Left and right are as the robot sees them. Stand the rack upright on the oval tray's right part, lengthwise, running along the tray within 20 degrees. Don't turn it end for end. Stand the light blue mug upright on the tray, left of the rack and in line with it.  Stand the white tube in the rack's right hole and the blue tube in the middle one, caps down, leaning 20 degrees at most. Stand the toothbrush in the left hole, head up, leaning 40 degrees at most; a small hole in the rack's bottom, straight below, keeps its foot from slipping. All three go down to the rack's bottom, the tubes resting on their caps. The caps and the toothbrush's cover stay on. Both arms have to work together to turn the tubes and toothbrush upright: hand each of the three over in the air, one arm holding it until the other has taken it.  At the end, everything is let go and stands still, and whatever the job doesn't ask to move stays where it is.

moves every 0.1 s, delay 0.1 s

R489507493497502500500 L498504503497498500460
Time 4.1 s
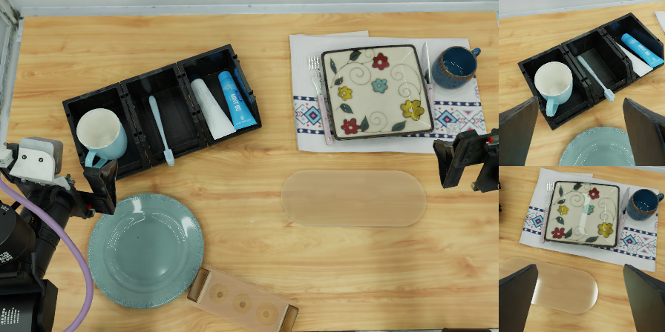C572 R579659311480541589598501521084 L439666306517525595598498483084

R477513486493504501500 L495508506493496500460
R467519479491507501500 L493511509491494500460
R477516481492508501500 L493507508492495499486
R484517480492512501500 L494502508493494499490
R486518481491515501500 L494499508494494499500
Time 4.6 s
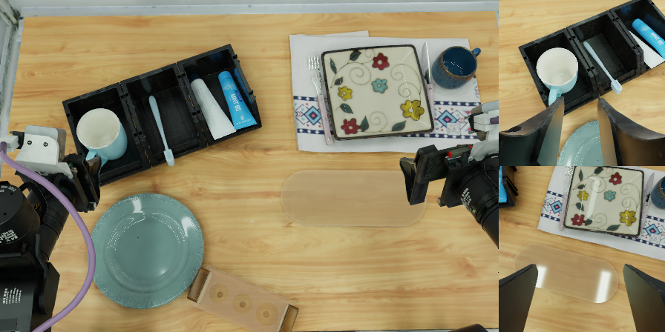C572 R567663306478547585597503523084 L437673309513536592599496488033

R479520478490515501500 L493496509494493499500
R484517482491513501500 L494497508495494499500
R487518484491515500500 L494501508494494499500
R486517484491516500500 L495501508493494499500
R478516480491515500500 L494501510492493499500
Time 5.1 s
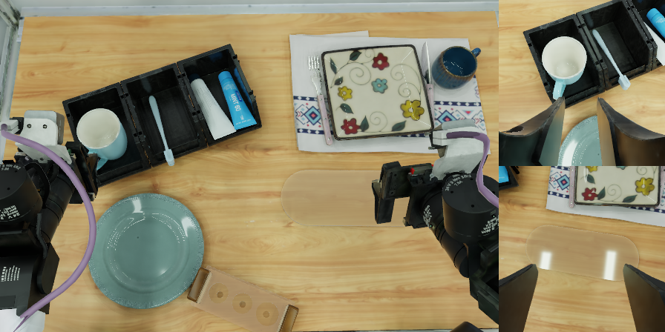C572 R558671298485558580599505514084 L434676311506546589600495496032

R483509484494513501500 L495499508494494499500
R485505486495515501500 L494500508494494499500
R483504486496516502500 L494501508493494499500
R476506483494515502500 L494502510492493499500
R481505486496513501500 L495501509494494499500
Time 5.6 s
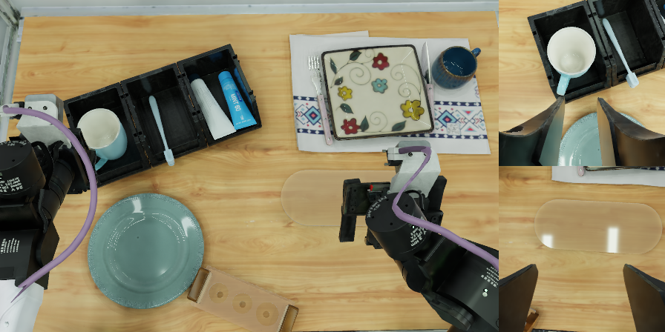C572 R547679289492568573600505506084 L432680314501556583600494503032

R484506486495514501500 L494502507494494499500
R482505485496514501500 L494502507493494499500
R475508481494514501500 L493501510492493499500
R481506486496512501500 L494500509494494499500
R482507485495512500500 L494503508493493500500
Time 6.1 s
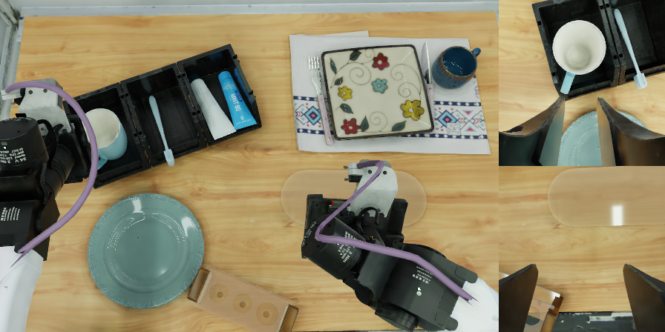C572 R535686281498576564600506496084 L430684317496565576599494510032

R481506485495513501500 L494503507493493500500
R472508481494512501500 L493503510492492500500
R479508484495510500500 L494502508493494499500
R479510482494510500500 L494503507493493499500
R478509480492510501500 L493504507492493499500
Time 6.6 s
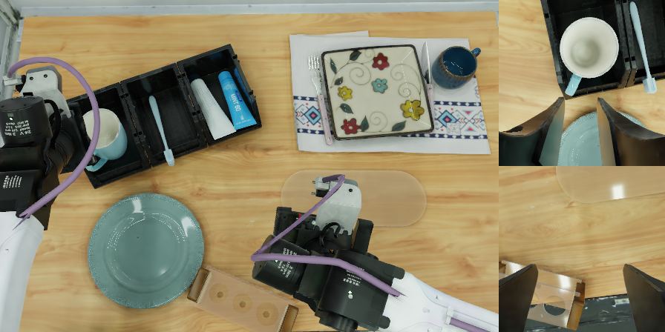C572 R525692275505582558599505485084 L427688320492573568598495518032

R470510477491510502500 L492504509491492500500
R476509480492508501500 L494503507493494500500
R478511479491509500500 L493505505492493500500
R477510478491509500500 L493505505492493500500
R472511476490509500500 L491504508491492500500
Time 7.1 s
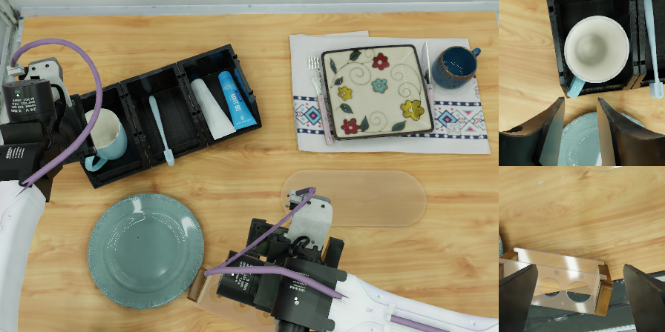C572 R514697268508587549597505475084 L426691323488580559597496524032

R478511478491507499500 L492504507492493500500
R483510479492507499500 L492504504492493499500
R487506482493507499500 L492502501494494500500
R487503483494506499500 L492500502495494500500
R489503485494505498500 L492500502495494500500
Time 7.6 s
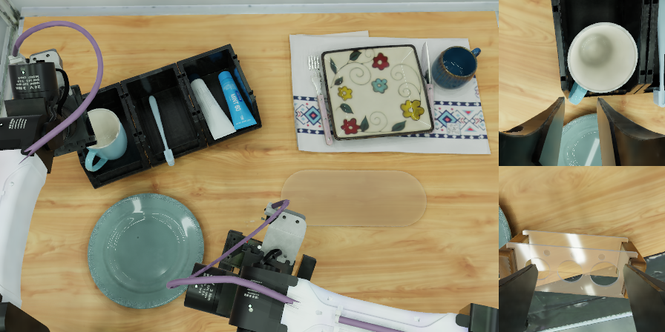C572 R504703262509591540595504468084 L424695326486585550595498530032

R493503487495504497500 L492499502496495500500
R496501489496503497500 L493499502496495500500
R498500489496503497500 L493499501497496500500
R498499490496502497500 L494498501497496500500
R498500490497502497500 L494498501498496500500
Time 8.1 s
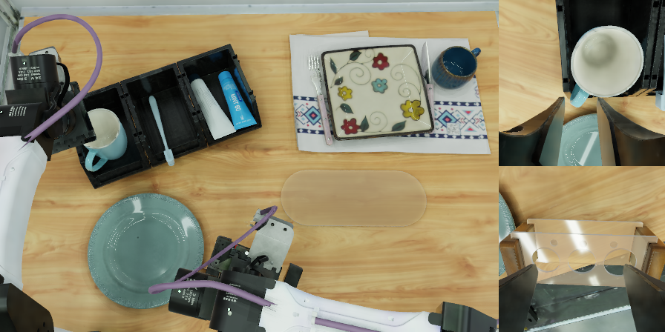C572 R499705259510593534593504464084 L423696327485588546594499533032

R498500491497502497500 L494498501498496501500
R501499491498502497500 L494497501498496501500
R503498493498501497500 L494496501499497501500
R505496494499501497500 L495496501
R505496495499500496500 L495496500
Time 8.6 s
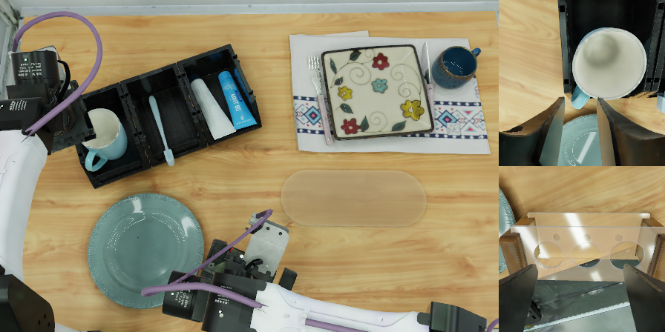C572 R497707257510594532592503462084 L423697327484589543594500534032

R505496496499500496500 L495495500
R505496496499500496500 L496496500
R505497496499500497500 L497497500
R505498497
R504499498
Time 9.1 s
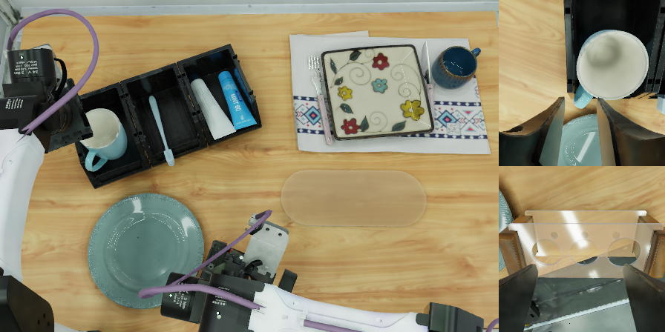C572 R498706256512594531592501462084 L422696327483588543593501536032

hold
hold
hold
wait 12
R497510498 L496509508
R497517497 L494516514
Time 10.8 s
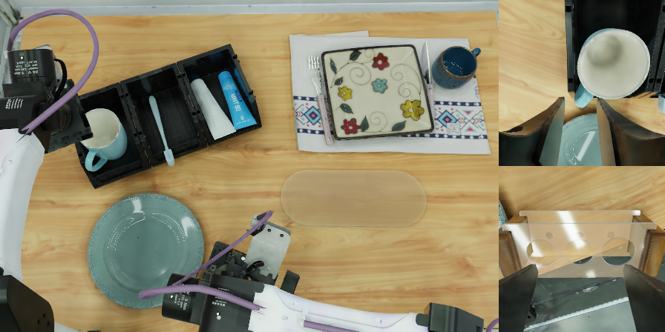C572 R499706256513594531592500462084 L422696327482589543593501536032

R497523495 L492520519
R501524495 L495516516
R503525496500499497500 L498512513
R503524497500500497500 L500508510503502500500
R505524498500500497500 L500509508503502500500
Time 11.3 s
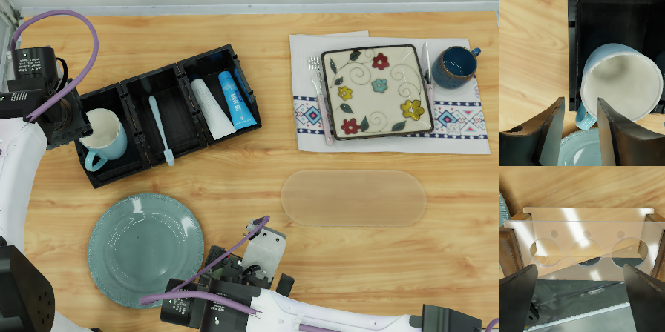C572 R496710255510594532593503462084 L419703331482589541592501538032

R506523498500500496500 L500513505
R506521498500500496500 L500516502
R506520499500500497500 L500518500
R507520498500500496500 L501518498
R507520498500500496500 L501518498
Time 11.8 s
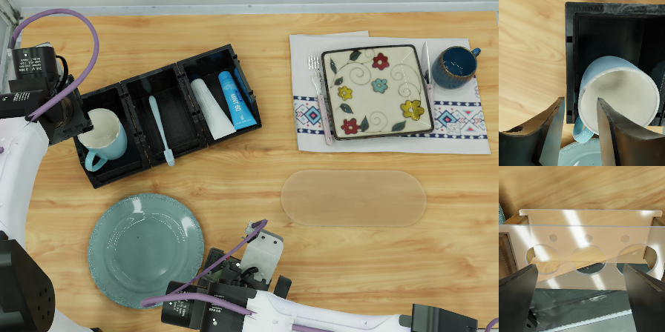C572 R496714254510594532593503462084 L418704334481588544592501539032

R507517499500500496500 L501515497
R508515499500500496500 L502512497
R509513499500500496500 L502510497
R509511499500500496500 L502509496
R509511499500500496500 L502509495498502499500
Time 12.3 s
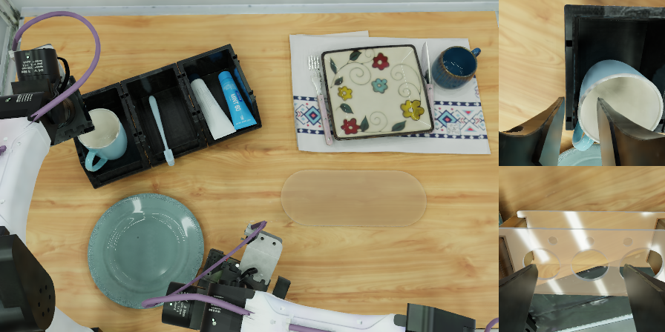C572 R495716254509594532593503462084 L418706334481588544592500539032

R509511499500500496500 L502509495498502499500
R508509499500500496500 L502508495
R505506500 L502505497
R502503500 L501502499
hold
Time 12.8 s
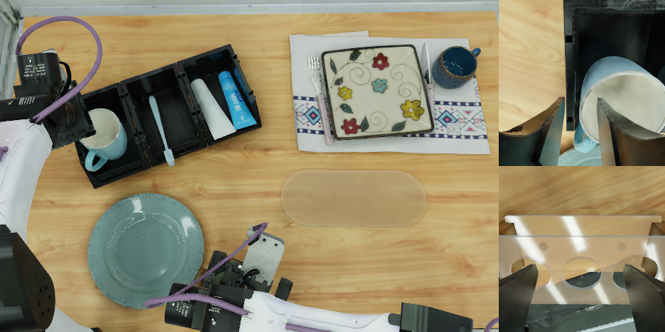C572 R497718254513594531593500462084 L418708333482589542593501538032

hold
hold
hold
hold
R501500501500500500460 L500500500500500500468
R501500501500500500460 L500500500500500500468
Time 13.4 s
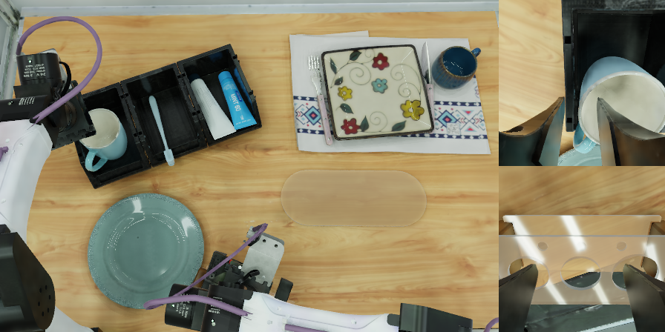C572 R497719254513594531593500462079 L418709333482589543593501537027

R501500501500500500460 L500500500500500500480
R501500500500500500460 L500500500500500500495
R501500500499500500460 L500500500500500500495
R501500500499500500460 L500500500500500500495
hold
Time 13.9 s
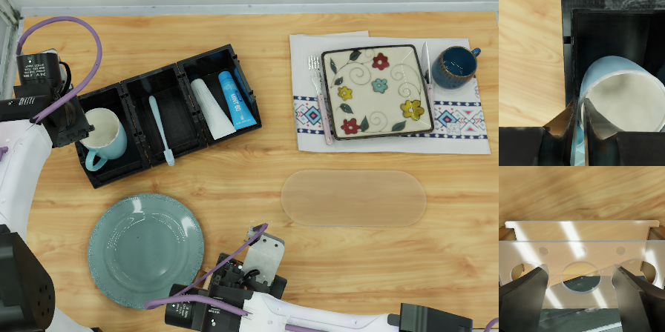C572 R497718254513594532593500462063 L418709333482589543593501537006

hold
R501493500 L500491500
R501486500 L500481500
R503475501 L501462499
R505464503 L501444498
R513463509500498500490 L504435494502501501496
R517465515500496502490 L508436487503503501496
R522470519500494503490 L511443478502504500496
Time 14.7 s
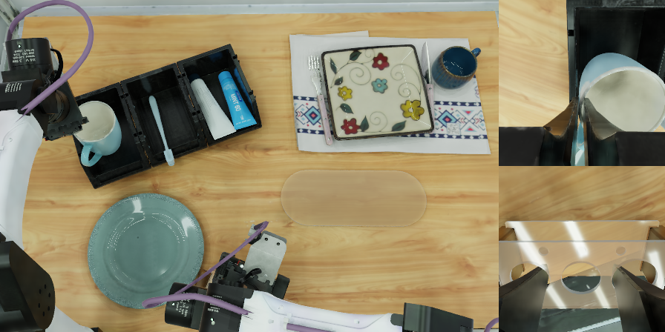C572 R499716255516594531593497463063 L418699332483590540593501537005

R529474523500493503490 L523449473503506500496
R530478524501492504490 L534448476506506500496
R525482523501492505490 L540451483508507500496
R521483524502491506490 L545460486508506500496
R518483524502491506490 L545470489507504500496
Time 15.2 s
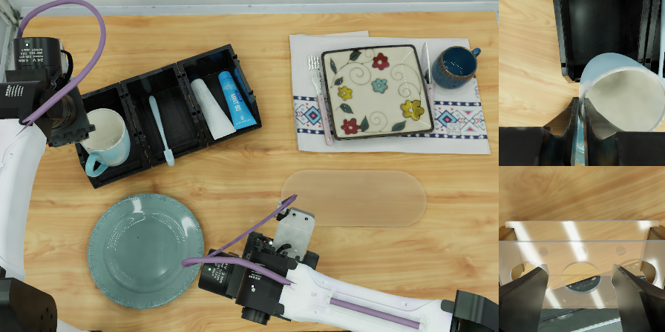C572 R513712263516594530594494467063 L428690324486591538596502529005

R518484525502491506490 L546475490507502500496
R511484519503492506490 L534476493507500500496
R511485519503492506490 L534476492507500499496
R512485520503492506490 L534476491507499499496
R517485523503492506490 L539476490507500499496
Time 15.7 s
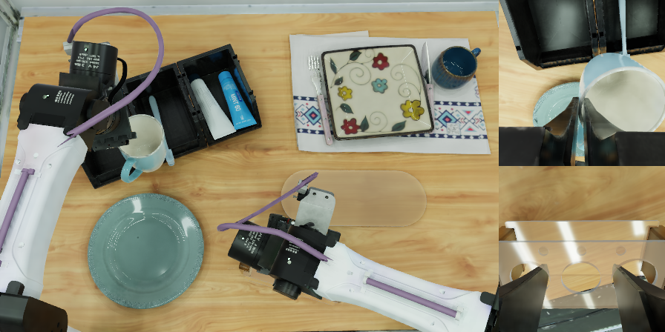C572 R521712270514594530596494473063 L444689322489591539598503521005

R513485521503494506490 L532476492507500499496
R512485520503493506490 L536476492507500498496
R512486520502492506490 L535476494508500498496
R516487523502491506490 L540476494508500499496
R512486520502493506490 L533476497508500499496
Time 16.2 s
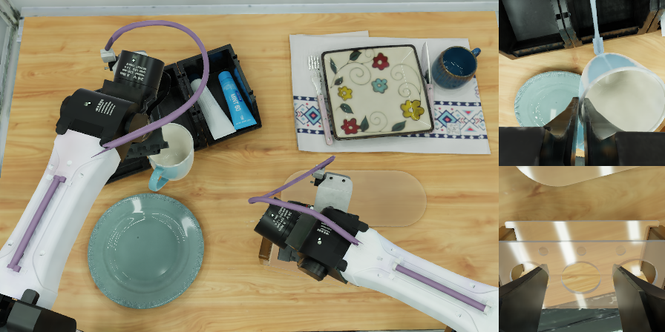C572 R530712277513594530597494477063 L457689318490592539599503517005

R512485521503492506490 L537479498508500498496
R511486521503491507490 L537485499506499498496
R515487524503490507490 L541490498505499499496
R511486521503493506490 L532490500505499499496
R510485522504492506490 L535492498505500498496
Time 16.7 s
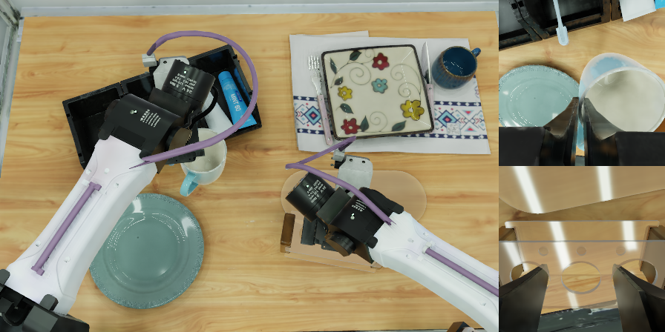C572 R540711284512595529598494482063 L472688316493591541599503511005

R510486522504491506490 L535493498506500498496
R515487525504490507490 L540494499507500498496
R512486523505493507490 L534492502507500498496
R511486523506492506490 L538494502507500497496
R510485524506491506490 L539495504508500496496
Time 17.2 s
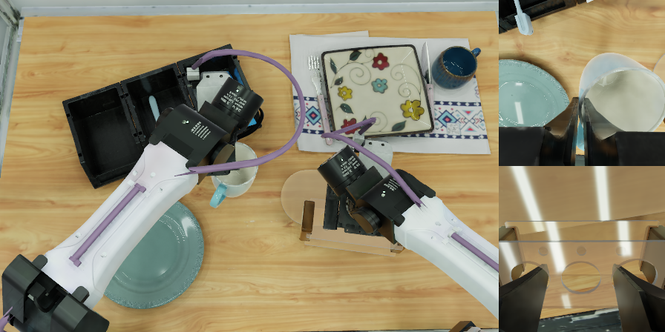C572 R549711290510595528599494486063 L485693312494592540600505505005

R514486527505490507490 L543497504508500496496
R511486525506492506490 L536494505508500496496
R512486526506492506490 L540496503508501496496
R510487526506490506490 L540495504508501495496
R512488527506491506490 L541495504508501495496
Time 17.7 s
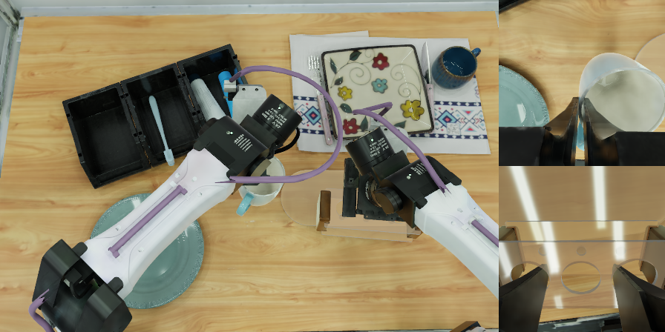C572 R557711296508596527600494492063 L497699310495592540600505501005

R511488527507492505490 L536494506508500495496
R506490525507493505490 L533493505508500495496
R502492523507494505490 L528491505508499496496
R501494523506495505490 L525489507508499496496
R501495522506496505490 L524488507508499495496
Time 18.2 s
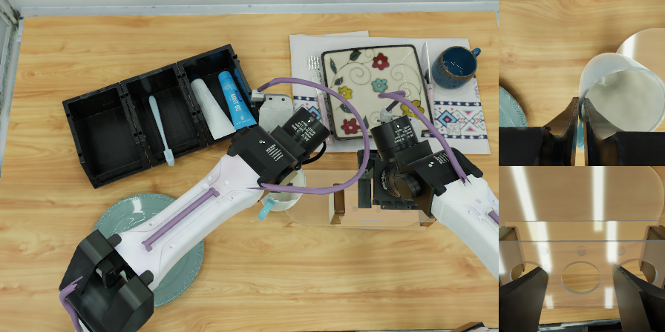C572 R563711300505596528600496497063 L507705309497591540600505497005

R500496521506497504490 L521487507507499495496
R498495519506497504490 L519486507507499495496
R498494519506497504490 L518485507507499496496
R498495518506498504490 L519485506507499496496
R499495518506498504490 L519486506507500496496
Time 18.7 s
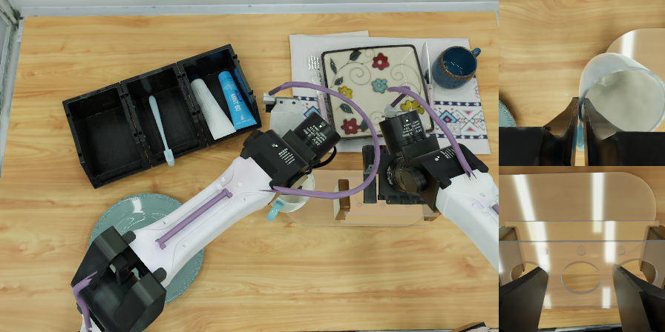C572 R565713303504596528600496498063 L511707309498591541600505496005

R498494518506498504490 L517487505506499496496
R496494516506498504490 L514487505506499496496
R495494515505498504490 L512487505506499496496
R493493514505498504490 L511486505506499496496
R494493514505498504490 L511487505505499496496
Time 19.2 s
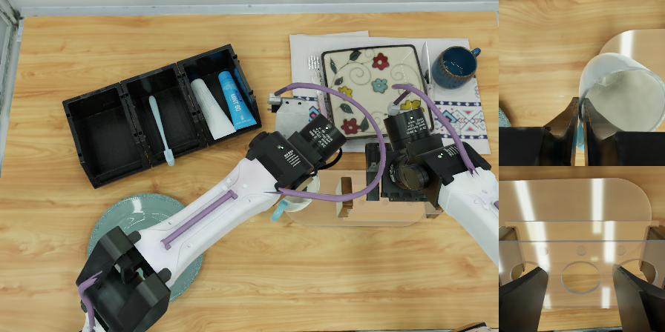C572 R567713304504596528600496498063 L513707309498591542600504495005

R494492514506498504490 L510487505505498497496
R494491514506498504490 L509487504505498497496
R494491513506499504490 L509487504505498497496
R495492511505499503490 L506488504504499497496
R496492509504500502490 L503490504503499498496
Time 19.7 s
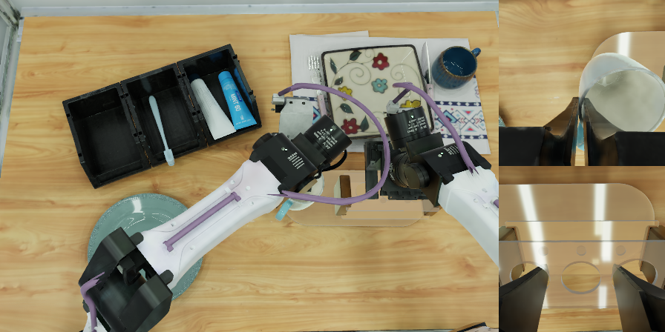C572 R566713305502595530600498499063 L515706309500590544600503496005

R497493507503500502490 L500492504
R498493506 L499494503
R499494504 L499496502
R500496502 L499497500
R500498500 L500497500
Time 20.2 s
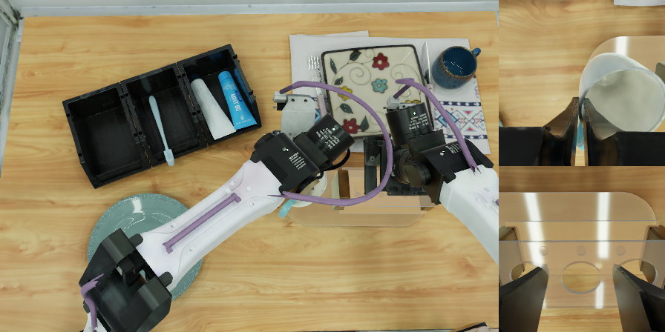C572 R565712307500595532600500499063 L516705310500589546600502496005

L500497500
L500497500
L500497499
L500498499
L499498499
L499498500
L500498499
L500498499
L500498499
L499498500
L499498500
R500505500500500499490 L502502498
R500508500 L504505497
R499511500501500499490 L505507496
R499514500 L505509497499500499496
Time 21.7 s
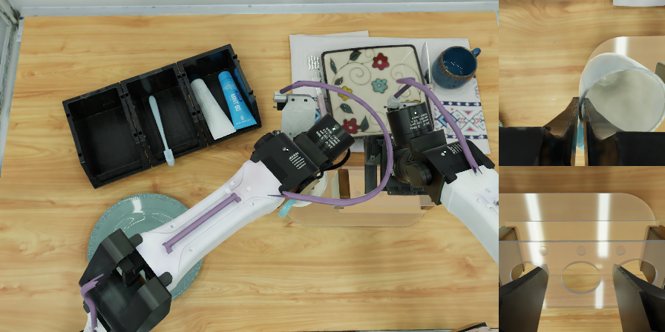C572 R565711308499594533600501499063 L516704310500589546600502496005

R500517499 L507511496
R501520497500501498490 L508513496
R501521496 L507515495
R501519496 L506515495
R501516496 L504515496
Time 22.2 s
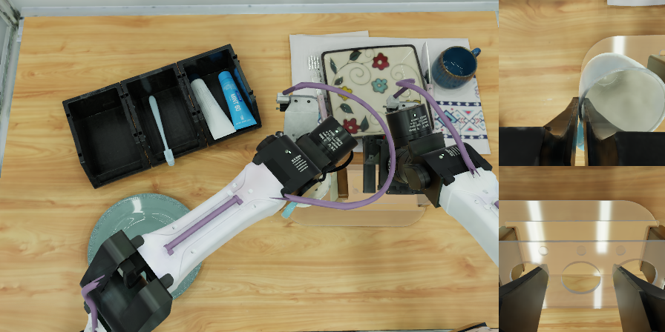C572 R564713309499593536600502499063 L517704310502588547600500496005

R502515495 L502516497
R502515494498500497490 L501516497
R502514494498500497490 L501516497
R501509496 L500516497
R501505500 L500515497
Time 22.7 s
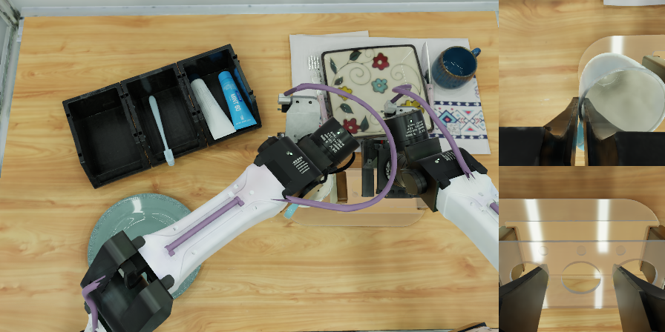C572 R565716308500593536600500500063 L518705310502588547600500496005

R501503500 L500513497
R501502500 L501509498
L501507499
L501507500
L500506500
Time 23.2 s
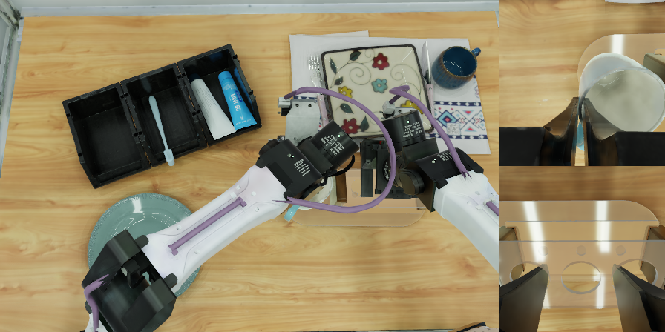C572 R565717308501593536600499499063 L518707309502588547600500497005

L499503499
L500502499
L500502499
L500502499
L500502499
L500502500
L500502499
L500502499
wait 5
R500500499499500500515 L499502500499500499531
R500500499499500500515 L499502500499500499531
R500500499499500500514 L499501500500500500527
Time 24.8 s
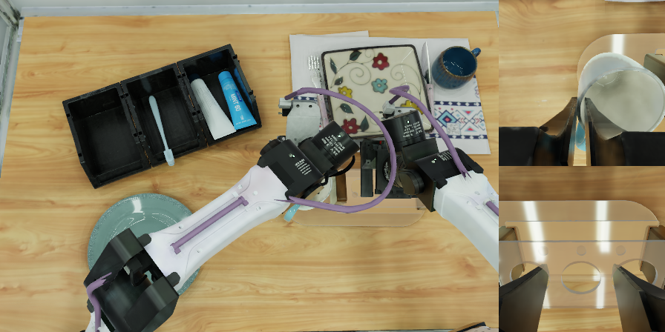C572 R565717308501593536600499499068 L519708309502589546600500496020

L497499500
L496498500
L495498501
L496498501
R500491500 L496489501
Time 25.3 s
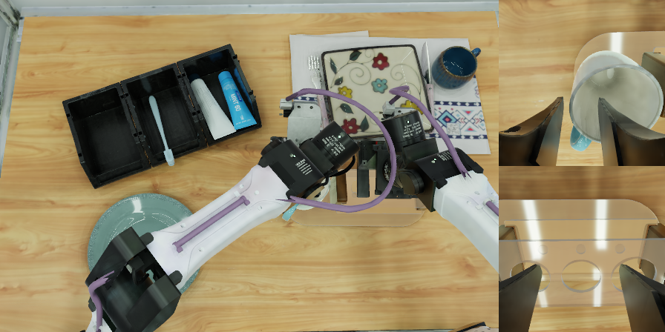C572 R565717308501594535600499499076 L519709309503589545600499496035

R500482501 L497479501
R498468501502499500500 L496467503501499500500
R496457503504497500500 L496456506
R493459500507492497500 L492462512502496497500
R490463497509486495500 L486477515500494497500
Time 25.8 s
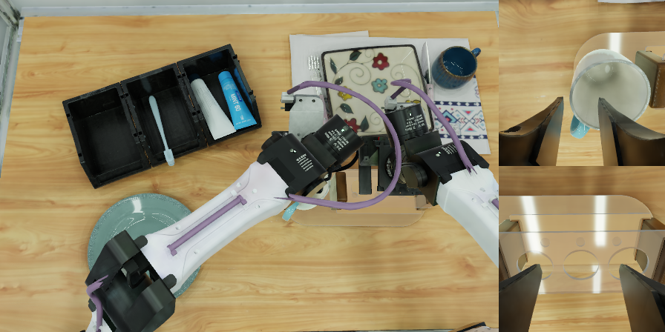C572 R565711308502594534600498500076 L520701310504589546600498496035

R488470495511482492500 L479492518499492498500
R489474497512480491500 L478494522499491496500
R491477499513480490500 L482494522499491494500
R492479499514480490500 L485495521499492493500
R492481499514480490500 L488494521500492492500
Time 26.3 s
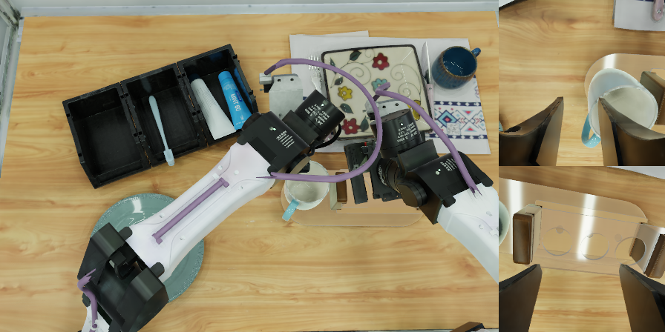C572 R559702306500590544598491520076 L513700317501589546600496506035

R491482500514480490500 L489494522501492491500
R490481502515480490500 L489494523501492491500
R489481503516480490500 L489494524501492491500
R489481503516480491500 L487493528501492490500
R489480504516480491500 L486494531501492491500
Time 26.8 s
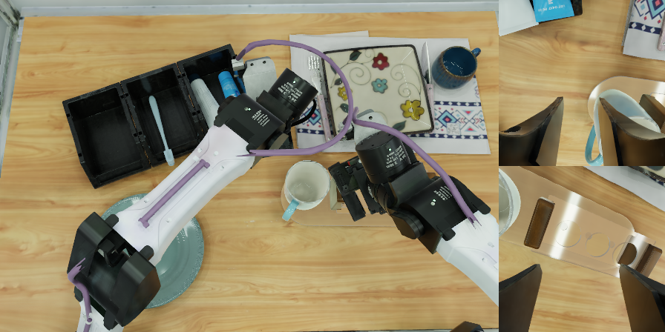C572 R555697303497584553588477541076 L507701325502589546598490517035

R488478504516480491500 L483496536501492491500
R485477504516480491500 L482497540501492491500
R479474502516480491500 L483498544501493491500
R474471501516481492500 L484500546501494491500
R478475502513486494500 L490499535501496493500
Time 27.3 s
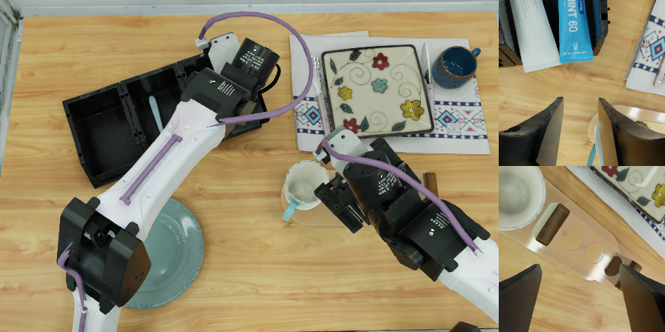C572 R549692302490578562573463558076 L497701338502588547594482529035

R475470502513488495500 L493501530501497493500
R471464504514489497500 L495502527501498494500
R465459503514488497500 L495502528502498493500
R475468503511492498500 L496501523502499495500
R481476503508494497500 L496503520502499495500
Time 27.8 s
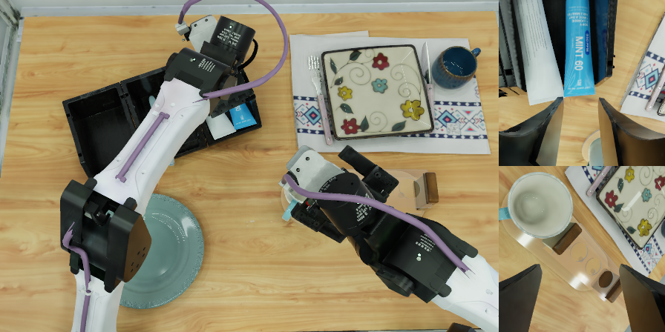C572 R537683300482571568559452565076 L492704348504588547591477535035

R486481502507496496500 L500501517502499495500
R483479501507495497500 L503501517503500495500
R483479501507495498500 L503501516502499496500
R487480502506496499500 L502501515502499496500
R489482502506497499500 L501499514502499496500
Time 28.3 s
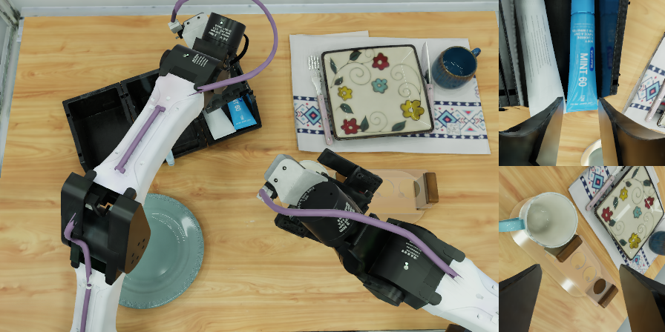C572 R531679298480569570552447567076 L490707352504588547590476537035

R490484502505498499500 L501499512502499496500
R490485502505498499500 L501498513502499496500
R490485502505498499500 L501499513502499496500
R490484502505498499500 L501500513502499496500
R492486502505498500500 L501498511502499496500
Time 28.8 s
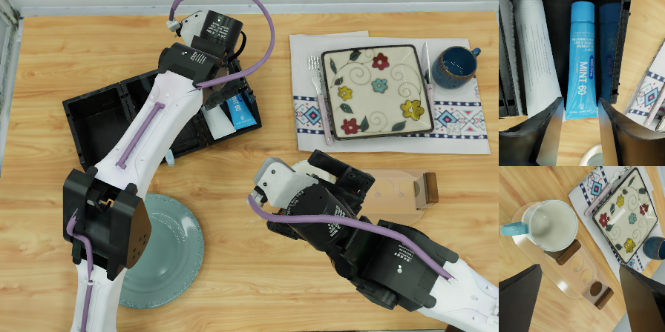C572 R528677298479568571549445567076 L489708354505588547589475538035

R495487503504499500500 L502496509502500497500
R498489503504499501500 L503496508502500497500
R498489503504500501500 L503496507502500497500
R497489504504500501500 L503496508502500497500
R497489504504500501500 L503496507502500497500
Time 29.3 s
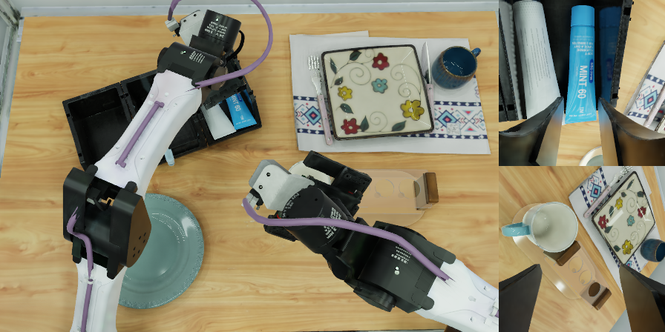C572 R527676298479567571548444568076 L489708355505588548588474539035

R497490503504500501500 L501497505
R497493502503500501500 L501498503
R498496501 L500499501
R498497502
R498497502
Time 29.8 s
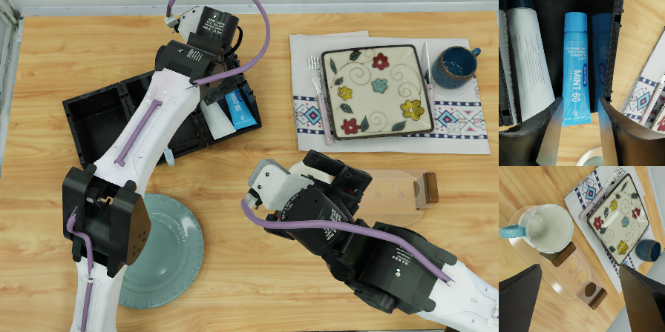C572 R527674298479566572547442566076 L490707357507587549588471538035

R498497501
R498498501
hold
hold
hold
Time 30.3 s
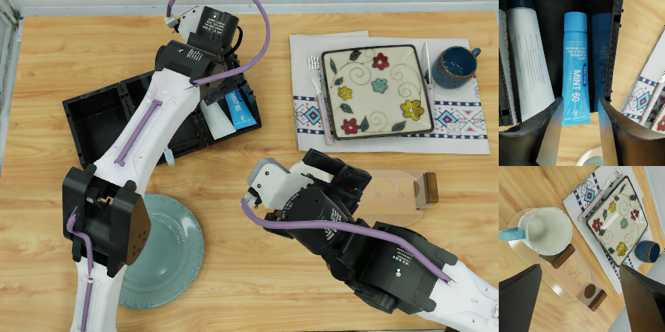C572 R527673299478565573548442566076 L490707357507587549588471538035

hold
L500503501
L500505502
L500508504
L500510505
L500511506
L500509507
L500507507502500499500
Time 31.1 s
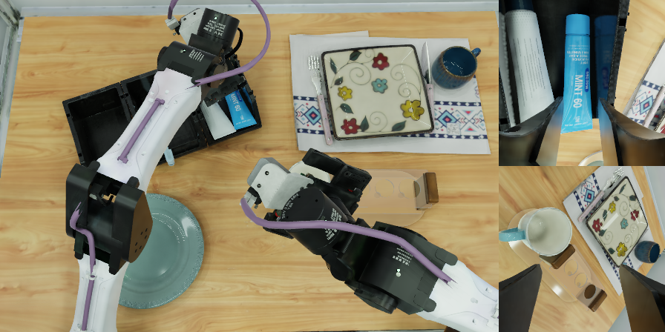C572 R526673299478565573548442566076 L490710357507587548588472539035

L501506508
L501506507
L500511505
L500514503
L500515502
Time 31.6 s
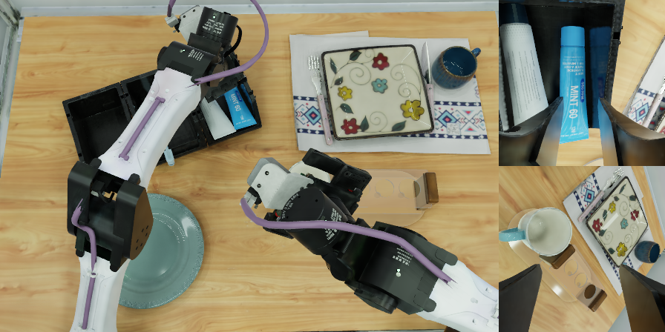C572 R526673299478565573548442566076 L490711361508586551587469538035

L500515502499500500500
L500513503
L499512504
L499514503
L499516503499500500500
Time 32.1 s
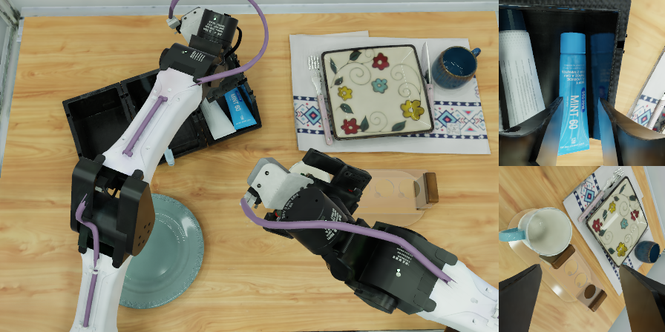C572 R526673299478565573548442566076 L490715362508585551587469539035

L499516503
L500515503500501499500
L500514503
L499512502
L499514500
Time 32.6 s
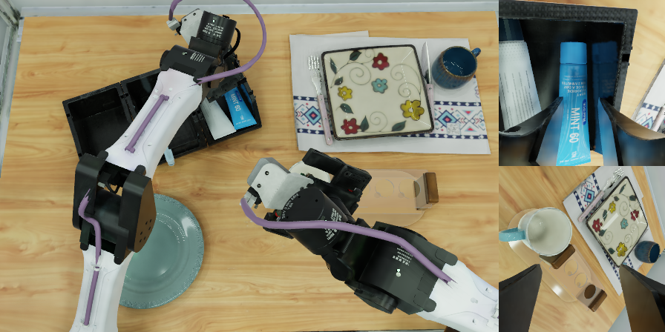C572 R526673299478565573548442566076 L490718364509585552586467539035

L499517499
L500519498
L500521498
L500521498
L500520499
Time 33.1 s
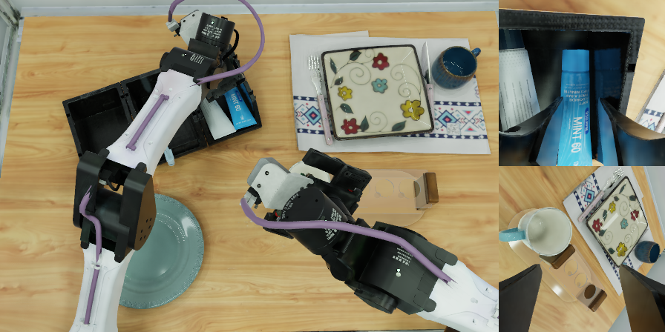C572 R526673299478565573548442566076 L489720365509585553586467539035

L500518499
L500515498
L500513497
L500511496
L500510496
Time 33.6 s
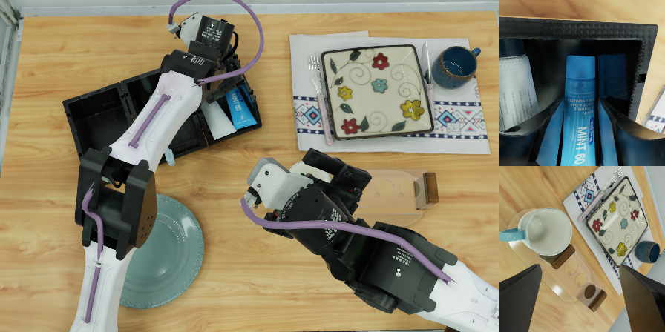C572 R526673299478565573548442566076 L489723366508585553586467539035

L500510496
L501509496
L500508496
L500505497
L500503497
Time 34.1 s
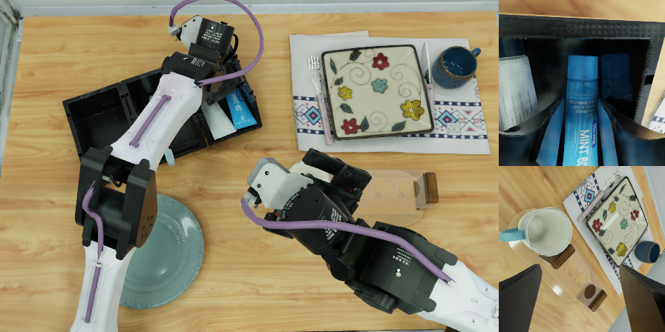C572 R526673299478565573548442566076 L489725365509585552586467539035

L501501498
hold
hold
hold
R501500500502495498460 L500500499499500500465
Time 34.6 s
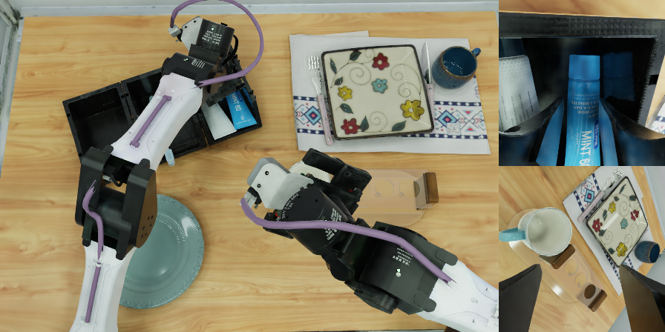C572 R526673299478565573548442566076 L489725365509585552587468538035

R501499500504490496460 L500500499500499500465
R501499500507485495468 L499500499499499501473
R501501500508483494500 L500500499499499500475
R499503501508482493500 L496485498500499500475
R497503502508481493500 L493471497500499500475
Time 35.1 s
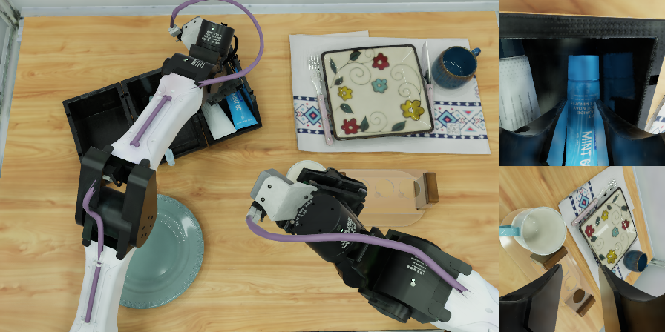C572 R527672298472561574538436567035 L489725365509585552587467538026

R496504502508481493500 L494458491
R497504502508481493500 L496445484
R498502503506486495500 L497444487
R497502503506487495500 L502434484504499499490
R497504503506486495500 L506427483506499498490
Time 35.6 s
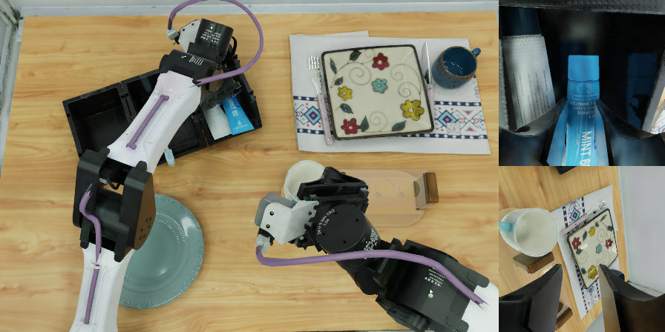C572 R527671298462557573519428567035 L487723360507589546587472540026

R498507502505488495500 L507431484507499497490
R500506502506486495500 L514432479506500494490
R498503502507485495500 L518437475504500492490
R498504501505487496500 L514450478502499493490
R497504501505486495500 L519457473499500491490
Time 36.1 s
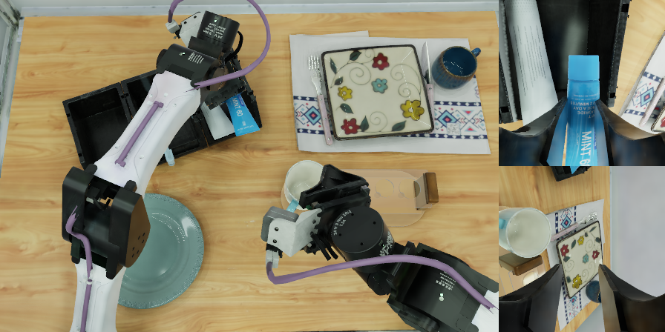C572 R527671298454554571506423563035 L491708354509588547588471538026

R496505501506485495500 L523462468497500489490
R497507501505488496500 L520465474498500490490
R498507500505487495500 L524461470498501489490
R496504500506486495500 L527456469499501488490
R497505501505487496500 L523458472500500488490
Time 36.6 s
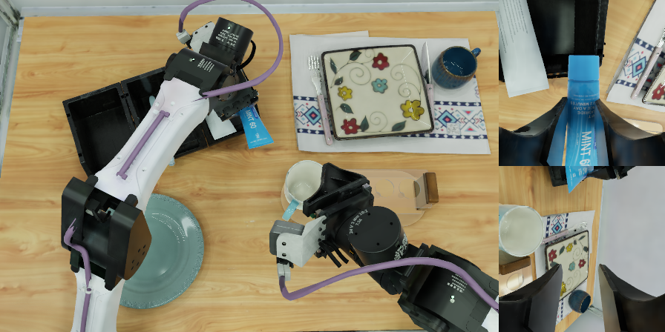C572 R527670298448552568493419558035 L498704345515590541586468539026

R497506500505487496500 L525457468499501488490
R497506500505486496500 L525458468499501488490
R497507500505487496500 L525459469498500488490
R497507499503489497500 L519464476499500490490
R496507499503491497500 L516466479500500490490
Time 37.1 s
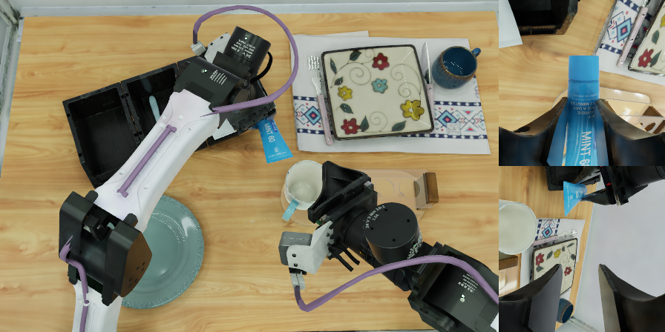C572 R528670299442551564482416551035 L507698335523590536585463538026

R496507499502491498500 L513467482500499491490
R497507500502492498500 L512467482500499491490
R498508500502493498500 L512465484501499491490
R497507499501494499500 L512466484502500492490
R497508499501494499500 L511467485502500492490
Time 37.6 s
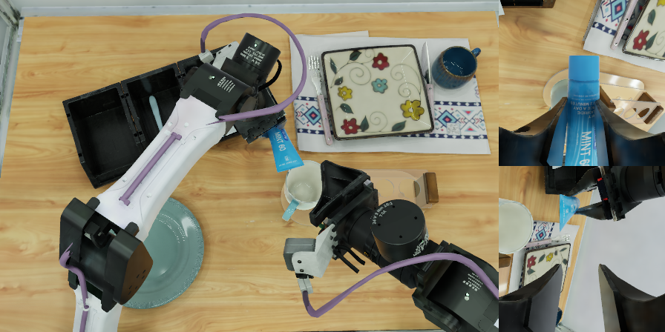C572 R527669299439550561476415546035 L511697330527590533583461539026

R498508499501495499500 L509468486502500493490
R499508500501496499500 L508469487501500493490
R499508499500496499500 L508470487501500493490
R499508500500496500500 L507470489502500493490
R499509500500497500500 L506469492503499493490
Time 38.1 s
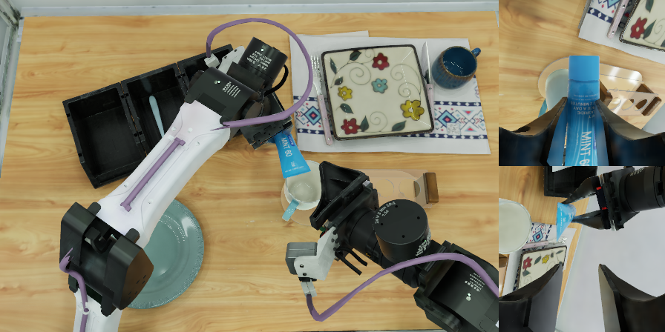C572 R527669298437550559473414543035 L514695327529591531583460539025

R499509499 L504469493503499493490
R498508499 L503470495503499493490
R498503500 L503471495503499494490
L503472495503500494490
L502474496503500495490
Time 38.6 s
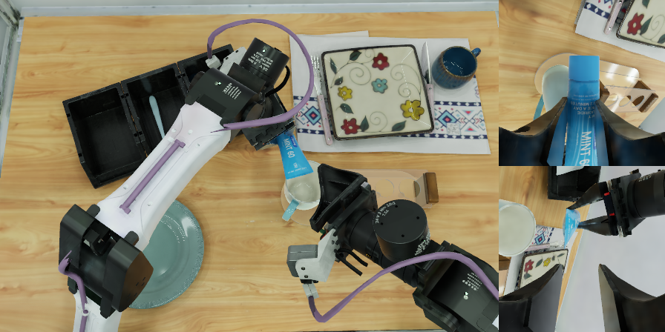C572 R526671298436550558471414543035 L515694326531590531582459540025

L502480496503500496490
R501502500 L502490498
R501502500
L501507501
L500508502
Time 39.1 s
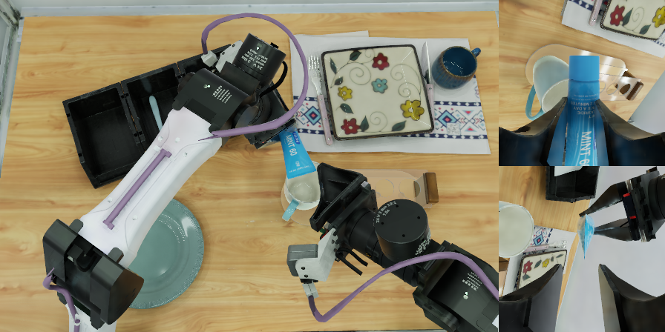C572 R526671298435550558472414542035 L515686325535587535580453538025

L500508502
L500508502
L500508502
L500507502
L501506502
L501505503
L501505503
L501504503
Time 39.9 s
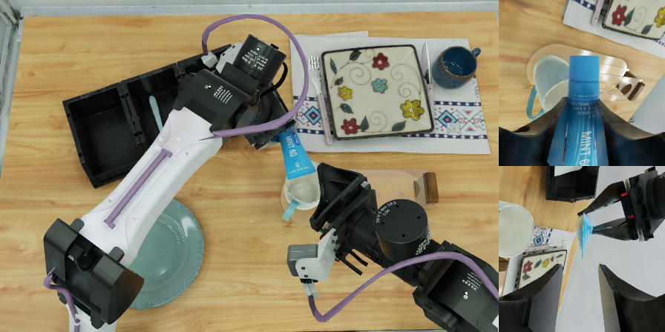C572 R526671298435550558472414542035 L515687325534588534580454539025

L500501502
L500498502
L500496501
L500496501
L500497501
L500497501
R494506506 L500497500
R488511510 L500497500
R484513513499500501500 L500497500
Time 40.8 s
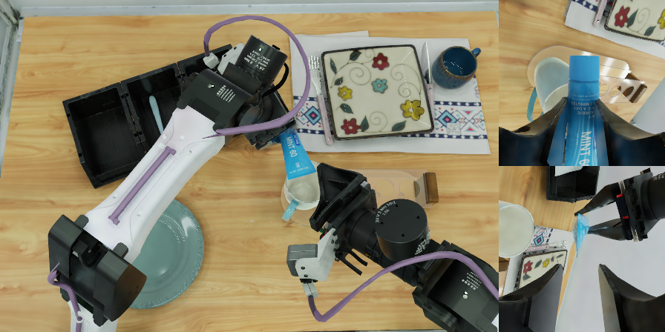C572 R526672299436550558471414543035 L515688325534588533580454539025

R486507511 L500497500
R487501510502500504500 L500497500
R488497509503501504500 L500497500
R487499509502501504500 L500497501
R488502508501501503500 L500497500
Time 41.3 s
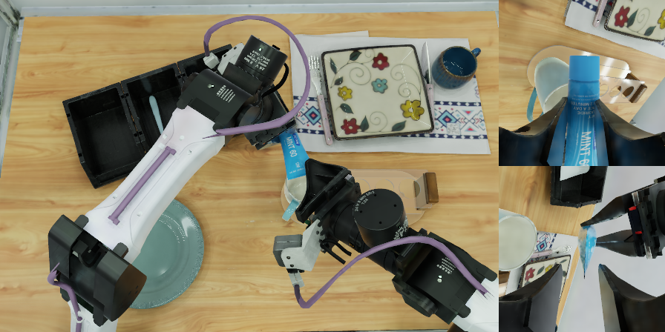C572 R522677302436552557470415544035 L515688325534588533580454539025

R490500508501501504500 L500497500
R490498507502501504500 L500497500
R489498507502501504500 L500498500
R490498506501501504500 L500497500
R492498504501501504500 L500498500
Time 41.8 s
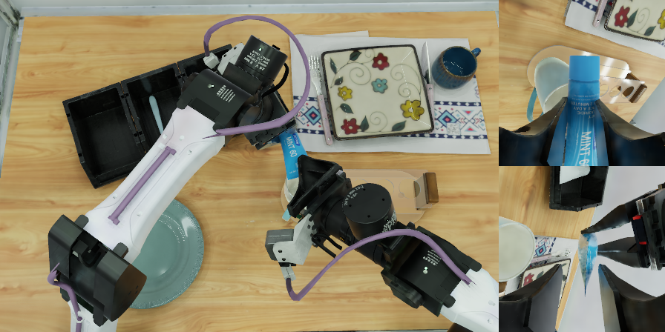C572 R520679304436552557470415544035 L515688325534588533580454539025

R494496503501501504500 L500498500
R495494502501501504500 L500498500
R495495501501501503500 L500498500
R496496501501501503500 L500498500
R496496501 L500498500
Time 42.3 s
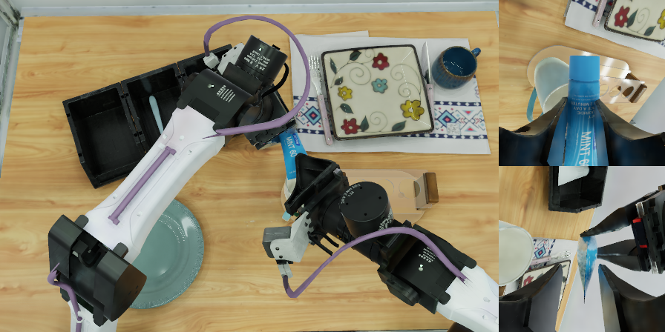C572 R519679305436551557471415544035 L515688325534588533580454539025

R497497500 L500498500
R498499500 L500498500
hold
hold
hold
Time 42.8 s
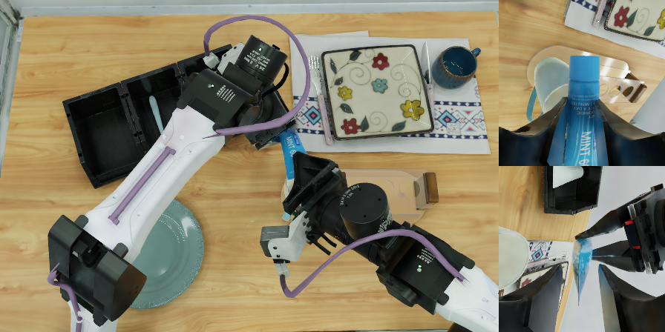C572 R518678305435549558474414543035 L515688325534588533580454539025

hold
R500501499499500500464
R500501499499500500464
R500501499500500500477
R500501500500500499489
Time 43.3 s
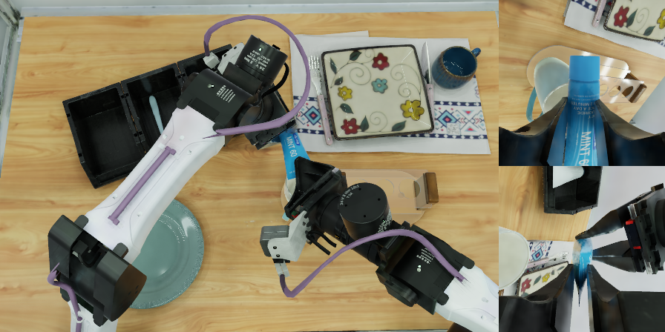C572 R518678305435549558474414544011 L516688325534588533580454539025

R500501500500500499490
R500501500500500500490
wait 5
L500499500500500500528
L500499500500500500528
L500499500500500500526
R500497500
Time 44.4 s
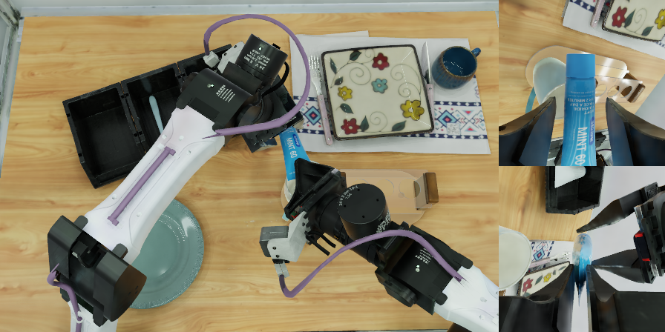C572 R518679305436550558473414544010 L516687325535587534580453539051

R500494500 L499505499
R500494500 L499506499
R500494500 L499506499
R500494500 L490495504
R500494500 L481484509
R500494500 L481482509
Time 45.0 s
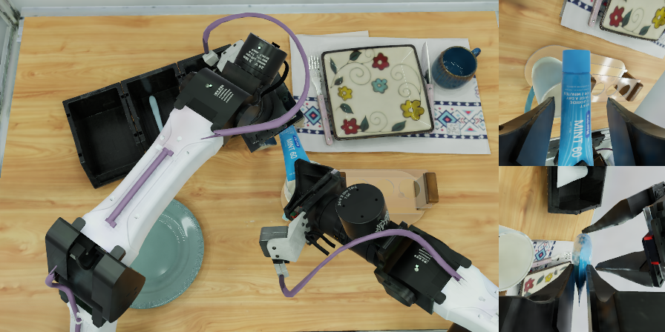C572 R518679305436550558473415544010 L515685325535587535579453538052

R500494500 L476492510499501506500
R500494500 L473511507498502513500
R510494499494502502491 L474527504498503520500
R521494498488506504491 L473539506500503525500
R530495497482509505491 L471547508501502528500
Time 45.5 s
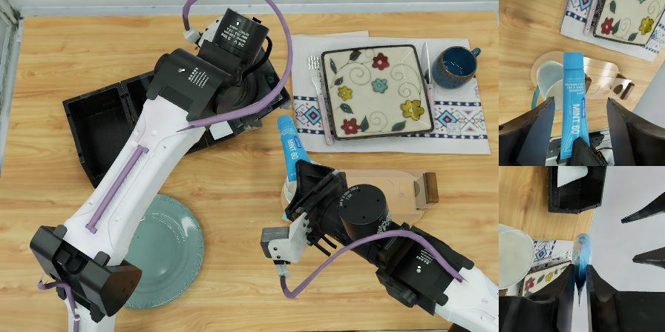C572 R519679305436551557473415546010 L509675329532586540581453535052

R535494496479510507491 L471549509502503530500
R534497493477510507491 L471548511502502530500
R533502490475509507491 L473549511502503531500
R531504488474508506491 L474551512501503531500
R531505486473508507491 L473549514502502532500
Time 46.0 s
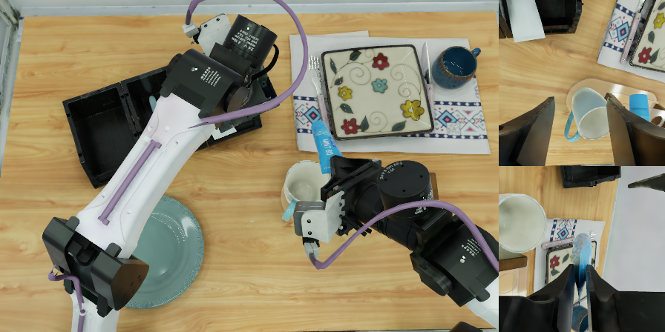C572 R533676306441559555487426566010 L500683333509588547591474532052

R531504485473508507491 L472546516502502532500
R530505485473508507491 L472544517503502532500
R529505484473507507491 L473541519504502532500
R528507484472507508491 L473537520505502531500
R528509484471507508491 L476535522506502531500
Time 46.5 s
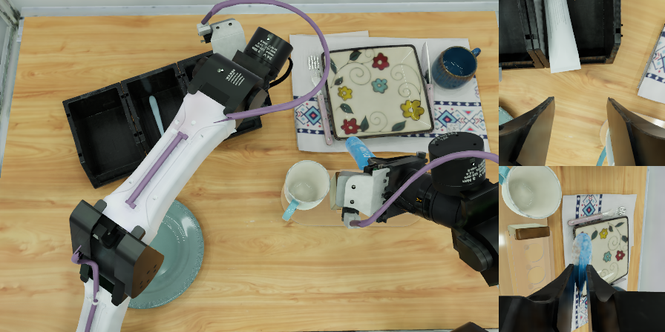C572 R547674305444568547503444583009 L493693338484585551595500530052

R525510483471506508491 L478534521505502530500
R516510484477503507491 L482530516503501525500
R511510484479502507491 L485528515503501523500
R508511485482501506491 L487522515504501521500
R508509488483501506491 L489518515505501520500
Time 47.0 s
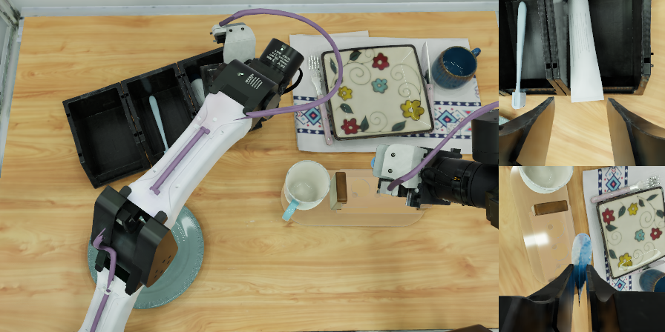C572 R558675303445575537515465592009 L488700343465576555593522529052

R506508491487501505491 L491517512503501517500
R502509492489499504491 L491518511502501517500
R500510493490499504491 L491518510502501516500
R500511495491499503491 L491518510502500516500
R501512497491500503491 L492520509502500516500
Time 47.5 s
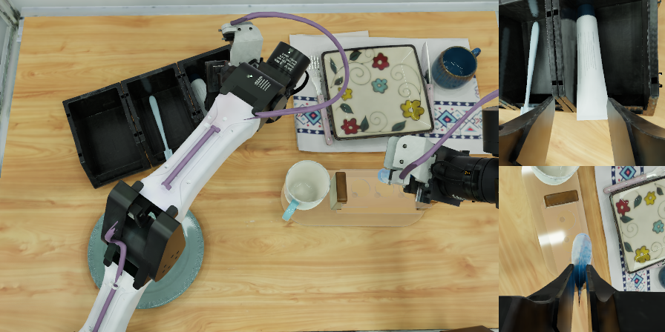C572 R562677302445577532520475595009 L486702347457568559590532529052

R501511497492500503491 L492521509502500517500
R500510497493499503491 L493520507501501515500
R499509496493499503491 L493516505500501512500
R497508495494498503491 L494513503500500510500
R497507495494498503491 L494513501499500509500
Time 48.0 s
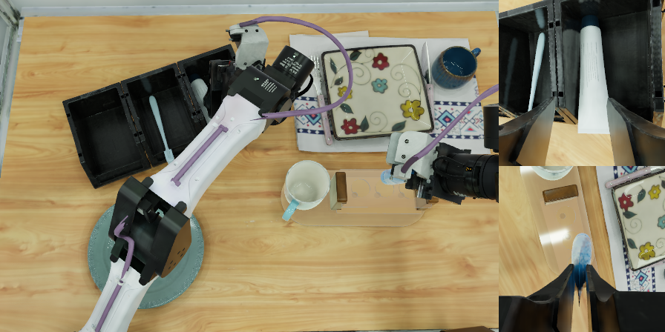C572 R563678303446578531522477595009 L485704350452562562587539529052

R497507494494498503491 L494514500498499509500
R497507495494498503491 L495515500498500508500
R497506495494498503491 L495514499498500507500
R497503496496499503491 L495511497498500506500
R498500497 L496506497499500503500
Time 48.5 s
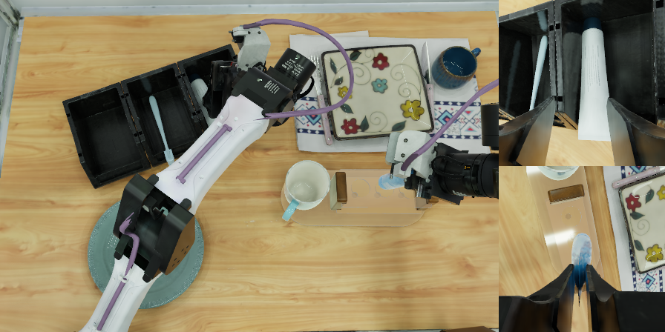C572 R563681302444579527521482596009 L484706350449560561585543529052

R498498499 L498504498
R499498500 L499504499
R500498500
hold
hold
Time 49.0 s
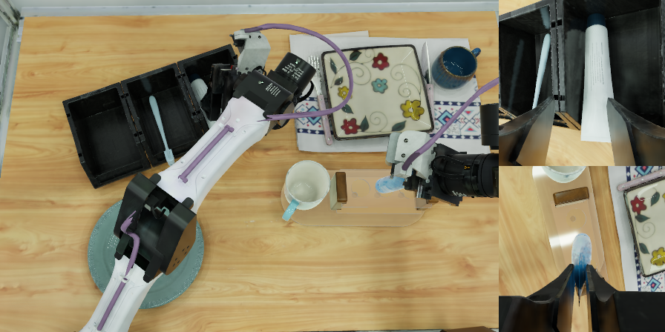C572 R562681301443578525521484597009 L483707350447559561584546529052

hold
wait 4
R502501501500501500491
R504504502499502500491
R505507503497502500491
R506509503496502500491
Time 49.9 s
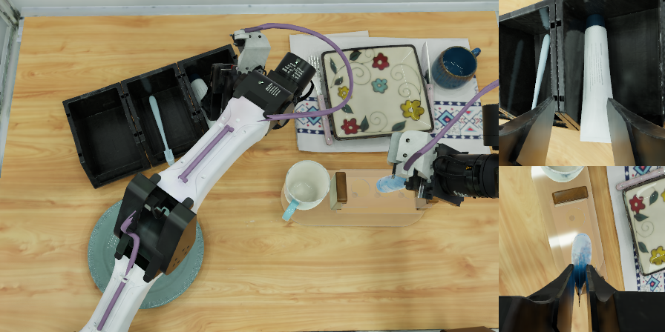C572 R563680302443578526521483596009 L484707350447559561584546529052

R504509502496502500491
R502509502496501500491
R500508501497500500491
R499508501497500500491
R499508501497500500491
R500508501497500500491
R500507501
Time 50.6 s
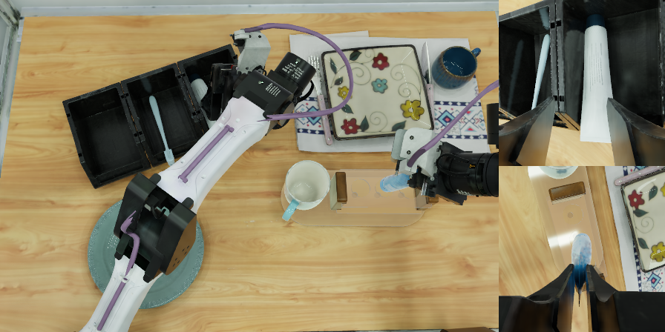C572 R564681302444578527523484596009 L484707350447559561584546529052

R500505500
R499503499
hold
hold
R500502500 L500502501500499500488
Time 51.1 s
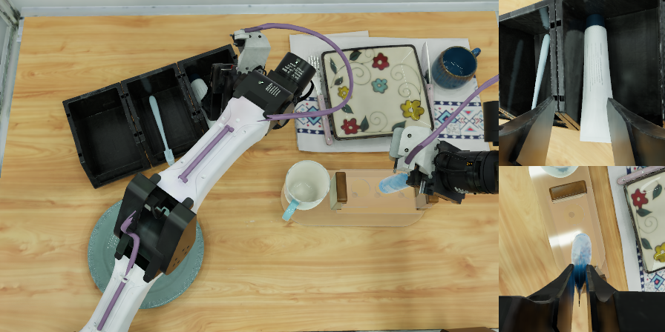C572 R564682303444579525523486596009 L484707350447559561584545529052

R500503500499500500491 L499504503500499499488
R500504501 L499506505501498498491
R499505501498500500491 L499509506501498498500
R499506501 L499511507502497498500
R500507502497500500491 L498512508502497497500
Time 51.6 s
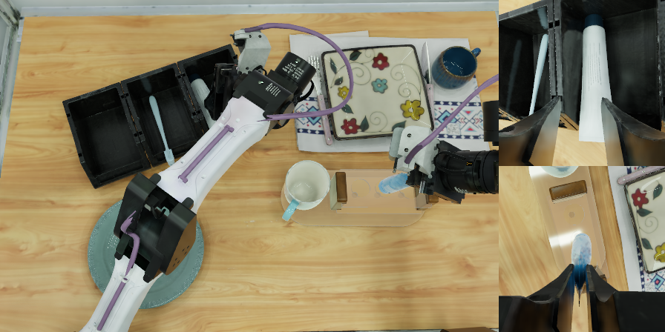C572 R564683303444579525523487596009 L484707350448559561585545529041

R500506502 L497514509502496497500
R500506503 L496515509502496497500
R499505503498499500491 L495517509502496497500
R499504503 L495517509502496497500
R499504504498500500491 L495518508502496497500
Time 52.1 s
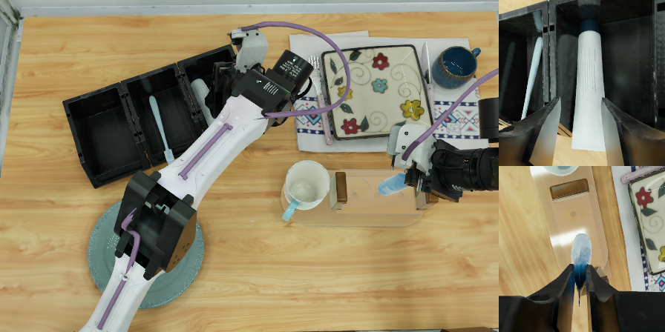C572 R564685303444580522523489597009 L484709352448559562585541532041

R499503504 L495518507501496498500
R499502504 L495519507500496499500
R500502505499500500491 L495520507500496499500
R500503505 L495518508500497499500
R500504506498500500491 L495514509501497498500
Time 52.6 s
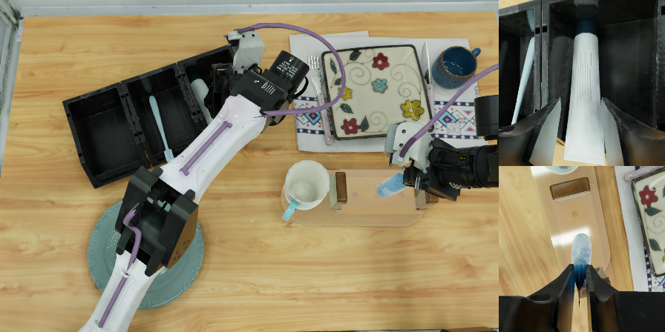C572 R564687304444580520523492597009 L483714354447560561585541534041

R499502506 L496509509502497497500
R499501506 L495510509502497498500
R499501506500500500491 L495512508501498499500
R500501507500500500491 L495515508
R500501507 L495515508
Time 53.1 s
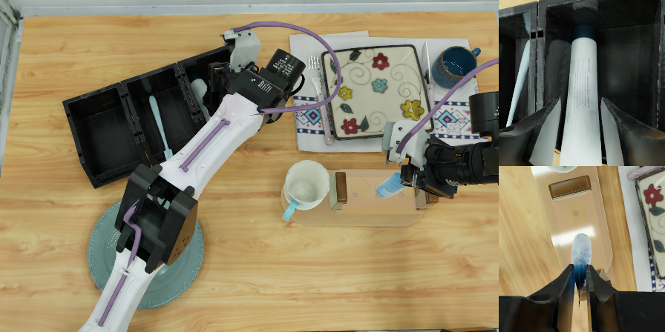C572 R564689304444581518523494597009 L482715356448559561585538536041

R500502507499500500491 L494517507
R499502507 L493517507
R499502507499500500491 L493517507
R499500507 L493516506
R500501506499500500491 L493516505
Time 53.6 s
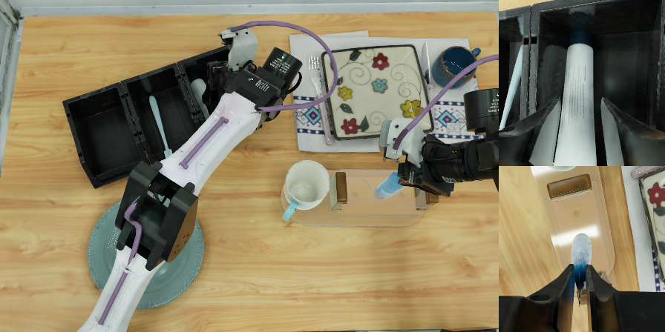C572 R564692305444582515523498597009 L482717358448559561585537537041

R500502506499500499491 L493517504
R500501506 L493517504
R500502506499500499491 L493516503
R501503507498500499491 L493515502
R501503506 L494514501
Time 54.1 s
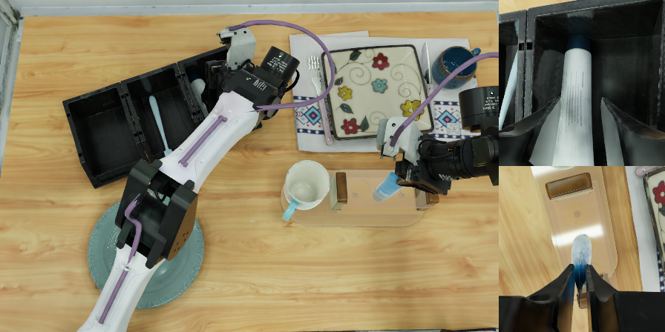C572 R564694306444582513523501597009 L481719359448559562585536537041

R501504506498500499491 L494513501
R501503505498500499491 L495512500
R501503505 L496509500
R501502505 L499503500
R501502503 L500502500
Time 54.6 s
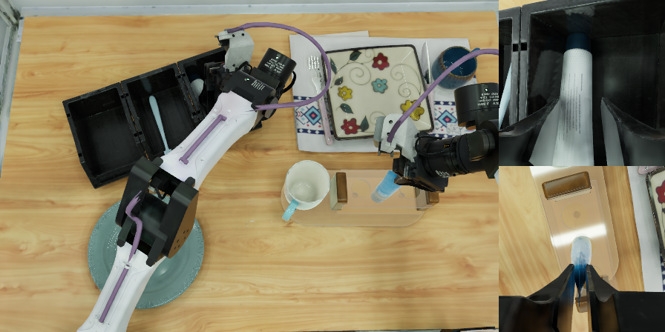C572 R564696307444582511523503597009 L480721360447560560585538536041

R500500500500500500491 L500500500
L500500500
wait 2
L502499502501499494500
L503498504502498488500
L505498506503498483500
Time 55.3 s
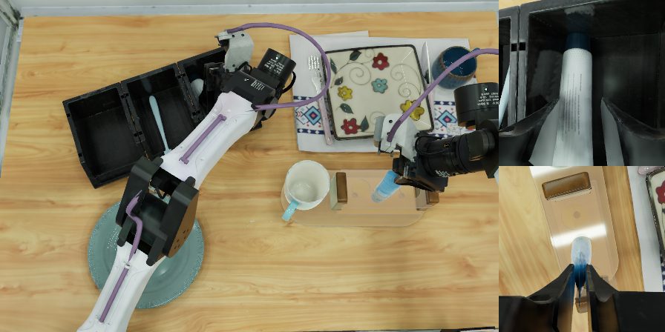C572 R564696307444582511523503597009 L479722360447560560585538537041

L509495507505497478500
L514490509507497473500
L515489510507496471500
L515489510507497474500
L515488509506497477500
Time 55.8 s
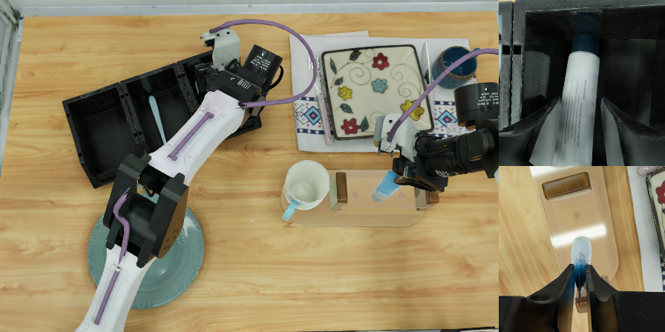C572 R564696307444582511523503597009 L479724361456566560589522541041

L512490507503499485500
L509487506501501492500
L507487506500503497500
L505488507499504501500
L503491506499504503500
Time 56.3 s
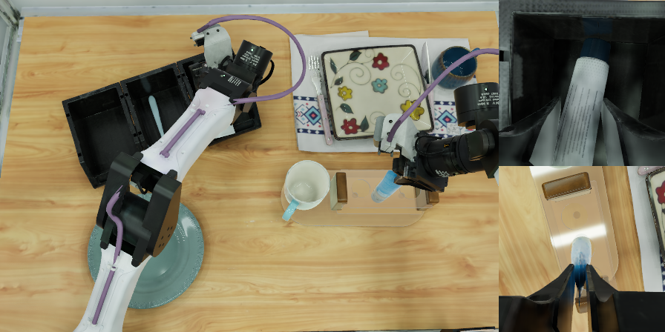C572 R564696307444582511523503597009 L480725363463571560590512542041

L500497504498503504500
L499499503498502505500
L499497504499502504500
L500494504500501503500
L500492503
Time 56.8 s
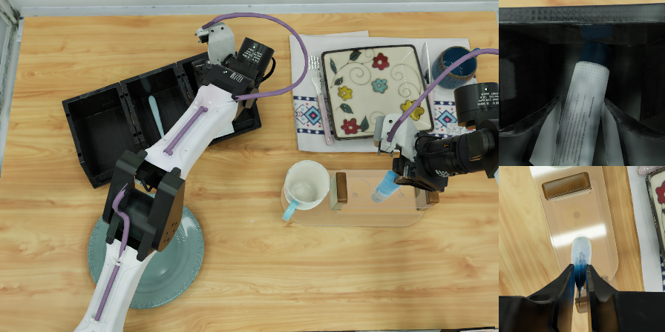C572 R564696307444582511523503597009 L480727364462571559591517538041

L500491503
L500490503
L500490503
L500490503
L500490503
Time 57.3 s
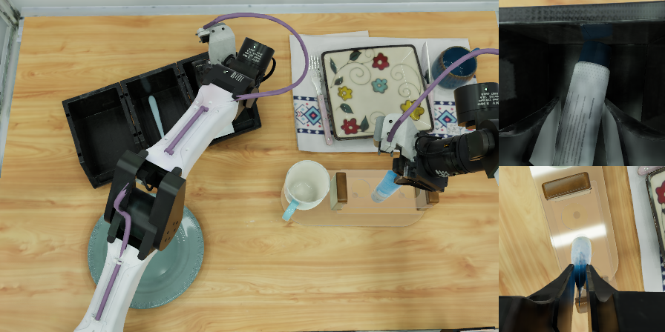C572 R564696307444582511523503597009 L480728364461572558591518538041

L500491502
L500492502
L500495500
L500495500
L500496500
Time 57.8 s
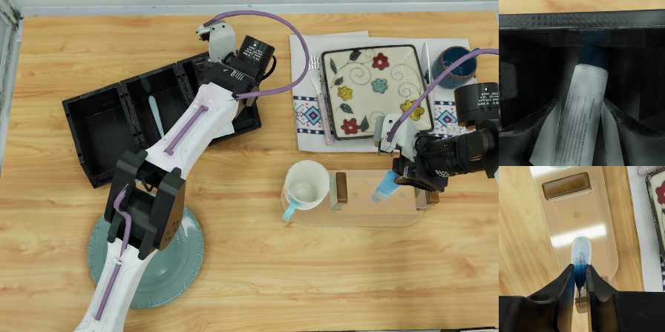C572 R564696307444582511523503597009 L480726365461571559591518538041

L500496500
L500496500
L500496500
L500496500
L500496500
L500497501
L500497501
L500497501
L501497500
L501497500
L501497500
L500497501
L500497501
R500500500500500500519 L500497501500500500460
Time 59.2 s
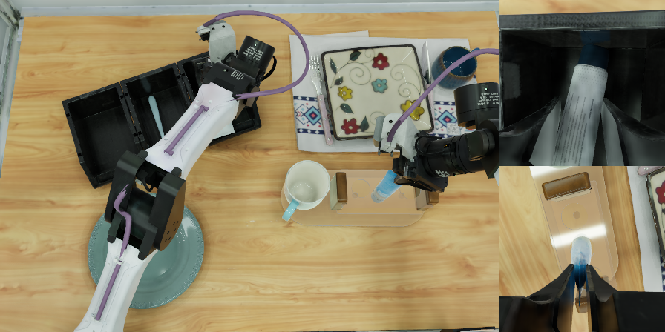C572 R564696307444582511523503597009 L479726365460571559590519538041

R500500500500500500519 L501498500500501500460
R500500500500500500517 L502498500500500499466
L502500501500500499468
L502500501500500499469
L502500501501500499469
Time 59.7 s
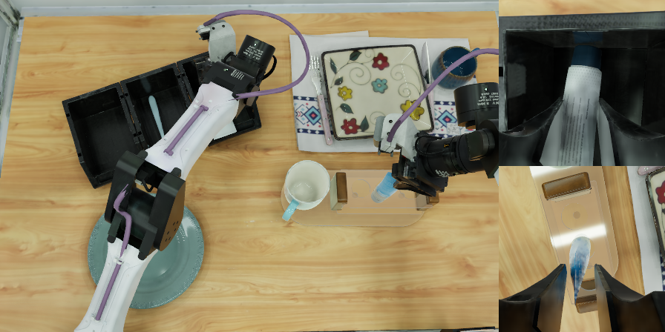C572 R564696307444582511523503597027 L479725364460570559590519538032

hold
R498491501 L501502500
R496483501
R491471502502500499500 L504490493
R486461503503500499500 L508479485
R482467501509499496500 L511468477
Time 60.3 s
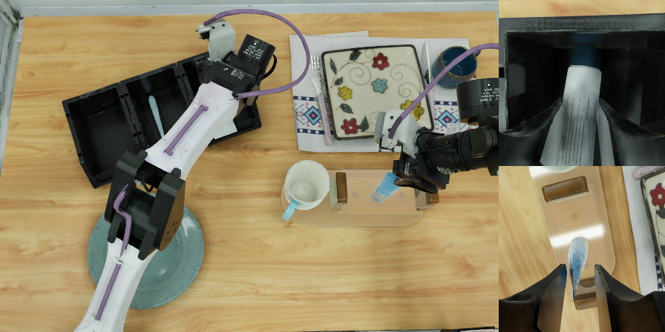C572 R563692308444582512523501597027 L479725364460570559590519538032

R482476498515500494500 L513456471
R488486497513501494500 L510461476
R490489500517502494500 L508465472
R491492507519502494500 L504473468
R491497508517502494500 L502482467497498502490
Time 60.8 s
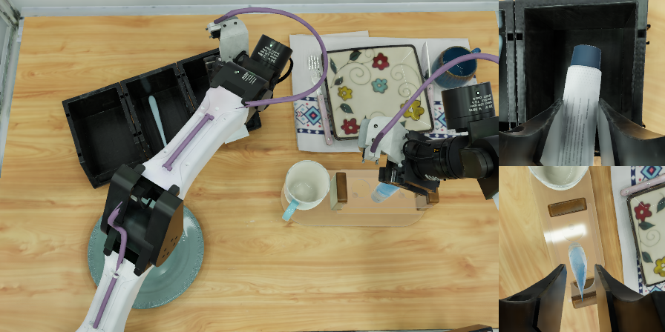C572 R556685306448583521519487597027 L486713357463570561592516537031

R488494509520502494500 L502479465498498502490
R488490513523502494500 L506474463
R490491512521502495500 L505476466
R488488513524502495500 L508475466499501501490
R487487515526503494500 L510477467499503500490
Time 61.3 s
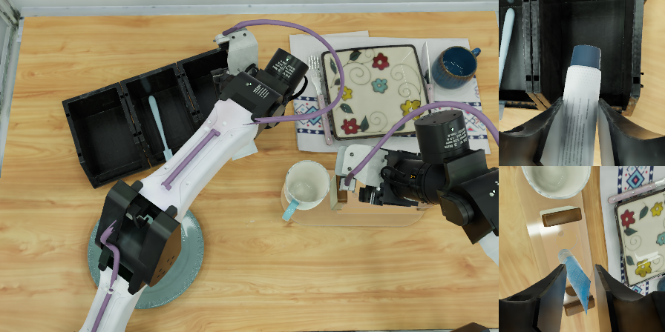C572 R551686305453581535515468594027 L491705346464571561592516536031

R484488513529502493500 L512482467497508500490
R483485514531502494500 L515483469497511499490
R484482517532504494500 L519484471497514498490
R484480518533504495500 L523486473496517497490
R480478514534504495500 L526488474496518496490
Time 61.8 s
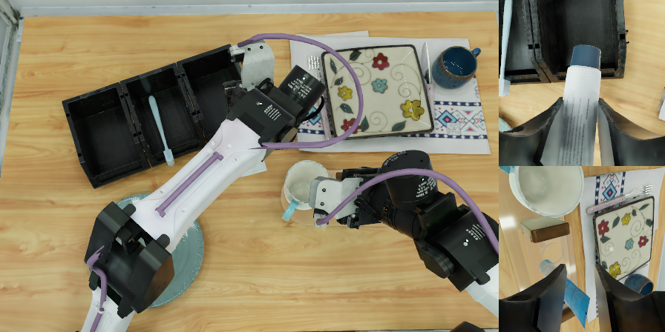C572 R544687304458573553506444582027 L496698336471571564595516527031

R478477509534504495500 L528489475496519495490
R473474500534504496500 L529489475496519495490
R471471494534505497500 L529489476496520495490
R481472497527506499500 L522492482497515496490
R483471494525507500500 L520493483497514496490
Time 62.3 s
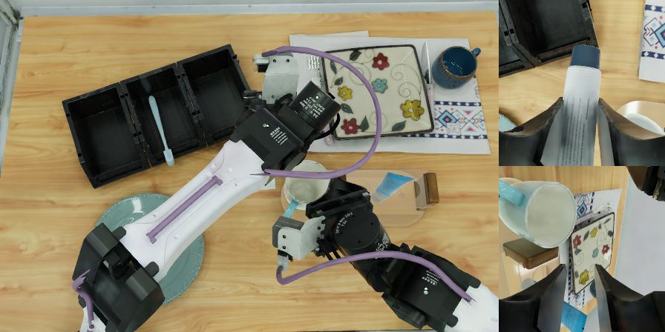C572 R532687298460558571495421562027 L506693328487574566599512507031

R483472491523508501500 L518494484497513496490
R479477485522507500500 L519495483497513496490
R484484488517506500500 L516495486497511497490
R490485493515508501500 L516495487498510497490
R494484495514509502500 L514496489498509497490
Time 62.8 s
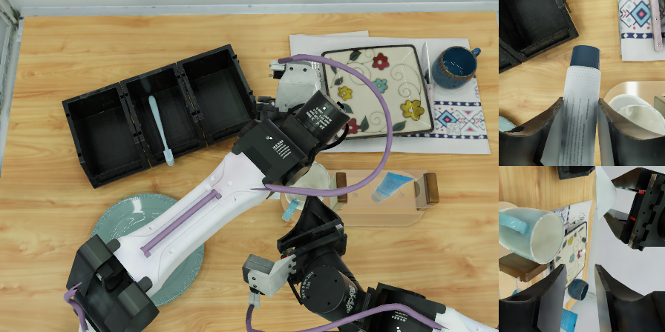C572 R522683291460544580492411545027 L511691323497575566599509494031

R492485493513507502500 L513495490498509497490
R491487491511505502500 L512494490498508496490
R494487494510506503500 L511495491498507496490
R497487496509506503500 L510495492498506496490
R497488496508506503500 L509497493499506497490
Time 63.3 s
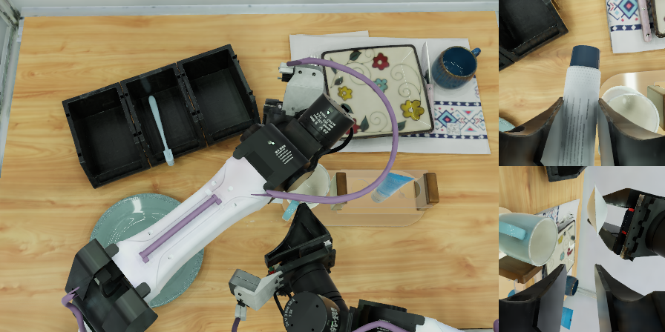C572 R518681287462537585491407536027 L514689321502576565599508488031

R497488497508505503500 L509497493499506497490
R496488496508505503500 L509497492499506497490
R495488496508504503500 L509497492499506497490
R497489498506504503500 L508497494499505497490
R500489500505504503500 L507498495499504498490
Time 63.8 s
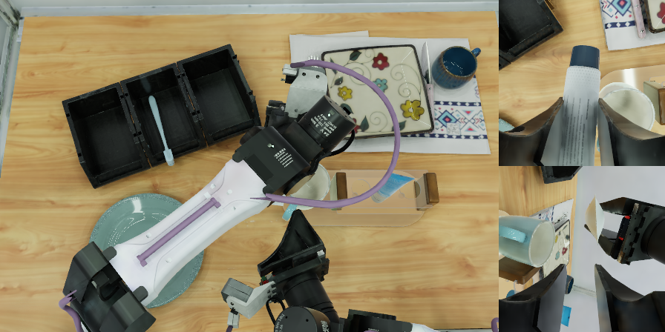C572 R516681284463533587490406532027 L515689320505576565599507485031

R502489502504504504500 L507499496499503498490
R501489502504504504500 L506499496499503498490
R501489502504504504500 L506499496499503498490
R501489502504504504500 L506499497499503498490
R501491501504503503500 L504499498
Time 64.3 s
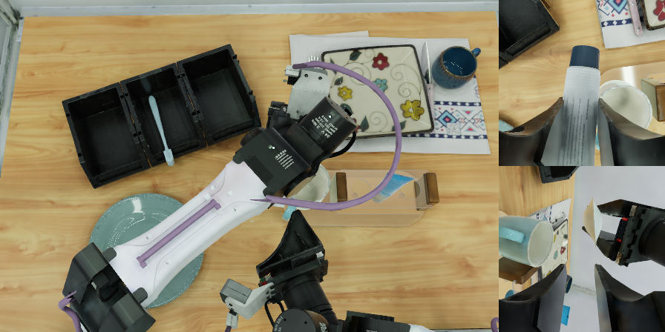C572 R516680284464531588491405530027 L516689320506577564598506483031

R500493500502502502500 L502499499
R499496500
hold
hold
hold
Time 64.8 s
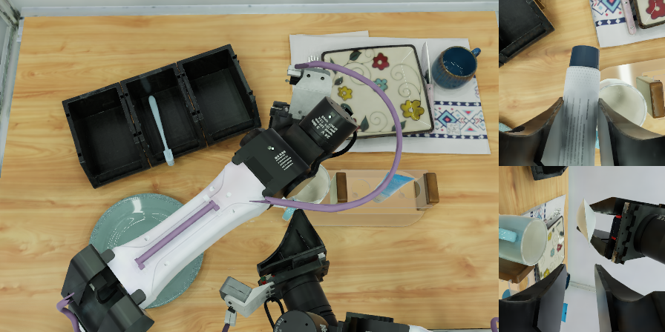C572 R517679285466528590493404528027 L517688319509576564598504481031

R499498500
R499498500
hold
hold
hold
hold
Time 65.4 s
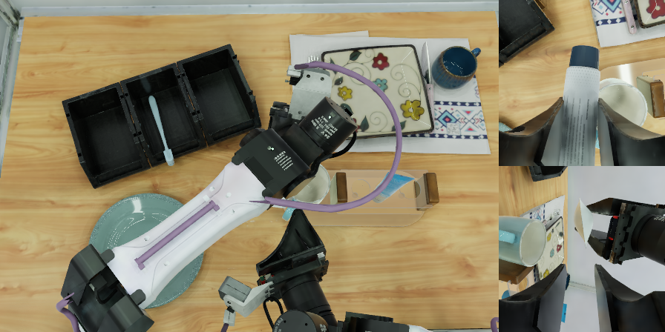C572 R516678285465528590494404528027 L517688319509577564598504481031

hold
R495504509500501497507
R490505517500502494507
R487507522499502492506
R490506518499501493500
R492504515500500494500
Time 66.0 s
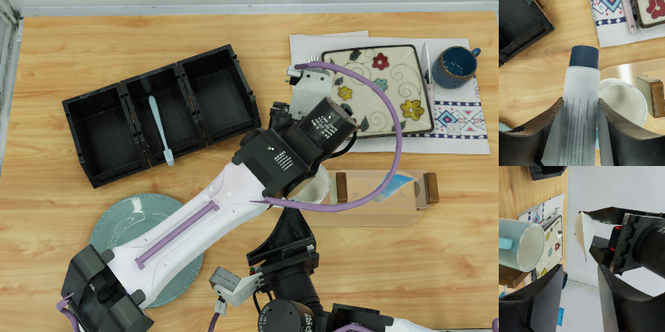C572 R514679288469530590490405528034 L517688319509577564598504481030

R493503512500499495500
R492504513500499494500
R493504513499499495500
R493503512500499495500
R493503511500499496500
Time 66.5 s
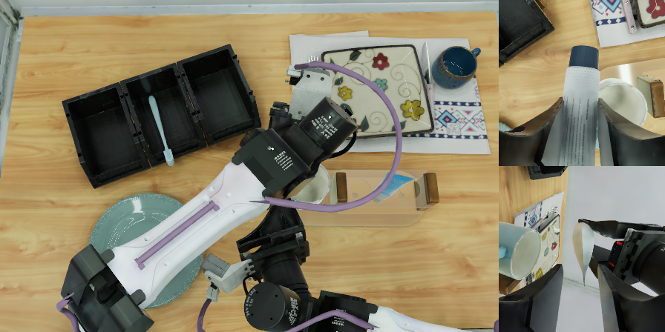C572 R511680292472532591485405528034 L517688319509577564598504481030

R494504510500500495500
R493504510499500496500
R495502508500499497500
R498502506
R500504503499499497500
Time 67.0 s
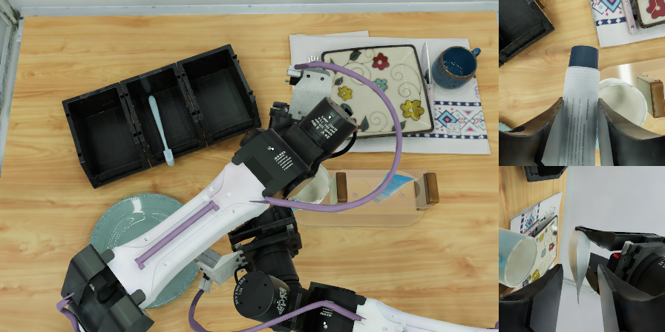C572 R509680295474532591483406528034 L517688319509577564598504481030

R500504502
R500504502
R500504503
R500503502
R500503502
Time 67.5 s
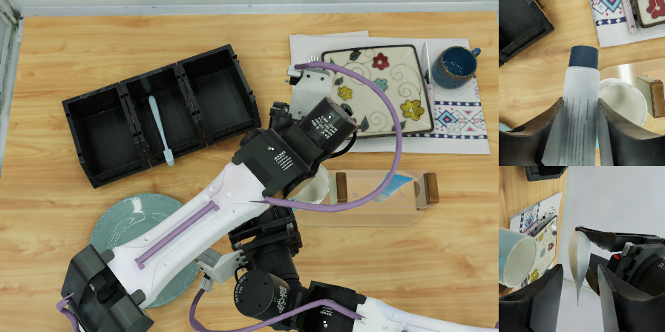C572 R509681296474533591482406529034 L517688319509577564598504481030

hold
hold
hold
hold
hold
R500499500501500500466
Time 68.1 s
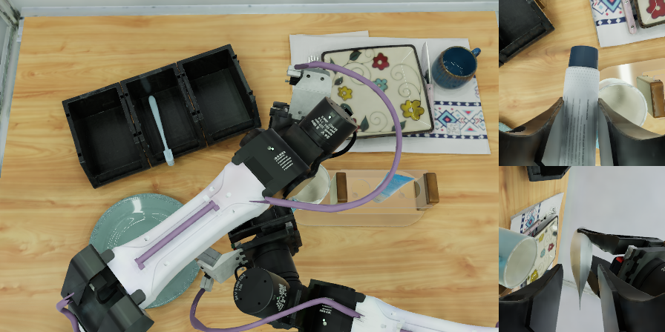C572 R509681296474534590480406529034 L517688319509577564598504481030

R500500500501500500466
R500500500500500500476
R500500500500500501485
R500500500500500501486
R500499500501500501486
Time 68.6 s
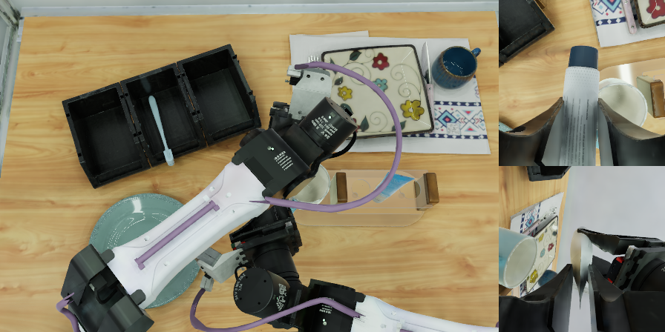C572 R509681296474534590480406529014 L517688319509577564598504481030

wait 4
L500500500500500500523
L500500500500500500523
L500500500500500500522
R502501499
R502502499
R502501499
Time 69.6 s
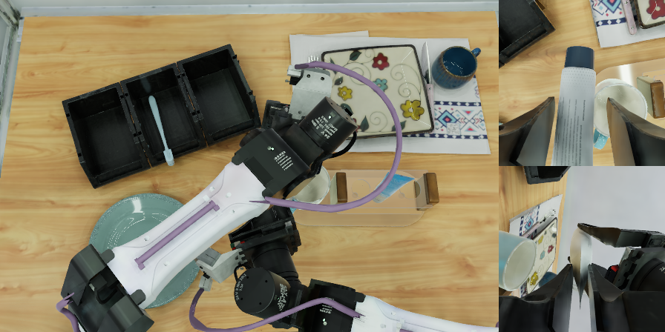C572 R509681296473533591482406528013 L517688319509576564598505481052

hold
L502486502
R502500500 L505471505
L506468506
L494478512498498502500
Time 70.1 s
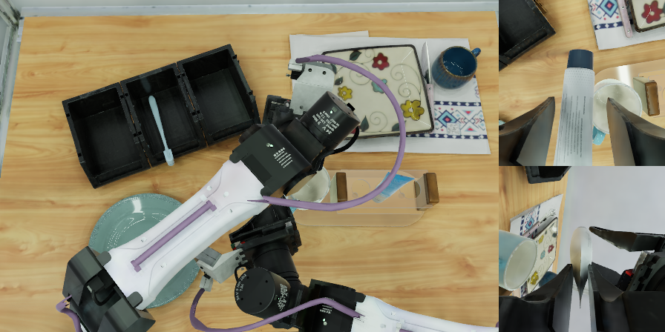C572 R509681296473533591481406528013 L518681320511575566598502481052

L477498513493496507500
R516498503496503503490 L466512516491495509500
R531496506492504506490 L461515521491494508500
R544493508489506510490 L460516519491495507500
R535492505491504510490 L476514511492499505500
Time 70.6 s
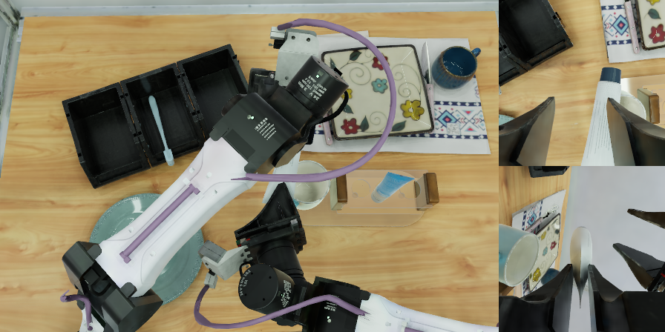C572 R513681297476535590483407532013 L510674327504575565599504489052

R532494503490503511490 L479512510493500503500
R530501502487501510490 L480511511493500503500
R537505503484501511490 L474512515493498503500
R530503502488501509490 L479511513494499502500
R529501500488501511490 L479513512494498502500
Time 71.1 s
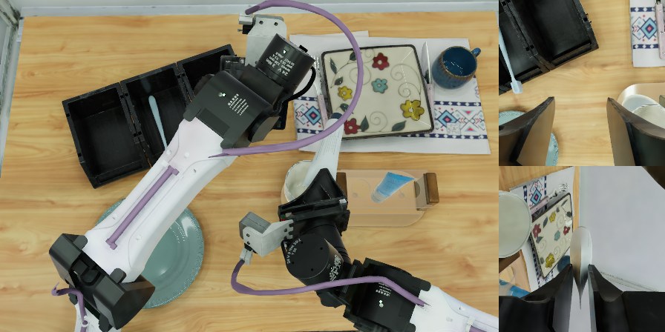C572 R529677302479541589498409542013 L499675332498578562600507494052

R528503500487500511490 L480515510493499502500
R534504502484501512490 L477516511493498503500
R541501504484502513490 L473519511492497503500
R539499502484501515490 L472522510492497503500
R534497502484500516490 L474524508491497503500
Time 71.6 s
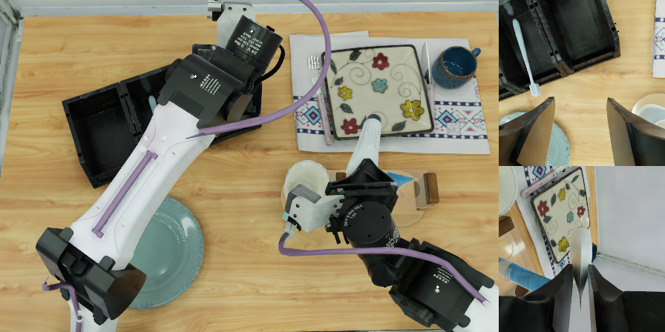C572 R546676306481551584512416553013 L489676337494579560600508501052

R517495499488497513490 L483523504492499503500
R513490500490496514490 L485522502493499502500
R515486502490496516490 L484526501492499502500
R524483505489498518490 L480528501492498503500
R517481504493499515490 L485518503495498501500
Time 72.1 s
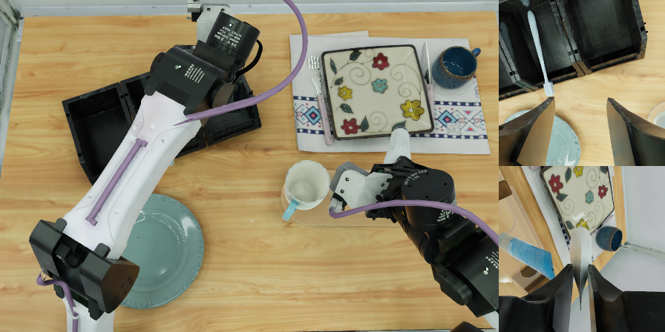C572 R562678308481562576526428565013 L481682338488583554599512505052

R512482501493496515490 L485516503496497500500
R512485500491495516490 L485517501497497500500
R518484502490496517490 L483520499496497500500
R520484499489499518490 L476521498496495500500
R509487492486497521490 L473517500498493500500
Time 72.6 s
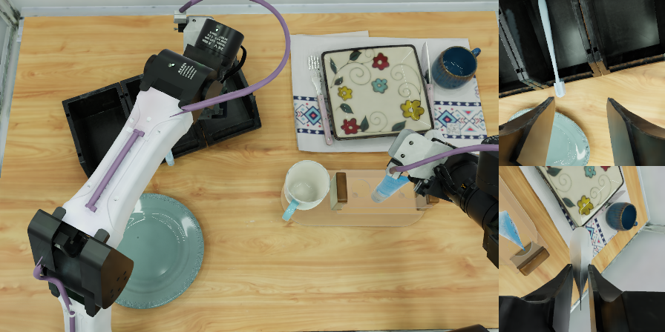C572 R577674311480567571543441568013 L473691337482586547598516509052

R494489478484497523490 L471516499499492499500
R484489469483499525490 L470517500499492500500
R476493464483500524490 L472519503499491500500
R473495465484501523490 L476518507499492500500
R476495471487501520490 L482514508500493500500
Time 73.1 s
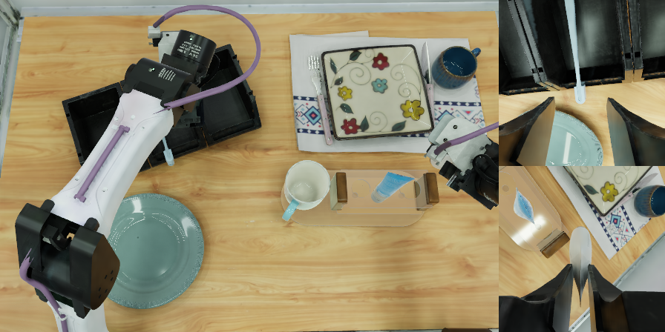C572 R581674304471575559556463574013 L462700336476588541597519516052

R481495482490500516490 L487514510499494500500
R484494491494499512490 L491516510498495501500
R485494498496498510490 L493518511497495501500
R487495501497498509490 L494519512497496501500
R487495502497498508490 L495517512497496501500
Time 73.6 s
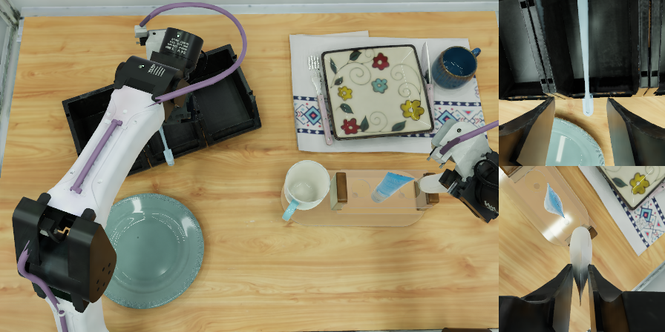C572 R579676299466579551561477576013 L458703338473588540596519521052

R487495501497497508490 L495514511498496501500
R487497501497497508490 L495511511498496501500
R488498501497497508490 L495512510498496501500
R488498499497497508490 L495512507497497501500
R488498499497497508490 L495511503497497501500
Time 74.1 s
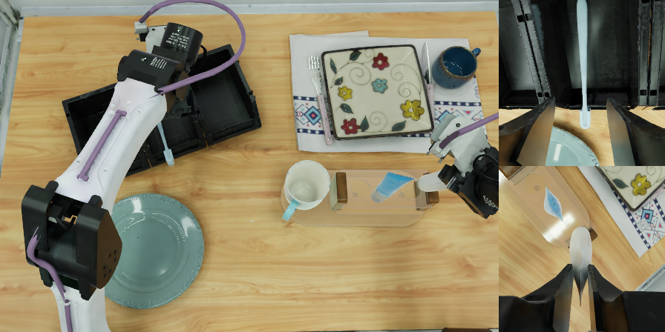C572 R579676300466579550561478576013 L458705342472588539595520524052

R488497499497497508490 L495510501497498501500
R488497499497497507490 L496508501497498501500
R488497498498497507490 L496508501497498501500
R488497498498498507490 L496508501497498501500
R489497497498498507490 L496508500497498501500
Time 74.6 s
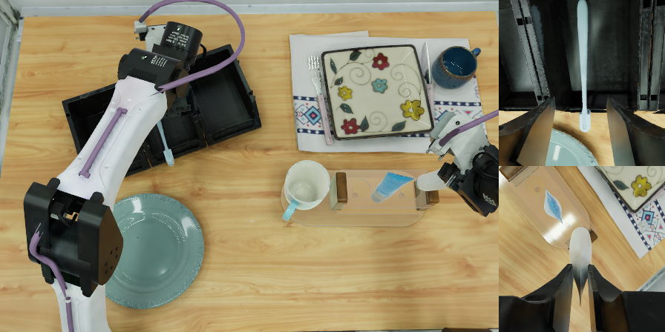C572 R578676301465579549561479576013 L457706343472588538595520524052

R491497497498498506490 L497506498
R493495499500498504490 L498502498
R496494501502499502490
R499495502 L501498501
R500497501
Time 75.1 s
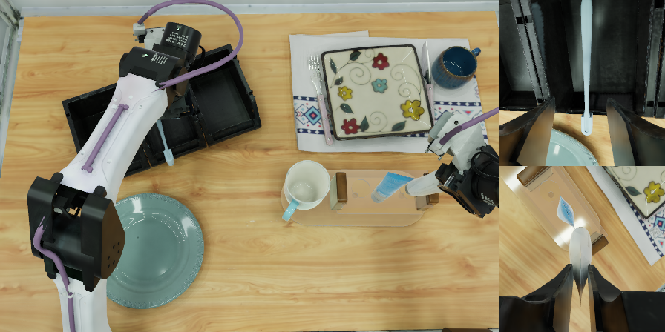C572 R576676300459579546561486578013 L456708342470589535594522525052

R501497501
R501498501
R501498501
R501498501
R501498501
R501498502
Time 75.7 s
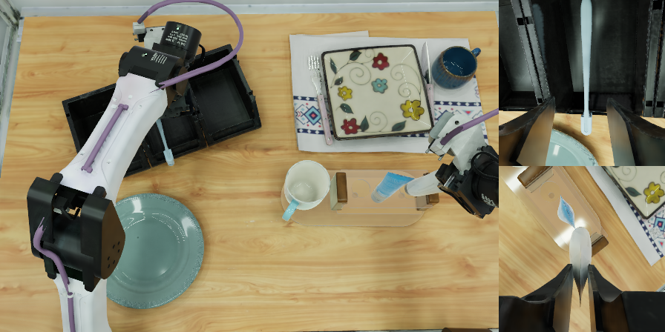C572 R576676299459579546561485578013 L456708343470589536594521525052

R501500502
R501500502
R501500502
hold
hold
hold
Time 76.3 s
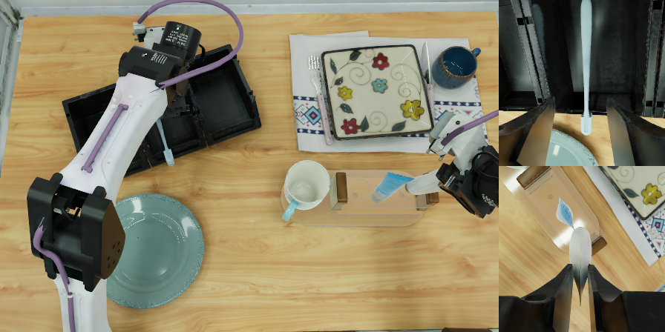C572 R576675300459578547561485578013 L456708343470589536594521525052

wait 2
R501503502498500500490
R502506504497501500490
R502508505496501500490
R502510506495501500490
R502507505496501500490
R502504504
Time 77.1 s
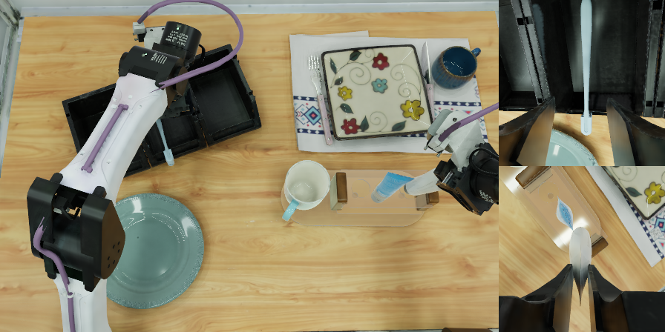C572 R576677301459580545561487578013 L456708343470589536594521525052

R502501502
R502500502
R502501501
R502501501
R501502501
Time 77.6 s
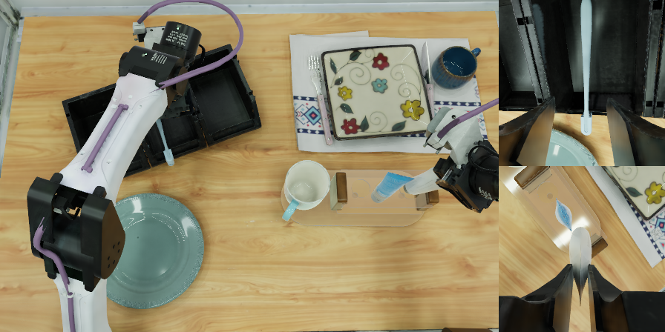C572 R576677301459580545561487578013 L456708343470589536594521525052

hold
hold
hold
hold
hold
R500501500 L499503501500500500476
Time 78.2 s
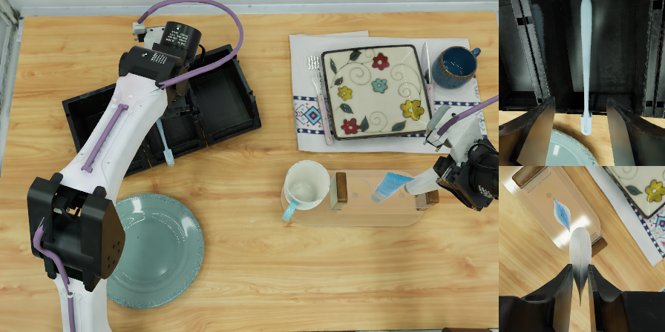C572 R576678302460580544561488578013 L456708343470589536594521525052

R500502500 L498506502500500500476
R500503501499500500490 L498508503500500500482
R500504502 L497510504
R500505503498500500490 L496512503
R499504503 L495512502
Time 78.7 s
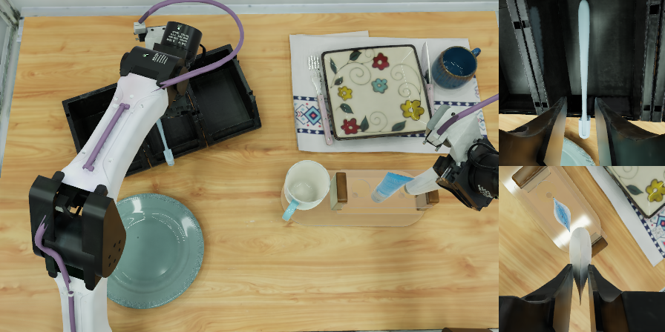C572 R576678302460581544562489578013 L456709344471588536594521526028

R499504503498500500490 L494512502
R499503503 L494512503
R500503504 L494513503
R500503504498499500490 L494514503
R500504504 L493514502499500500500
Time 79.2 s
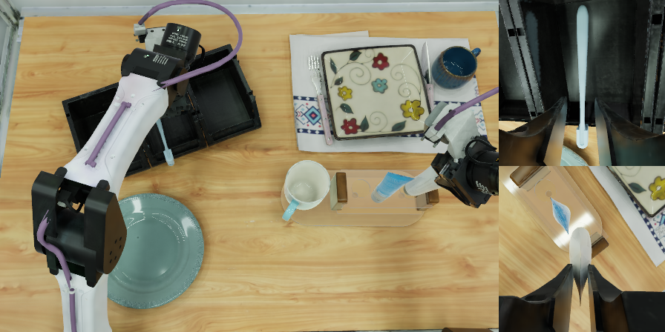C572 R576680303460582542562490578013 L456712345470588537594521526028

R500503504 L494512502
R499504501 L494512502
R499504501499499500490 L495512502
R499505502498499500490 L495513502
R499506503 L495514502
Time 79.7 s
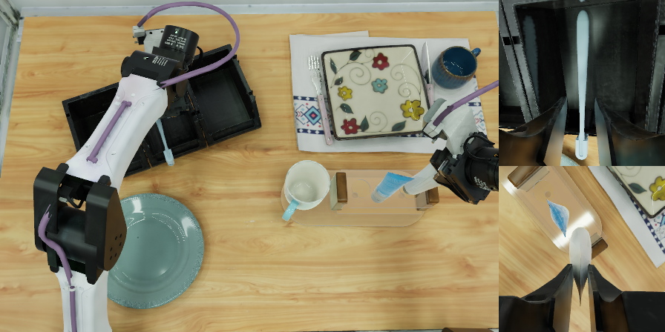C572 R576681304460582540562492578013 L455715346470588537594521527028

R499506503498499500490 L494514502
R499503502 L495511501
R500503503499499500490 L495511501
R500504504 L496511501
R500505504498499500490 L496513501
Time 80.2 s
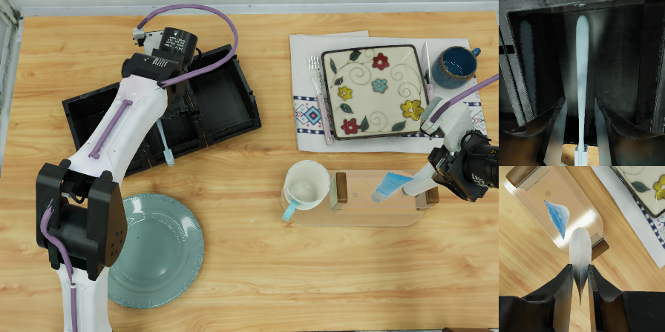C572 R576682305460583538562494578013 L454718347470588537594521527028

R499506504 L496514500
R499506504498499500490 L496515500
R499507503497499500490 L496514500
R499507503 L496514500
R499505502 L496511500
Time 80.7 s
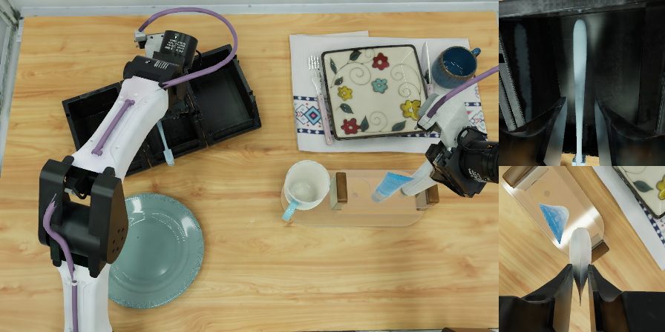C572 R576685306460584536562496578013 L454721348470588537594521527028

R499506501498499500490 L496511500
R499508501 L496510500
R499509501 L497510499
R499511500497499500490 L497509498
R499512499497499499490 L497508498
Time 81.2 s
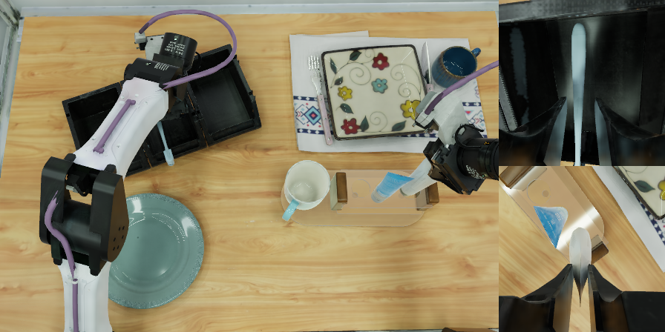C572 R577686307460585535562497578013 L453723349470588537594521527028

R499514499496499499490 L497507498
R499515499497499499490 L497507498
R498516499497499499490 L497507497
R498516498497499499490 L497506497
R498515498497499499490 L496506497
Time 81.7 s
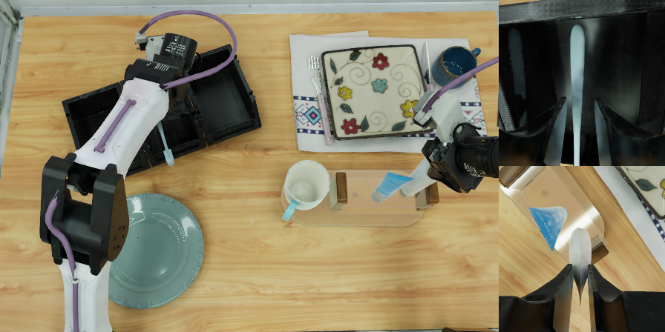C572 R577688308461586533562498578013 L453724349470588537594521527028

R498514497497499500490 L497506497
R498513497497499499490 L497505498
R498512496 L499503498
R498512496
R499511496 L502500500
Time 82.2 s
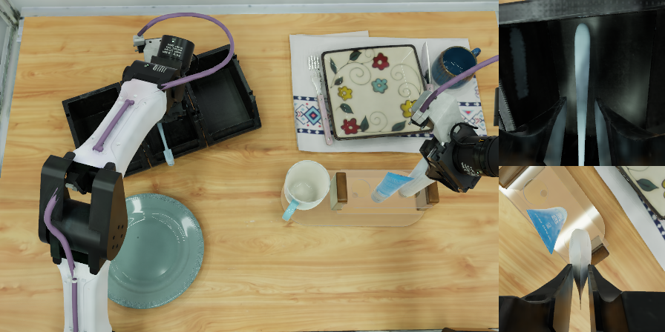C572 R576689308461586532562499578013 L452725348470588536594522527028

R499507497
R499503497
R499500497
R499500498
R499500498
R499500498
R499500498
R499500498
R500500498
R500500498
R500500498
R500499498
R500500498
R500500498
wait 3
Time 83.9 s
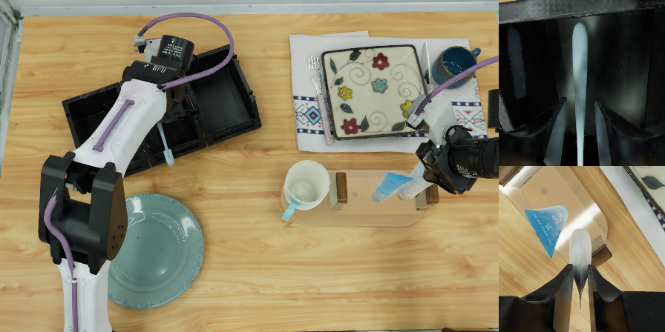C572 R576691308462587531562500578013 L452725348471589536594521526028

hold
hold
R500499499500500501515 L500501499500499500472
R500499499500500501515 L500501499500499500472
R499499499500500501514 L500501499500499500482
L500500499500499500492
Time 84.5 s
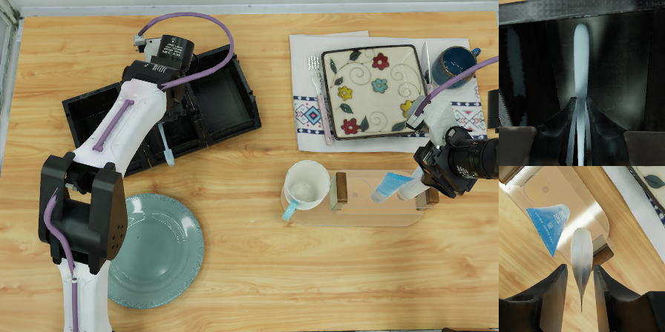C572 R576692307461587530562500579026 L452725348471589536594521526009

R499499501 L500500499500499500492
R500499502 L500500499500499500492
R500499502
R498490503
R496482505
R492469507503499499500 L501486500
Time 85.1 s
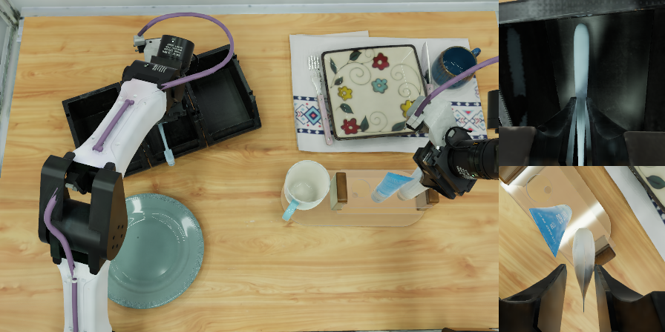C572 R576691307461587529562501579027 L452725348470589536594521527009

R489457509504498498500 L502472501
R484463506508494495500 L505459496
R483474500511492493500 L506453490
R490490497508495492500 L504465486
R492489497512494491500 L506460479
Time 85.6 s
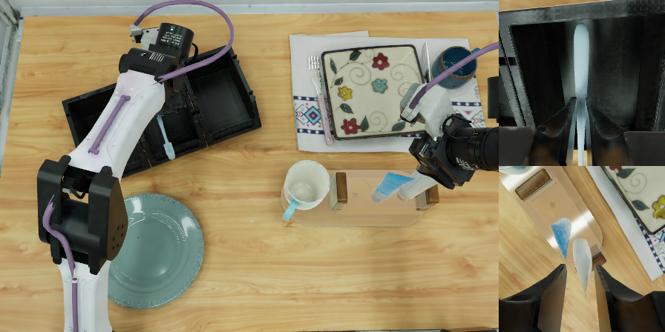C572 R569679308459585534555493583027 L453718348470589534594521528009

R492489502515493489500 L509450477
R493492505514493490500 L508449481504501500492
R491490507517492489500 L510447482506502499492
R490488509520491489500 L512452483506503497492
R486486508523489487500 L514461483505504496492
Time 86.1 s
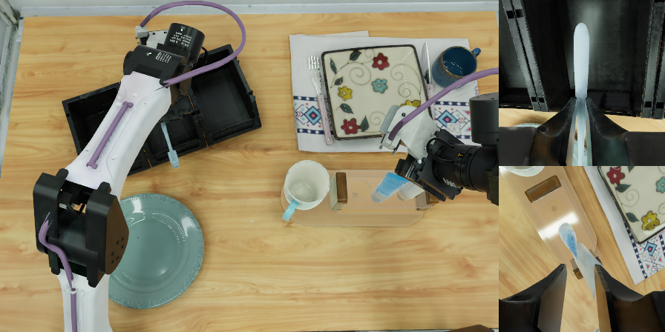C572 R564676305461583540544478587027 L458709341471590533594521526009

R484483508526488487500 L517468483504505495492
R482482509527489487500 L519475482503506494492
R480483509527489487500 L520480480501507493492
R475485509527490487500 L521482480501507492492
R471487508527490488500 L522481481502507491492
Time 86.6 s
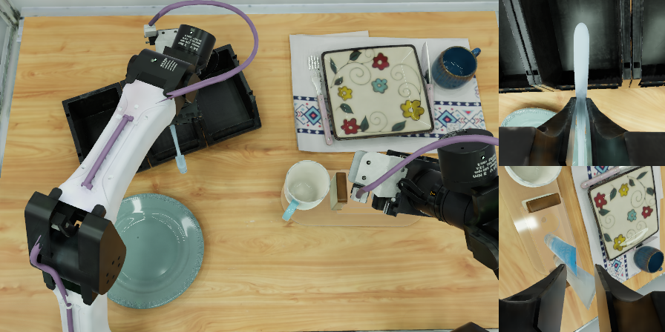C572 R555673301460576551521453586027 L464701337476590537596517522009

R467489506527491489500 L522480481502507491492
R464489505528492490500 L523479483503507491492
R475487509523497493500 L519481488503506492492
R474487509523499494500 L519483488503506493492
R473487508522499495500 L519483487503505493492
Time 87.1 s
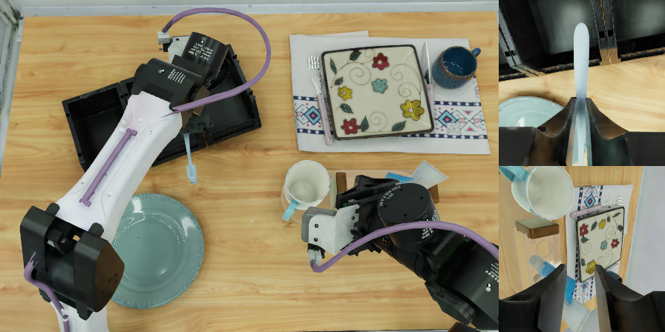C572 R540674296456568559497434575027 L471698332484591538598511515009

R470490505521499495500 L519483487503505493492
R465492501521497496500 L522481485503505492492
R465493503521499496500 L523479484504505492492
R462496501521499496500 L523479483503505492492
R459496500521498496500 L525479481503506492492
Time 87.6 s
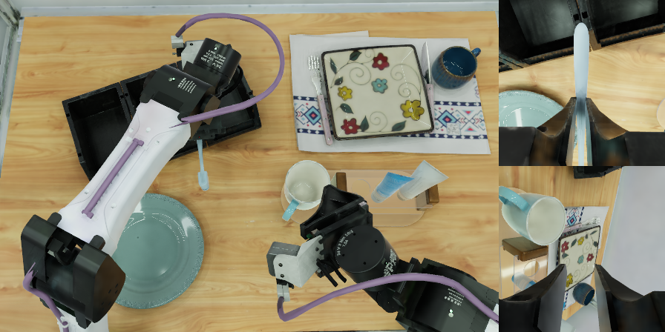C572 R527675291453560565483422560027 L478696328490592539599506510009

R459495500521498497500 L527478480503506492492
R461493500520499498500 L526479480503505493492
R471490503517501500500 L520480483502504494492
R476490503516502501500 L516481485502503494492
R481490504514503502500 L513481487502502494492
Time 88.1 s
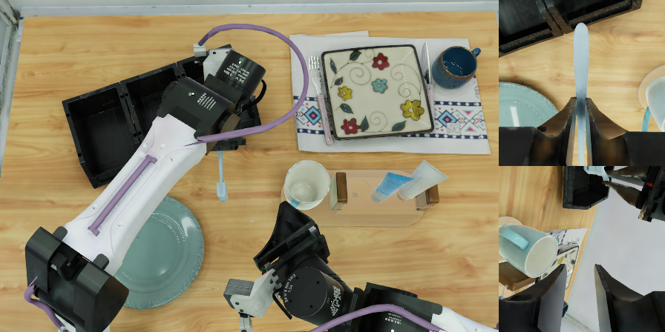C572 R511678286449553568471415544027 L488693322497591540600501505009

R481492502513502502500 L513479488503503494492
R482493502511502501500 L512478490503502494492
R486493503510503501500 L512478490503503494492
R489493503509504502500 L510478492503503494492
R490492503509504502500 L509478493503502495492
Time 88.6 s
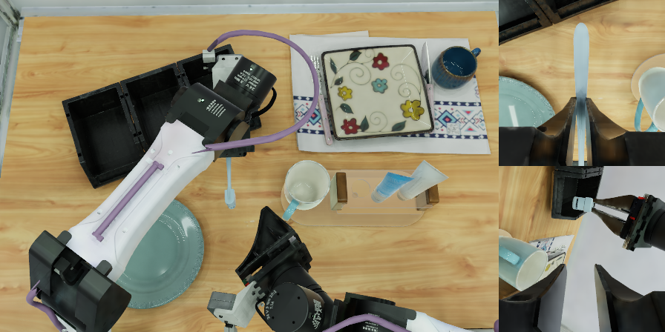C572 R505679284447548570467412535027 L491693320499592539600500504009

R490492503509504503500 L509478494504502495492
R491493503508504502500 L509478494504502494492
R491494503508504502500 L508480494504503495492
R494494504506504502500 L506481495503502495492
R497493504506504503500 L504481496503502495492
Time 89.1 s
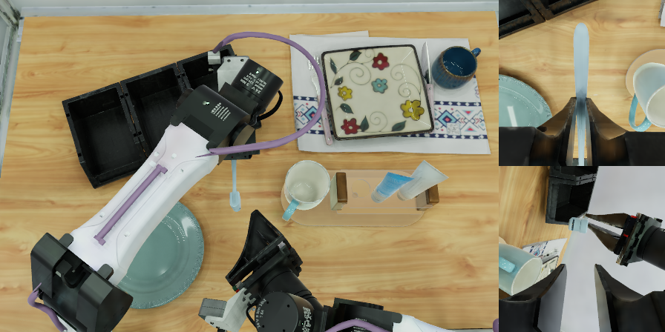C572 R501679283446545571465411530027 L493692318500592540600499503009

R499492505505505504500 L504481496503502495492
R500492505505505504500 L504481497504502495492
R500493505504505503500 L504480497504502495492
R501493505504505503500 L504481497504502495492
R501495504503505503500 L503482498504502496492
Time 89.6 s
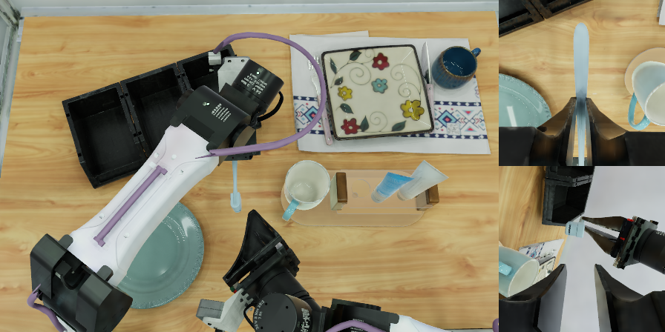C572 R500678283445543572466410528027 L494691318501592540600498503009

R501496503503504502500 L502488499503501497492
R500498502502503501500 L502496501
L502503502
L502505502
L501505502
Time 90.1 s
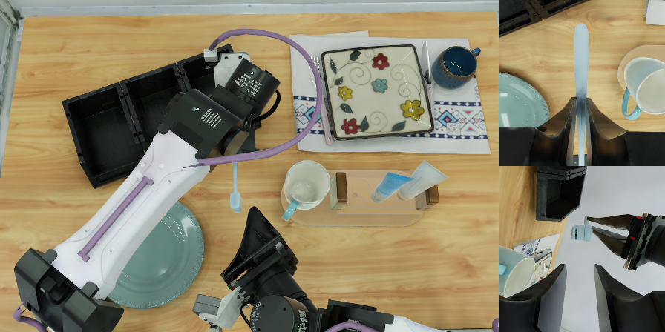C572 R500677284448540576469409526027 L494686317505590543600494502009

L501505502
L501505502
L501505501
L500505501
L500505500
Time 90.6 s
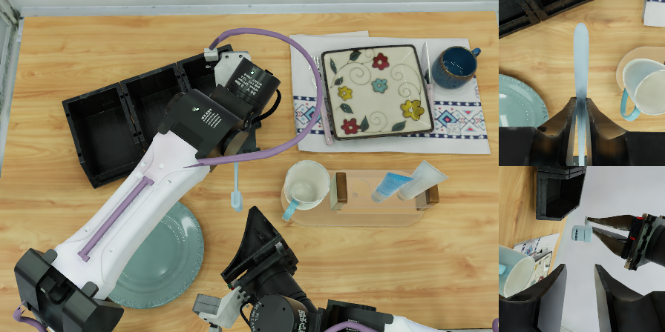C572 R501677284448540576469409526027 L494685317505590544600493502009

L500505500
L500505500
L500504500
L499503500
hold
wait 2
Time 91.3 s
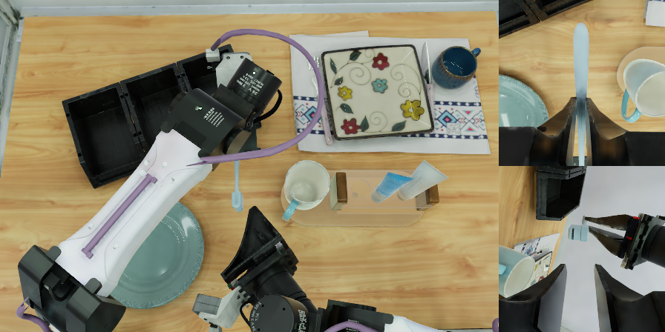C572 R501677284448540576469409526027 L495687318505590543600494502009

R495504507499499500519
R491507513499499500519
R488510518500499500514
R489505515
R488498514502499503500
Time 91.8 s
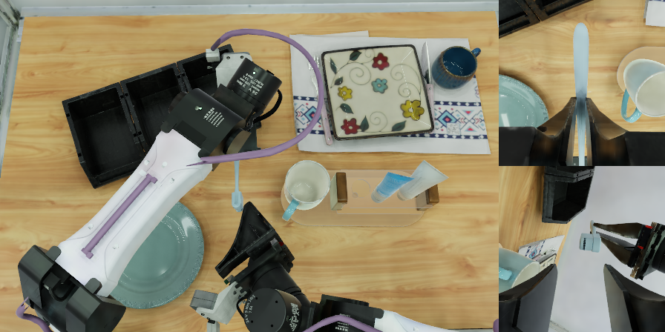C572 R499682286449543575466410528045 L495687318505590543600494502009

R488493512502498504500
R488493514502498503500
R489494514502499503500
R488493513502499503500
R488494512502498503500
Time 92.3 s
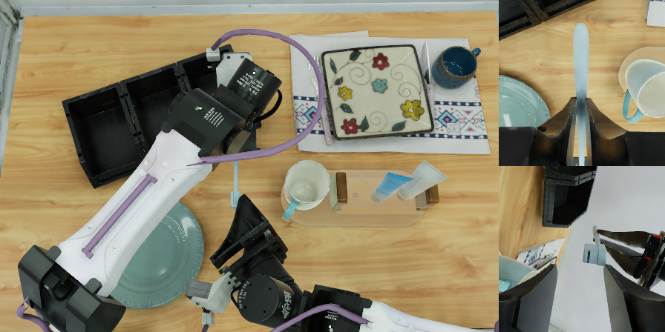C572 R497684290449543575466410528045 L494687318504590543600495501009

R489494512502498503500
R491493511502498503500
R492492508502499502500
R493491506502499502500
R494491505502499502500
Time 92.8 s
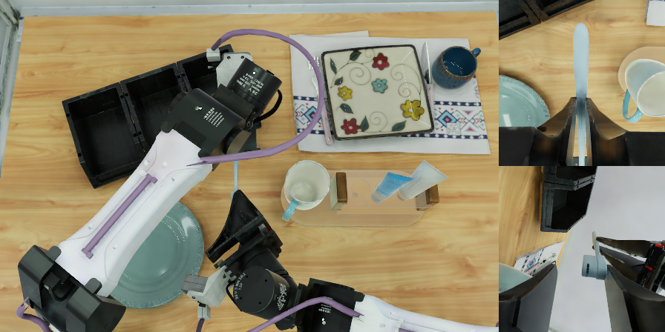C572 R495685292448542574467410528045 L494687318504590543600495501009

R495491505502499502500
R495491505502499502500
R496491505
R497493504
R498497502
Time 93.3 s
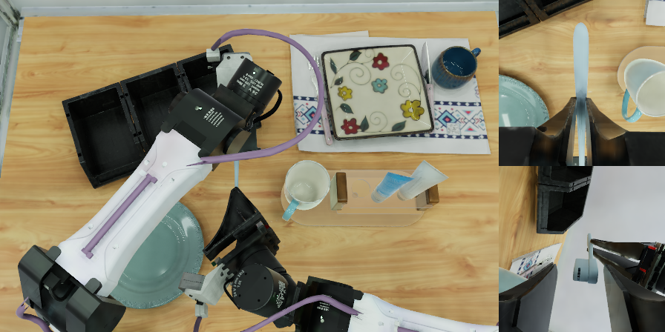C572 R494683293447541575468409527045 L495687318505590543600494501009

hold
hold
hold
hold
hold
R501500500500500500460
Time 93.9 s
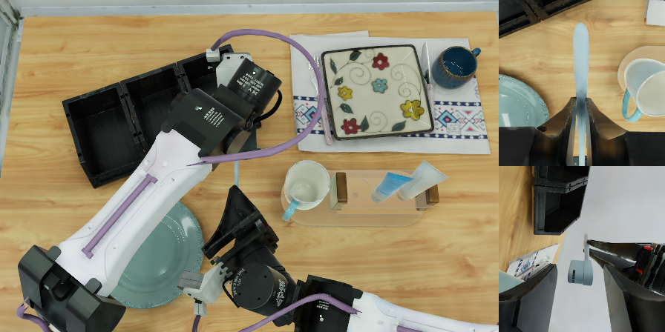C572 R494682293447540575468409526045 L494687317504590543600494501009

R501500500500500500460
R501500500500500500465
R501500500500500500479
R501500500500500500479
R501500500500500500479
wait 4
L500500500500500500537
L500500500500500500537
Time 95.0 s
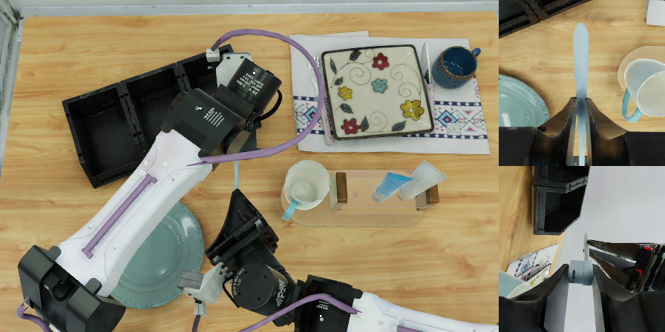C572 R494682293447540575468409526021 L494687317504590543600494501011

L500500500500500500532
hold
hold
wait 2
L499486504
L498471508
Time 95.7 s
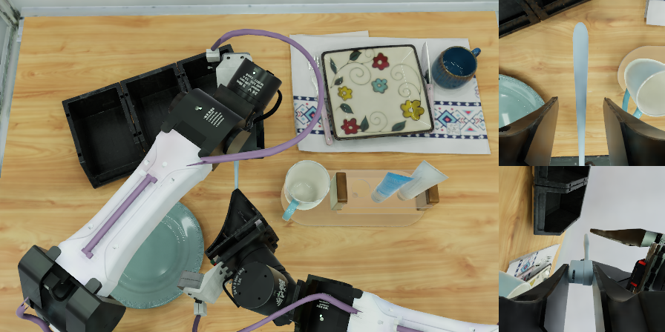C572 R494683293447540575468409526021 L494687317504590543600495501045

L499466510
L485478508
L465497503495501504500
L459506500493501505500
R513497507493503503490 L465502500496502503500
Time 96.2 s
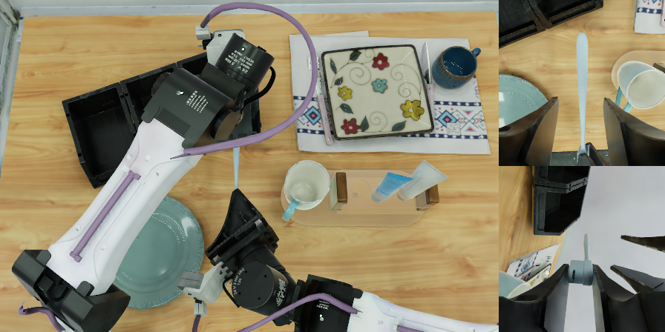C572 R494683293447540575468409526021 L491676321505589545600493503045

R526493514486505507490 L477495497499503501500
R525493513487505506490 L488492495501504499500
R528490513483505508490 L494493497501504499500
R526492511480504509490 L496496499501503499500
R518497507482502507490 L498498501
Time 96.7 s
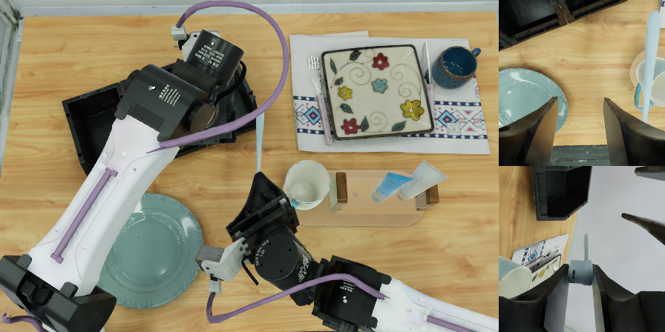C572 R503680299449545574476411538021 L484676320504591542600495502045

R525494509481504508490 L498499501
R526494507479504509490 L498498502
R530492507475504511490 L498497502
R536489507473506512490 L499496503
R536489499472505513490 L501496502
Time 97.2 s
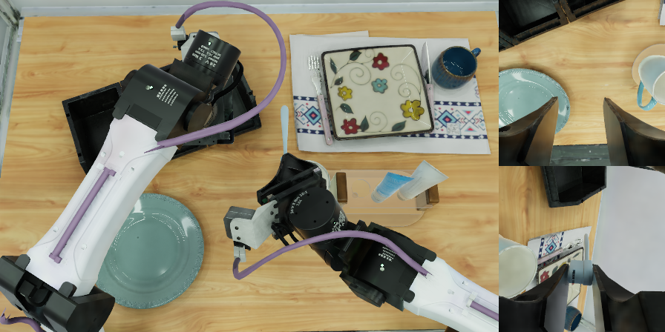C572 R515676307450554568489419558021 L483676320504591541600495501045

R534492491471504513490 L501498501
R534495482470504512490
R534495477470504512490
R534495471469504513490
R535494467469503513490
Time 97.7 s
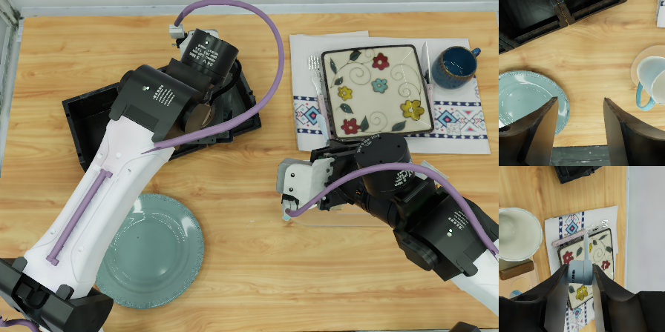C572 R531671310449564557508438578021 L483676320505590543600494500045

R534493464470503513490
R529494463472502512490
R520496465475501511490
R514499468477500509490
R511500472480500508490
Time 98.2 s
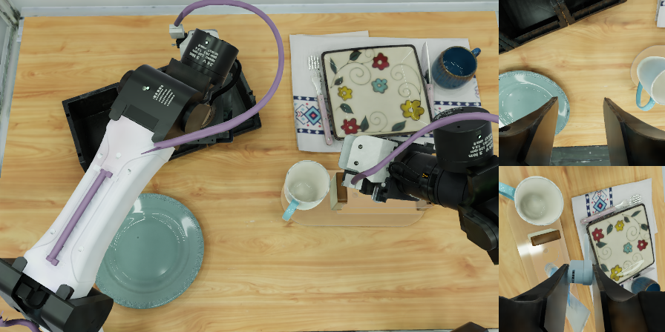C572 R546667304445571544522461589021 L483676320505590543600494500045

R510501476482500508490
R507502479484500507490
R503504484486499505490
R499505488488499504490
R498507492490499503490
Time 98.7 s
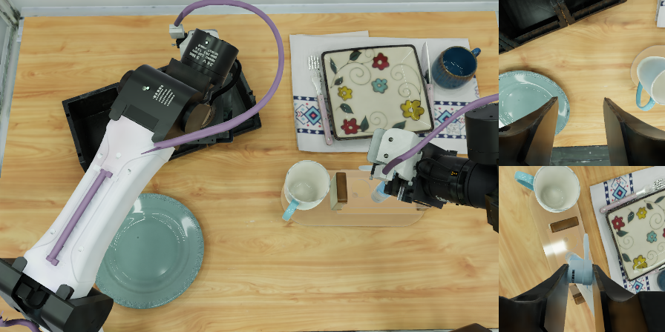C572 R552667300443573537527474593021 L483676320505590543600494500045

R499510494490500502490
R500510495490500502490
R499510495491499502490
R498509494491499502490
R496507493492498502490
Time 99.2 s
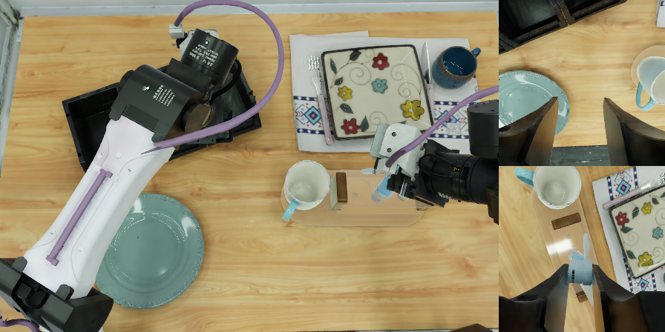C572 R554669301443574536529478593021 L483676320505590543600494500045

R495506492493498502490
R495506492493498502490
R495506492493498502490
R496505493493498502490
R497503494495499501490
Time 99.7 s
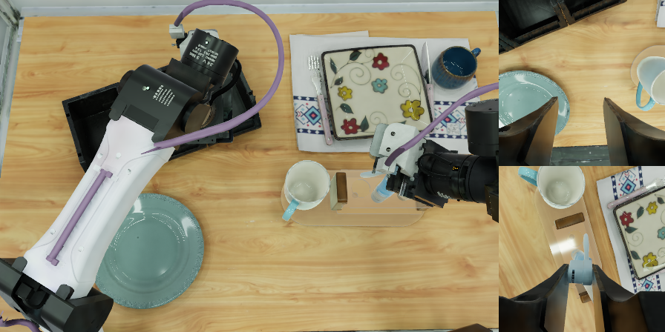C572 R553670300443575533529481594021 L483676320505590543600494500045

R498500497
R499496499
R499495501
R500497501
hold
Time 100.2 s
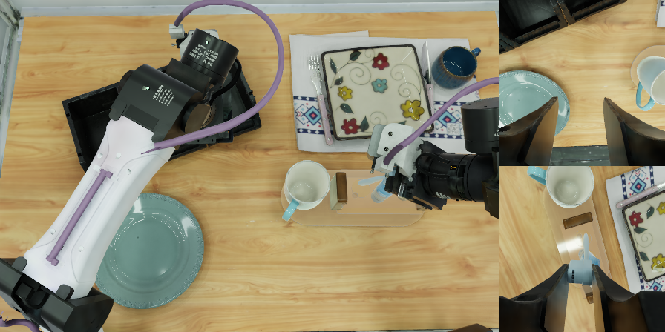C572 R553671299442576529528485595021 L483676320505590543600494500045

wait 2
R502507501498501499490
R504514501495502499490
R503521505492501498490
R502528508489501497490
R500531510488501497490
R500527509490501498490
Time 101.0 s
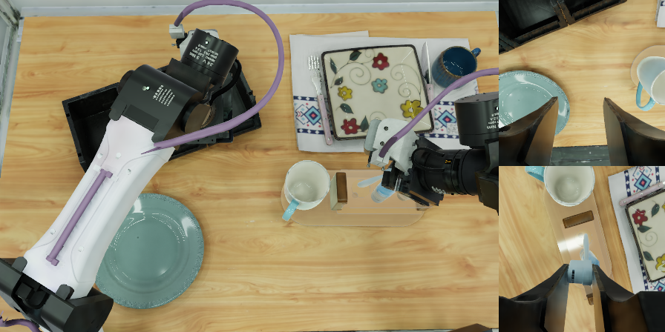C572 R553675301443578525528490595021 L483676320505590543600494500045

R500520507493501498490
R501512505496501499490
R501510505496501499490
R500510506496500499490
R500511507496500499490
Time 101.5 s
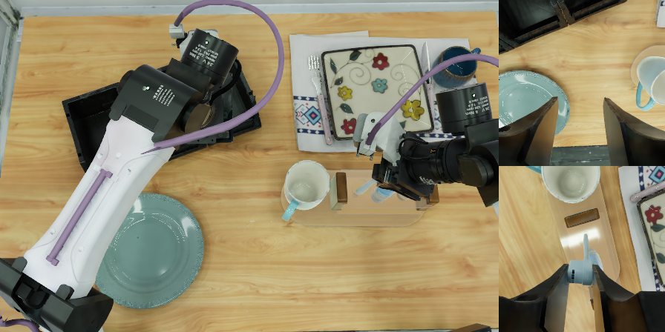C572 R552681303445581519528497596021 L483676320505590543600494500045

R500511507496500499490
R500510506496500499490
R501507505
R501505504
R501503502
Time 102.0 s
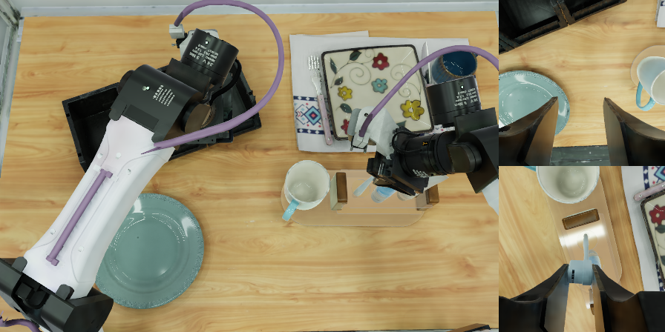C572 R552684305446583515528501596021 L483676320505590543600494500045

R501502501
R501502501
R501502502
R501502501
R501502501
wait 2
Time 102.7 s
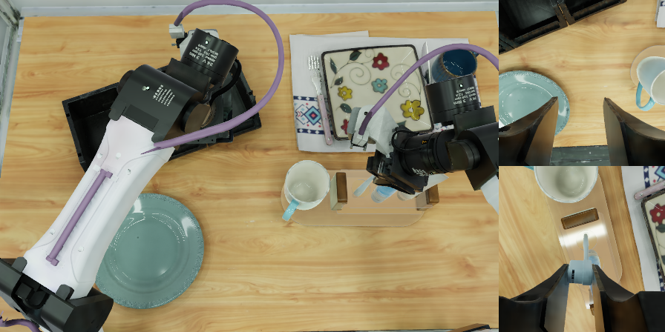C572 R552685305446583515529501596021 L483676320505590543600494500045

hold
R500503502
R500505504498500499490
R500505504
R499505505
R499505504498500500490
R499503503
R499505504498500500490
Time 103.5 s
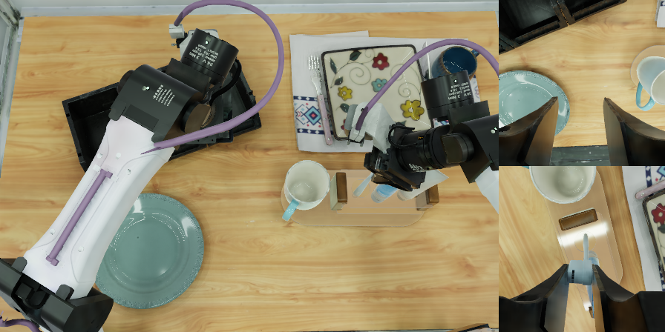C572 R552687307447584513529504596021 L483676320505590543600494500045

R499506504
R499504503
R499505502498500499490
R499506501
R499505501
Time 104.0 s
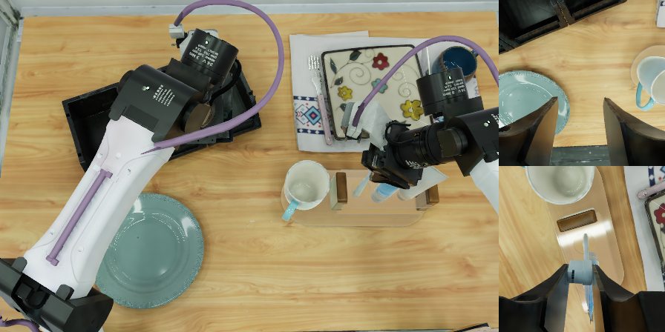C572 R551689307447584511529506596021 L483676320505590543600494500045

R500505500
R500505500
R500505500
R500505500
R500505500
R500505500
R500505500
R501505500
R501505500
R501504500
R502504499
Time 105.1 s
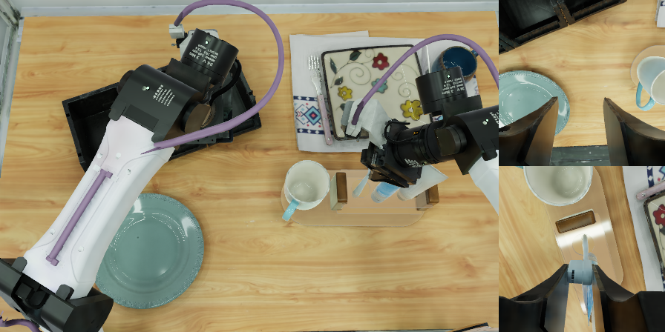C572 R551689308447584511529506595021 L483676320505590543600494500045

R502504499
R502504499
R500500500500500500490
hold
hold
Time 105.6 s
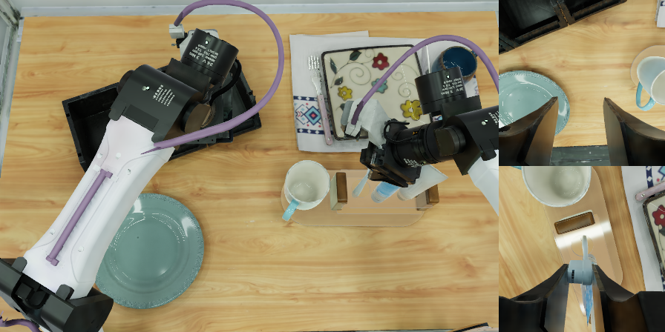C572 R551690308447584511529506595021 L483676320505590543600494500045

hold
R500500500500500500517
R500499500500500500517
R500499500500500500517
R500497500
R500496500
R500495500
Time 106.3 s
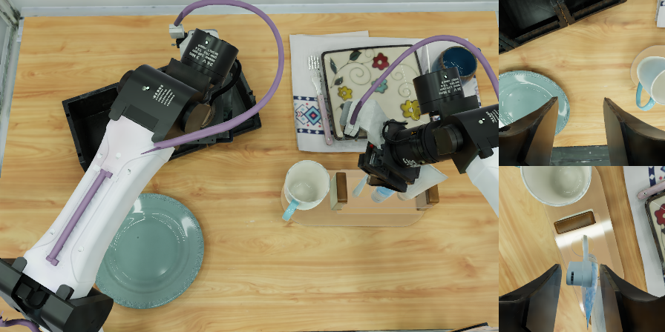C572 R551691308447584510529507595037 L483676320505590543600494500045

R499495500
R499488500
R499481500
R501467500
R503456499
R509455496
R514460491
R513478490495499499500
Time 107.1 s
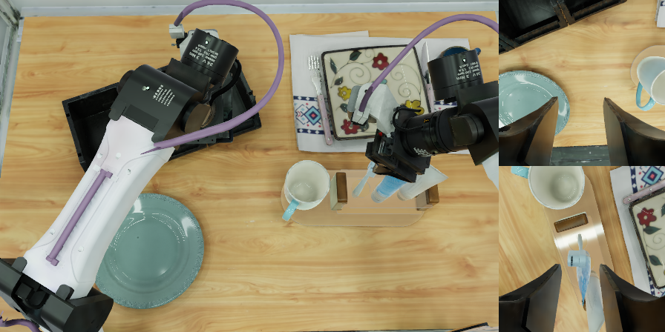C572 R552677310446583515530502596037 L483676320505590543600494500045

R508490490495499500500
R502499490495498500500
R499500493497498501500
R498499496
R498499498
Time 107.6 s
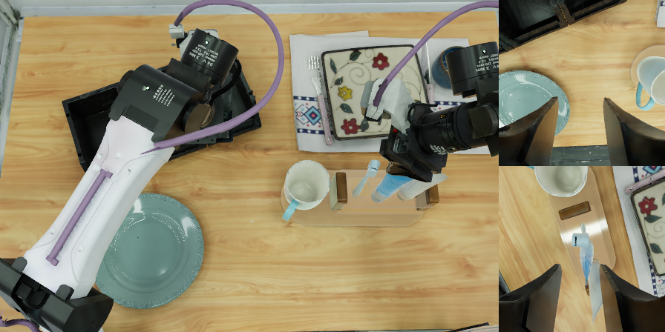C572 R555674308448584513530504595037 L483676320505590543600494500045

R498499498
R498498499
R498497500
R498497501
R499497501
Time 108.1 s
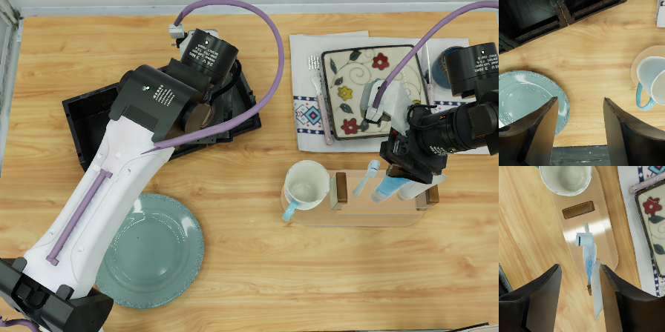C572 R555674307447584511529506596037 L483676320505590543600494500045

hold
hold
hold
hold
hold
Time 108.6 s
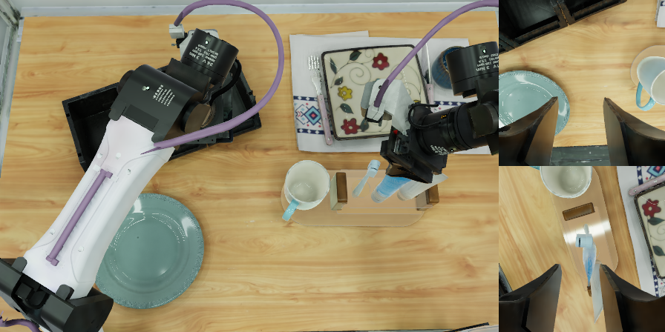C572 R554673307446584511529506596037 L483676320505590543600494500045

hold
hold
hold
hold
hold
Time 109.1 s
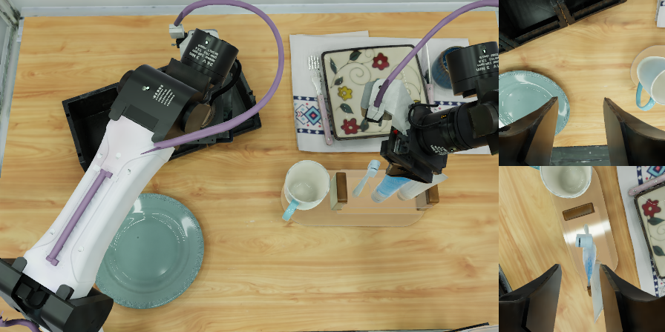C572 R554673307446584511529506596037 L483676320505590543600494500045

hold
hold
hold
hold
hold
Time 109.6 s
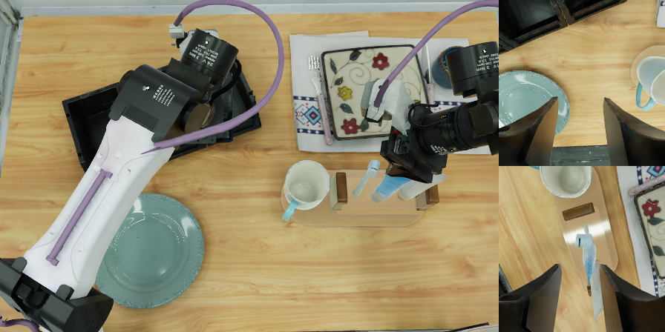C572 R554673307446584511529506596037 L483676320505590543600494500045

done
